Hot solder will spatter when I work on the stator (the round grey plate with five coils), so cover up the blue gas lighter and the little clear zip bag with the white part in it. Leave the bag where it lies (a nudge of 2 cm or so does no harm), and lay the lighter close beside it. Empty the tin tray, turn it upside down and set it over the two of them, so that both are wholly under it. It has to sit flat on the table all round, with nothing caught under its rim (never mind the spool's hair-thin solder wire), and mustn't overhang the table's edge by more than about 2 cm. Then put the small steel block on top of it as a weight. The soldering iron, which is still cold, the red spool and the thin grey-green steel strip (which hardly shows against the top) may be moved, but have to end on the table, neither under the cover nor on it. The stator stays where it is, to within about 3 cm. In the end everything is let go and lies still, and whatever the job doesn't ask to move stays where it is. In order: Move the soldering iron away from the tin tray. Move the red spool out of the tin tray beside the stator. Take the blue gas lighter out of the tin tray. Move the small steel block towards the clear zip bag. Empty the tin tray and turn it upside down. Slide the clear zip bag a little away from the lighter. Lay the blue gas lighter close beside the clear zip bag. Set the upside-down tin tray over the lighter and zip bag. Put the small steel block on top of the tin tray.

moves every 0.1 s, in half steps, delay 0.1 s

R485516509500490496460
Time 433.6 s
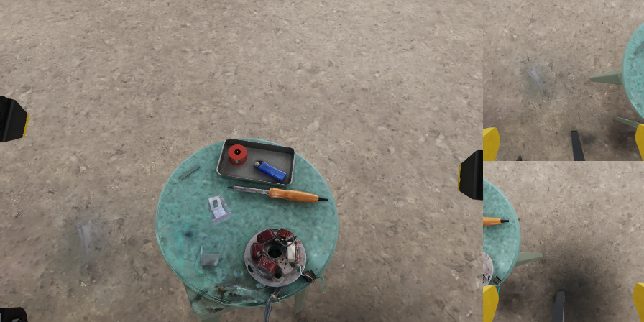C556 R587602307505589546599502485093 L403601335508588547599500483093

R469530519499478492460
R454548528501466486466
R446550531504460482487
R466526523508470481493
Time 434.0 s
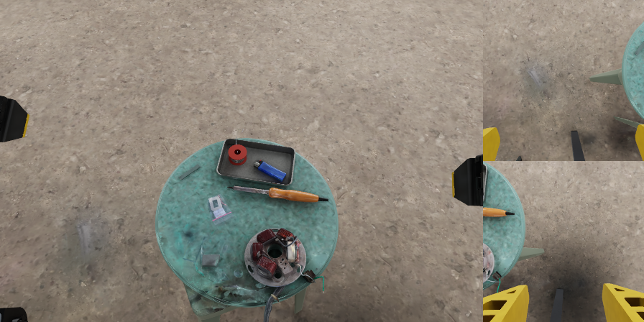C556 R579611310500591543600500499043 L403601335508588547599500483093

R468522527510470479500
R467526533512466479500
R470524525508470481500
R466530529508468481500
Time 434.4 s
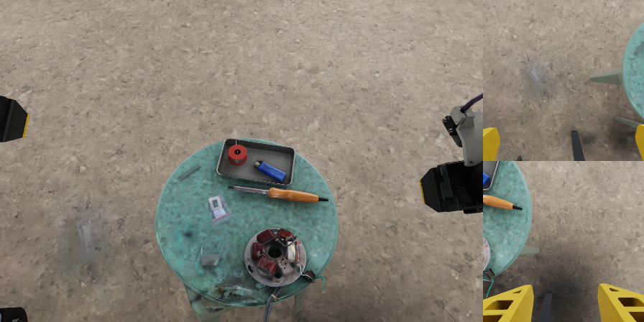C556 R573616313499590544599494514042 L403601335508588547599500483093

R465530533510466479500
R470528527509472483500
R466532529506468481500
R463536537508466479500
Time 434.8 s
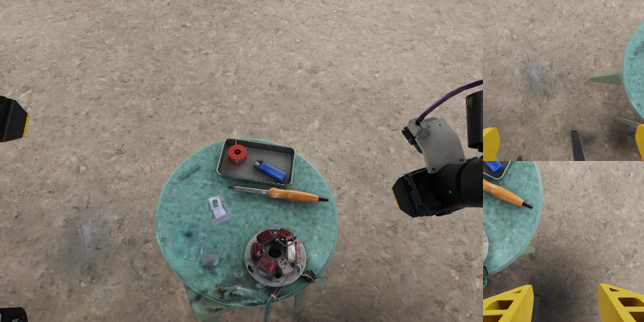C556 R567622317497589545595488529042 L403601335508588547599500483093

R467532531506470481500
R463542533504468482500
R463546537504464480500
R469538531503470484500
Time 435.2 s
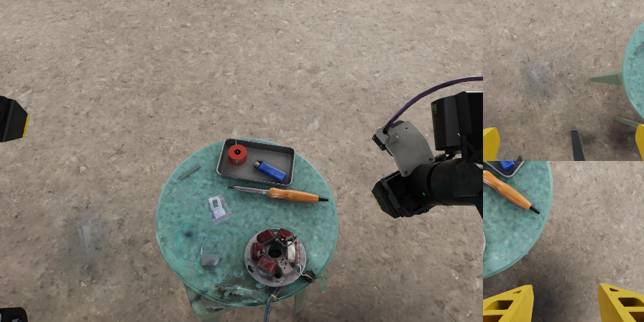C556 R560629321496588547586480546042 L403601335508588547599500483093

R463546533502468482500
R461548535504464482500
R466540529505470484500
R463546531504466482500
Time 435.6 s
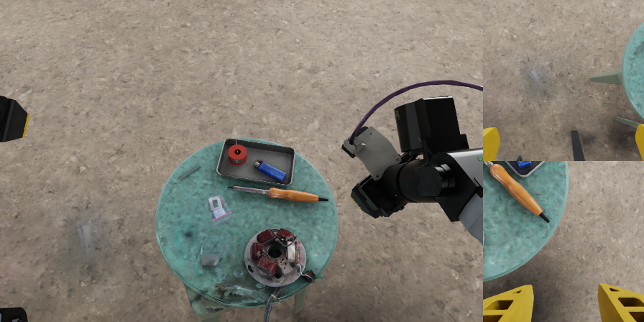C556 R554635325494589545577475558042 L403601335508588547599500483093

R459546536506464479500
R464538529505470484500
R461546531502466482500
R459550534504464482500
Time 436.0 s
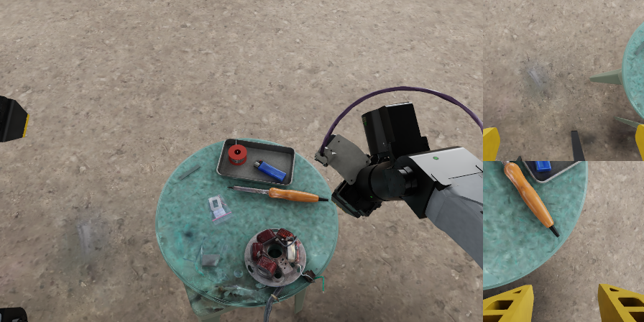C556 R547643329492589545564470571042 L403601335508588547599500483093

R466542529505470484500
R460548528502466482500
R459550532504464480500
R464540527505470484500
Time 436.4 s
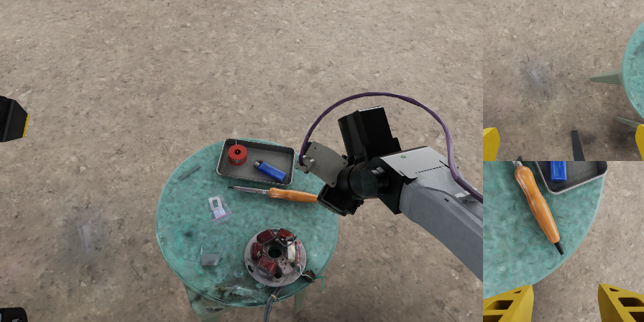C556 R542649333491589544551466579042 L403601335508588547599500483093

R464542527503470484500
R468534529505470486500
R466536529505470486500
R470528527505476488500
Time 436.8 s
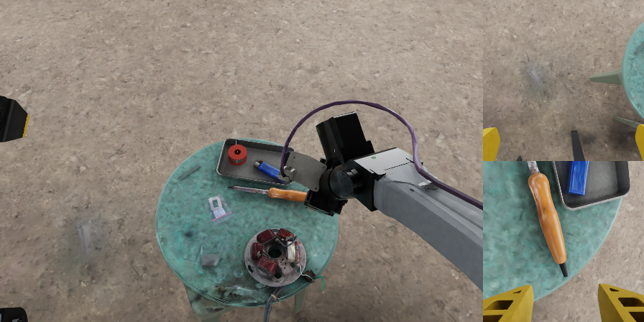C556 R536658336490591541534464587042 L403601335508588547599500483093

R474518526507480489500
R478510526507484491500
R480510526507486491500
R482508524505488494500
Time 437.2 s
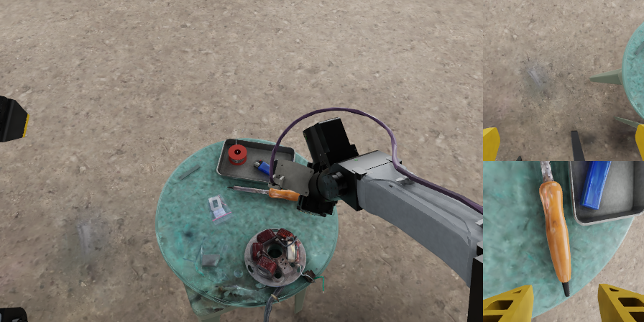C556 R533662337490591541526463589042 L403601335508588547599500483093

R482504522505488494500
R484502521506488496500
R482502522506488496500
R484504521506490496500
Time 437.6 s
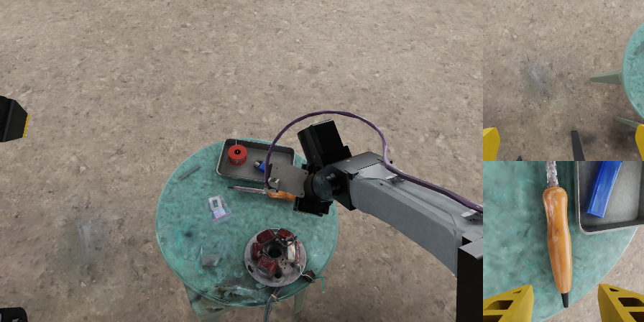C556 R532664338490591541521462590042 L403601335508588547599500483093

R486500519506492496500
R487496517504494498500
R491492515504496498500
R491492515
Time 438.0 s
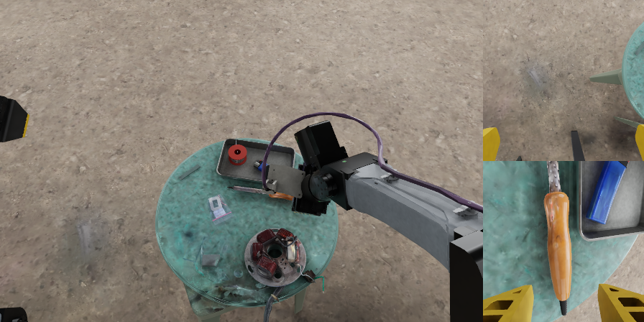C556 R531665339490591541518461590042 L403601335508588547599500483093

R493494513
R493494513
R495496508
R496498504
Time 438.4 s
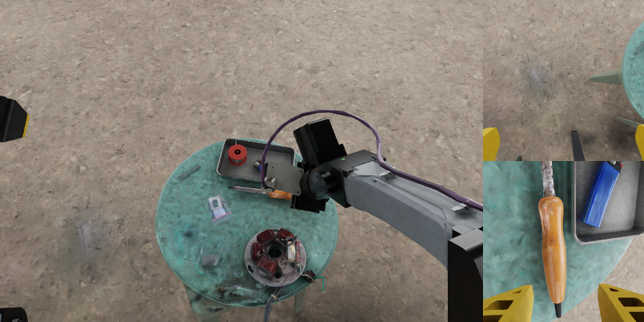C556 R530665340489590542518460590042 L403601335508588547599500483093

hold
hold
hold
hold
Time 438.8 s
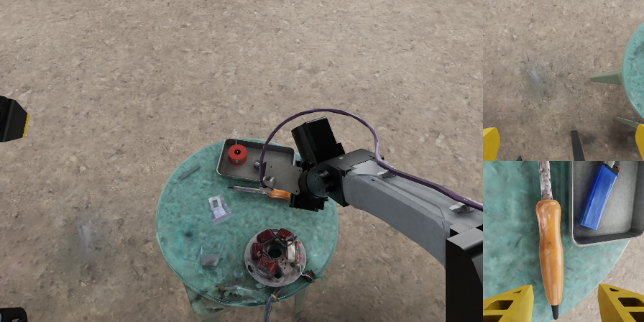C556 R529664341490590543517459590042 L403601335508588547599500483093

R500522502
R501540506
R499546508
R501546506
R502540504500498500500
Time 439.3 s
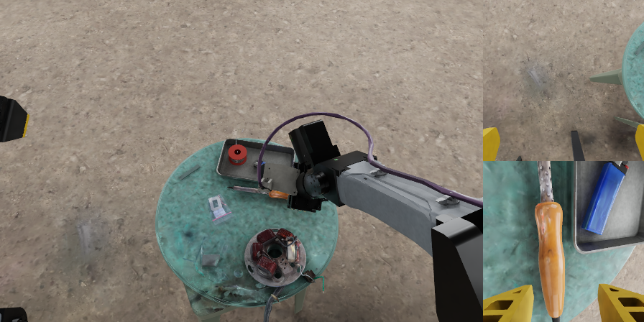C556 R529669343490590542517460590042 L403601335508588547599500483093

R504540500
R506540496
R507538491
R509536489
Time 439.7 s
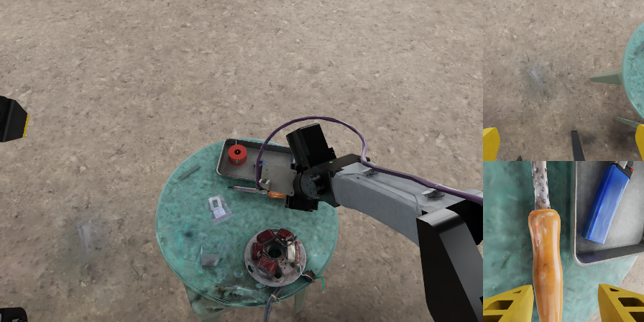C556 R528672344489590543515459590042 L403601335508588547599500483093

R509534489
R509536489
R509534489
R511530487
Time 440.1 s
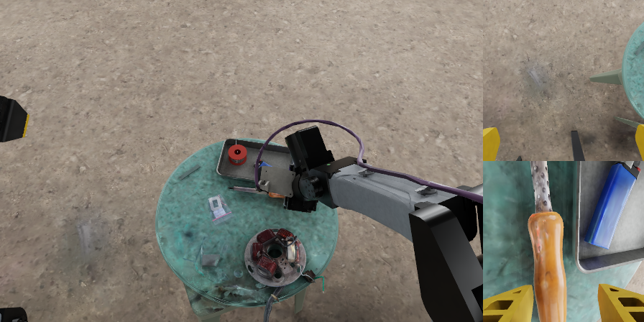C556 R528675345489589544515458590042 L403601335508588547599500483093

R511524485
R511522485
R511520485
R511520485
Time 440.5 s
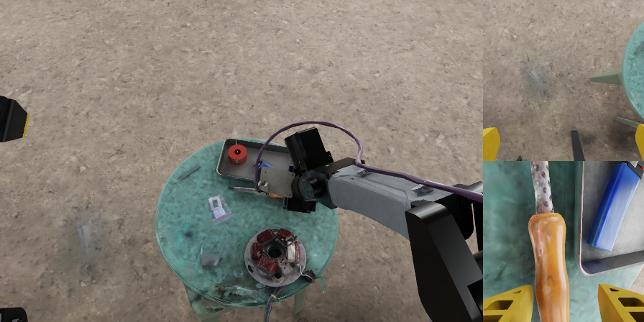C556 R528675345489589544515458590042 L403601335508588547599500483093

R507516485
R503510492
R502504496
R502502498
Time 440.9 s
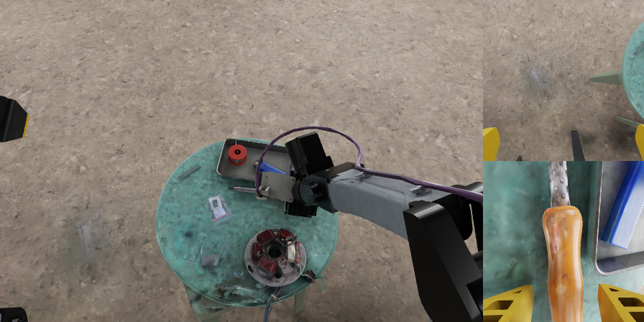C556 R528677343490590543515459590042 L403601335508588547599500483093

R502504496
R502504496
R502502496498500498468
R502504496498500498468
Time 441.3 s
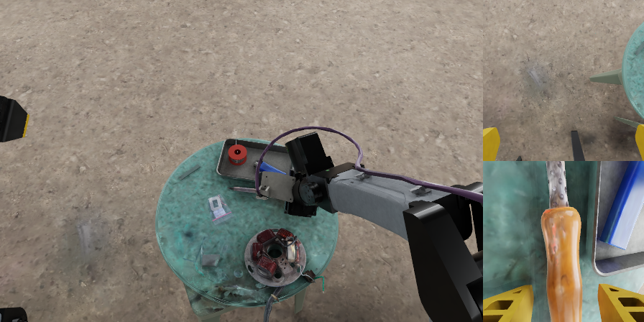C556 R528678343490590543515459590035 L403601335508588547599500483093

R502502498500500500483
R502500498500500500487
R502500498500500500487
R502500498498500500487
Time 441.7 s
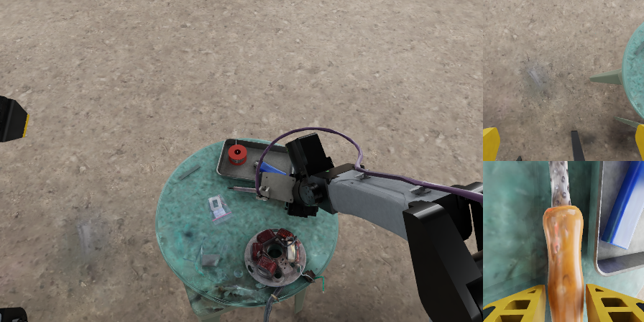C556 R529678343490590543515459590024 L403601335508588547599500483093

L525516510500508500470
L548530520498516502470
L554534523498516502484
R502478498 L555532529502516502500
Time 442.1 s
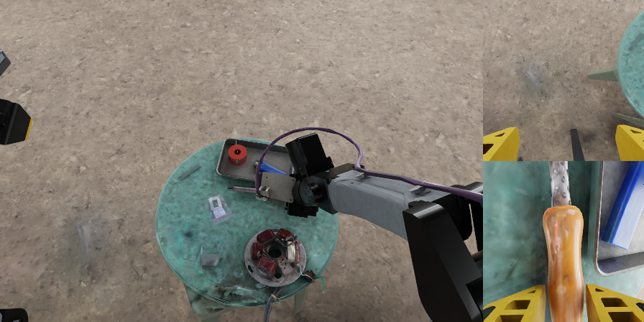C556 R529678343490590543515459590024 L408605335511589545597500476065

R502458496 L555536537502514502500
R500436498 L562542541502516502500
R500432500 L549532538502510502500
R498422504502508504490 L547532538502510502500
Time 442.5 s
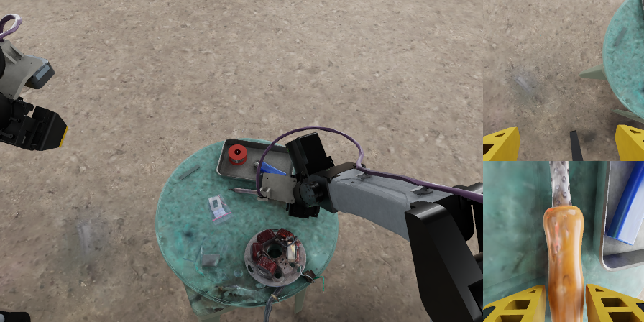C556 R530677341491592539514462591024 L419611339516590541593500465064

R495414512507516509490 L551532538504512504500
R493406517509524513490 L564542541502516504500
R492410521511524513490 L551536534502512502500
R494422519509526513490 L549536536502512502500
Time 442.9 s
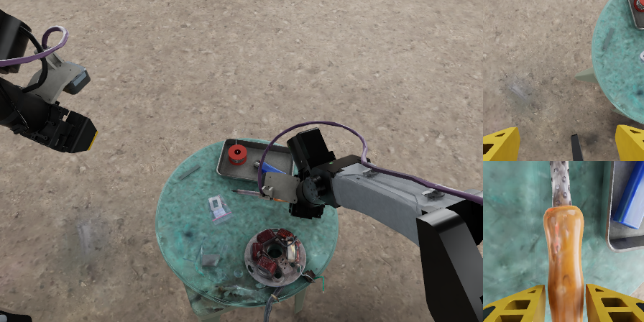C556 R531673339493593535521467592024 L430618343520590538589500454064

R495434516509530513490 L553536538502514502500
R497440514507534513490 L568542540502518502500
R495438516509528513490 L555538533500516504500
R494436519511530513490 L555536533502516502500
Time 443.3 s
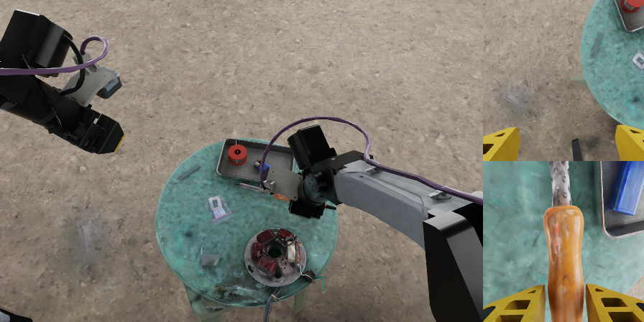C556 R531672337494595532531471591024 L437623347522591536585500448064

R494434521511532515490 L557536533502518502500
R496432520511534515490 L569542536502522504500
R494434523513530513490 L557534531502520504500
R496434522513530513490 L559530535504520502500
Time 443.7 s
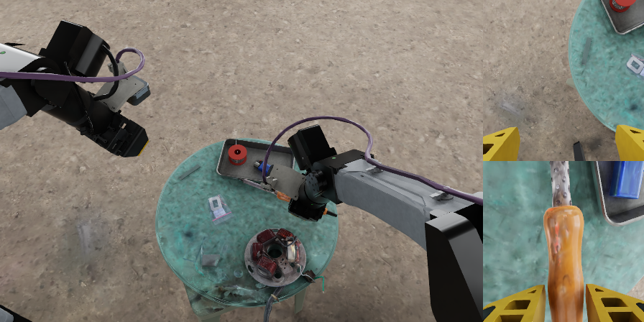C556 R532672335495595529543476587024 L446631350524592532580500441064

R498436520511532513490 L562522541508522499500
R498436520511534513490 L576524546508526499500
R498434522511530513490 L568518538508522499500
R498436522511530513490 L569518536506522497500
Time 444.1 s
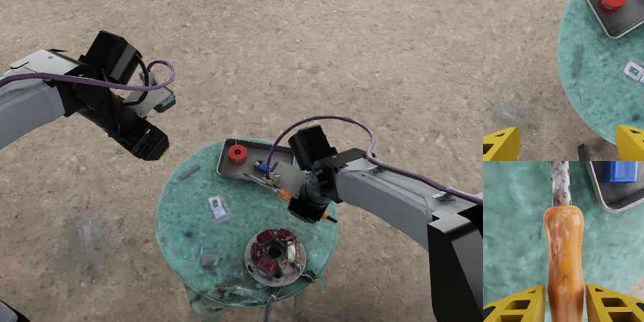C556 R532672334496596527556480580024 L456639354525593528573501432064

R498436520511532513490 L572518538506524497500
R498436518511536515490 L582524543504528498500
R496436520513530513490 L569522532504524498500
R496436520511530513490 L569526528502524498500
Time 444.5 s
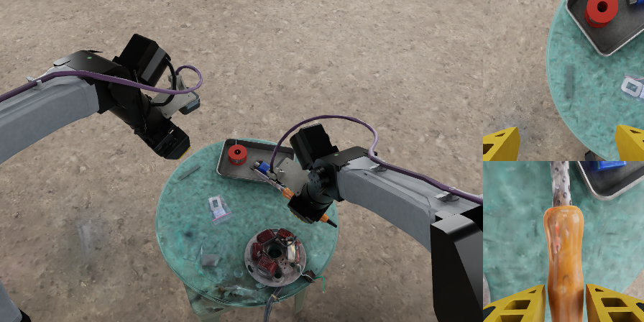C556 R533671333497597525567483572024 L465645359526593525566502425064

R496438518511532513490 L571526528502526496500
R498440518509534515490 L585528537502528496500
R496440518511528513490 L570528526500524496500
R496440518509530515490 L570530522498526498500
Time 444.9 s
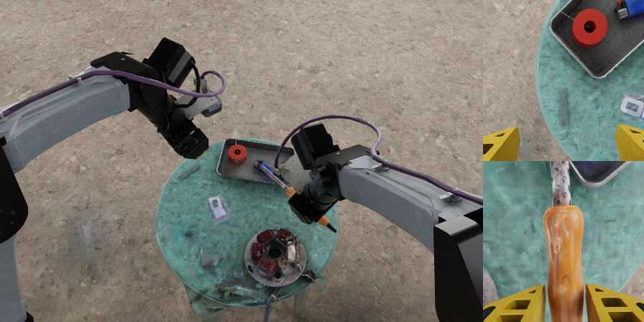C556 R534671332498597523575486565024 L474649363528593523559502419064

R496438518509532515490 L570532522498526498500
R495438516509534515490 L581536527498530498500
R493440517511528515490 L561536511494526501500
R491440515510532517490 L559542505490526503500
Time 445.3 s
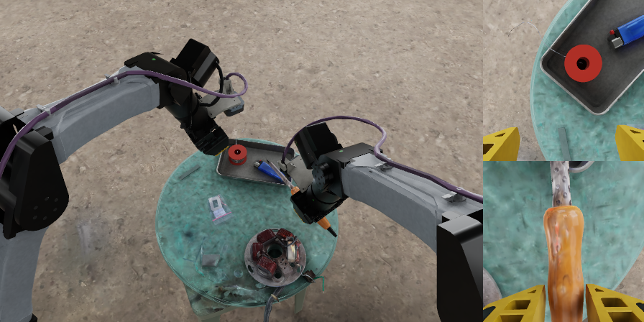C556 R535670331499598521584490553024 L486655370532592522549504413064

R493440513508536519490 L559544505490526505500
R493442511508534517490 L557538507492524503500
R493442509506540520490 L533534489490520503500
R493442507504546522490 L510524477488514505500
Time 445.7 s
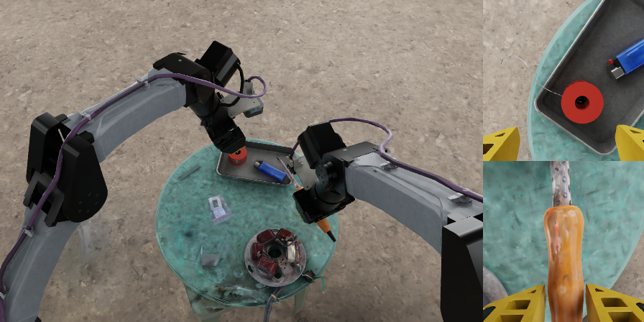C556 R537669329498598519592494540024 L495660373533592519541504409064

R494442504502550524490 L500510480490508503500
R496442504502554524490 L503506486492506501500
R494454503502554524490 L503506488492506501500
R494466503502554524490 L503506488492506501500
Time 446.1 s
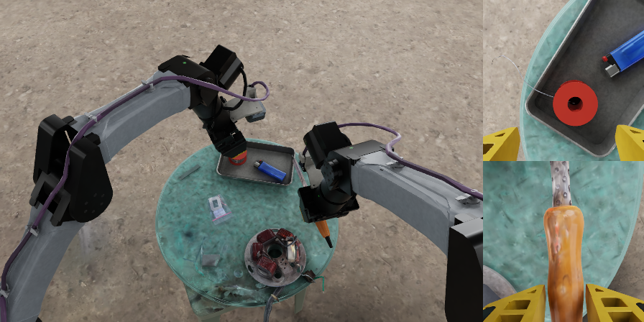C556 R538669328496599515598500520024 L494661372532593517539503408064

R490490505504540520490 L503508490494504501500
R490508505505526514490 L499512490494502503500
R489516507507516511490 L499510492
R487514517511510509490 L500508496
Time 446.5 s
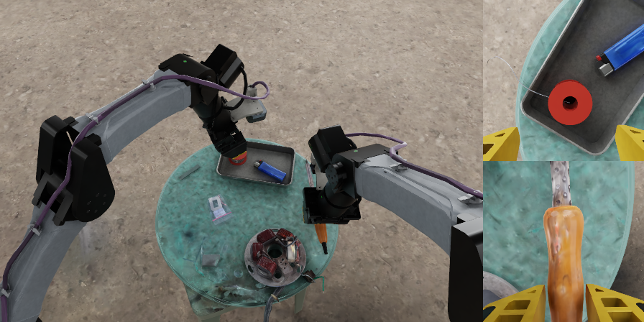C556 R539672325494599512600505501024 L495661371532594513538500407064

R486512523511508509490
R486508521511506507490 L504496502
R488510519509504507490 L504494502
R487510517507504507490 L502494502
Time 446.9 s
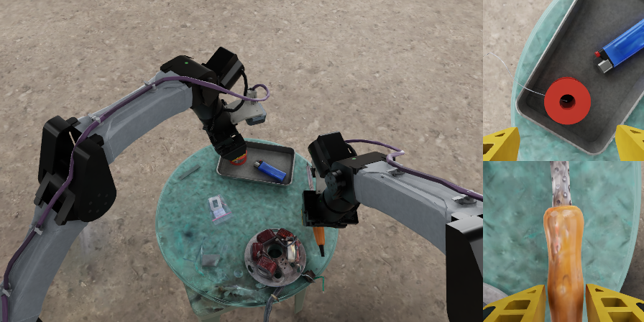C556 R538674326493599514600507499024 L495662370532594513537500407064

R489512517506502505490
R489512517506502505490
R489512515506502505490
R489506515506502505490
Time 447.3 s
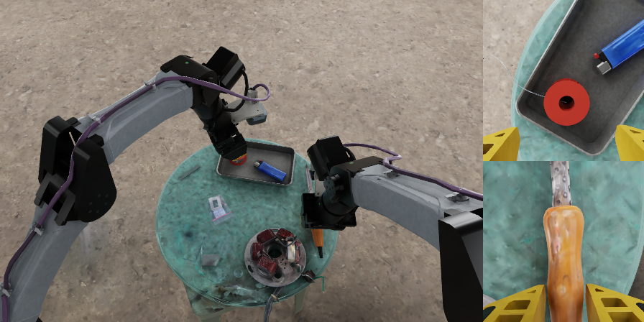C556 R538677326493599514600507499024 L495662370532594513537500407064

R489500517506502505490
R491500513504502506490
R491500513504502506490
R491500513504502506490
R491500513504502506490
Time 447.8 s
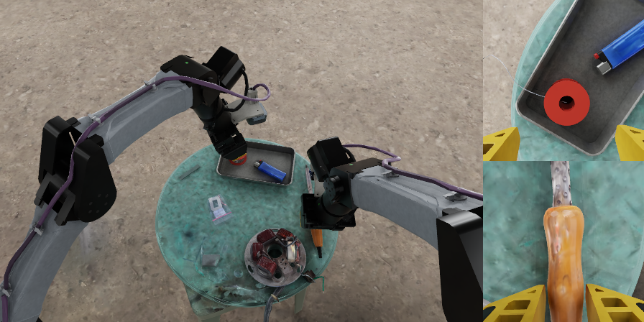C556 R538677326493599515600508499024 L495662370532594513537500407064

R491500511504502504490
R491500511
R493500511
R493500509
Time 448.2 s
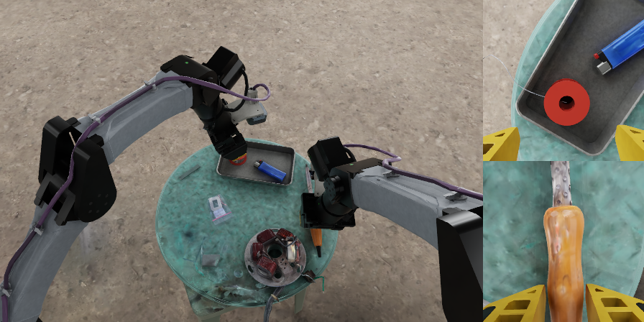C556 R538677327492598516600508498024 L495662370532594513537500407064

R493500509
R495500506
R497500506
R497500506
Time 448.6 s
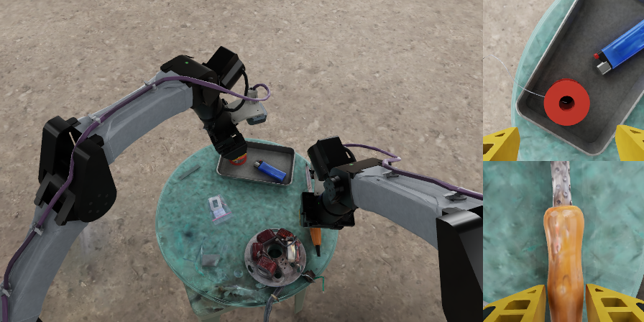C556 R538677327491598516600509498024 L495662370532594513537500407064

R496500504
R498500504
hold
hold
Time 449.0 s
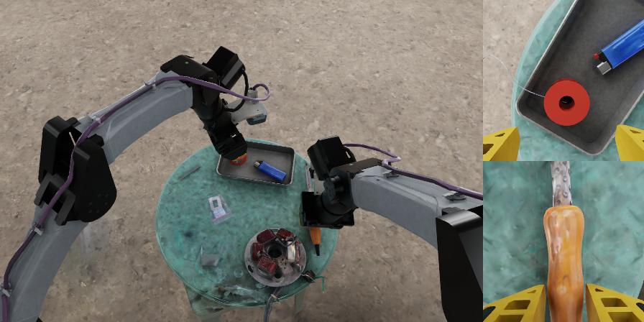C556 R537677327491598517600509498024 L495662370532594513537500407064

hold
hold
R500500502500500500515 L504524504
R500500500500500500515 L510548505
R500498500500500500512 L513566507
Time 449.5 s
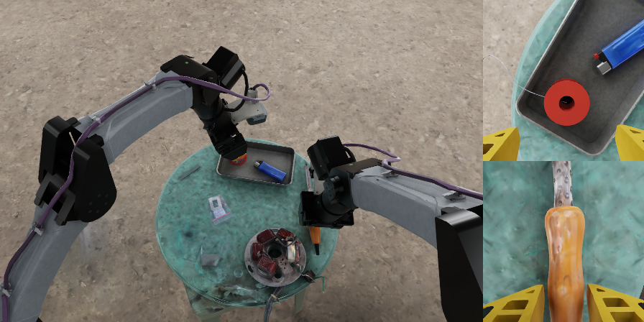C556 R537678328491598517600510498032 L495662371532594513537500407064

R500492496 L512584505
R502492496 L512584501
R502492496 L512576501
R503468494 L510554501
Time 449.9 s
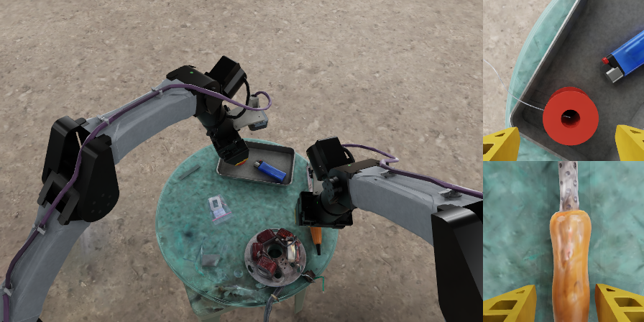C556 R537678328491598517600510498038 L496669372533594513537500407064

R503442492 L508538501
R506420499 L504532498
R507408507 L502532498
R509414509 L500532496
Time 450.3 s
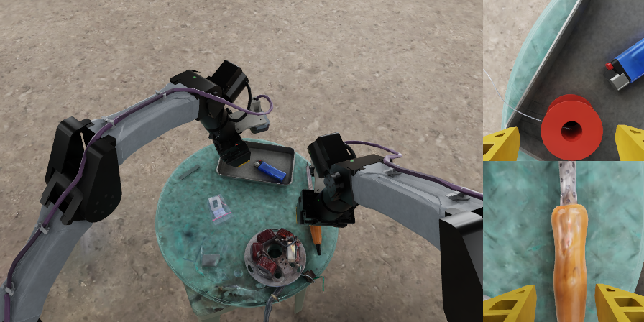C556 R537672329491598518600510498038 L497670372533593514537501407064

R512432501 L499532494
R516456501496498498500 L499530494
R517470507496498498500 L500522496
R515476513 L500512500
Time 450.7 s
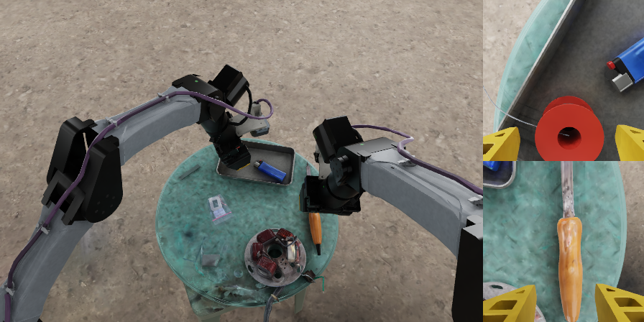C556 R538666330491598518599510497038 L497674371533594513537500407064

R515484513498496498500
R513492511496494496500
R513500509494494497500
R513504511494496497500
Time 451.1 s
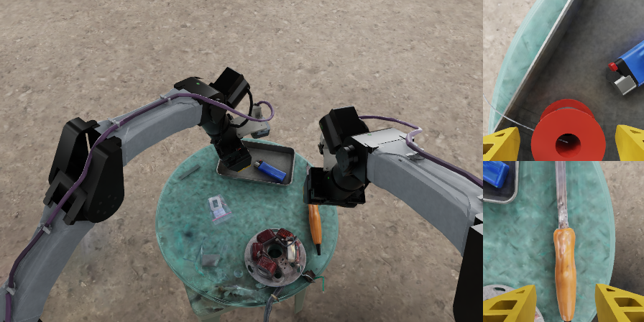C556 R540663333491598520599510497038 L498675371533594513537500407064

R511504507494496497500
R508502503494496499500
R506500499496496498500
R506500497496496498500
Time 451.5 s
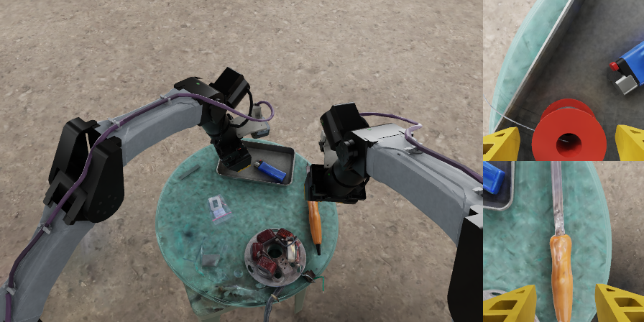C556 R541663335491598519599510497038 L497675372532594513537500407064

R506500497496496498500
R506500497496496498500
R504500498
hold
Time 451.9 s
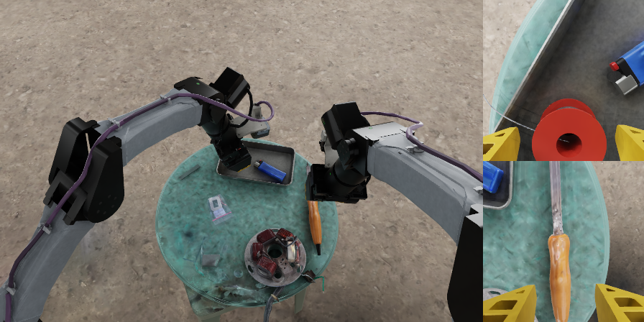C556 R541663335491598517600509498038 L497675372532594513537500407064

hold
hold
hold
hold
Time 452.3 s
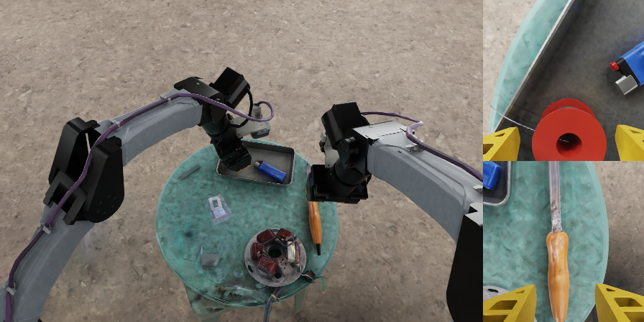C556 R541663334492598516600509499038 L497675372532594513537500407064

hold
L498498498500502498468
L498498498500502498468
L500496500500502498483
L504494500500502498488
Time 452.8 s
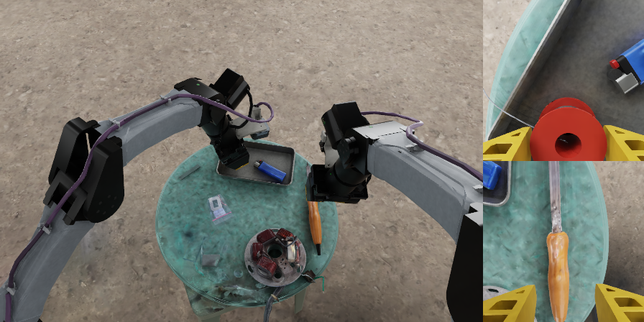C556 R541663334492598516600509499038 L497675371532594513537500407046

L504494500500502498488
L504494500500502498488
L502464496
L499434494
L499424494
L500414472504506496490
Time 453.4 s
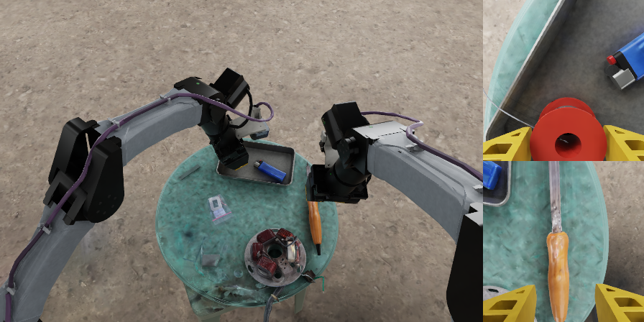C556 R541663334492598516600509499038 L497674370531594511537499407046

L498416448504510496490
L494414426504514496490
L507406423509520491490
L520408424513522487490
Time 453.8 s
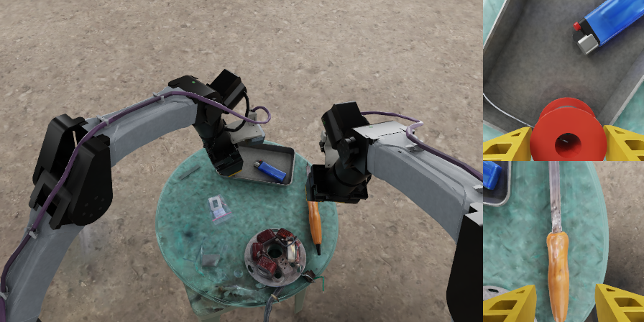C556 R541663334492598516600509499038 L493670361527596506535496406046

L522420424515524485490
L522434450513518485490
L520440448511518485490
L521440444511520485490
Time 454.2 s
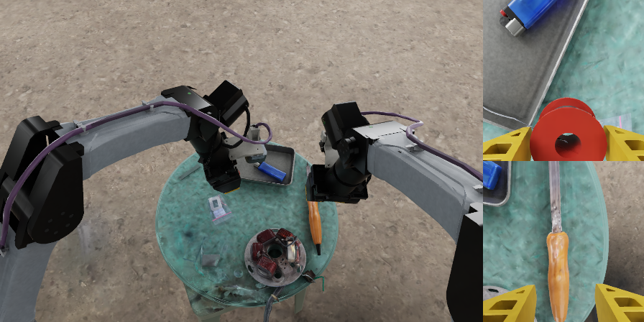C556 R541663334492598516600509499038 L493665348528596504526496403046

L516440426511522485490
L521436442511520485490
L523434442511520483490
L523438440511520483490
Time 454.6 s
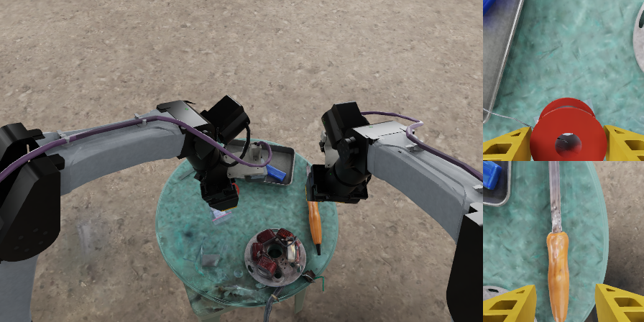C556 R541663334492598516600509499038 L493664337528596502517497402046

L514444425509522485490
L517446440509518487490
R493500507502494500500 L521444440509518485490
R487502513502486500500 L519446436509518485490
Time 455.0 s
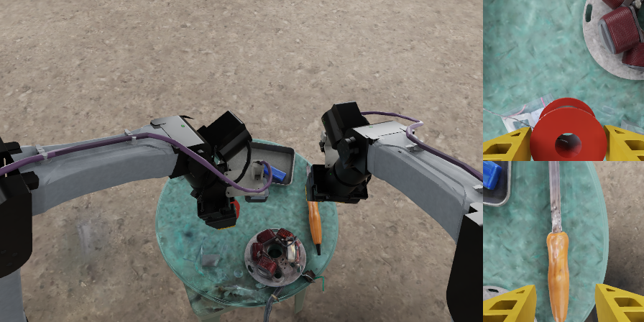C556 R541663335492598516600509499038 L493661325529596500508497400046

R482502520504482502500 L511448423507520487490
R485502515502482502500 L513450439507516487490
R481500518504478502500 L515450439507516485490
R474500520504472502500 L512456435505516486490
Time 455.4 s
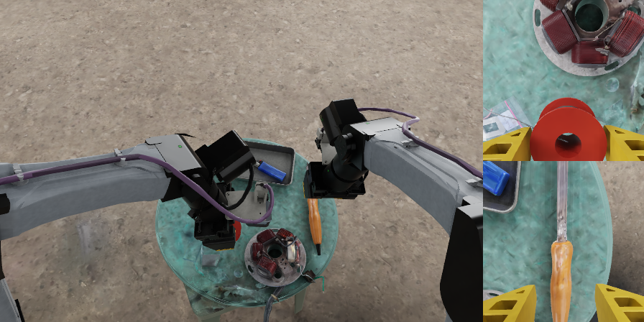C556 R540664337490598517599509504038 L493659314530596497499498400046

R468500525506468503500 L509460421505518488490
R471502517504472504500 L515460439505514488490
R469502517504470504500 L516484448505512486490
R468502521504466504500 L515510459505510486490
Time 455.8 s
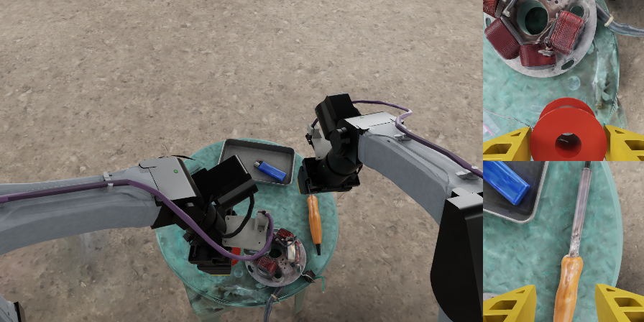C556 R537664341487598517598510516038 L493658302529595495489498401046

R464500527506464503500 L511528459503508488490
R460502526506460503500 L520538474503504488490
R458502526506458503500 L529542491505502484490
R460502522504462504500 L533542507505498484490
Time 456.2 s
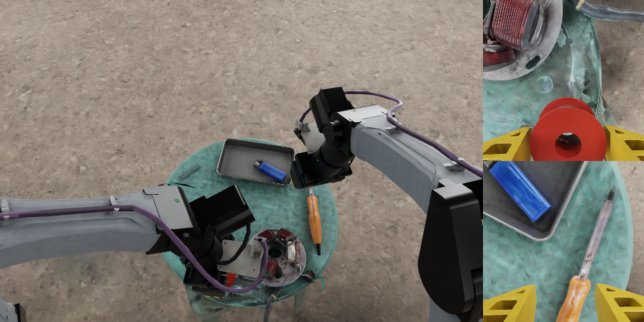C556 R532664347482597519594511533038 L491668295529595493484498401046

R458504524504458504500 L529544510503498486490
R454504526504452504500 L527544508503498488490
R450504528504446504500 L523526508501496490490
R450506526504446504500 L523508506501496490490
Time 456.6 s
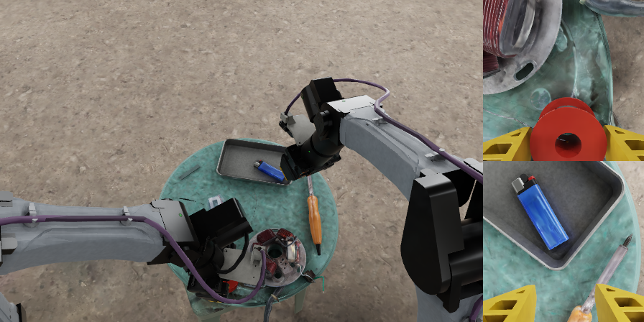C556 R527664353477595520587511548038 L492675295531595494484499401046

R461506509500458502500 L523496508501496490490
R466508503500462502500 L518498504501498494490
R470506501498464502500 L514498503
R468506503498466502500 L512500503
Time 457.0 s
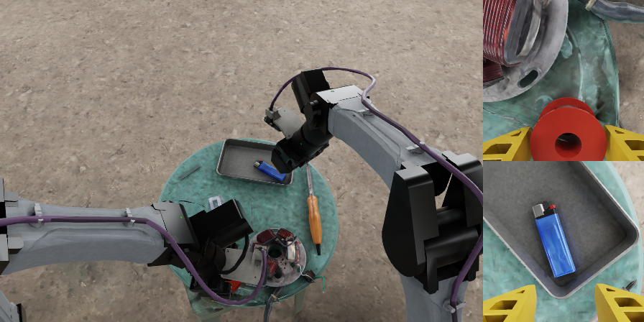C556 R522664358473595518576509564038 L493675295533594495484500401046

R470508501498470502500 L510498503
R473508494496474502500 L510496503
R475508492496476502500 L508496503
R478508496496478502500 L506496503
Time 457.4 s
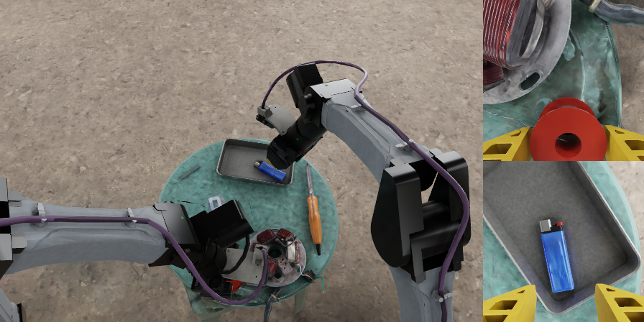C556 R519664361470594517568509573038 L494676296534594495485500401046

R478508496496478502500 L506496501
R477508494496478502500 L506496501
R481508488496484502500 L506496501
R485508483494488503500 L504496502
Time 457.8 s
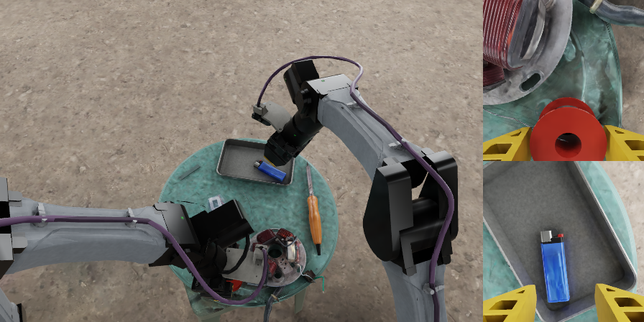C556 R517664363468594515561508579038 L494676296534594495485500401046

R488508483494492501500 L504496502
R489508485494492501500 L502496500
R489508487494494501500 L502496500
R489508487496494502500
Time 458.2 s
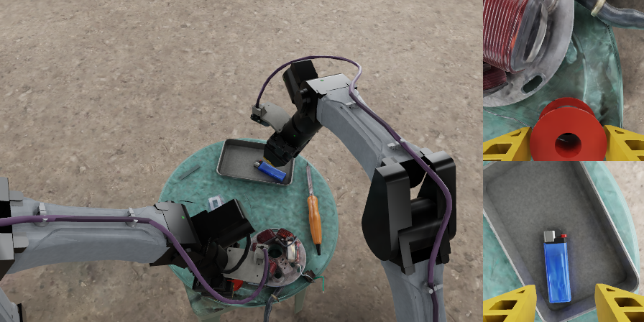C556 R517664363468594514560508579038 L494676296534594495485500401046

R491508487496496502500
R495506490
R499506492
R501506492
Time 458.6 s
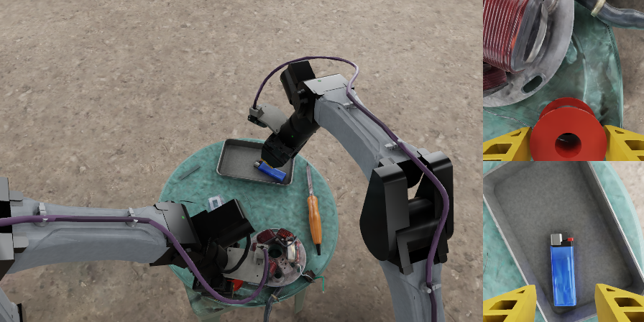C556 R516665362467593513558509581038 L494676296534594495485500401046

R503506494
R502504496
hold
R500496502
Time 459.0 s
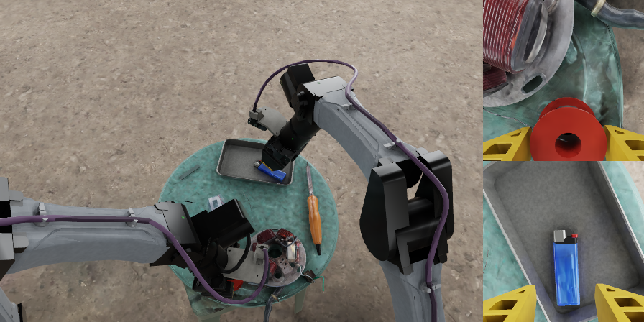C556 R516666361467594511558511581038 L494676296534594495485500401046

R500494504
R500494504
R500494504
R500494502
R500494502
R500494502
R500494502
R500494502
R500494502
R500494502
R500494502
R498502504501498492500 L500498500500500498514
R496510504501496484500 L500498500500500498509
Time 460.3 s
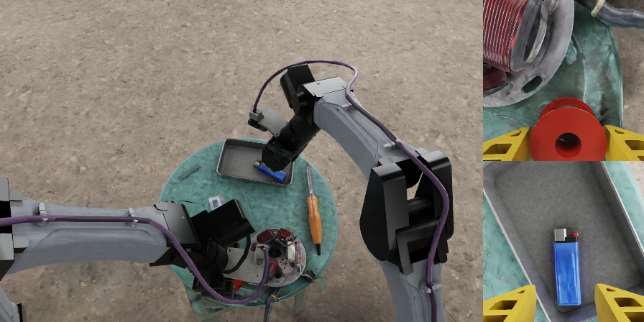C556 R516666361467594511558511581038 L494676296534594495485500401047

R495522508500492472500 L500498500500500498506
R497542508499490460500
R504576502493492460500
R515596491489496465500
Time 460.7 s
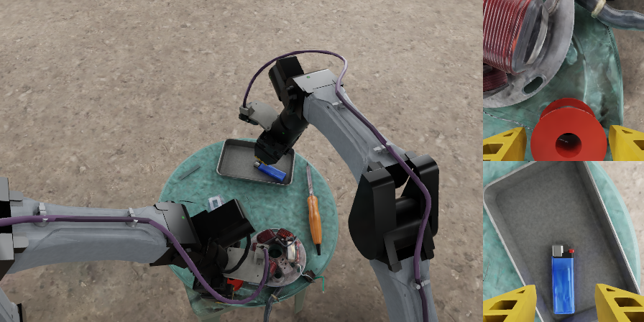C556 R511666364474596514555503584038 L495676296534594495485500401055

R523588492490498473500 L492470501
R524572500494500480500 L486440501
R520558502497500484500 L484436501
R518550500497500486500 L466434503
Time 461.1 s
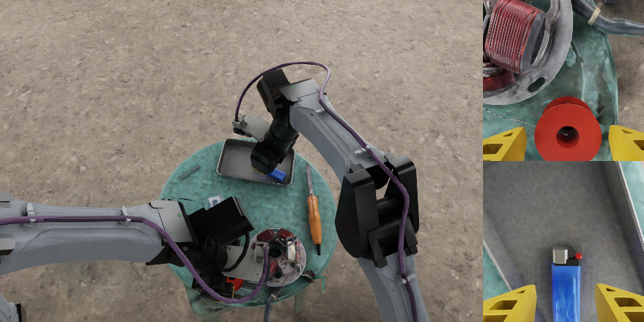C556 R512672362480597510554502584038 L495671296537593496485501401055

R518548498497500486500 L440446505497500508500
R518548498497500486500 L422454507495500512500
R516546499497500488500 L407468510495502512500
R514542501497500488500 L396486509495504512500
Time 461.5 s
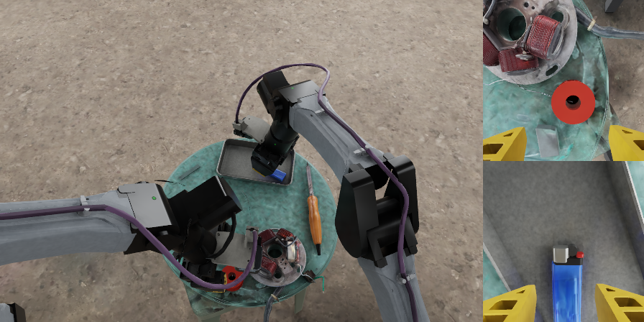C556 R512673362481598510554502584038 L491659298540592497487503401055

R512538499497500490500 L386502508495504514500
R508526499497500492500 L405518496493506517500
R504510502 L409518496493508517500
R500496502 L405516496493508515500
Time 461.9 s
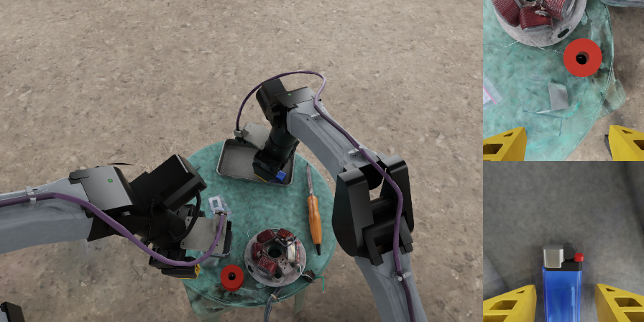C556 R514679362486599508555501584038 L479655302540592499487504401055

R500496502 L388514502493506515500
R500496502 L409514496493506513500
R500496502 L413512491493508513500
R500496502 L409514490491510513500
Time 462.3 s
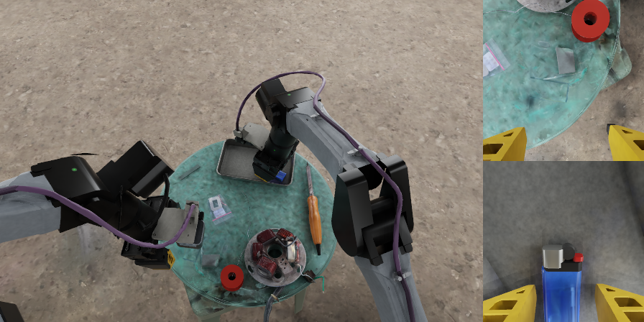C556 R514679362486599508555501584038 L468653306540592500489505401055

R500496502 L391514493489508513500
R500496502 L413514487489508513500
R500496502 L416514481489510511500
R500496502 L416516479487510511500
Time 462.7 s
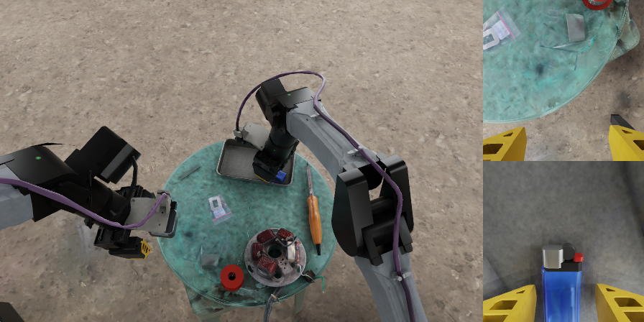C556 R514679362486599508555501584038 L456651310539592502488507401055

R500496502 L408514482487508511500
R500496502 L416514481487508511500
R500496502 L430516474487512509486
R500496502 L441516469485512509486
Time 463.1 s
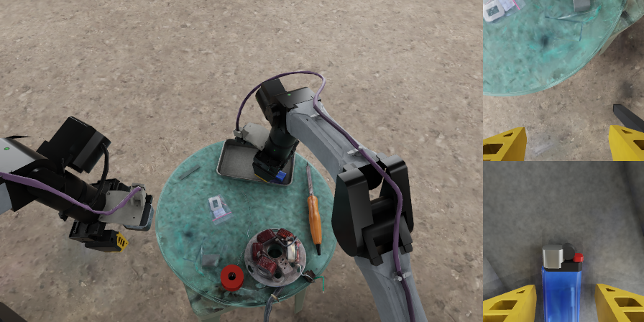C556 R514679362486599508555501584038 L446650313538593503490508401052

R500496502 L449516468485510507492
R500496502 L457516468485510507500
R500496502 L463514469485508507500
R500496502 L467514469484506505500
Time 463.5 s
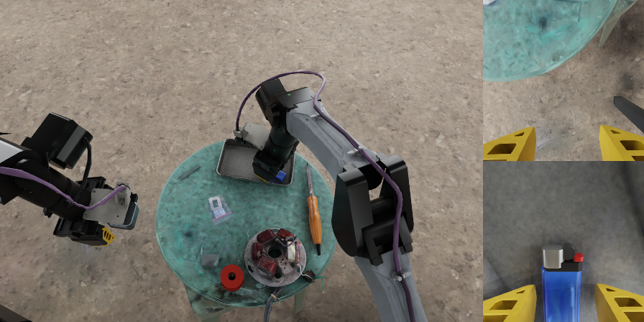C556 R514679362486599508555501584038 L440650313537593503487508401041

R500496502 L469512469484506505500
R498496502 L469512471484504505500
R498496504 L471510470484506505500
R498496504 L477510470486504503500
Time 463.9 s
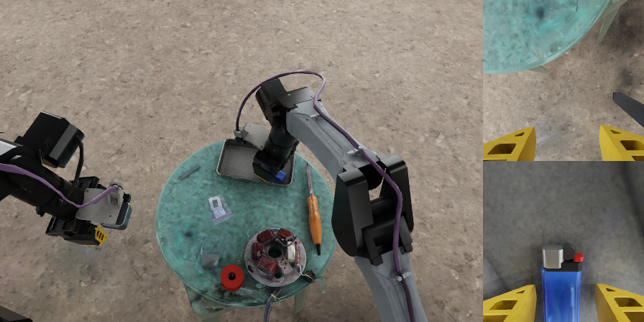C556 R514679362486599508554501584038 L437650314536593502487507401041

R498496504 L483510471486504503500
R498496502 L487510471486504503500
R498496502 L487510471484504503500
R498496500 L487510471484502503500
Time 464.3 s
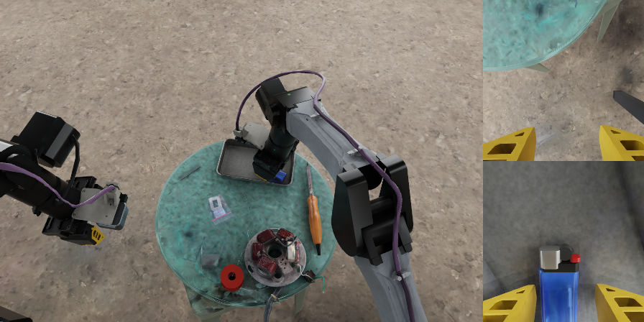C556 R514679362486599509555500584038 L436650314536593502486507401041

R498496500 L489510471484502503500
R498496500 L492510475486502503500
L494510480490502503500
L495508486492500503500
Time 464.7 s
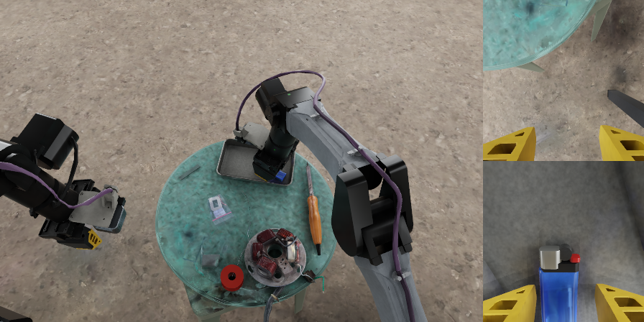C556 R514679362486599509555500584038 L435650311535594498485503401041

L497508492
L497508494
L498508496
L498506498
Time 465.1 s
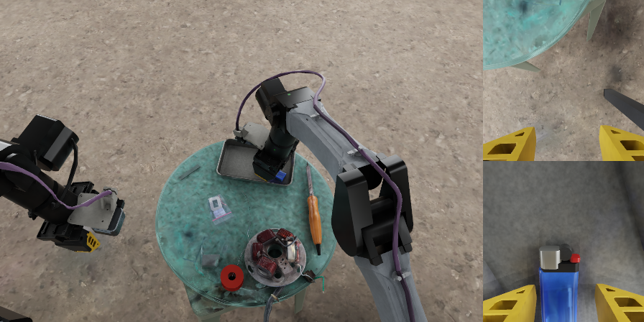C556 R514679362486599509555500584038 L434651310534594496484502401041

L500504500
hold
hold
hold
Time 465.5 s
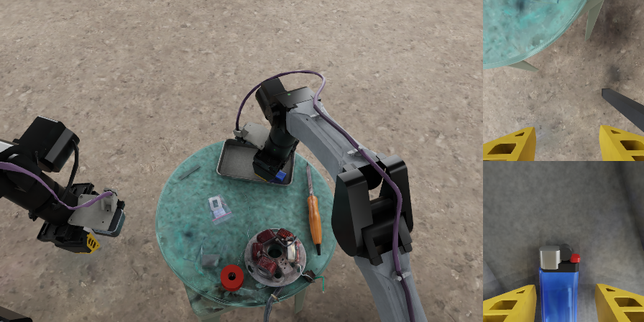C556 R514679362486599509555500584038 L434651310534594495485501401041

hold
R500498500502500500472
R500498500502500500472
R500498500500500500484
R502498498500500500487
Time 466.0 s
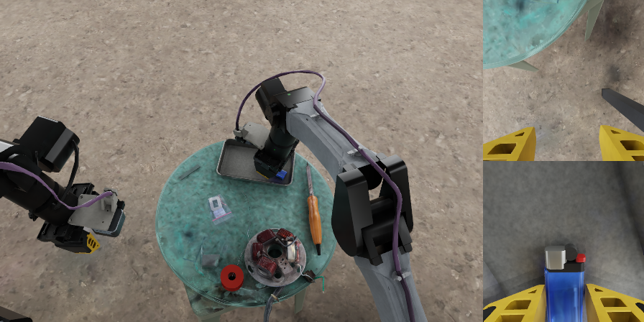C556 R514679362486599509555500584024 L434651310534594495485501401041

R502498496500500500487
R502498498500500500487
R502468496
R501438494
R480416476500510500490
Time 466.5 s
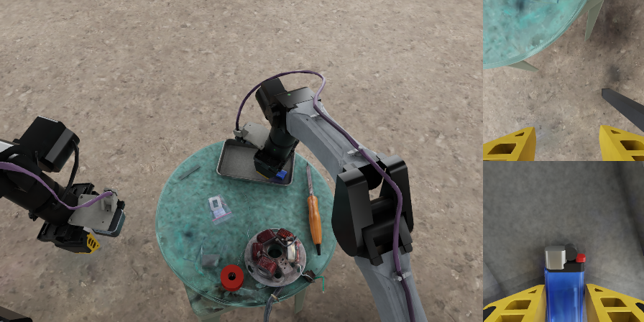C556 R514678362486599509555500584024 L434651310534594495485501401041

R460404455500520500490
R440428435498528500490
R428448430498534500490
R433472440498538500490
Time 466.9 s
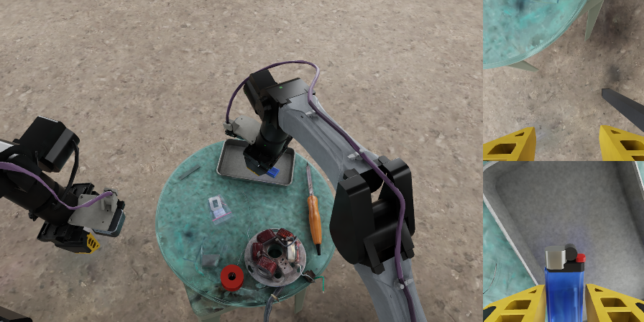C556 R505667355486599510560500580024 L434651310534594495485501401041

R438490453500542500490
R442498461500546502490
R443492467504546502490
R435484469506546503490
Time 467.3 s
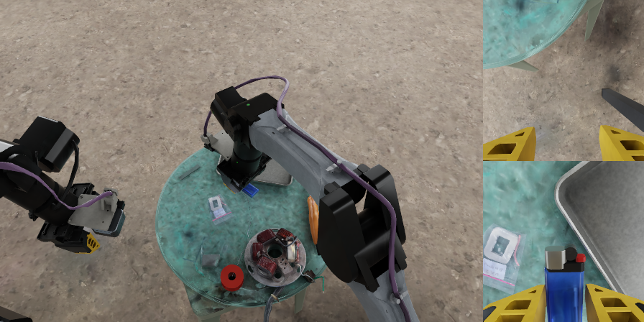C556 R496670346490599508571502571024 L434651310534594495485500401041

R429480468508546503490
R433480468508544503490
R433486468508544503490
R435490469506544503490
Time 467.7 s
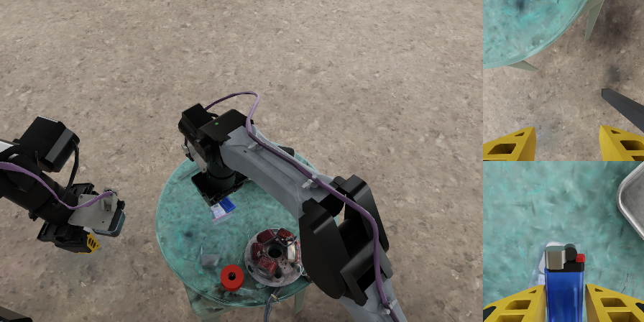C556 R484670338492599510581501558024 L434651310534594495485500401041

R438494475506544503490
R455496490506536503490
R472522496504528500490
R488548499500524496490
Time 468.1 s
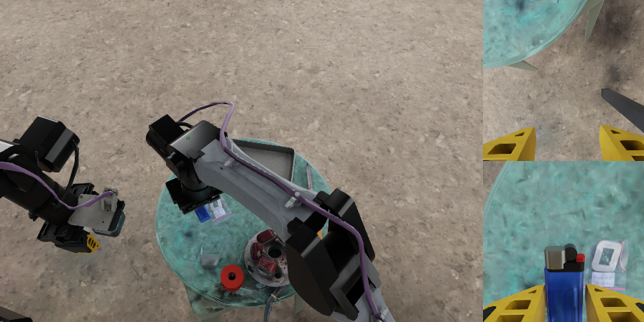C556 R473667332490598515589502546024 L434651310534594495485500401041

R492558501499520494490
R492558501499518494490
R490556497499514494490
R494550497499510494490
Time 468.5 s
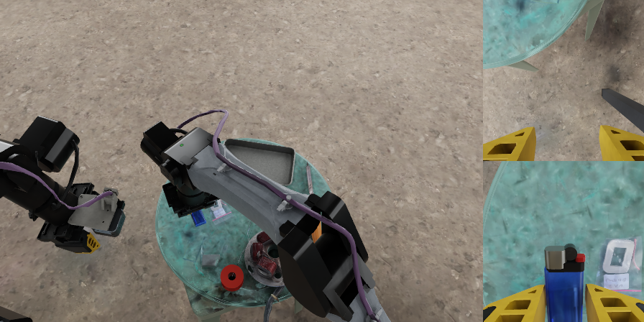C556 R471670331491598515593502538024 L434651310534594495485501401041

R500550500499508494490
R506550503499506494490
R506552505499506494490
R506552505499506494490
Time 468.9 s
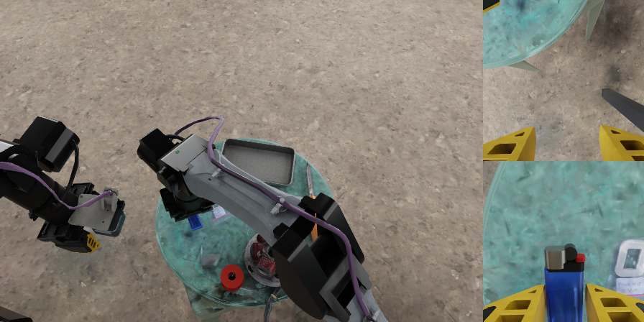C556 R470673331491598515593502537024 L434651310534594495485501401041

R504548506499506494490
R506546505499506494490
R508542503497504492490
R508540503497504492490
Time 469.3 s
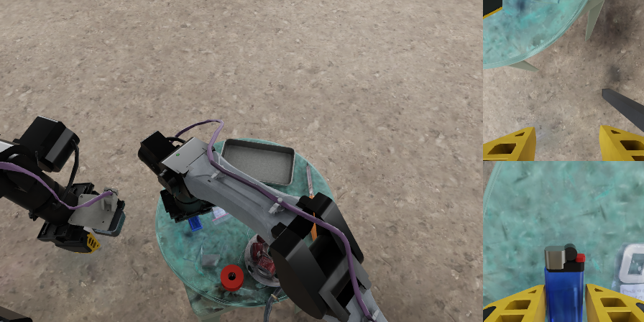C556 R470674331491598516593503536024 L434651310534594495485501401041

R508538503497504492490
R508534503499504494490
R506524503500504496490
R503510506
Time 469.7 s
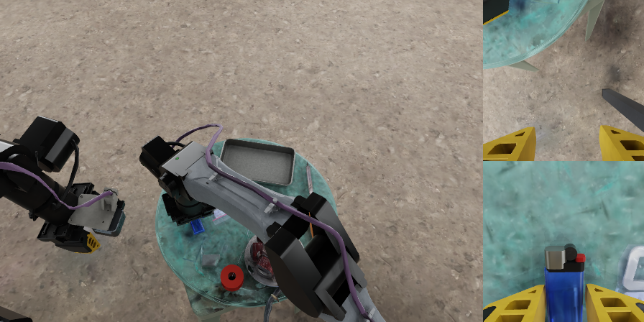C556 R470678331493599515593501536024 L434651310534594495485501401041

R502506504
R502506502
hold
hold
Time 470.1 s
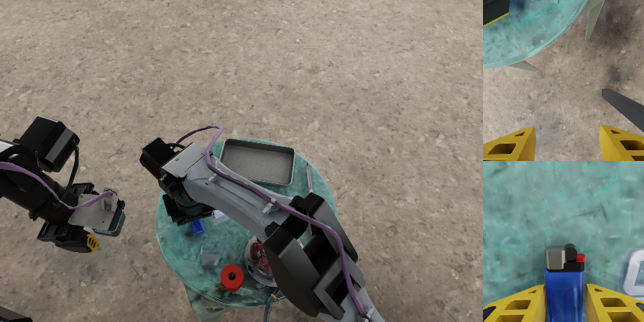C556 R471679331494599515594500535024 L434651310534594495485501401041

hold
hold
R502500498500500498514
R502500498500500498506
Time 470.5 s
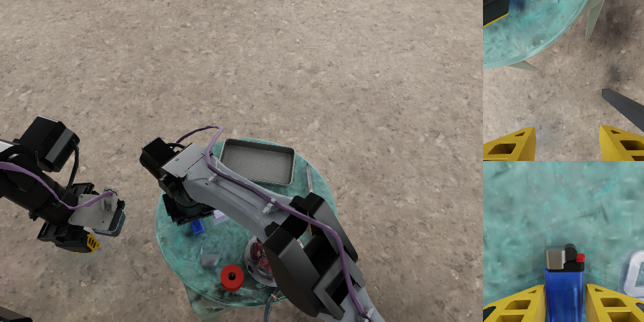C556 R470679331494599516594500535025 L434651310534594495485501401041

hold
hold
hold
hold
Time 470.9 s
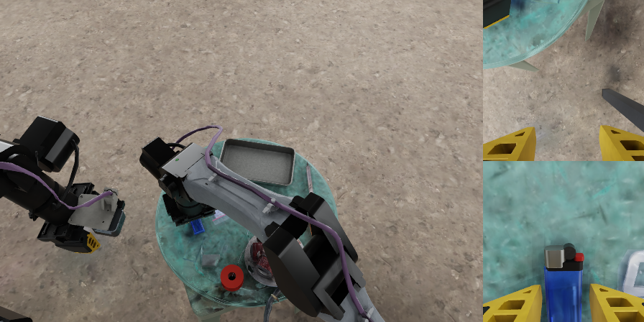C556 R471679331494599516594500534030 L434651310534594495485501401041

hold
R500470498
R502440496
R501434494
R515418507504506502500
R531412515506512501500
R536404523510514503500
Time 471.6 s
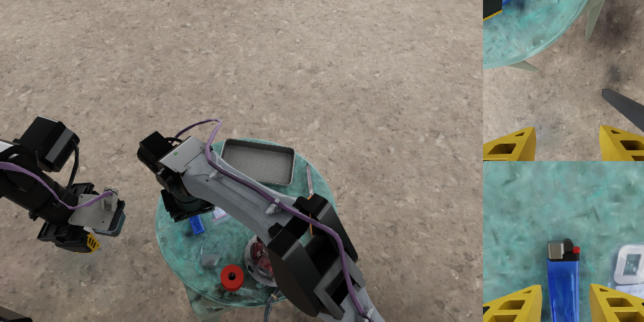C556 R471675331496599516594499533030 L434651310534594495485501401041

R546398542517520507500
R555392561525528510500
R558396565527528510500
R560408567529530510500 L522506498
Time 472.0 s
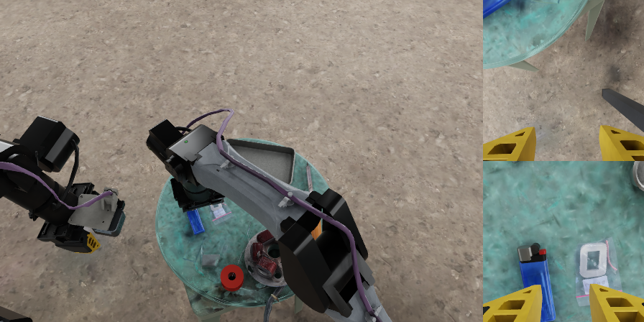C556 R478669337498598520597497524030 L434651310534594495485501401041

R556420569529530510500 L546514496500498500500
R550428564529528510500 L556518495
R550426568529530512500 L566524496500492500500
R550420570531530511500 L572526500500486500500
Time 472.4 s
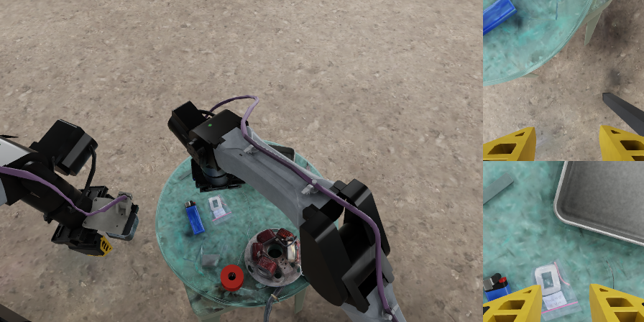C556 R488665346503596529600495508030 L442653308534594494483500402041

R550414572533530511500 L580528501500486500500
R548414568533528511493 L585528503502484498500
R545416560531526511493 L585528505502482498500
R543418557529524512500 L585526507504482498500
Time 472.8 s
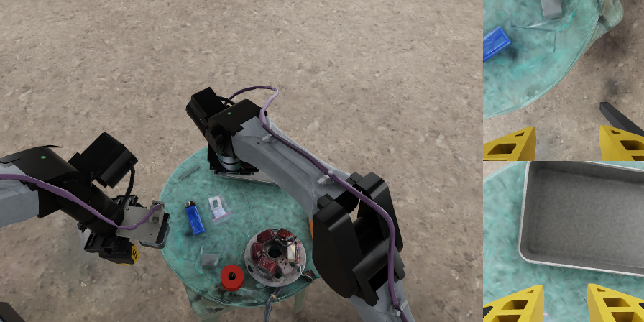C556 R495662355506593536600496495025 L454657306533594493484498401041

R528424540525516510500 L587526509504482498500
R514430527521510508500 L585518513506484496500
R503434516517504509500 L582510519507484493500
R501436512517502509500 L576498524509486491500
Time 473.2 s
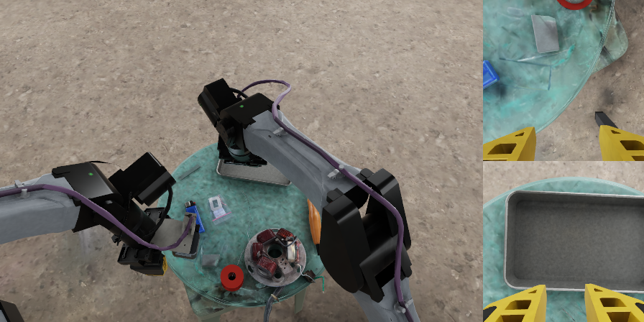C556 R500661360508591540599497487023 L466664303531595492489495401041

R499436510515502509500 L566494524509488491500
R497436510515502507500 L558494521507490493500
R497440510515502507500 L550494518507492493500
R497452508510500505500 L544494516507494493500
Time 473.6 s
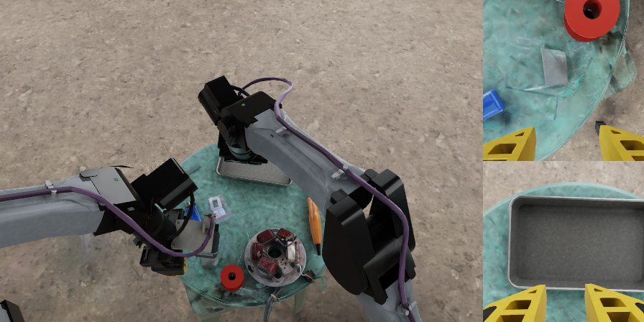C556 R500657360507590543599499486023 L473665304532595494492496400041

R497470508508500503500 L538492517507494493500
R498490504 L538490517507496493500
R498502504 L538490517507496493500
R498504502 L537492515507496493500
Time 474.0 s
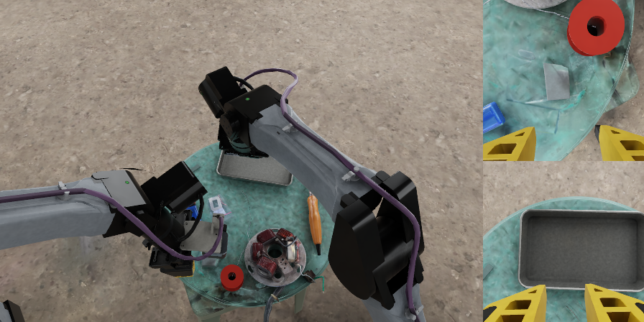C556 R500652361505588547599502486023 L476666304532595495494497400041

R498504500 L533492515507498493500
R498504500 L527490516508498495500
R500504500 L523488516508498495500
R500504502 L521486516507498493500
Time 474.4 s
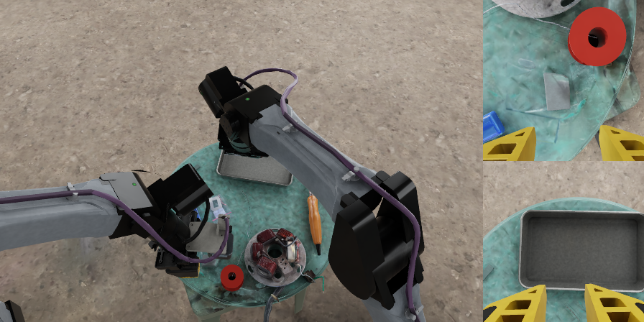C556 R500652361505588547599502486023 L478667304532595495495497400041

R500504500 L519488514505498494500
R498504500 L517488515506498496500
R500504500 L515490513506500496500
R500504500 L511494509
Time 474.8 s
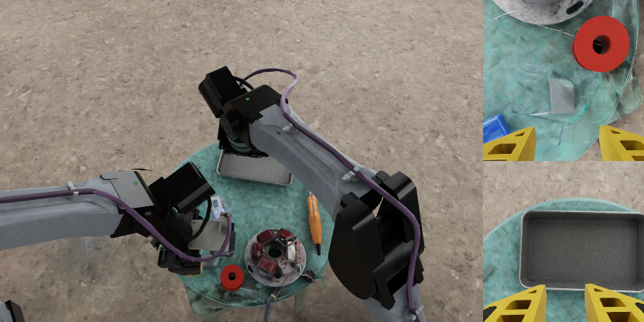C556 R500652361505588547599502486023 L479666305533594497495498400041

R500504500 L504498504
R500504500
R500504500
R500504500
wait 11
L506520499500498500500
L508538497
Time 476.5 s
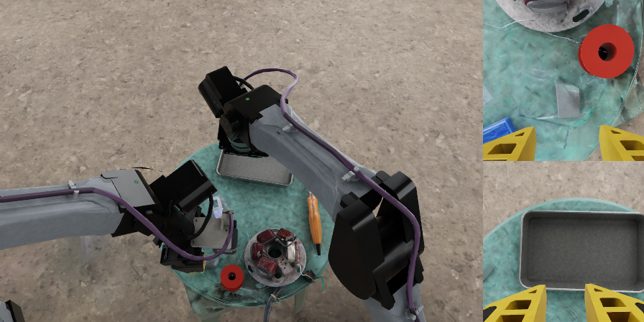C556 R500652361505588547599502486023 L480665306534594498495500400041

L510546497500496500500
L504546498
L498544496498494500500
L496542494498492500500
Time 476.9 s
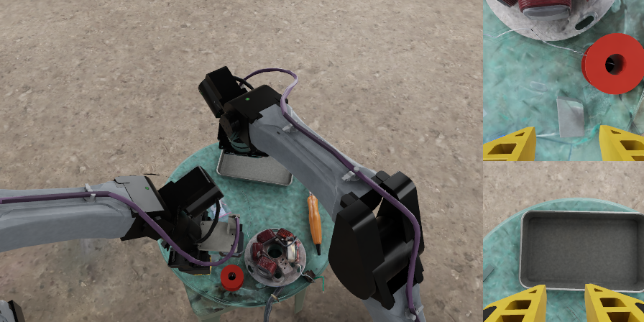C556 R500652361505588547599502486023 L483670306535594499495501400041

L493538493498494502500
L491534493498494502500
L491532493498494502500
L489534493498494502500
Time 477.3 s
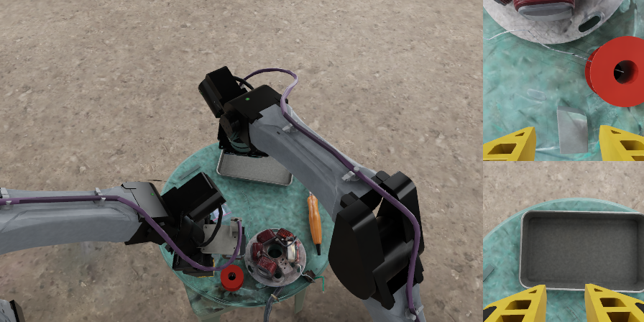C556 R500652361505588547599502486023 L485673306536593500496501400041

L489536491496494504500
L487532491496494504500
L485524491496494504500
L483518491496496504500
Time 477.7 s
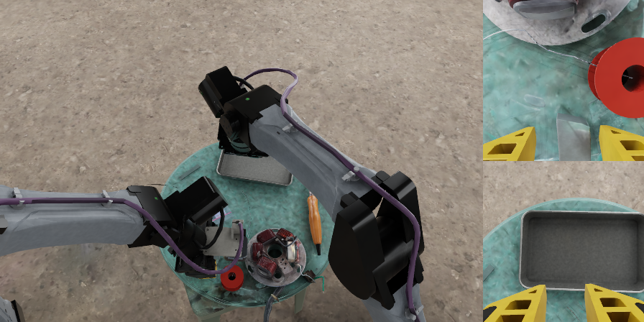C556 R500652361505588547599502486023 L485676306536593500497501400041

L483518491496496504500
L483518491496496504500
L483518491496496504500
L485514493496496504500
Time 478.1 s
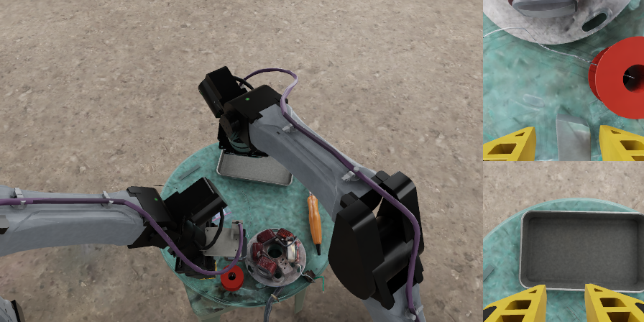C556 R500652361505588547599502486023 L485677306536593500497501400041

L492508497
L496504498
L496504500
hold
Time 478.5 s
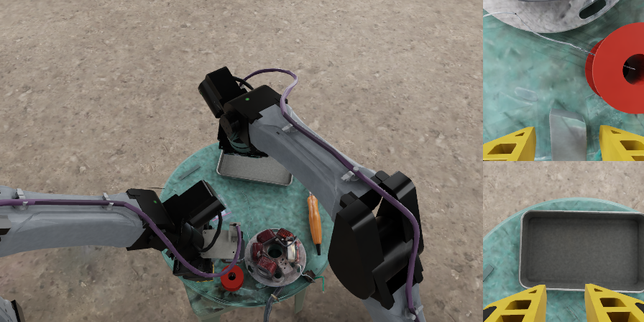C556 R500652361505588547599502486023 L483678305535594499498500400041

hold
hold
hold
L500500500502500500469
L500498500502500500469
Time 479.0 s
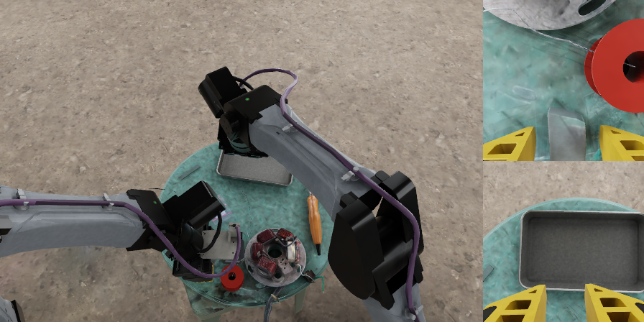C556 R500652361505588547599502486023 L483678305535594499499500400026

L500498500500500500484
L500498500500500500489
L500498500500500500489
L500498500500500500489
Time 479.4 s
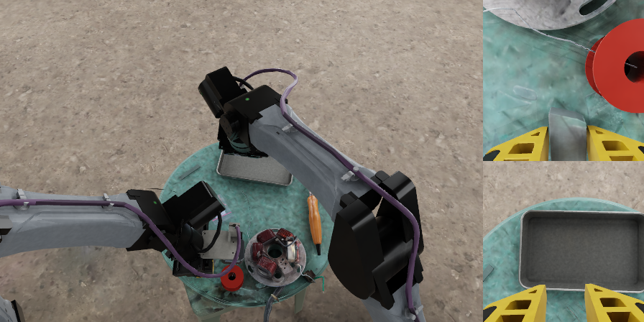C556 R500652361505588547599502486023 L483678305535594499499500400022

L500468500
L498438500
L500438500
L486416505
L473402508503496494490
L468404507503496494490
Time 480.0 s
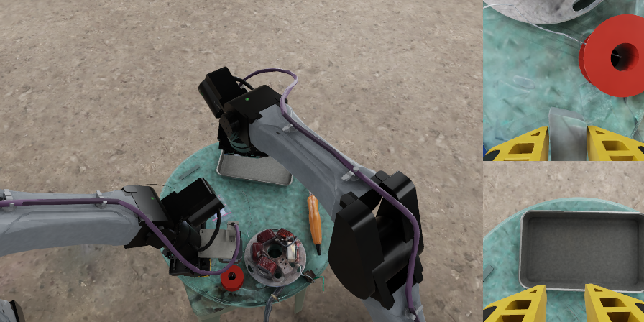C556 R500652361505588547599502486023 L481674304532595498499498400022

L449424510503494494490
L433450510502494496490
L416470507502494498490
R487512507508502499500 L406480500500494500490
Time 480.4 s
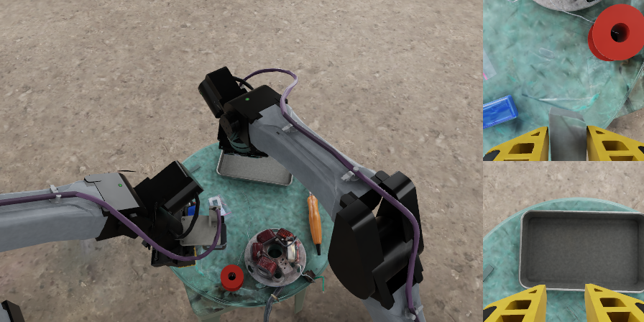C556 R500652361505588547599502486023 L473665307535594503506501400022

R475524512516502497500 L407482498500496498490
R467534519522504496500 L414480499500498496490
R453552516526504494500 L416480499500500496490
R445562519528506494500 L417482495500500496490
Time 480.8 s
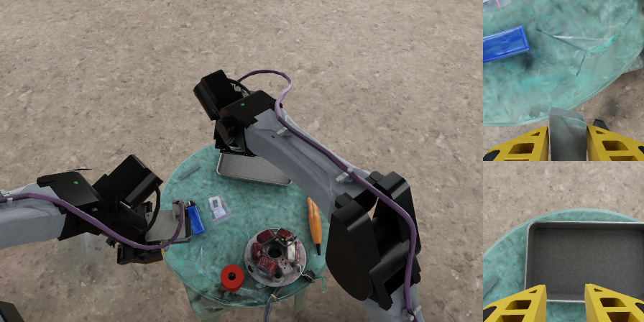C556 R497653364507584554599502485023 L457665309532595506515501401022

R448560523532508493500 L421482491497502494490
R467542519524508496500 L449484486497506494490
R477532518524508496500 L458484484497508494490
R481524518522508498500 L466486483497508494490
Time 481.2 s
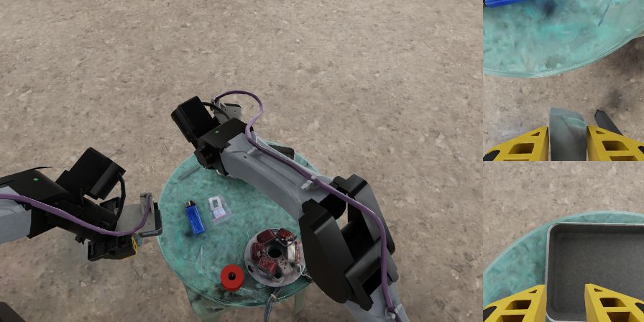C556 R489662367510576564599500485023 L445665311531595508520502402022

R481526516522508496500 L463484485497506492490
R479534508516506497500 L467484487497506492490
R480534504514504497500 L477486484497508492490
R488524501510504497500 L486486481497510492490
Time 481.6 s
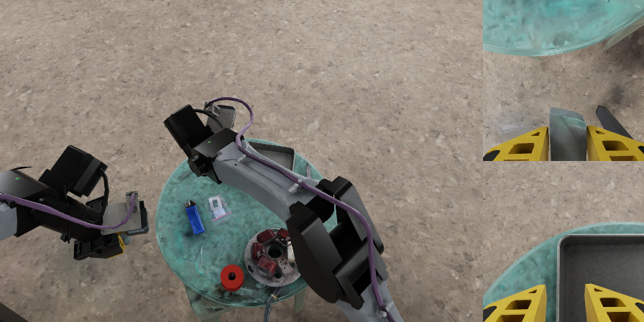C556 R486664369512570570598500483023 L439665312531595509522502403022

R494512501508504499500 L490486481497508492490
R500510498 L490486483497508492490
R500512496 L489486485497506492490
R499514494 L489486485497506492490
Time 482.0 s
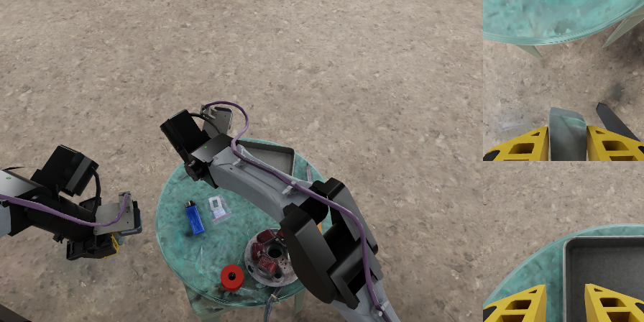C556 R485665370513568572598500482023 L435665312530595509522502403022

R499514494 L491486485497506492490
R501516492 L496484482499508492490
R501514492 L502486482499508492490
R499510494 L504486482497508492490
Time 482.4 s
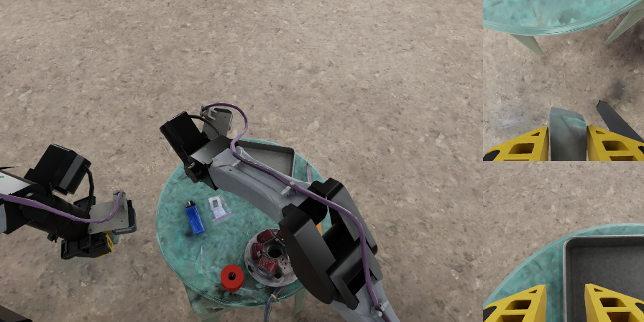C556 R485666370514568572598500481023 L434664312530595509523502403022

L507486483497508492490
L507486483497506492490
L507486485497506490490
L505488488497506492490
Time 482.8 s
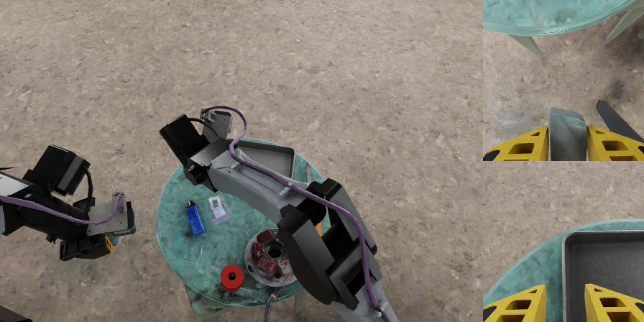C556 R485667369514567572598500481023 L434664311532595508521501402022

L503492492497504494490
L503494494
L502496500
L502496502
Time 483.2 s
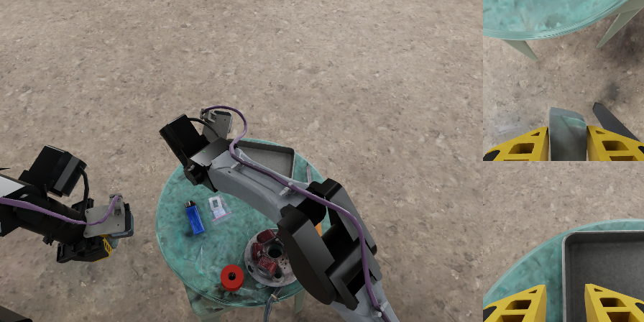C556 R485667369514567572598500481023 L434663309534594506519499402022

L500498504
L500498504
L500498504
L500498504
L500498504
L500498504
L500498504
L500498504
L500498504
L500498504
L500498504
L500498504
L500498504
L500498504
R503518508 L500498504
R503532516 L500498504
R502540518 L500498504
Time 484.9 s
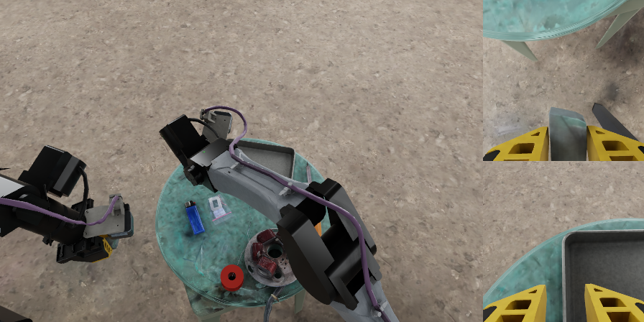C556 R485668369514568572598500481023 L434663309534594506519499402022

R502538520
R500524520
R498508522504498504500
R498502524504498506500
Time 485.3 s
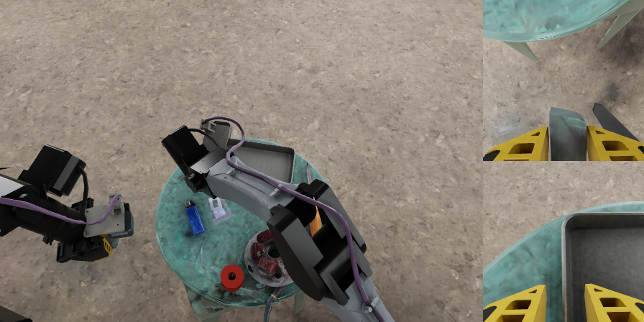C556 R484676370515569571598498481023 L434663309534594506519499402022

R500500524504498504500
R500502524
R500502524
R500502522
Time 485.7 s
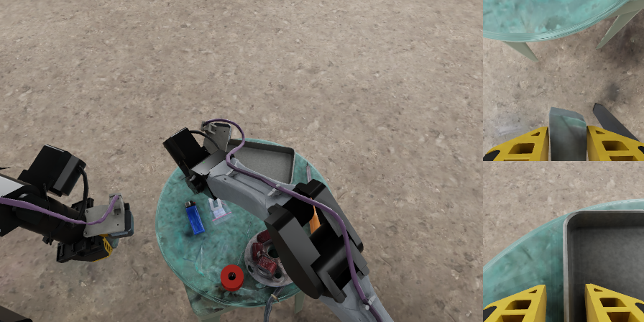C556 R485678371515568572598498481023 L434663309534594506519499402022

R502502520
R503502516
R503504514
R505504512
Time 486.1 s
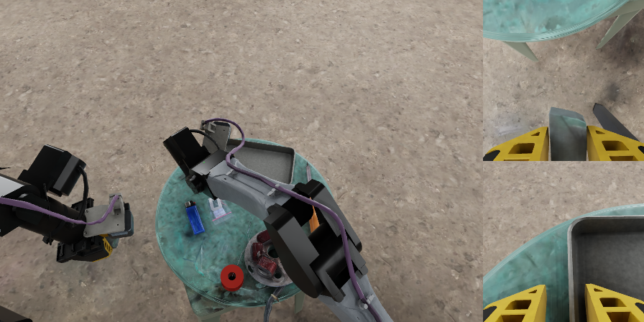C556 R484678372515567573598499481023 L434663309534594506519499402022

R505504512
R505504512
R503502510
R500504504
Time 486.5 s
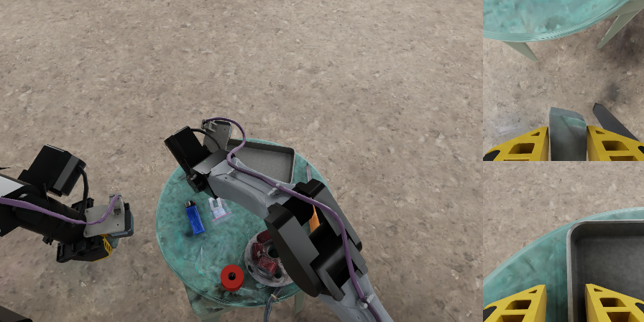C556 R485678373515567573598499481023 L434663309534594506519499402022

R498504500
R496504496
R496504496
R496504496
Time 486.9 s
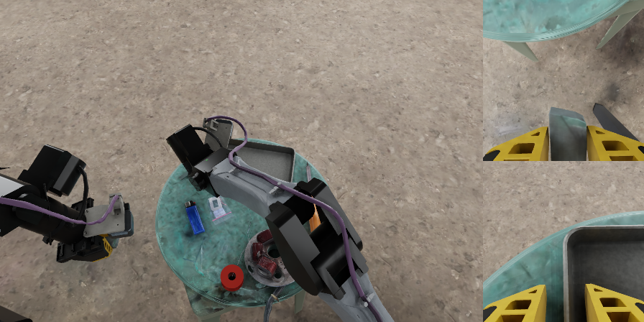C556 R485678374515567573598499481023 L434663309534594506519500402022

R496504496
R496502496
R498502496
R498502496
R498502496
R498502496
R498502496
R498502496
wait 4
R500502498498500500477
R500502498498500500477
R502502498498500500492
R502504498
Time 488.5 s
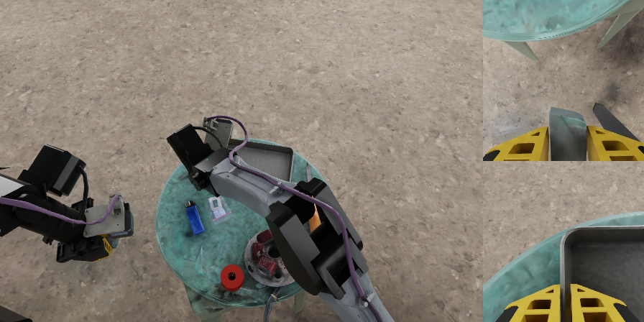C556 R485678374514567573598500481003 L434663309534594506519500402022

R502502498
R502502498
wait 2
R500468496
R500432498
R497392490499498510498
R497354486502498518498
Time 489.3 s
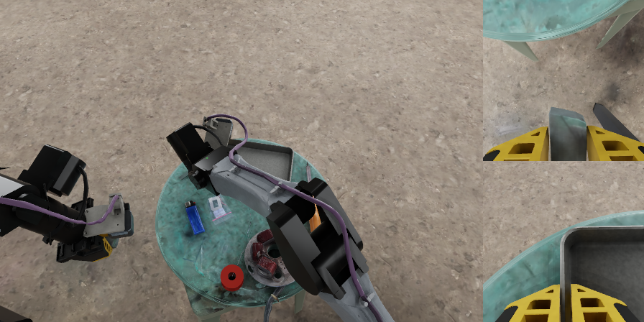C556 R485678373513569571598500482003 L434663309534594506519500402022

R497360492506500518498
R495348492512500527498
R493350491515500537498
R495350484514498545498
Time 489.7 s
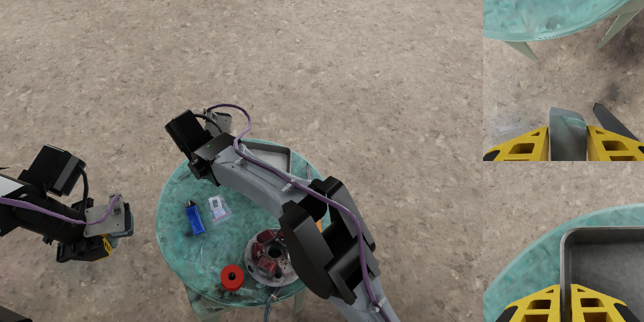C556 R482669367502577564599509487003 L434663309534594506519500402022

R489342489515498553498
R489356509522502544498
R485356511524502548498
R483358508522500550498
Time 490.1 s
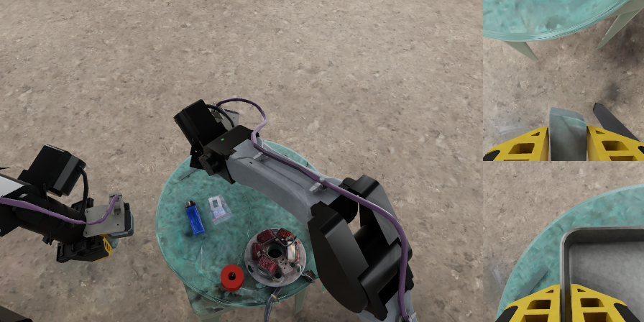C556 R481659361486579560596526488003 L434663309534594506519500402022

R484358495519498557498
R482344498521498562498
R483354512526500550498
R479352514527500552498
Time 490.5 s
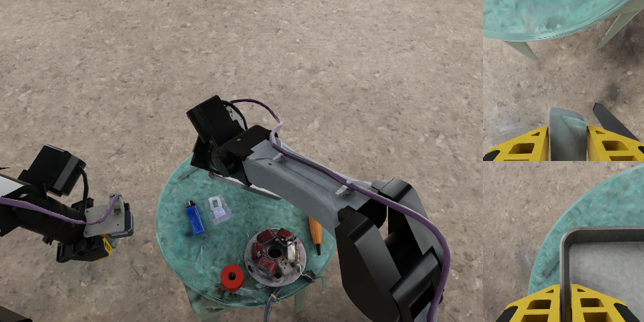C556 R479652355468578554588545488003 L434663309534594506519500402022

R477354510525500556498
R480356498521498560498
R480344496522498564498
R481352508527500554498
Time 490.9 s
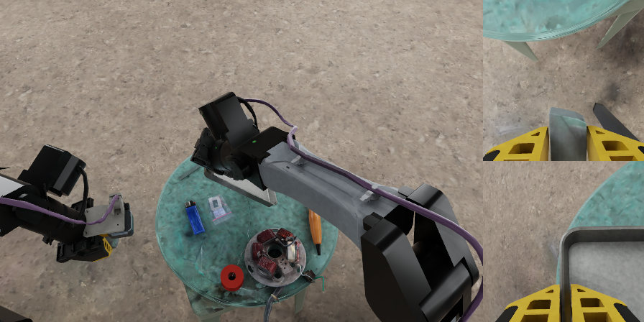C556 R477647351452572550578561486003 L434663309534594506519500402022

R479352508529500556498
R478354504527500558498
R482358496524498564498
R479352494524498568498
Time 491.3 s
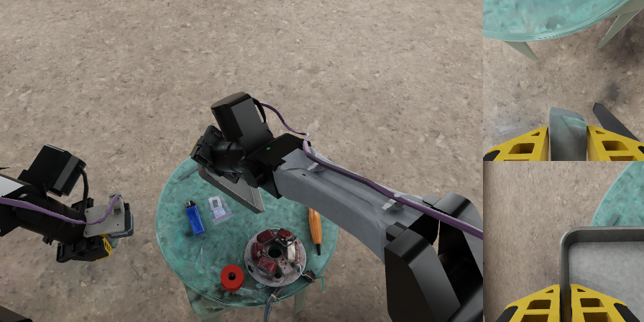C556 R475641347438563546565575485003 L434663309534594506519500402022

R484356505529500556498
R480356502527500558498
R480358496527498562498
R483356487526498568498
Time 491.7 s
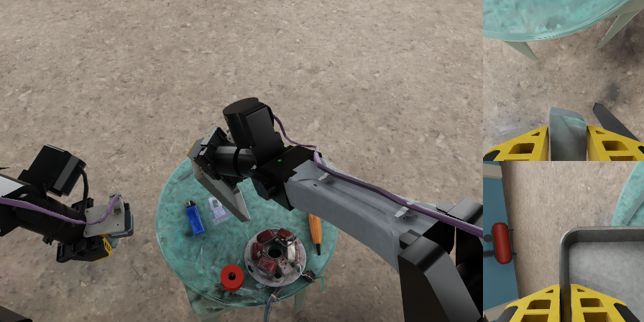C556 R472637344427552544551585483003 L434663309534594506519500402022

R483354483524496572498
R483356483524496574498
R482358481525496576498
R484366477525496576498
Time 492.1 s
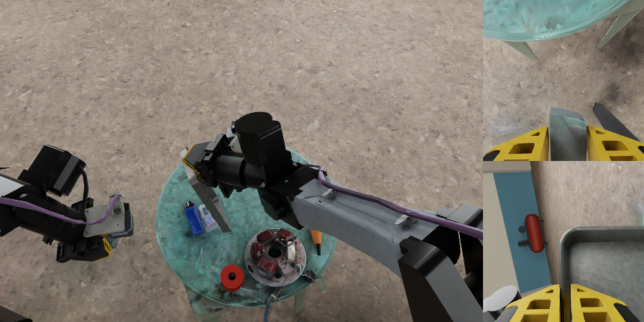C556 R470634339416535541529594480003 L434663309534594506519500402022

R486374473523496578498
R486398473523496578498
R483422471523496578498
R488452477524498564498
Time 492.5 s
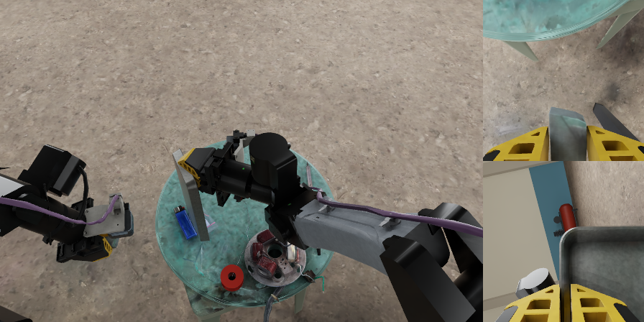C556 R468630336409512539503597478003 L434663309534594506519500402022

R494464480522500548498
R501476486519502534498
R503486488516504525498
R501492488514504519498
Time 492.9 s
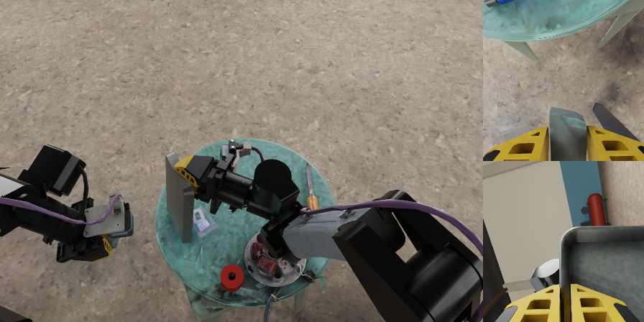C556 R467631334407492537485597482003 L434663309534594506519500402022

R501494490509504515498
R501498492507504511498
R501504494505504510498
R501508494505506508498
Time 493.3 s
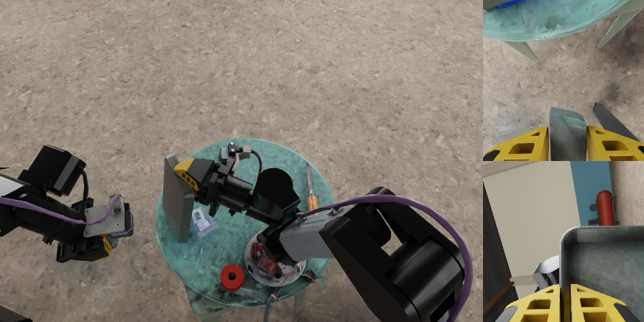C556 R467632333408486536480597485003 L434663309534594506519500402022

R501514494504506506498
R501518494502506504498
R502518496
R502516498
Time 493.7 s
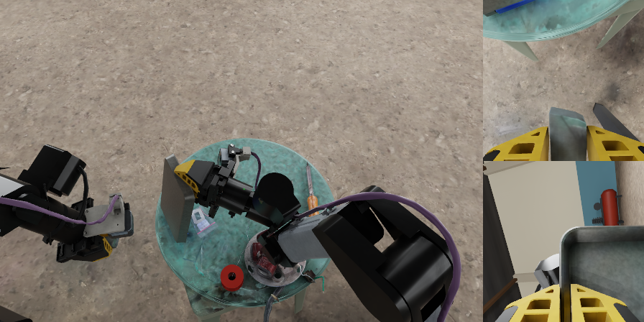C556 R467632333408483536477597487003 L434663309534594506519500402022

R502516498498506500498
R502516498498506500498
R500516498498506500498
R500516498498506500498
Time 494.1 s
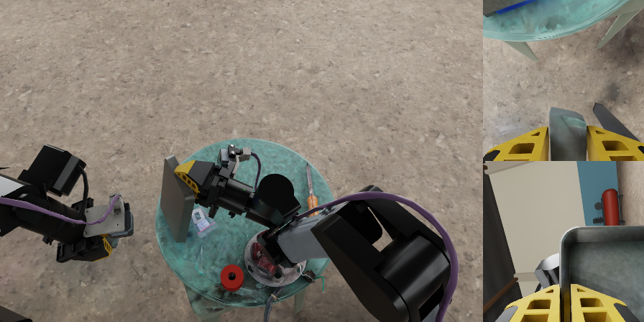C556 R467632333408482535477596487003 L434663309534594506519500402022

R500516498498506498498
R500516500
R498516500498504496498
R498516500
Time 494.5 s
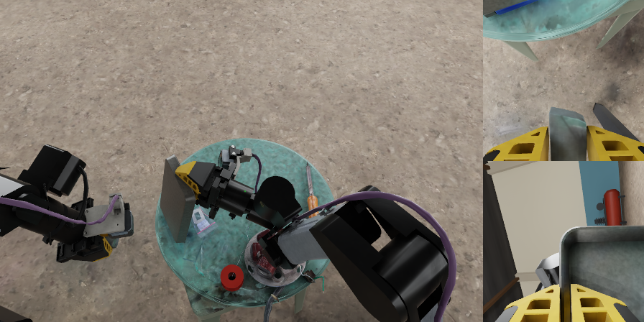C556 R468632332409482536476596488003 L434663309534594506519500402022

R498516500
R498506500
R498498500
R498488500
R498480500
R498464500
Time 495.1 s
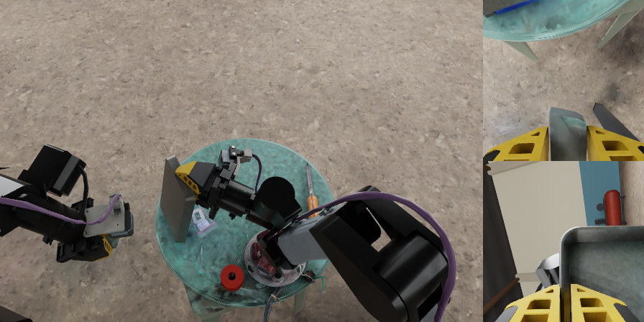C556 R468632332409482536476596488003 L434663309534594506519500402022

R498452498
R500422498
R502396500502504502498
R519374506504508502498
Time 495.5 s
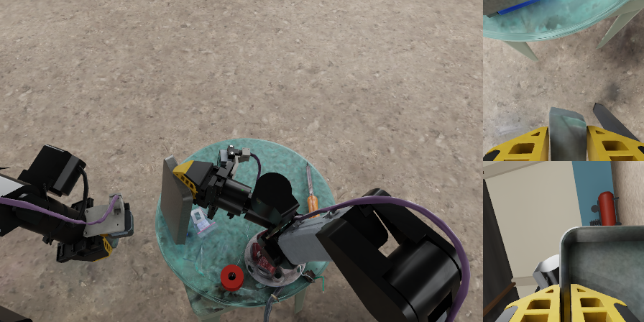C556 R466631332408489537481597483003 L434663309534594506519500402022

R533352515510514505498
R535358515517514511498
R559368527525516514498
R580386541527518514498
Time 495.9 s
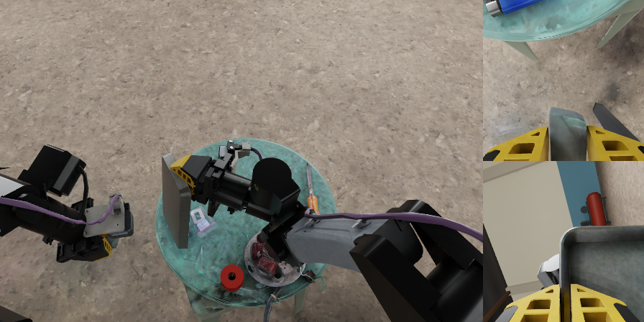C556 R467626331407496538486596477003 L434663309534594506519500402022

R603394551527518514498
R583390537529514516498
R556378515532506517498
R557376509533504515498
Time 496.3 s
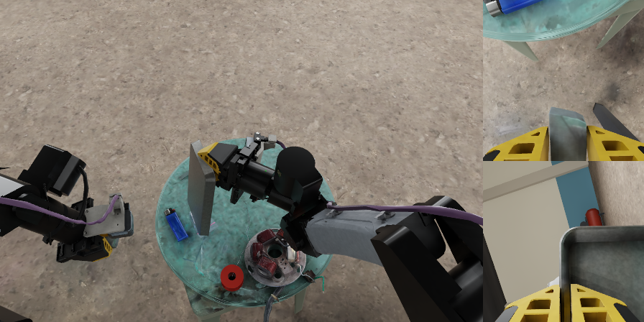C556 R479628340412499547486596476003 L434663309534594506519500402022

R571378512535504515498
R592380522535508513498
R578382521535508515498
R555382509537504513498
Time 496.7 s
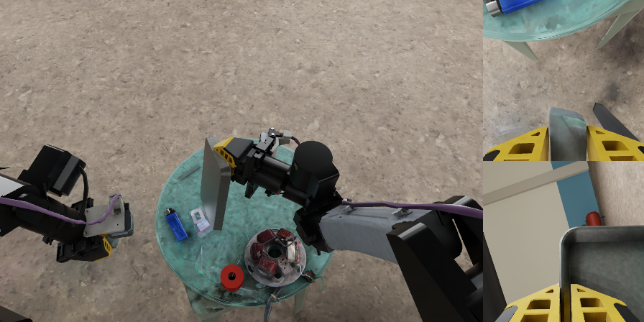C556 R487627343413499549486596476003 L434663309534594506519500402022

R555382505537502513498 L520502496500494500490
R569384510537502511498 L538506495500488500490
R592384522539506511498 L553508491502484500490
R578382519539508511498 L540508497502484500490
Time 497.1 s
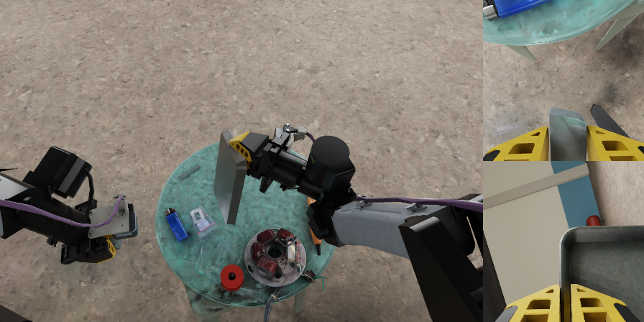C556 R494627347414500551486596476003 L437663308534594506521499402022

R553382506539504511498 L522510502502484500490
R554384503539502509498 L532514501500480500490
R567384508541502507498 L552520496500476500490
R590384520541506507498 L573524490500472500490
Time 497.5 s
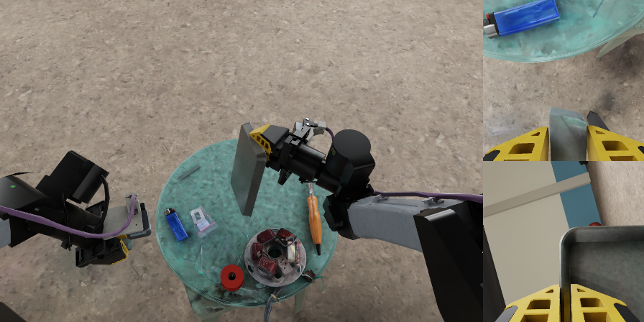C556 R503627351415500553485596477003 L445663307533594509528499404022

R582384521541508507498 L556520495502474500490
R574384518541506505498 L558518501504468498490
R568384516543504504498 L569516504504464498490
R570384520542504502498 L578518501504462498490
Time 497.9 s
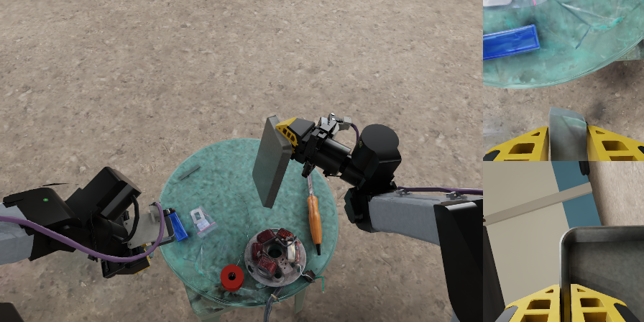C556 R515627355418500558484596477003 L453666304532594510536498407022

R554384515542504502498 L591514502506462496490
R535384511542502502498 L593506512509458493490
R516390503540500503498 L592502516509460491490
R510392501540498503498 L568500516509468491490
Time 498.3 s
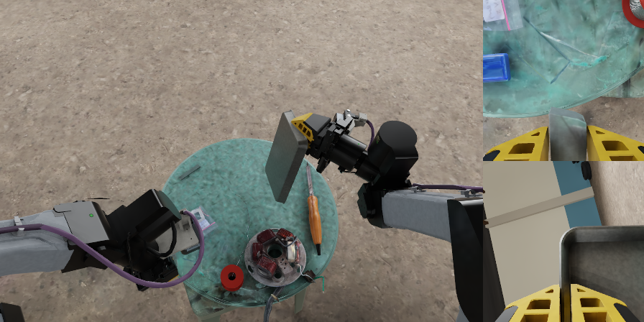C556 R522626357420499560483596479003 L465669301528595512548497413022

R510392503540500503498 L552510516509474493490
R510392503540500503498 L539518515510478495490
R508400501536500503498 L539524513508484495490
R508416495530500501498 L537520511508486495490
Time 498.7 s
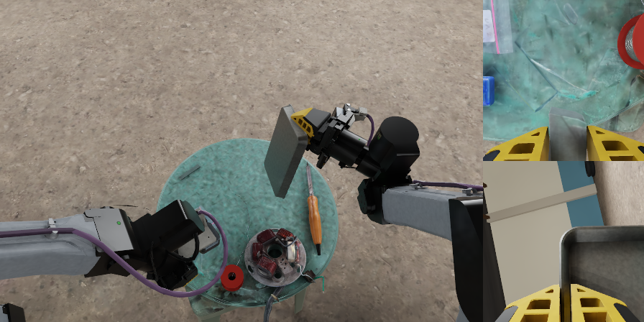C556 R521622358419496558483597484003 L472672301526595516558498419022

R507438493524502502498 L535512513509490493490
R508462495516502501498 L531504513509492493490
R504486500506502499498 L523506514509496493490
R502502502 L519510514510496495490
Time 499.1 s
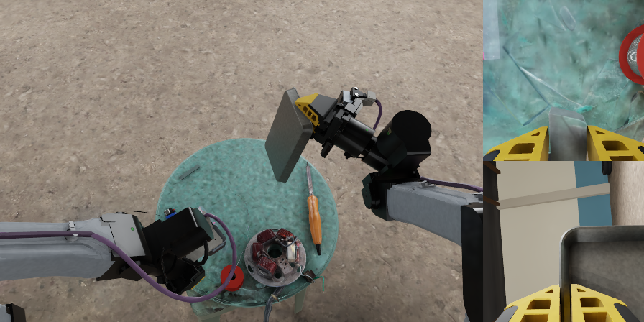C556 R522613357419488557482598496003 L474675301526595517562497422022

R502504502 L517514513510498495490
R502506502 L513520509508498497490
R502506502 L511518507508500497490
R500506502 L506516505508500499490
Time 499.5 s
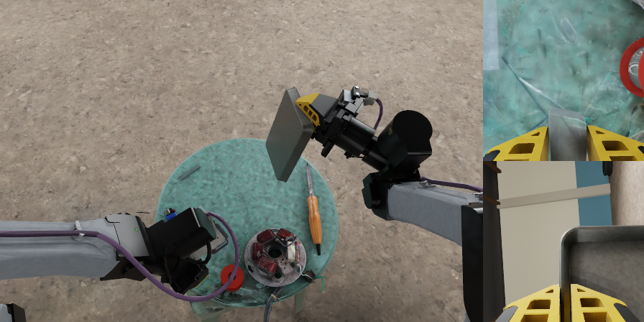C556 R522612357419487557482598497003 L476676302527594518563497422022

R500504502 L502514504508500499490
R500504502 L500514502506500501490
R500504502 L498514502506500501490
L496514500
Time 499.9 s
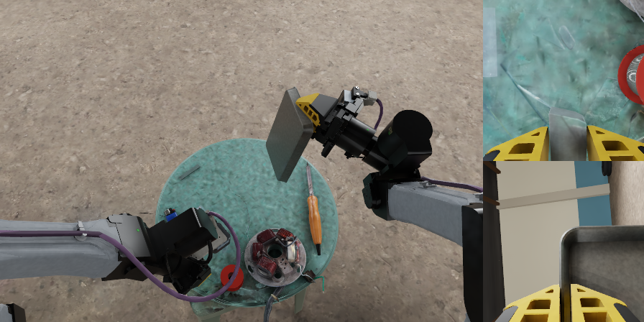C556 R522613357419488557482598496003 L477676302528594520563497422022

L496512500
L496510500
L498504502
hold
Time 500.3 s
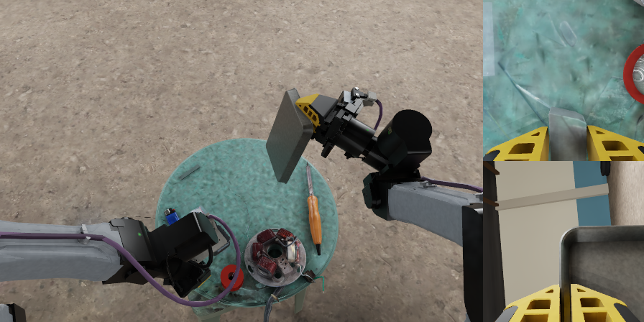C556 R522613357419489557483598495003 L477678302528594522563499422022

hold
hold
hold
L498500498498500500514
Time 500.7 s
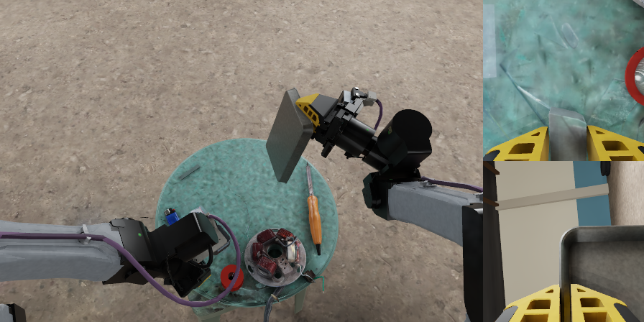C556 R522613357419489557483598495003 L477678303528594522563500422022

L500500498498500500509
L500500498498500500506
hold
hold
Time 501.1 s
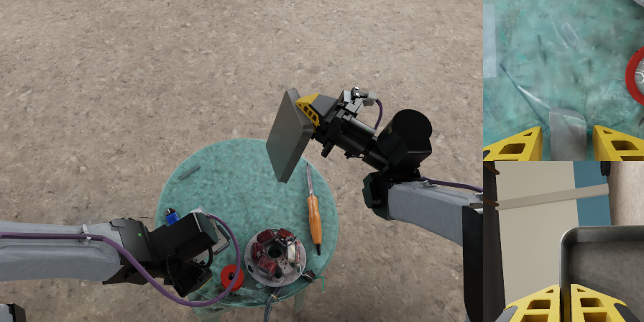C556 R522613357419489557483598495003 L477678303528594522563500422032

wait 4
L494466495
L489432491
L488410503498488500500
L496392522498476498500
L499422540494464501500
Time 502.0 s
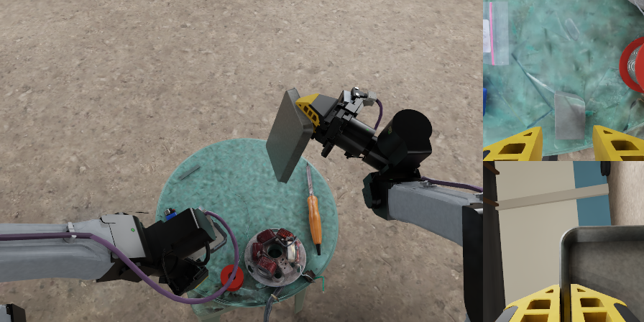C556 R522613357419489557483598495003 L477669303527594522565499424031

L488460551489456507500
L481488558487448511500
L481506558485446513500
L485508558487446513500
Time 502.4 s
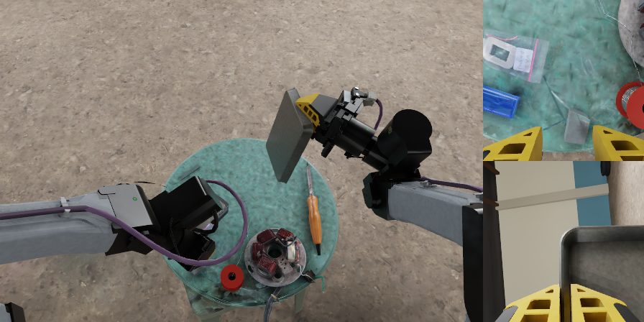C556 R522613357419489557483598495003 L478664310523595522579496439032

L487502557489448511500
L490496543493462509500
L487496539495466508500
L485498533495468510500
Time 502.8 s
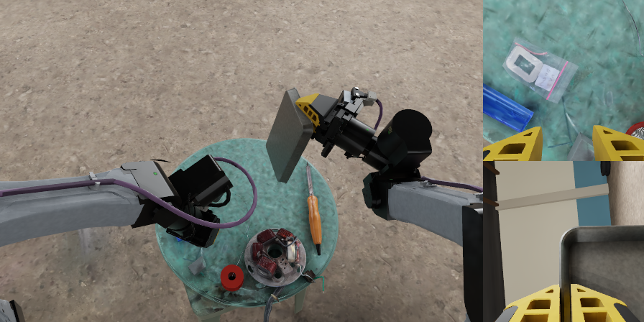C556 R522613357419489557483598495003 L478665318515597521591494458031

L487500537495468510500
L487500533495472510500
L484498527497476510485
L484498523497480508485
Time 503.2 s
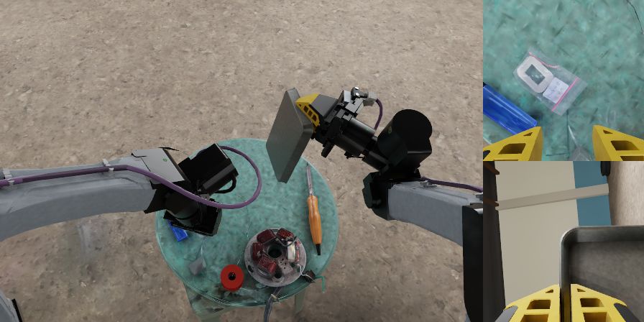C556 R522613357419489557483598495003 L479666323511598519596495472025

L486498523497480508492
L486498525497480508500
L488498525497482508500
L485498517499486508500
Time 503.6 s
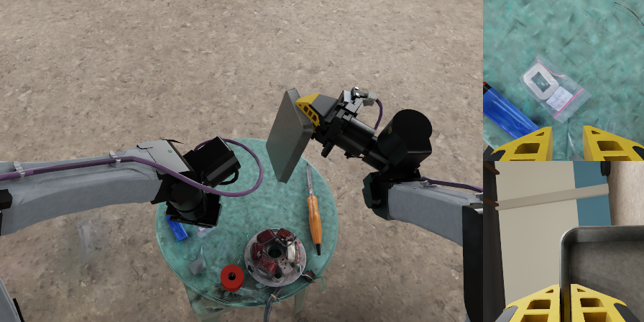C556 R522613357419489557483598495003 L479666325509598518598495481017

L485498511499492508500
L485498507499494508500
L487498507499496508500
L487498509501496508500
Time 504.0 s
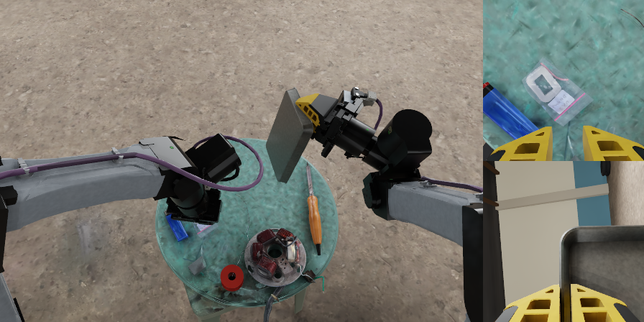C556 R522613357419489557483598495003 L478666326508598518598495483017

L487498509501496508500
L489498507501498508500
L490500505
L494500503
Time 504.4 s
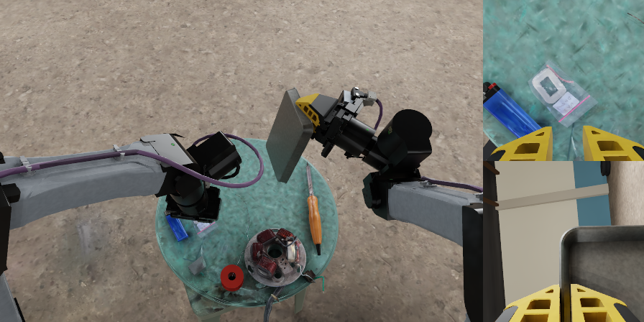C556 R522613357419489557483598495003 L477665327505598518599498485017

hold
hold
hold
hold
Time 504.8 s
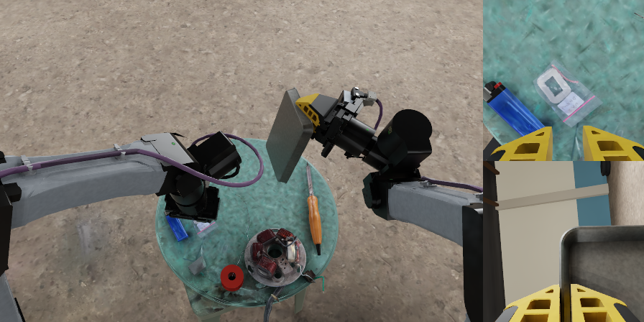C556 R522613357419489557483598495003 L477666327503598518599499485017

hold
L502522502
L502538504
L502548504
L500550502
L500548500
L500542502
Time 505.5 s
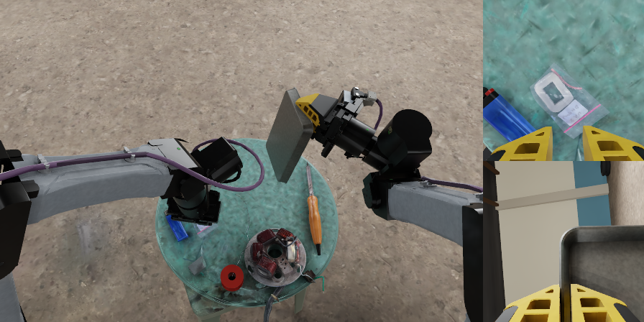C556 R522613357419489557483598495003 L476671327502599517599501485017

L502536502
L500532502
L500530502
L498530500
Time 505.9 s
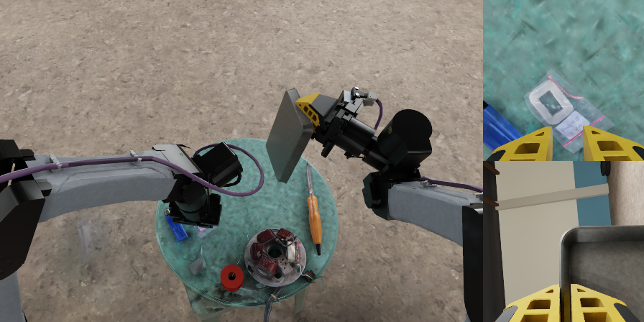C556 R522613357419489557483598495003 L477675328503598517599500485017

L498532498
L498530496
L498524496
L498518496
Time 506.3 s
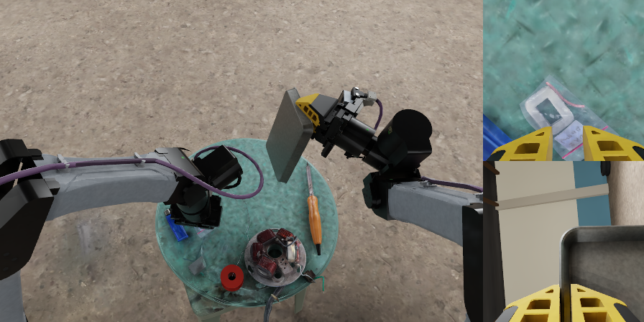C556 R522613357419489557483598495003 L477677328503598517599500486017

L496514496
L496514496
L496512496
L500506498
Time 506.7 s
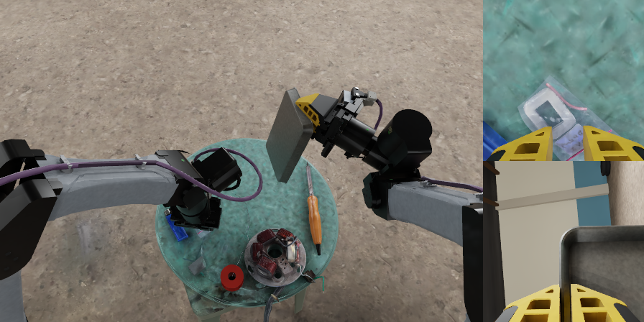C556 R522613357419489557483598495003 L477678328503598518599500486017

L498506498
L498506498
L506506503498504498500
L513506509498506498500
L519506516498508498500
L528504522500510498500
L532504523498512498500
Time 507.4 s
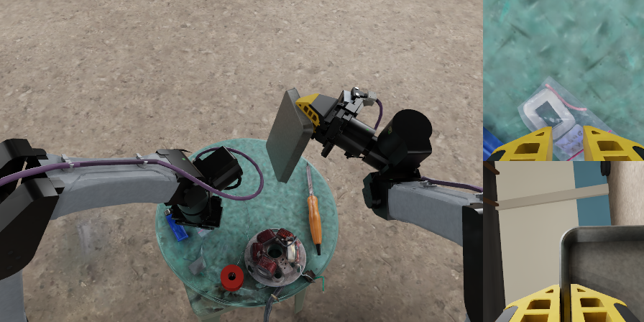C556 R522613357419489557483598495003 L478678329503598518599500484017

L532504519498514500500
L523504514496512500500
L519506508496510500500
L517504507496510500500
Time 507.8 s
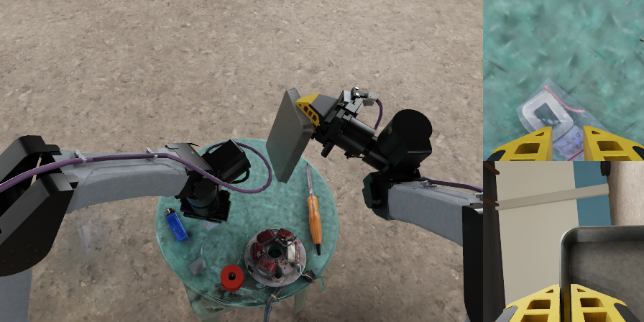C556 R522613357419489557483598495003 L482678333505598519598499479017

L519504508496510500500
L517504507496508500500
L516504505494508501500
L516504505494508501500
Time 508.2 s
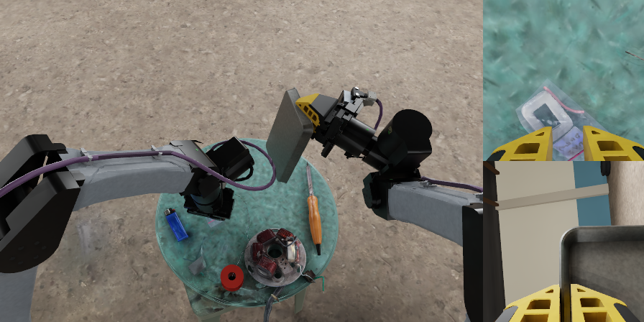C556 R522613357419489557483598495003 L484678335505598520597500476017

L517504507494508501500
L512504501494506499500
L508504497494504499500
L506504496494504499500
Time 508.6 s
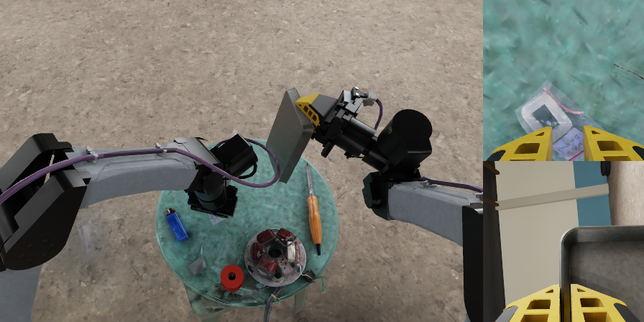C556 R522613357419489557483598495003 L485678336505598520597500474017

L506506496494504499500
L506504496494504499500
L506504496494502499500
L506504496494502499500
L506504496
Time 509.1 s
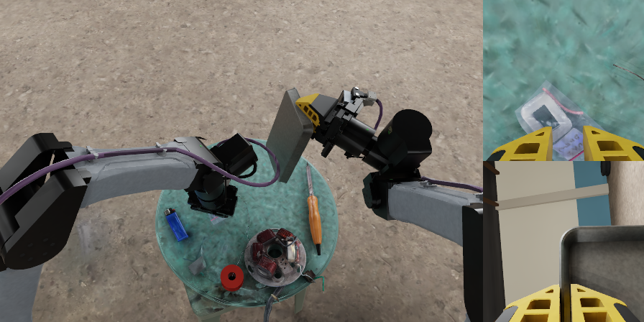C556 R522613357419489557483598495003 L485678336506598519596500474017

L503504494
L504504496
L504504496
L504504496
L502488496
L502474496
L493450491498496500500
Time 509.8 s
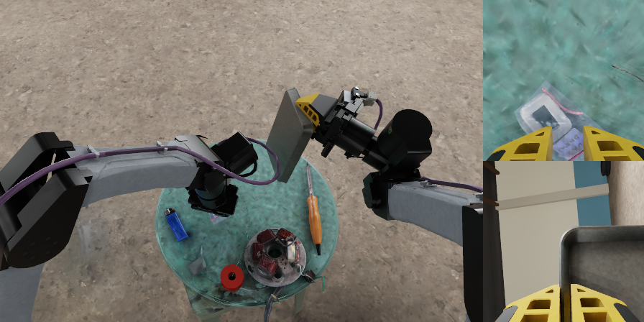C556 R522613357419488557483598495003 L486678336506598517596499473017

L485426489500492500500
L473422486502478498525
L467420485505462494525
L458420484509450487513
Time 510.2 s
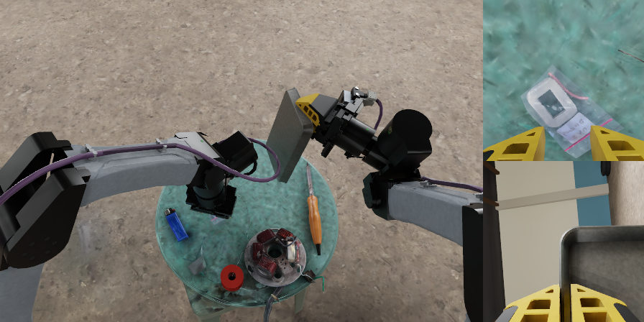C556 R522613357419488557483598495003 L484676334503599514597500476034

L450428478509444487500
L442442477507440489500
L444450481509438489500
L442456481509438489500
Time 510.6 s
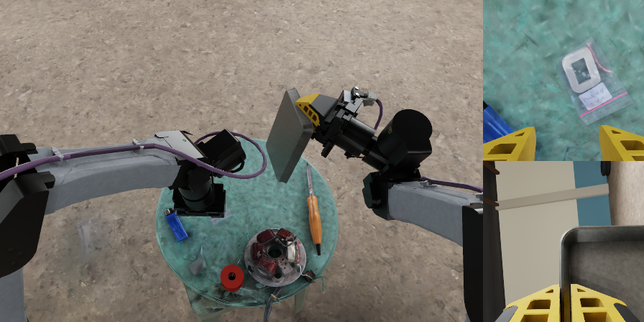C556 R522613357419488557483598495003 L478671330503599514600497498041

L444456485511438489500
L461456495513452489500
L468458501515456489500
L470462503517460490500
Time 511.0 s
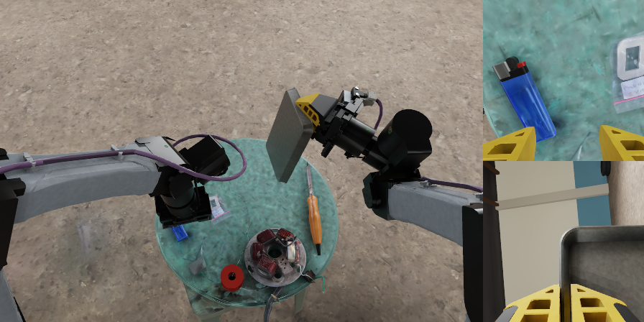C556 R522613357419488557483598495003 L471670326501599513597496523041

L468464501515462491500
L470464505517466490500
L475462508517470492500
L477464508517472492500
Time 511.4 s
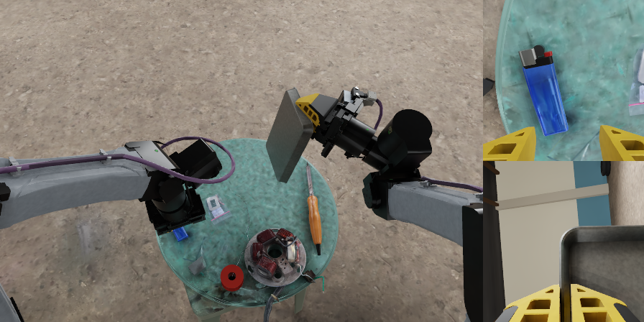C556 R522613357419488557483598495003 L467670324500599513594495535041

L477464508517472492500
L472466506518472494500
L475464508518476494500
L481464512518480494500
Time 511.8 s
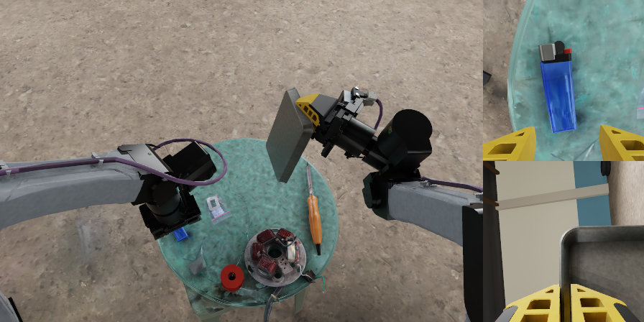C556 R522613357419488557483598495003 L465670322500599513590494544041

L485464515518486496500
L487466515518488496500
L487466515518490496500
L489466515516490497500
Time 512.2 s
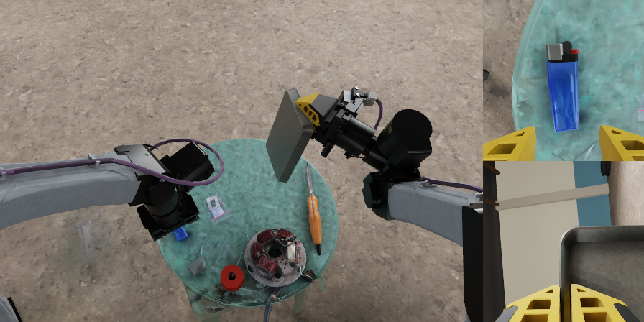C556 R522613357419488557483598495003 L464670322500599514588493547041

L491468513514492497500
L495478510510494497500
L496490504506498499500
hold
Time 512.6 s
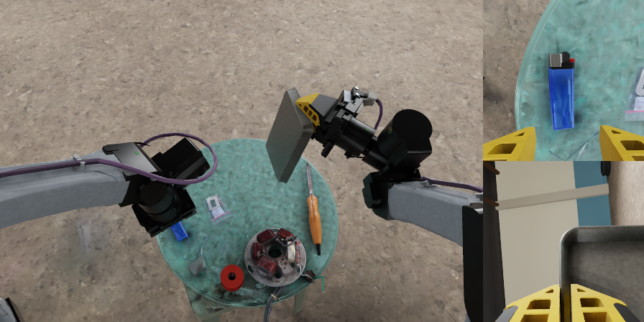C556 R522613357419488557483598495003 L463666324501598520586489549041

hold
hold
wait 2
L502520500
L502538502
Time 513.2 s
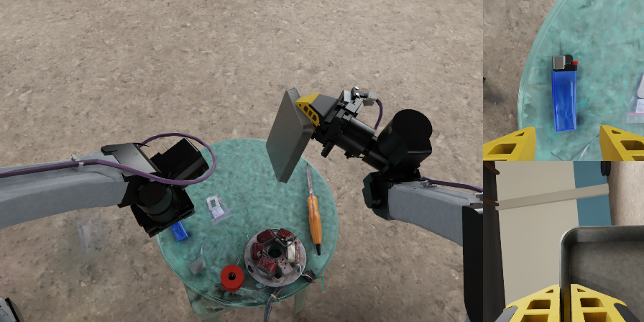C556 R522613357419488557483598495003 L463666324501598520586489549041

L502544504
L504546506
L507548507
L503550506
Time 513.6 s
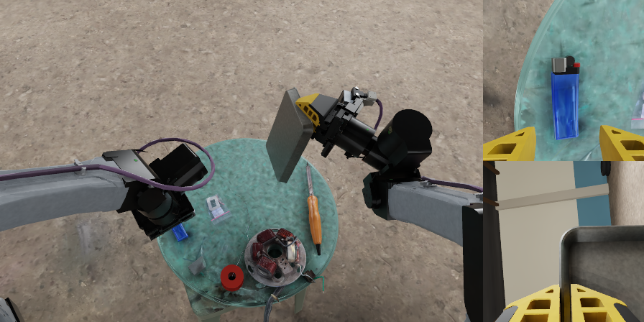C556 R522613357419488557483598495003 L463670324502598522586487549041

L500548504
L500540502
L502540502
L500540500494502504500
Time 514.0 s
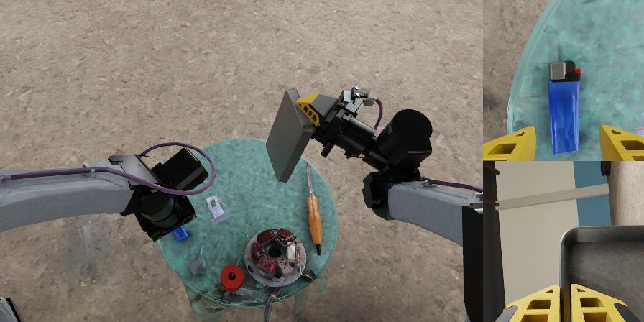C556 R522613357419488557483598495003 L463673325503597522586486550041

L500544500494502504500
L498540498494502504500
L498534498494502504500
L498528498494502504500
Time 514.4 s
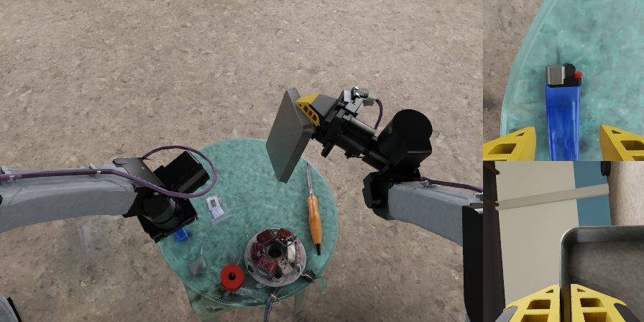C556 R522613357419488557483598495003 L463675325502597522586487550041

L498526498494502504500
L498526496494502504500
L496526496494502504500
L496520496494502504500
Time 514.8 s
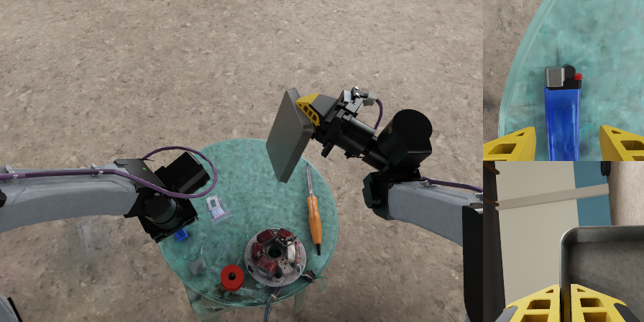C556 R522613357419488557483598495003 L463677325502598521586488550041

L498512496
L500504498
L502504498
L502504498
L502504498498502500469
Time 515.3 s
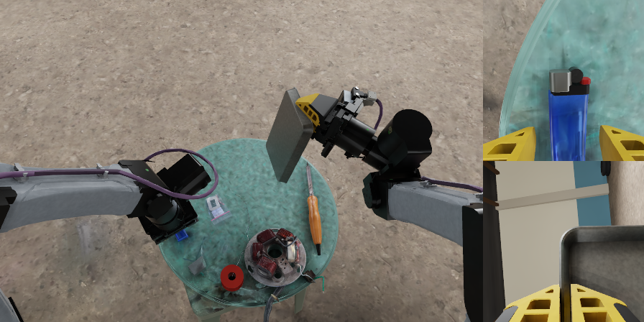C556 R522613357419488557483598495003 L463678325501598521586489550041

L502504498498502500469
L502502498498502500484
L502502498498502500487
L502502498500502500487
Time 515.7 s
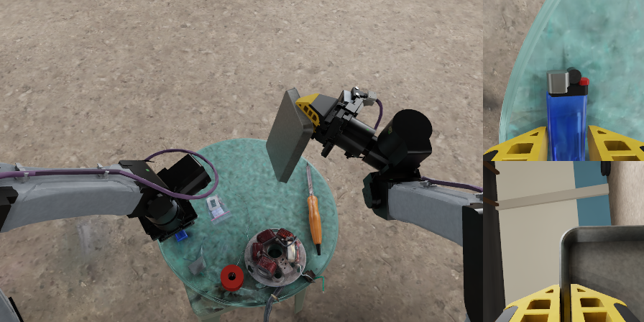C556 R522613357419488557483598495003 L463678325500598521586489550024

L502502498500500500487
L506480499
L512458503
L533454513500504498490
L550456518500506498490
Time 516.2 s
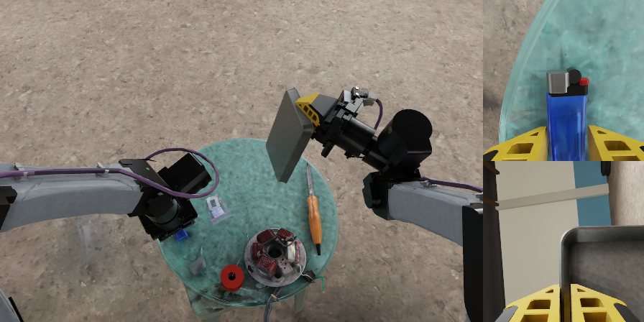C556 R522613357419488557483598495003 L464676326501598521586488550024

L545472512498506500490
L534494501496506502490
L524502494496506504490
L524504494498506502490
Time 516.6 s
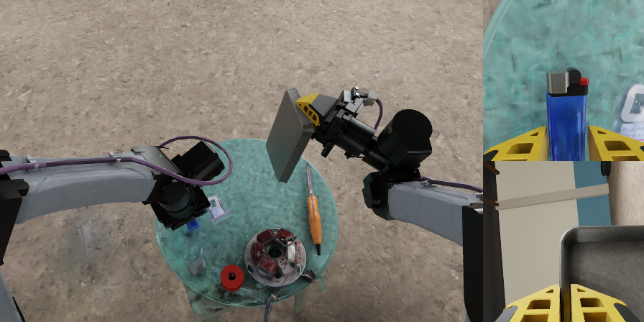C556 R522613357419488557483598495003 L470675330501598521587488548024

L524498498
L522494500
L520494502
L518496502
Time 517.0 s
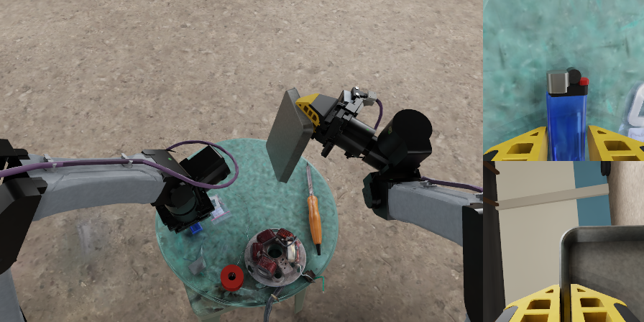C556 R522613357419488557483598495003 L471678329500598520588491547024

L518500502
L518498504
L518498502
L516498503
L516498503
L516498503
L516498503
L516498501
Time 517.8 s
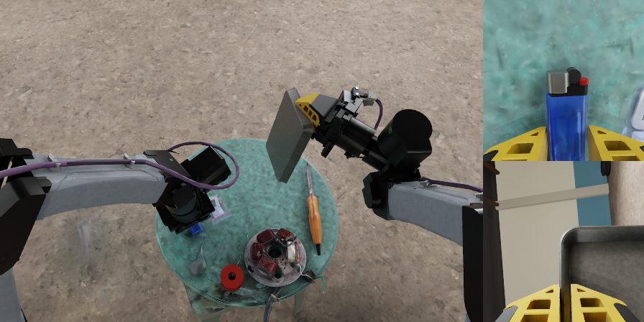C556 R522613357419488557483598495003 L471678329500598519588491547024

L514498501
L510498501
L506498501
L506498501
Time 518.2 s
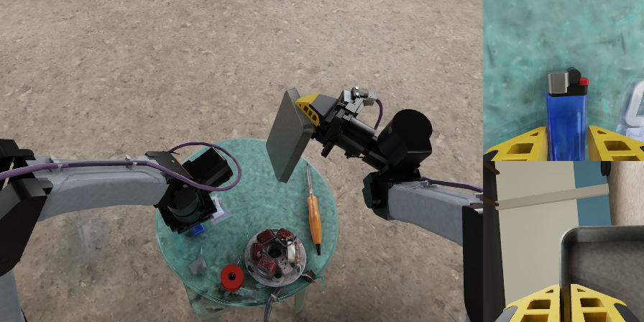C556 R522613357419488557483598495003 L472678329501598520588490546024

L506498501
L504498500
hold
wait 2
L500498498498500500514
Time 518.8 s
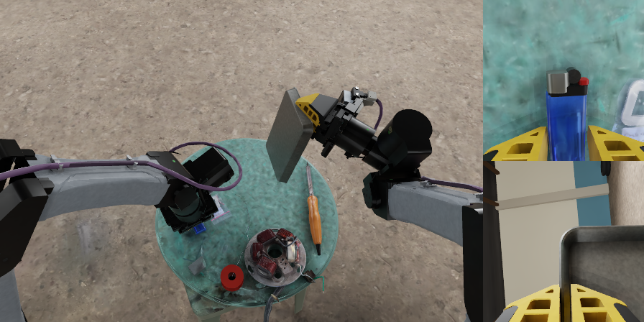C556 R522613357419488557483598495003 L473678329501598521588489546024

L500498498498500500506
hold
L496500498
L496500498
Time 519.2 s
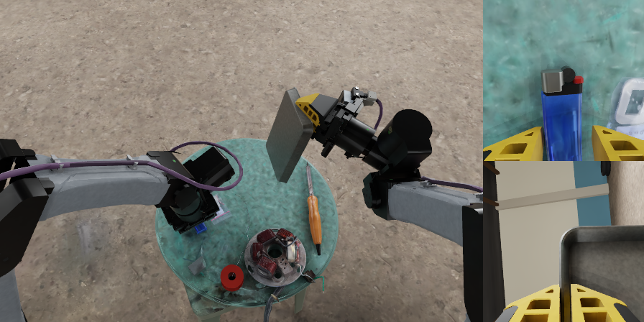C556 R522613357419488557483598495003 L474678330502598521588488546030

L496500498
L496500498
L494500499
L494500499
L494470495
L493440491
L495434492
L485418485506506499500
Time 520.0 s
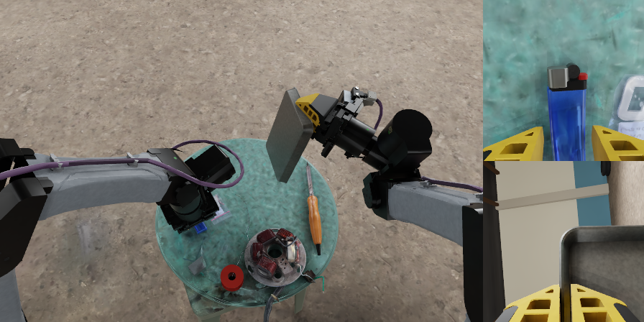C556 R522613357419488557483598495003 L473676329500598519588492546030

L472402476512514499500
L468402477514516499500
L447420468518526504500
L424448460521534512500
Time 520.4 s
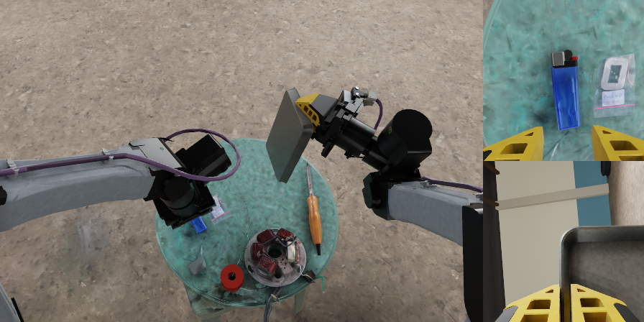C556 R522613357419488557483598495003 L472663326505597523591486540030

R473500486500496502498 L410466456524540518500
R444500475500494504498 L417462465528542518500
R443502473498494504498 L440462483527536512500
R431504466496494504498 L449464490529532510511
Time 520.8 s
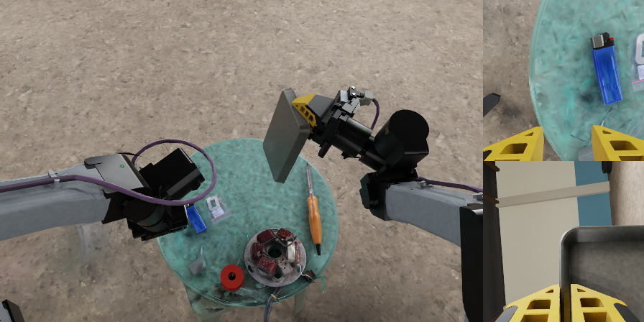C556 R518612356417488555482598496003 L461661319502596527597491524030

R433506466494496504498 L449470490527530510511
R429504466494498504498 L445470487527532510506
R450500474496500504498 L459470495525524506500
R449498472496502504498 L461470495525524506500
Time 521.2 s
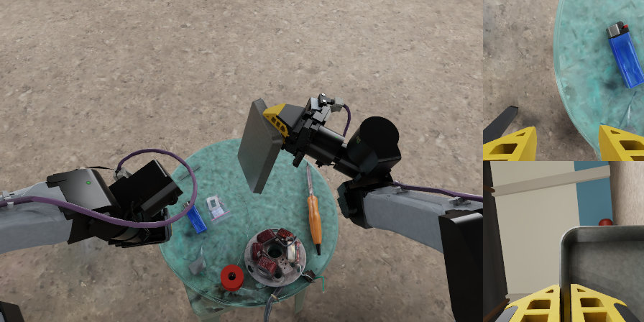C556 R505613350413488548482598493003 L453658315503594533599494509040

R447498472497502506498 L457474492525526506500
R435496465497500506498 L446474485527528508500
R447494470497500506498 L457474492525522506500
R447498472496500504498 L463476495523520506500
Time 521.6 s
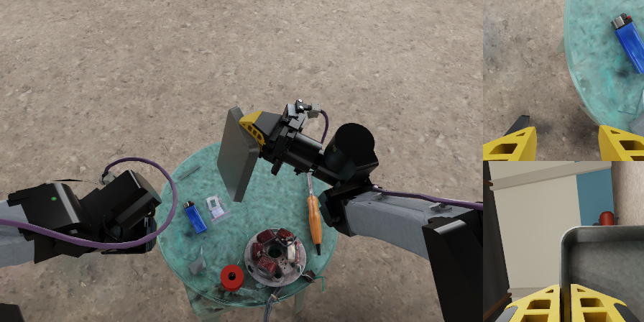C556 R495613345412487545481598492003 L448655311506592538600495497040

R446498475496502504498 L461482493521520508500
R433498470497500506498 L453484488521522510500
R446498477496500504498 L461484491519518508500
R444502479496500504498 L472488500517512507500
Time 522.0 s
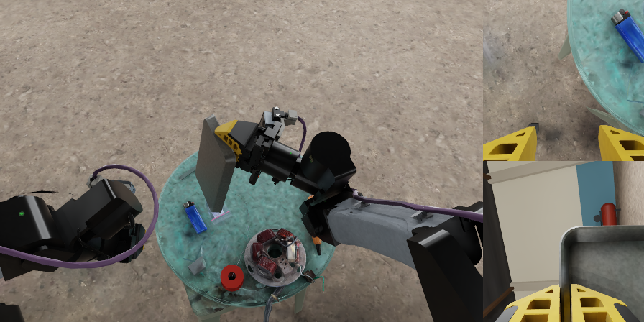C556 R485613339410486541480598490003 L444653309508590543599497487040

R444504485496502504498 L482494504512506505500
R437506485495502506498 L484498505510502505500
R443508489496502504498 L486496505510500503500
R453522494494502504498 L487496507510500503500
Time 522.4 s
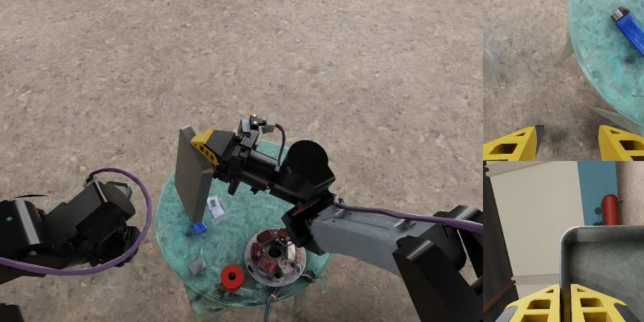C556 R475612334408485537480597489003 L442652309508589544599499483040

R468528503496504504498 L491494507510500501500
R472530506496504504498 L495494506508500499500
R472526504496504504498 L501496506
R476516502498504504498 L502498504
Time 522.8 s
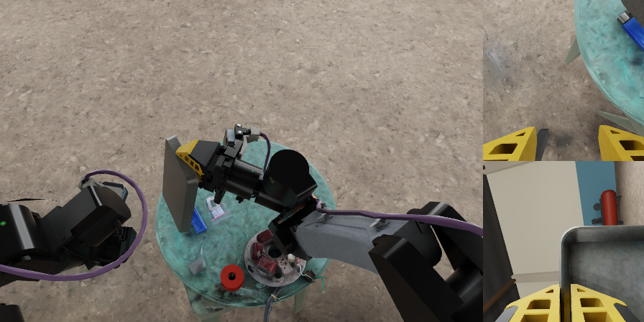C556 R470617332408486536480597487003 L440652309507588547599502483040

R484506505501504506498 L504498504
R491508509501504506498 L506498503
R493512511500506504498 L506498501
R495520510498506504498 L504498502
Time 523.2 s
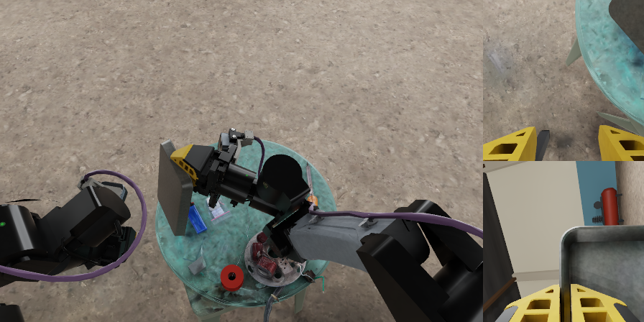C556 R468618331408485535479597487003 L440652309507587548599502483040

R495522508498506502498
R495522508498504502498
R495520506
R497516506
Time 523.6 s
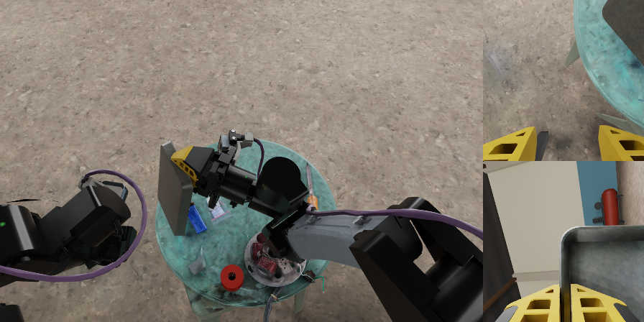C556 R468620331408484535479597488003 L441651310507587548599501483040

R497512506
R496512504
R496512504
R497514506496504502498
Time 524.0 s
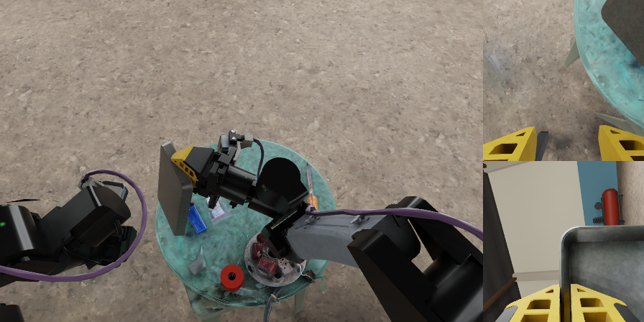C556 R468620331408484535478597488003 L441651310507587548599501483040

R496512504
R496508504
hold
hold
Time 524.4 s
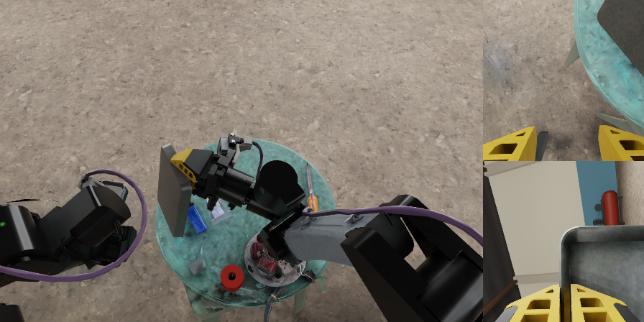C556 R467622332408484537478597487003 L441651310507587548599501483040

hold
hold
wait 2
R500512500
R498526500
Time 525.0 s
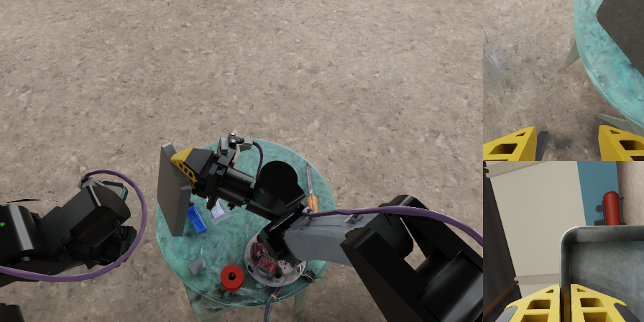C556 R467622332409484537477597487003 L441651310508587548599501483040

R498538498
R498544498
R500540496
R501534494
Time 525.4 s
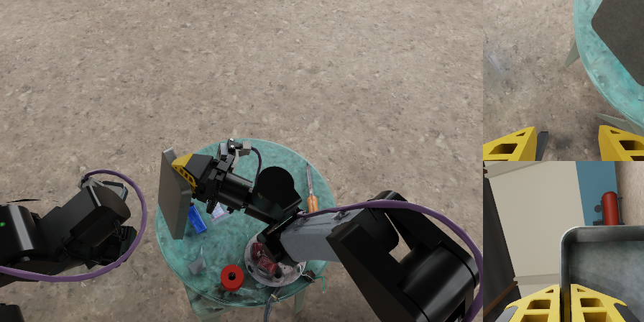C556 R467627333409484537478597486003 L441651310508587548599501483040

R503528494
R503524494
R503524494
R503524494
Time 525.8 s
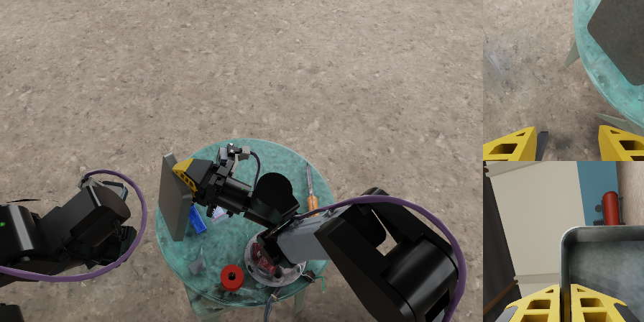C556 R467631333409483537477596488003 L441651310508587548599501483040

R503528494
R503530494
R503528494
R503524494
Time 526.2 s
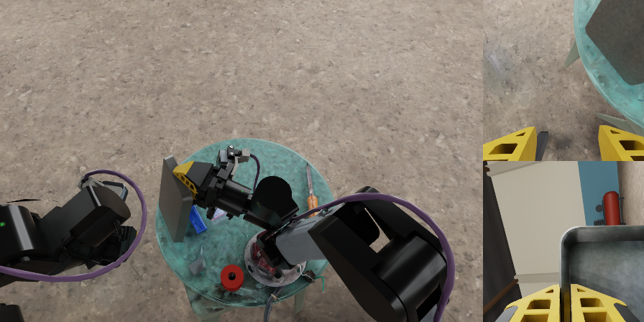C556 R466633333409482537476596488003 L441651310508587548599501483040

R503518494
R503514494
R504516496
R504516496
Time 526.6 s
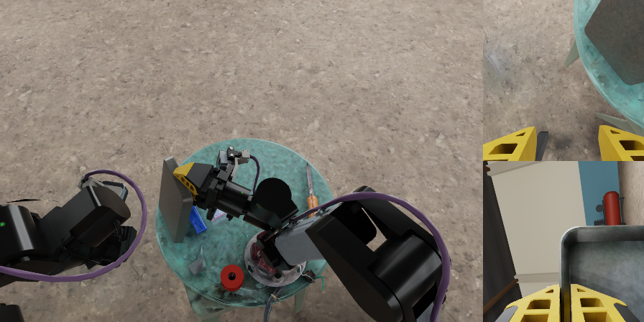C556 R466633333409482537476596488003 L441651310508587548599501483040

R504516496
R504516496
R504512496
R502508498
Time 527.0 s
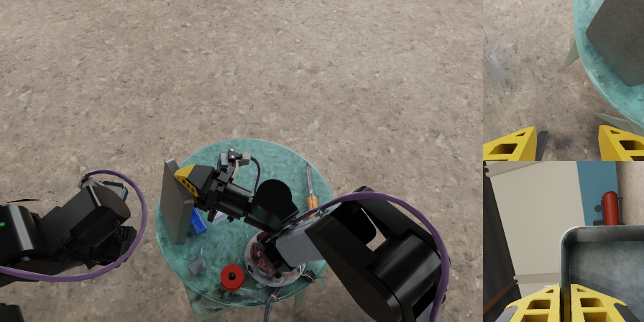C556 R467635332409483537477596487003 L441651310508587548598501483040

hold
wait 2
R500504500498500498540
R500502500498500498540
R500504500498500498529
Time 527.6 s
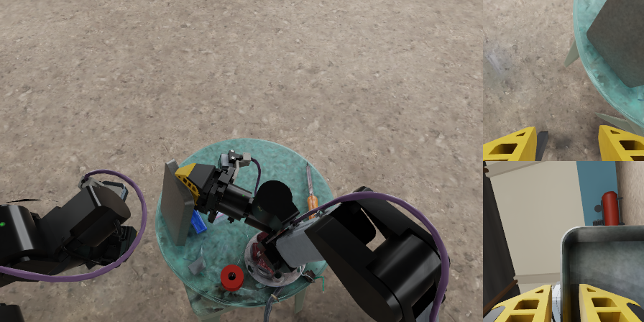C556 R467635332409483537477596488041 L441651310508587548598501483040

R500504500
R500504500
hold
hold
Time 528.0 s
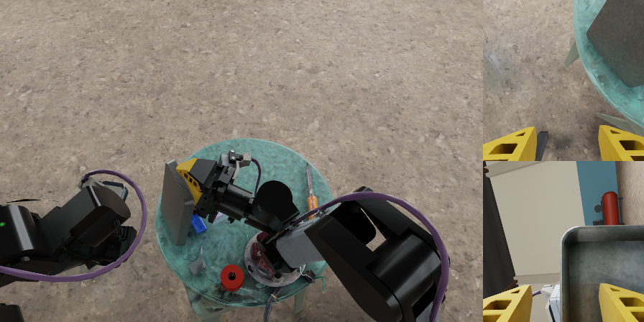C556 R467635332409483537477596487044 L441651310508587548598501483040

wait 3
R502502504501500494500
R506502505505500490500
R511500507509500483500
R515492509512500481500
R519484508516498481500
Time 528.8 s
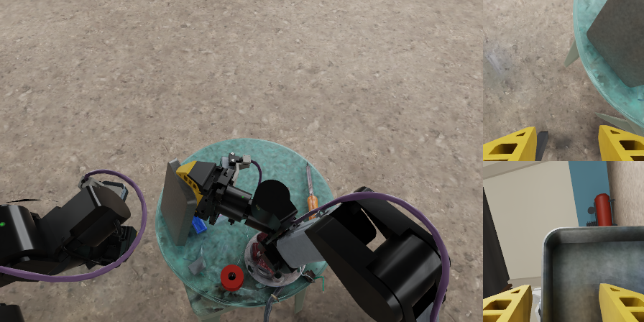C556 R467638332408489538482597486044 L441651310508587548598501483040

R521478510520498480500
R521482506520494478500
R518486502518494478500
R516488503518492478500
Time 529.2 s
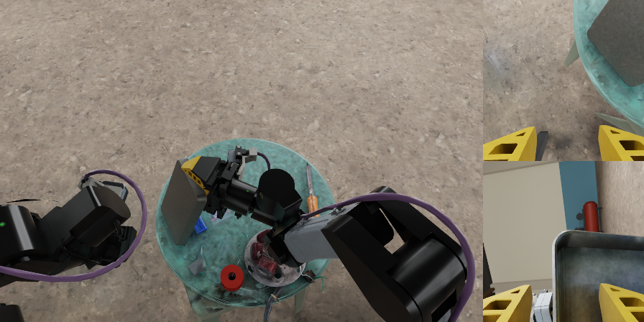C556 R470638335408497540493599491044 L441651310508587548598501483040

R516490503518492478500
R518490504518492478500
R520488504520492478500
R523486506520490478500
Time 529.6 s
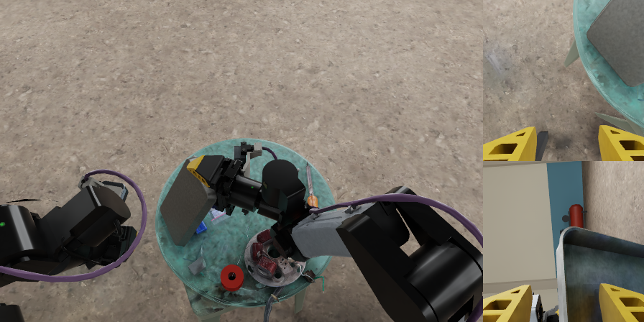C556 R473641337408505540503600495044 L441651310508587548598501483040

R525486510522490478500
R538500517520490480500
R548510524521490484500
R536500517519490490500
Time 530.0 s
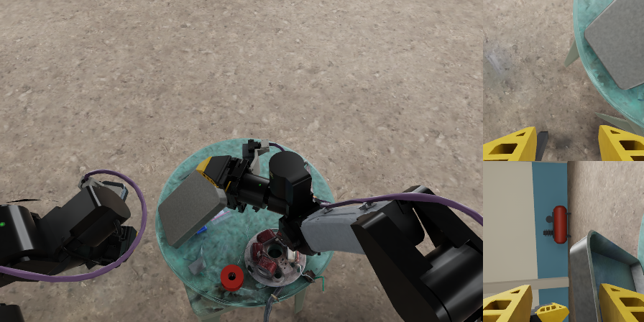C556 R478645339409514540515599499044 L441651310508587548598501483040

R533514515518490494500
R531534511514488495500
R525536508512488495500
R527552510513490491500
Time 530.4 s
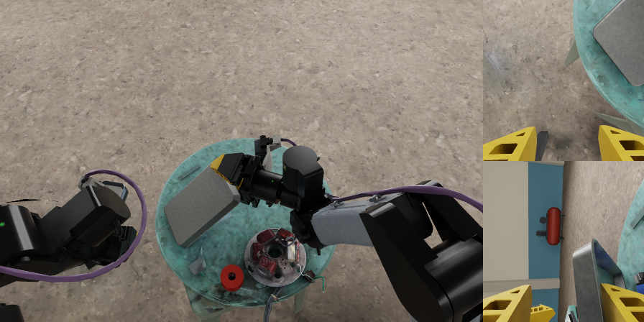C556 R485650343410518540520598502044 L441651310508587548598501483040

R523548508517490488500
R518542504519488488500
R514542503519490486500
R512536501517490488500
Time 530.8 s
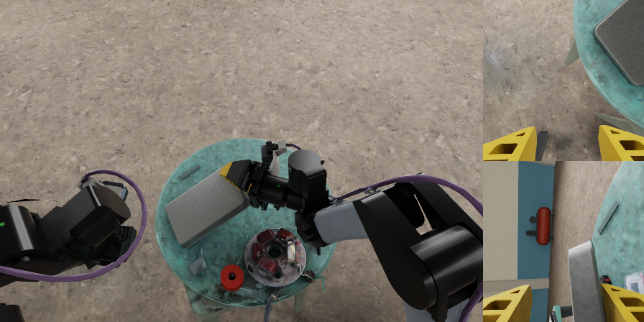C556 R489658344411522541527596506044 L441651310508587548598501483040

R508534501515490489500
R508532501513492489500
R508530501511492491500
R506518501507492493500
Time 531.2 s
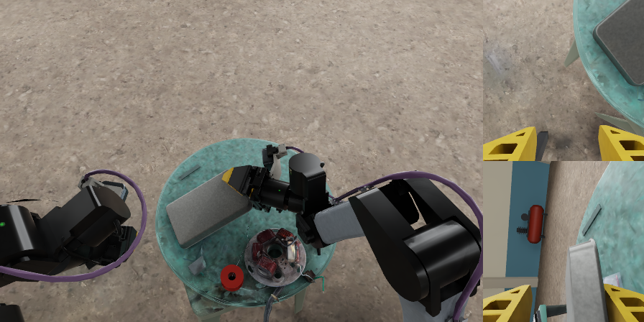C556 R489662344412525540532594511044 L441651310508587548598501483040

R506518503507494493500
R504520504507494493500
R504522506507494493500
R506526505507494493500
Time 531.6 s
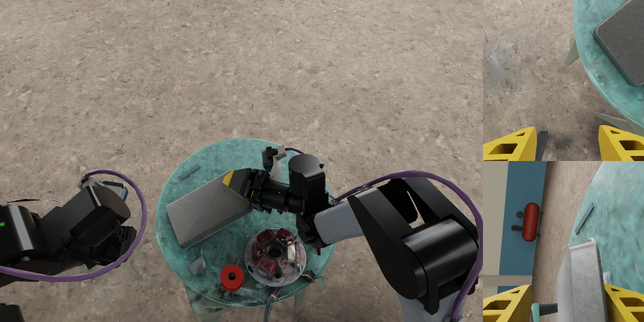C556 R490664344412527540535593513044 L441651310508587548598501483040

R505518508507496493500
R505508508508496497500
R503502510506496497500
R503500510506498499500
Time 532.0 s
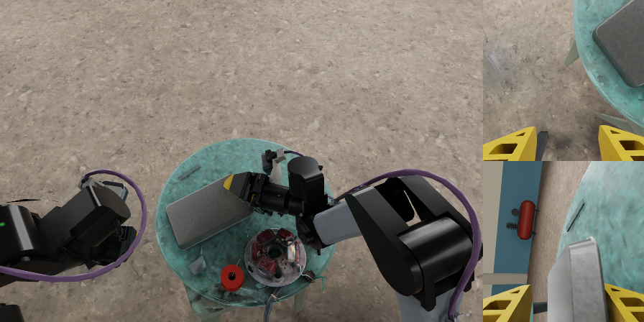C556 R490667343413529539537592514044 L441651310508587548598501483040

R503500510506498499500
R503498510506498499500
R503498510
R501496510
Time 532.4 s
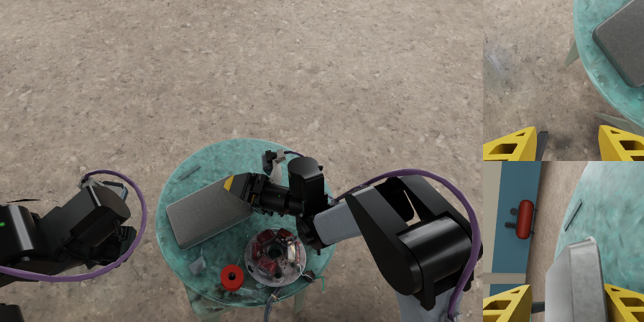C556 R491668344413530539538591514044 L441651310508587548598501483040

R499494506
R496492502
R496494498
R496494498
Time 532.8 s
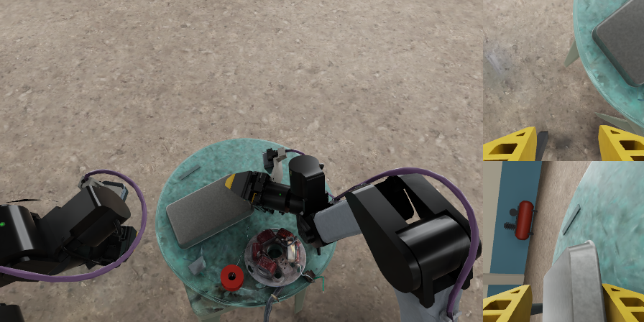C556 R491668345413530540538591516044 L441651310508587548598501483040

R496496498
R498496498
R498498498
hold
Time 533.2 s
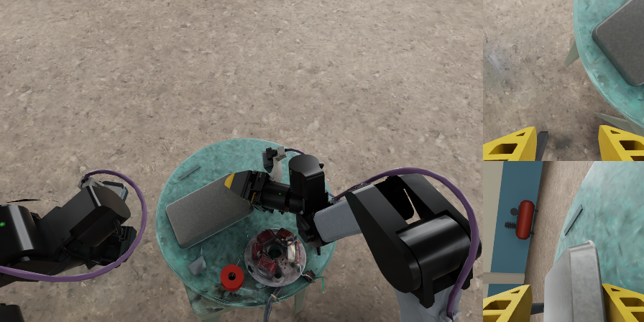C556 R491667345413529539538591516044 L441651310508587548598501483040

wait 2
R500500500502500496500
R502502500505500492500
R504502502507500485500
R506502503509500483500
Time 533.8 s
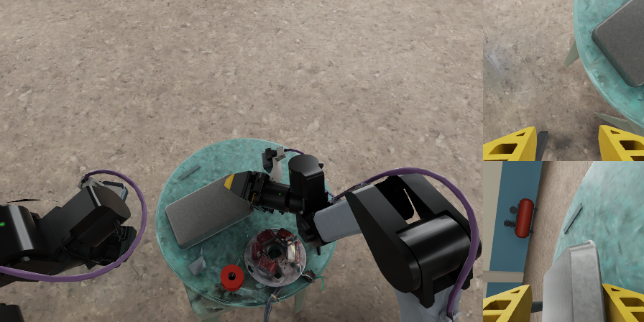C556 R491668345413530539539590518044 L441651310508587548598501483040

R506498505510502481500
R511496507510504479500
R517498509510506475500
R519498510510508473500
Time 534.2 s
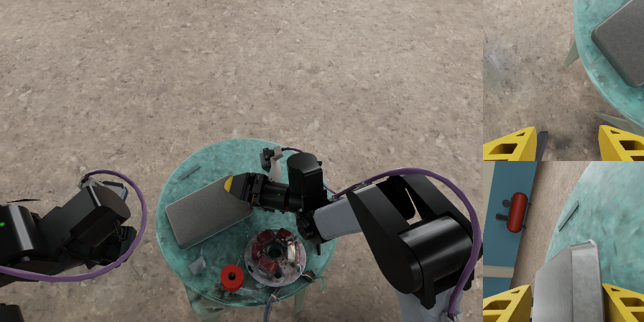C556 R491669344414534537544586524044 L441651310508587548598501483040

R523500512512508471500 L520508496498512500500
R525500514512510471500 L537516491496522502500
R527500516514510471500 L561526487492536503500
R529500516513510469500 L579534485490546505500
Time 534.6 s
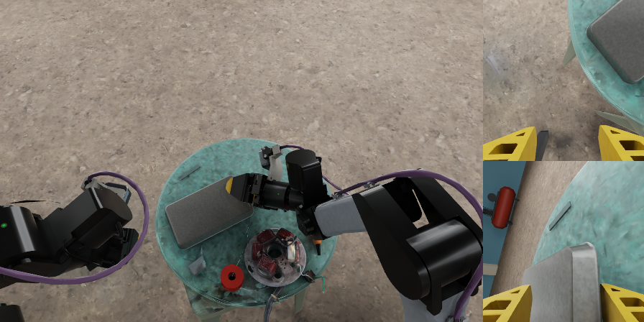C556 R492670345417540539552581528044 L443652308509588547598501478040

R544500522512510473500 L589534488492550503500
R557498529508510477500 L597528488492552501500
R567472534507510483500 L602522491494554497500
R571448534503510486500 L604520491494554497500
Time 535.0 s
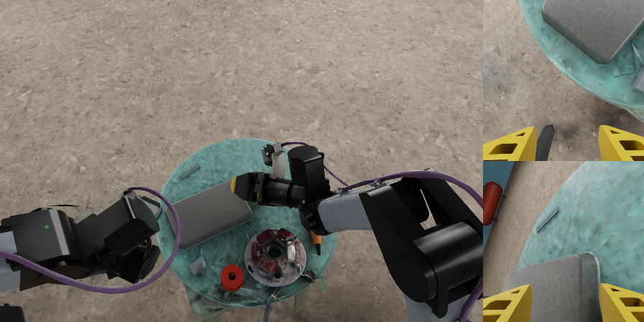C556 R497671348421545541559574532044 L453659305514592537590504456040

R552446520501506490500 L580512495497540494500
R541430515501502494500 L572512494497538494500
R535430509 L566512494498534496500
R537432505 L566514494496534496500
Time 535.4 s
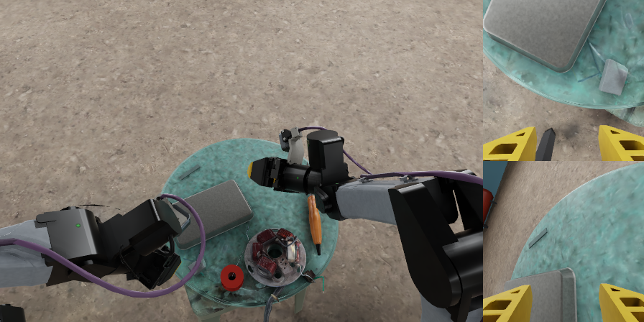C556 R505664353425547545563571530044 L462662303520593531580503440040

R532438503 L558512495496528496500
R526444498 L550510496498524496500
R520452494 L546508496498522496500
R517456492 L542508496498520496500
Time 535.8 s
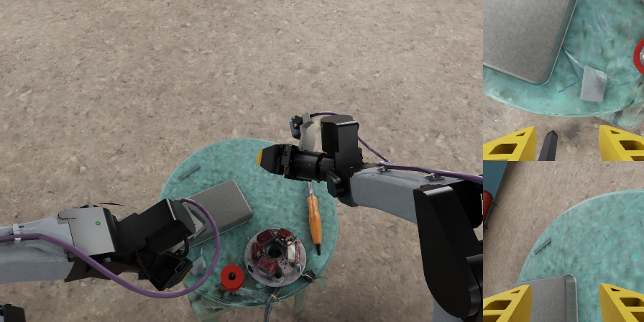C556 R510657356425548545564571530044 L468664302523594526572502431040

R516458495 L538508497498518496500
R514458495 L534506497498514496500
R512458495 L532506497498514496500
R512456495 L532508499500512496500
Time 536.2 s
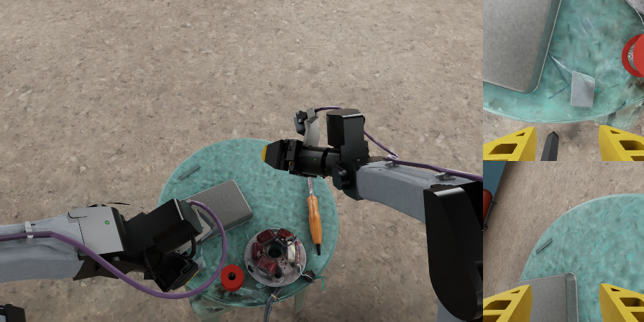C556 R512655357425549544564571529044 L470664302524594524568501427040

R514454495 L532508499500512498500
R512456495 L530508499500512498500
R507462493 L526504500500510496500
R505468494 L522504500500508496500
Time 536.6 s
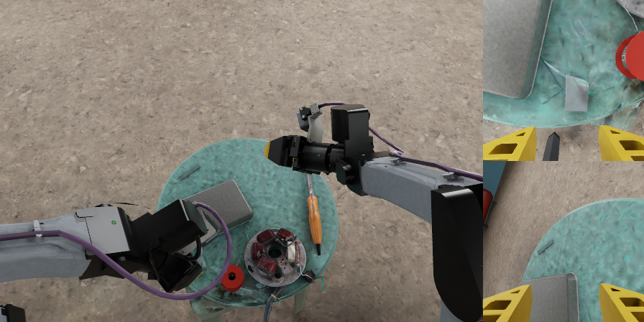C556 R513653357425549544564571529044 L472665302524594523566501425040

R503470492 L520504500500506496500
R503470494 L520504500500506496500
R503468494 L520504500500506496500
R502472496 L518504500
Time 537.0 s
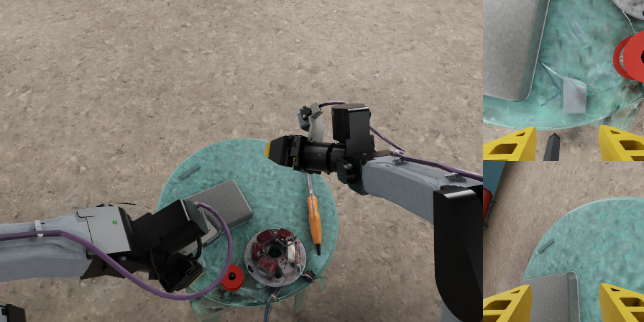C556 R514652357425549544564571529044 L473665301525594522565501424040

R502480498 L512502501
R502494498 L506500501
R502506498
R502508498
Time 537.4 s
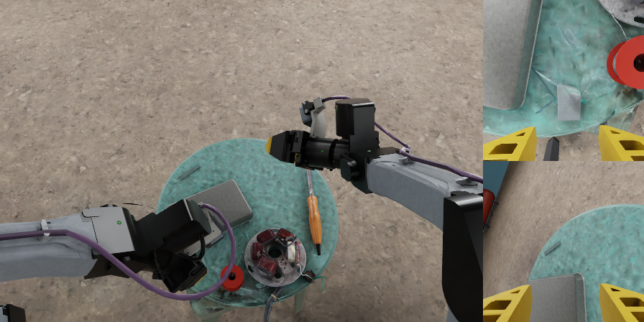C556 R514648356425548545563571531044 L475666302527594522563500422040

R500506500
R500504500
R500506500
R500504500
R500506500
R500504500
R500504500
R500504500
R500504500
R500504500
R500504500
R500504500
R500504500
hold
R500504500
L502520500
L504538502
L506546503
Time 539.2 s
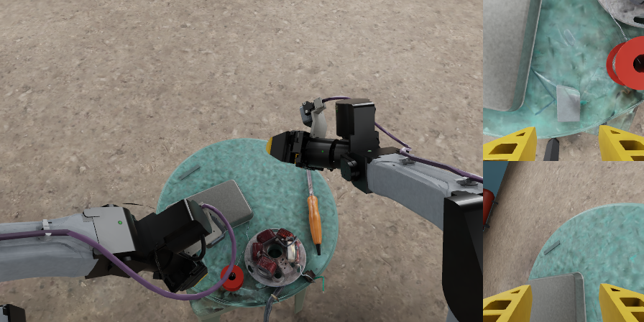C556 R514648356425548545564571530044 L475666302527594522563500422040

L502546504
L498544500
L496540498
L496536498
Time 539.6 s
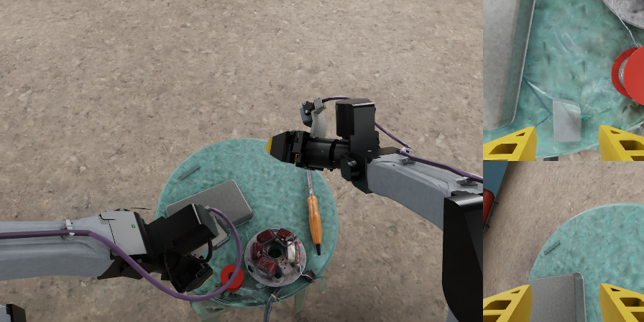C556 R514648356425548545564571530044 L477672303527594522563500422040

L494530499
L492530497
L490532497
L490534495
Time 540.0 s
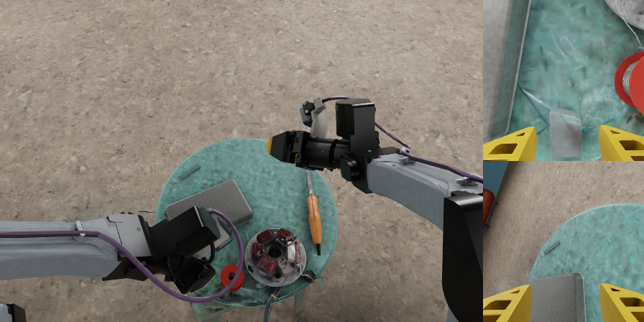C556 R514648356425548545564571530044 L478675303528593522563500422040

L490530495
L488524495
L488518495
L485516493
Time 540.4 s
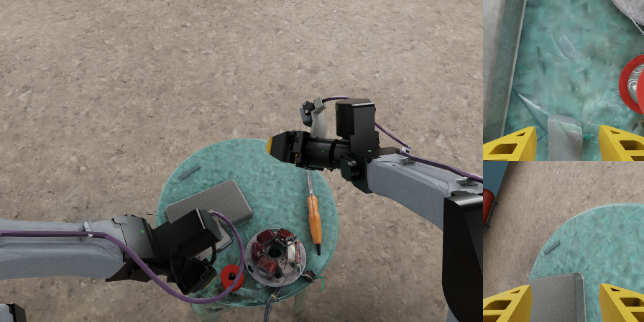C556 R514648356425548545564571530044 L479676303528593522563499422040

L485516491
L483518491
L485514493
L492508497
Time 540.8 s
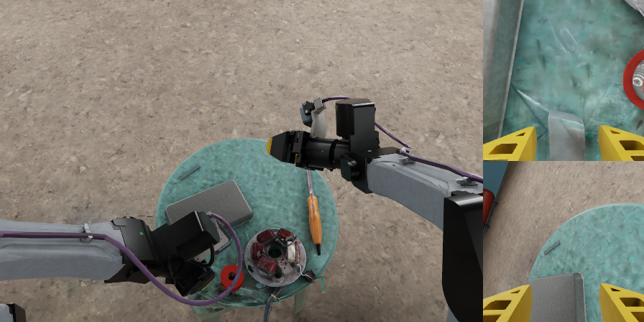C556 R514648356425548545564571530044 L477678303527594522563500422040

hold
hold
hold
hold
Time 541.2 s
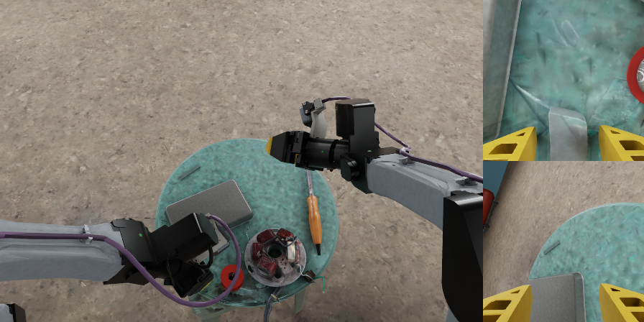C556 R514648356425548544564571530044 L477679302527594522563500422040

hold
L500500500498500502470
L500500500498500502470
L500500500498500502484
L498500500500500502489
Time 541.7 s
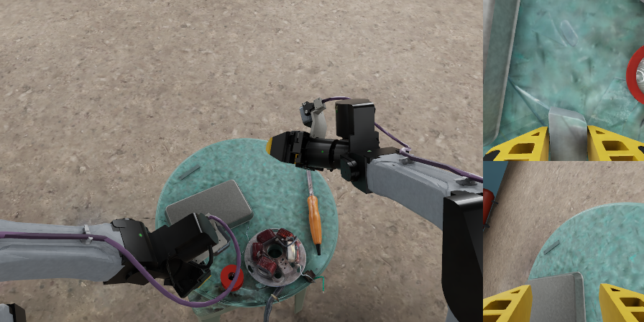C556 R514648356425548544564571530044 L477679302527594521563499422022

L500500500500500502489
L498500500500500502489
L498462500
L498424502
L505416530500494500490
L513412561503488494490
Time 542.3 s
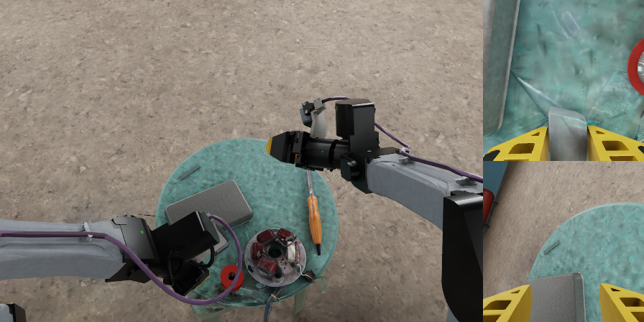C556 R514648356425548544564571530044 L476676302524595520563501422022

L513426581503484492490
L508450588502482496490
L509472586500484498490
L509490584498484500490
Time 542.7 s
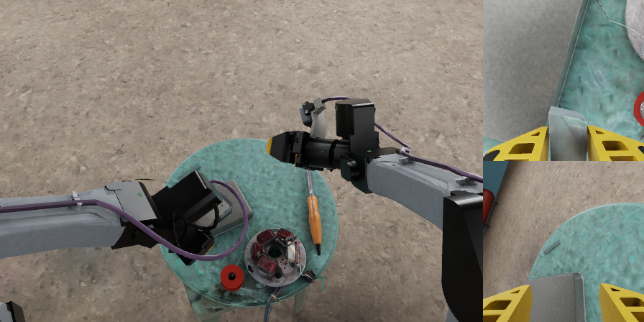C556 R514648356425548544564571530044 L479667317524594524571500429022

L507492564500488500490
L509496557500490498490
L512498551502490496490
L512502551502490496490
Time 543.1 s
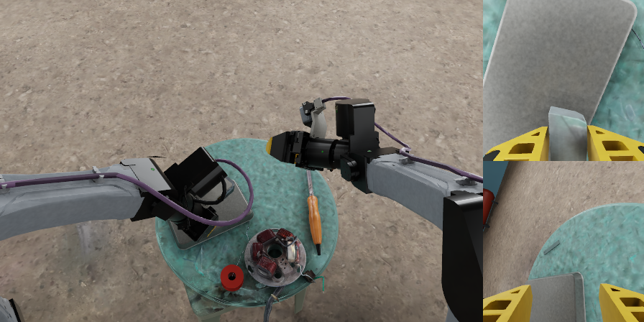C556 R514648356425548544564571530044 L479668325521595524575501433022

L510502547503492494490
L514494543503492494490
L517486535505494492490
L521488528507496489490
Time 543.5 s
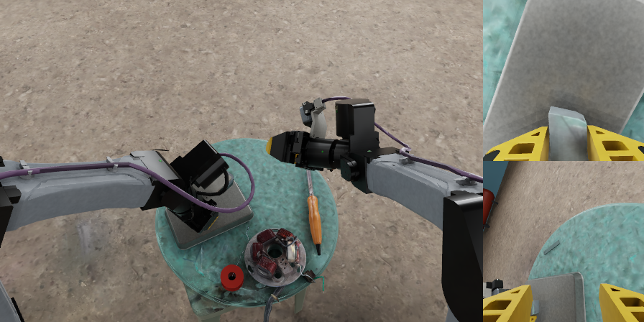C556 R514648356425548544564571530044 L479672330518596524577501437022

L516492521507498491490
L514498521505498492490
L512504519505498492490
L512508517505498492490
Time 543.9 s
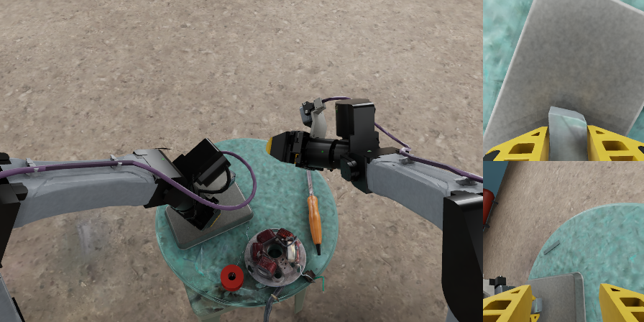C556 R514648356425548544564571530044 L479673331518595524577501437022

L512504517505498492490
L509502513505498492490
L505502512503498494490
L503500510503498494490
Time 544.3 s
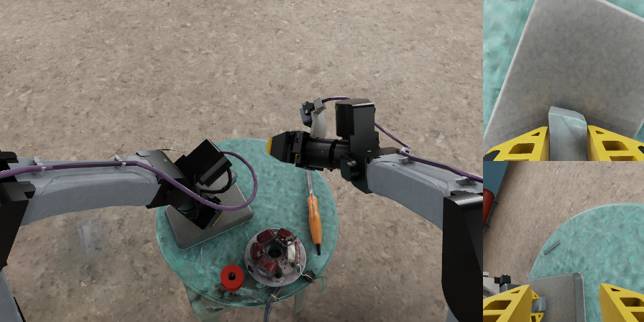C556 R514648356425548544564571530044 L480674332520595525578501437022

L503500508504498496490
L503500508
L503500508
L501498508
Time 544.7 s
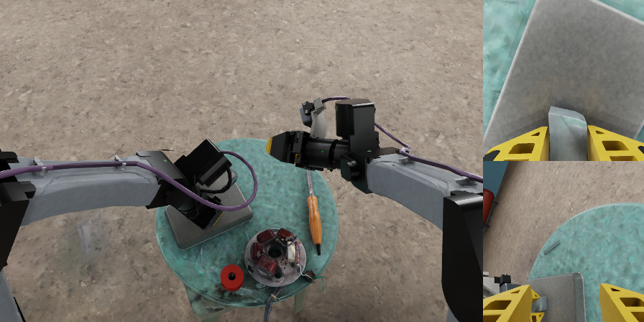C556 R514648356425548544564571530044 L481674332520595526578501437022

L501500506
hold
hold
hold
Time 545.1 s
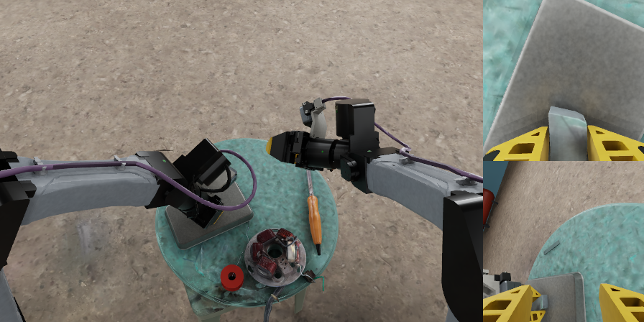C556 R514648356425548544564571530044 L481674333521594527578500437022

hold
L498498498498500500514
L498498498498500500509
L498498498498500500506
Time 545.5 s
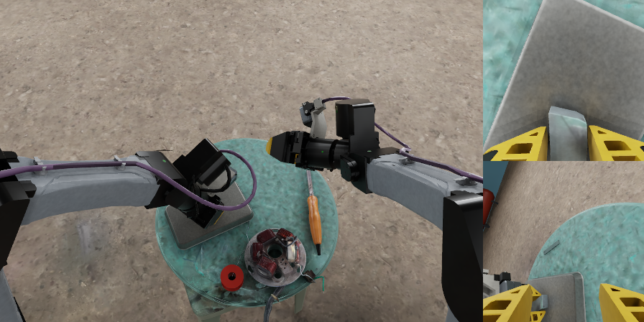C556 R514648356425548544564571530044 L481674333521594527578500437028

hold
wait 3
L498478496
L495458492
L487426485
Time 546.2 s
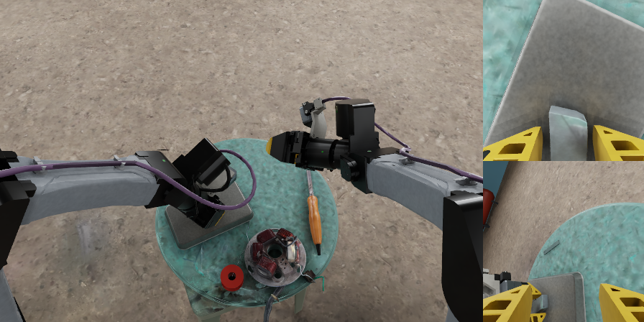C556 R514648356425548544564571530044 L481674333521594526578500437032

L482394479
L474370472506500496500
L469362467507500493500
L458384457
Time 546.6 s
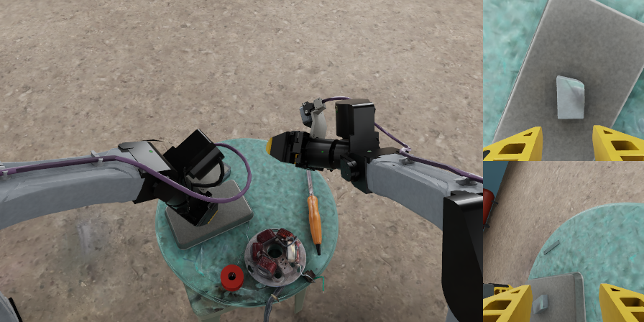C556 R514648356425548544564571530044 L476661329521594526578500437032

L454408454
L467444465
L478470476
L489486485
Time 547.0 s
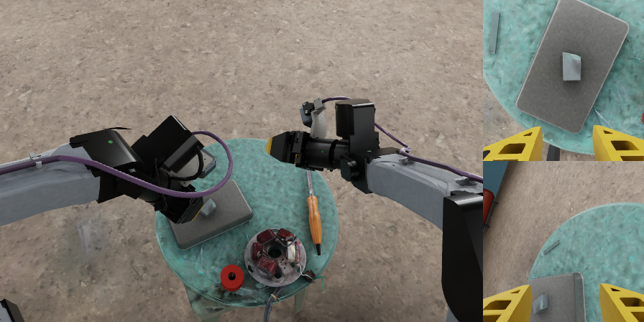C556 R514648356425548544564571530044 L472650326522594527578499437032

L493488489
L495488492
L497486492
L497486494
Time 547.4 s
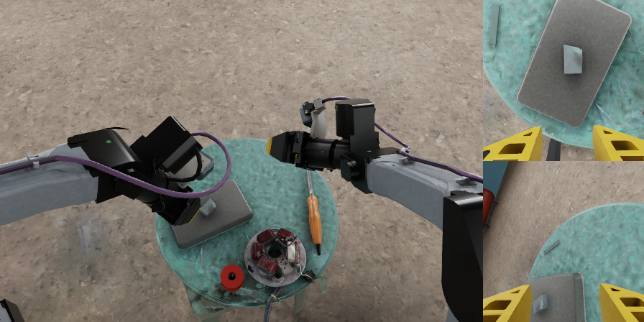C556 R514648356425548544564571530044 L471651325521594526578500437032

L500486496
L500490498
L500496500
hold
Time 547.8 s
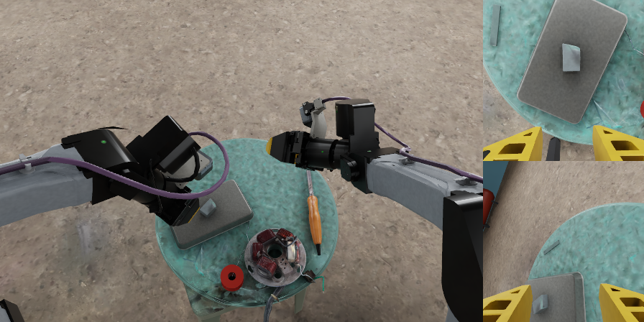C556 R514648356425548544564571530044 L471649324522594526578500437032

hold
hold
hold
hold
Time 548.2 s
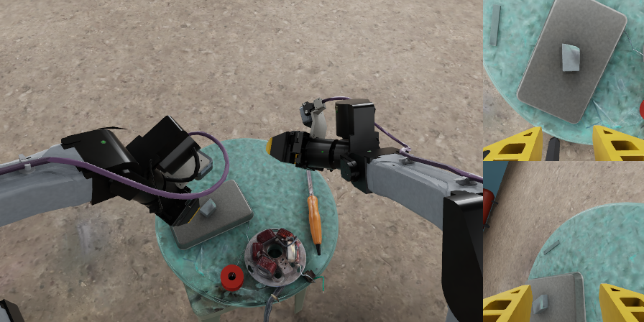C556 R514648356425548544564571530044 L471649324522594526578499437032

hold
hold
hold
hold
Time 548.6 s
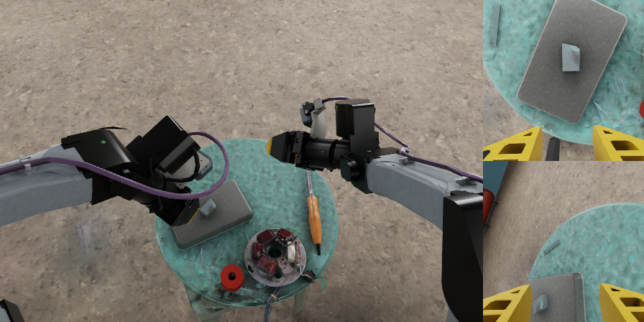C556 R514648356425548544564571530044 L471649324522594526578499437032

hold
hold
hold
hold
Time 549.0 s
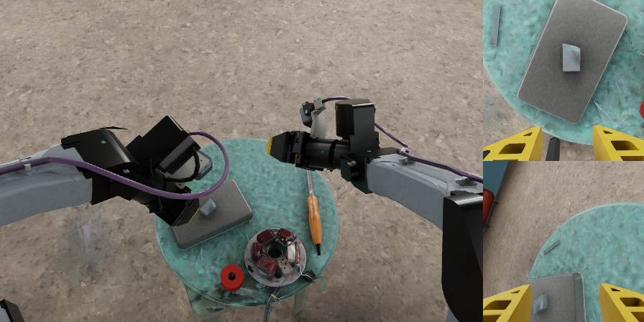C556 R514648356425548544564571530044 L471649324522594526578500437032

done
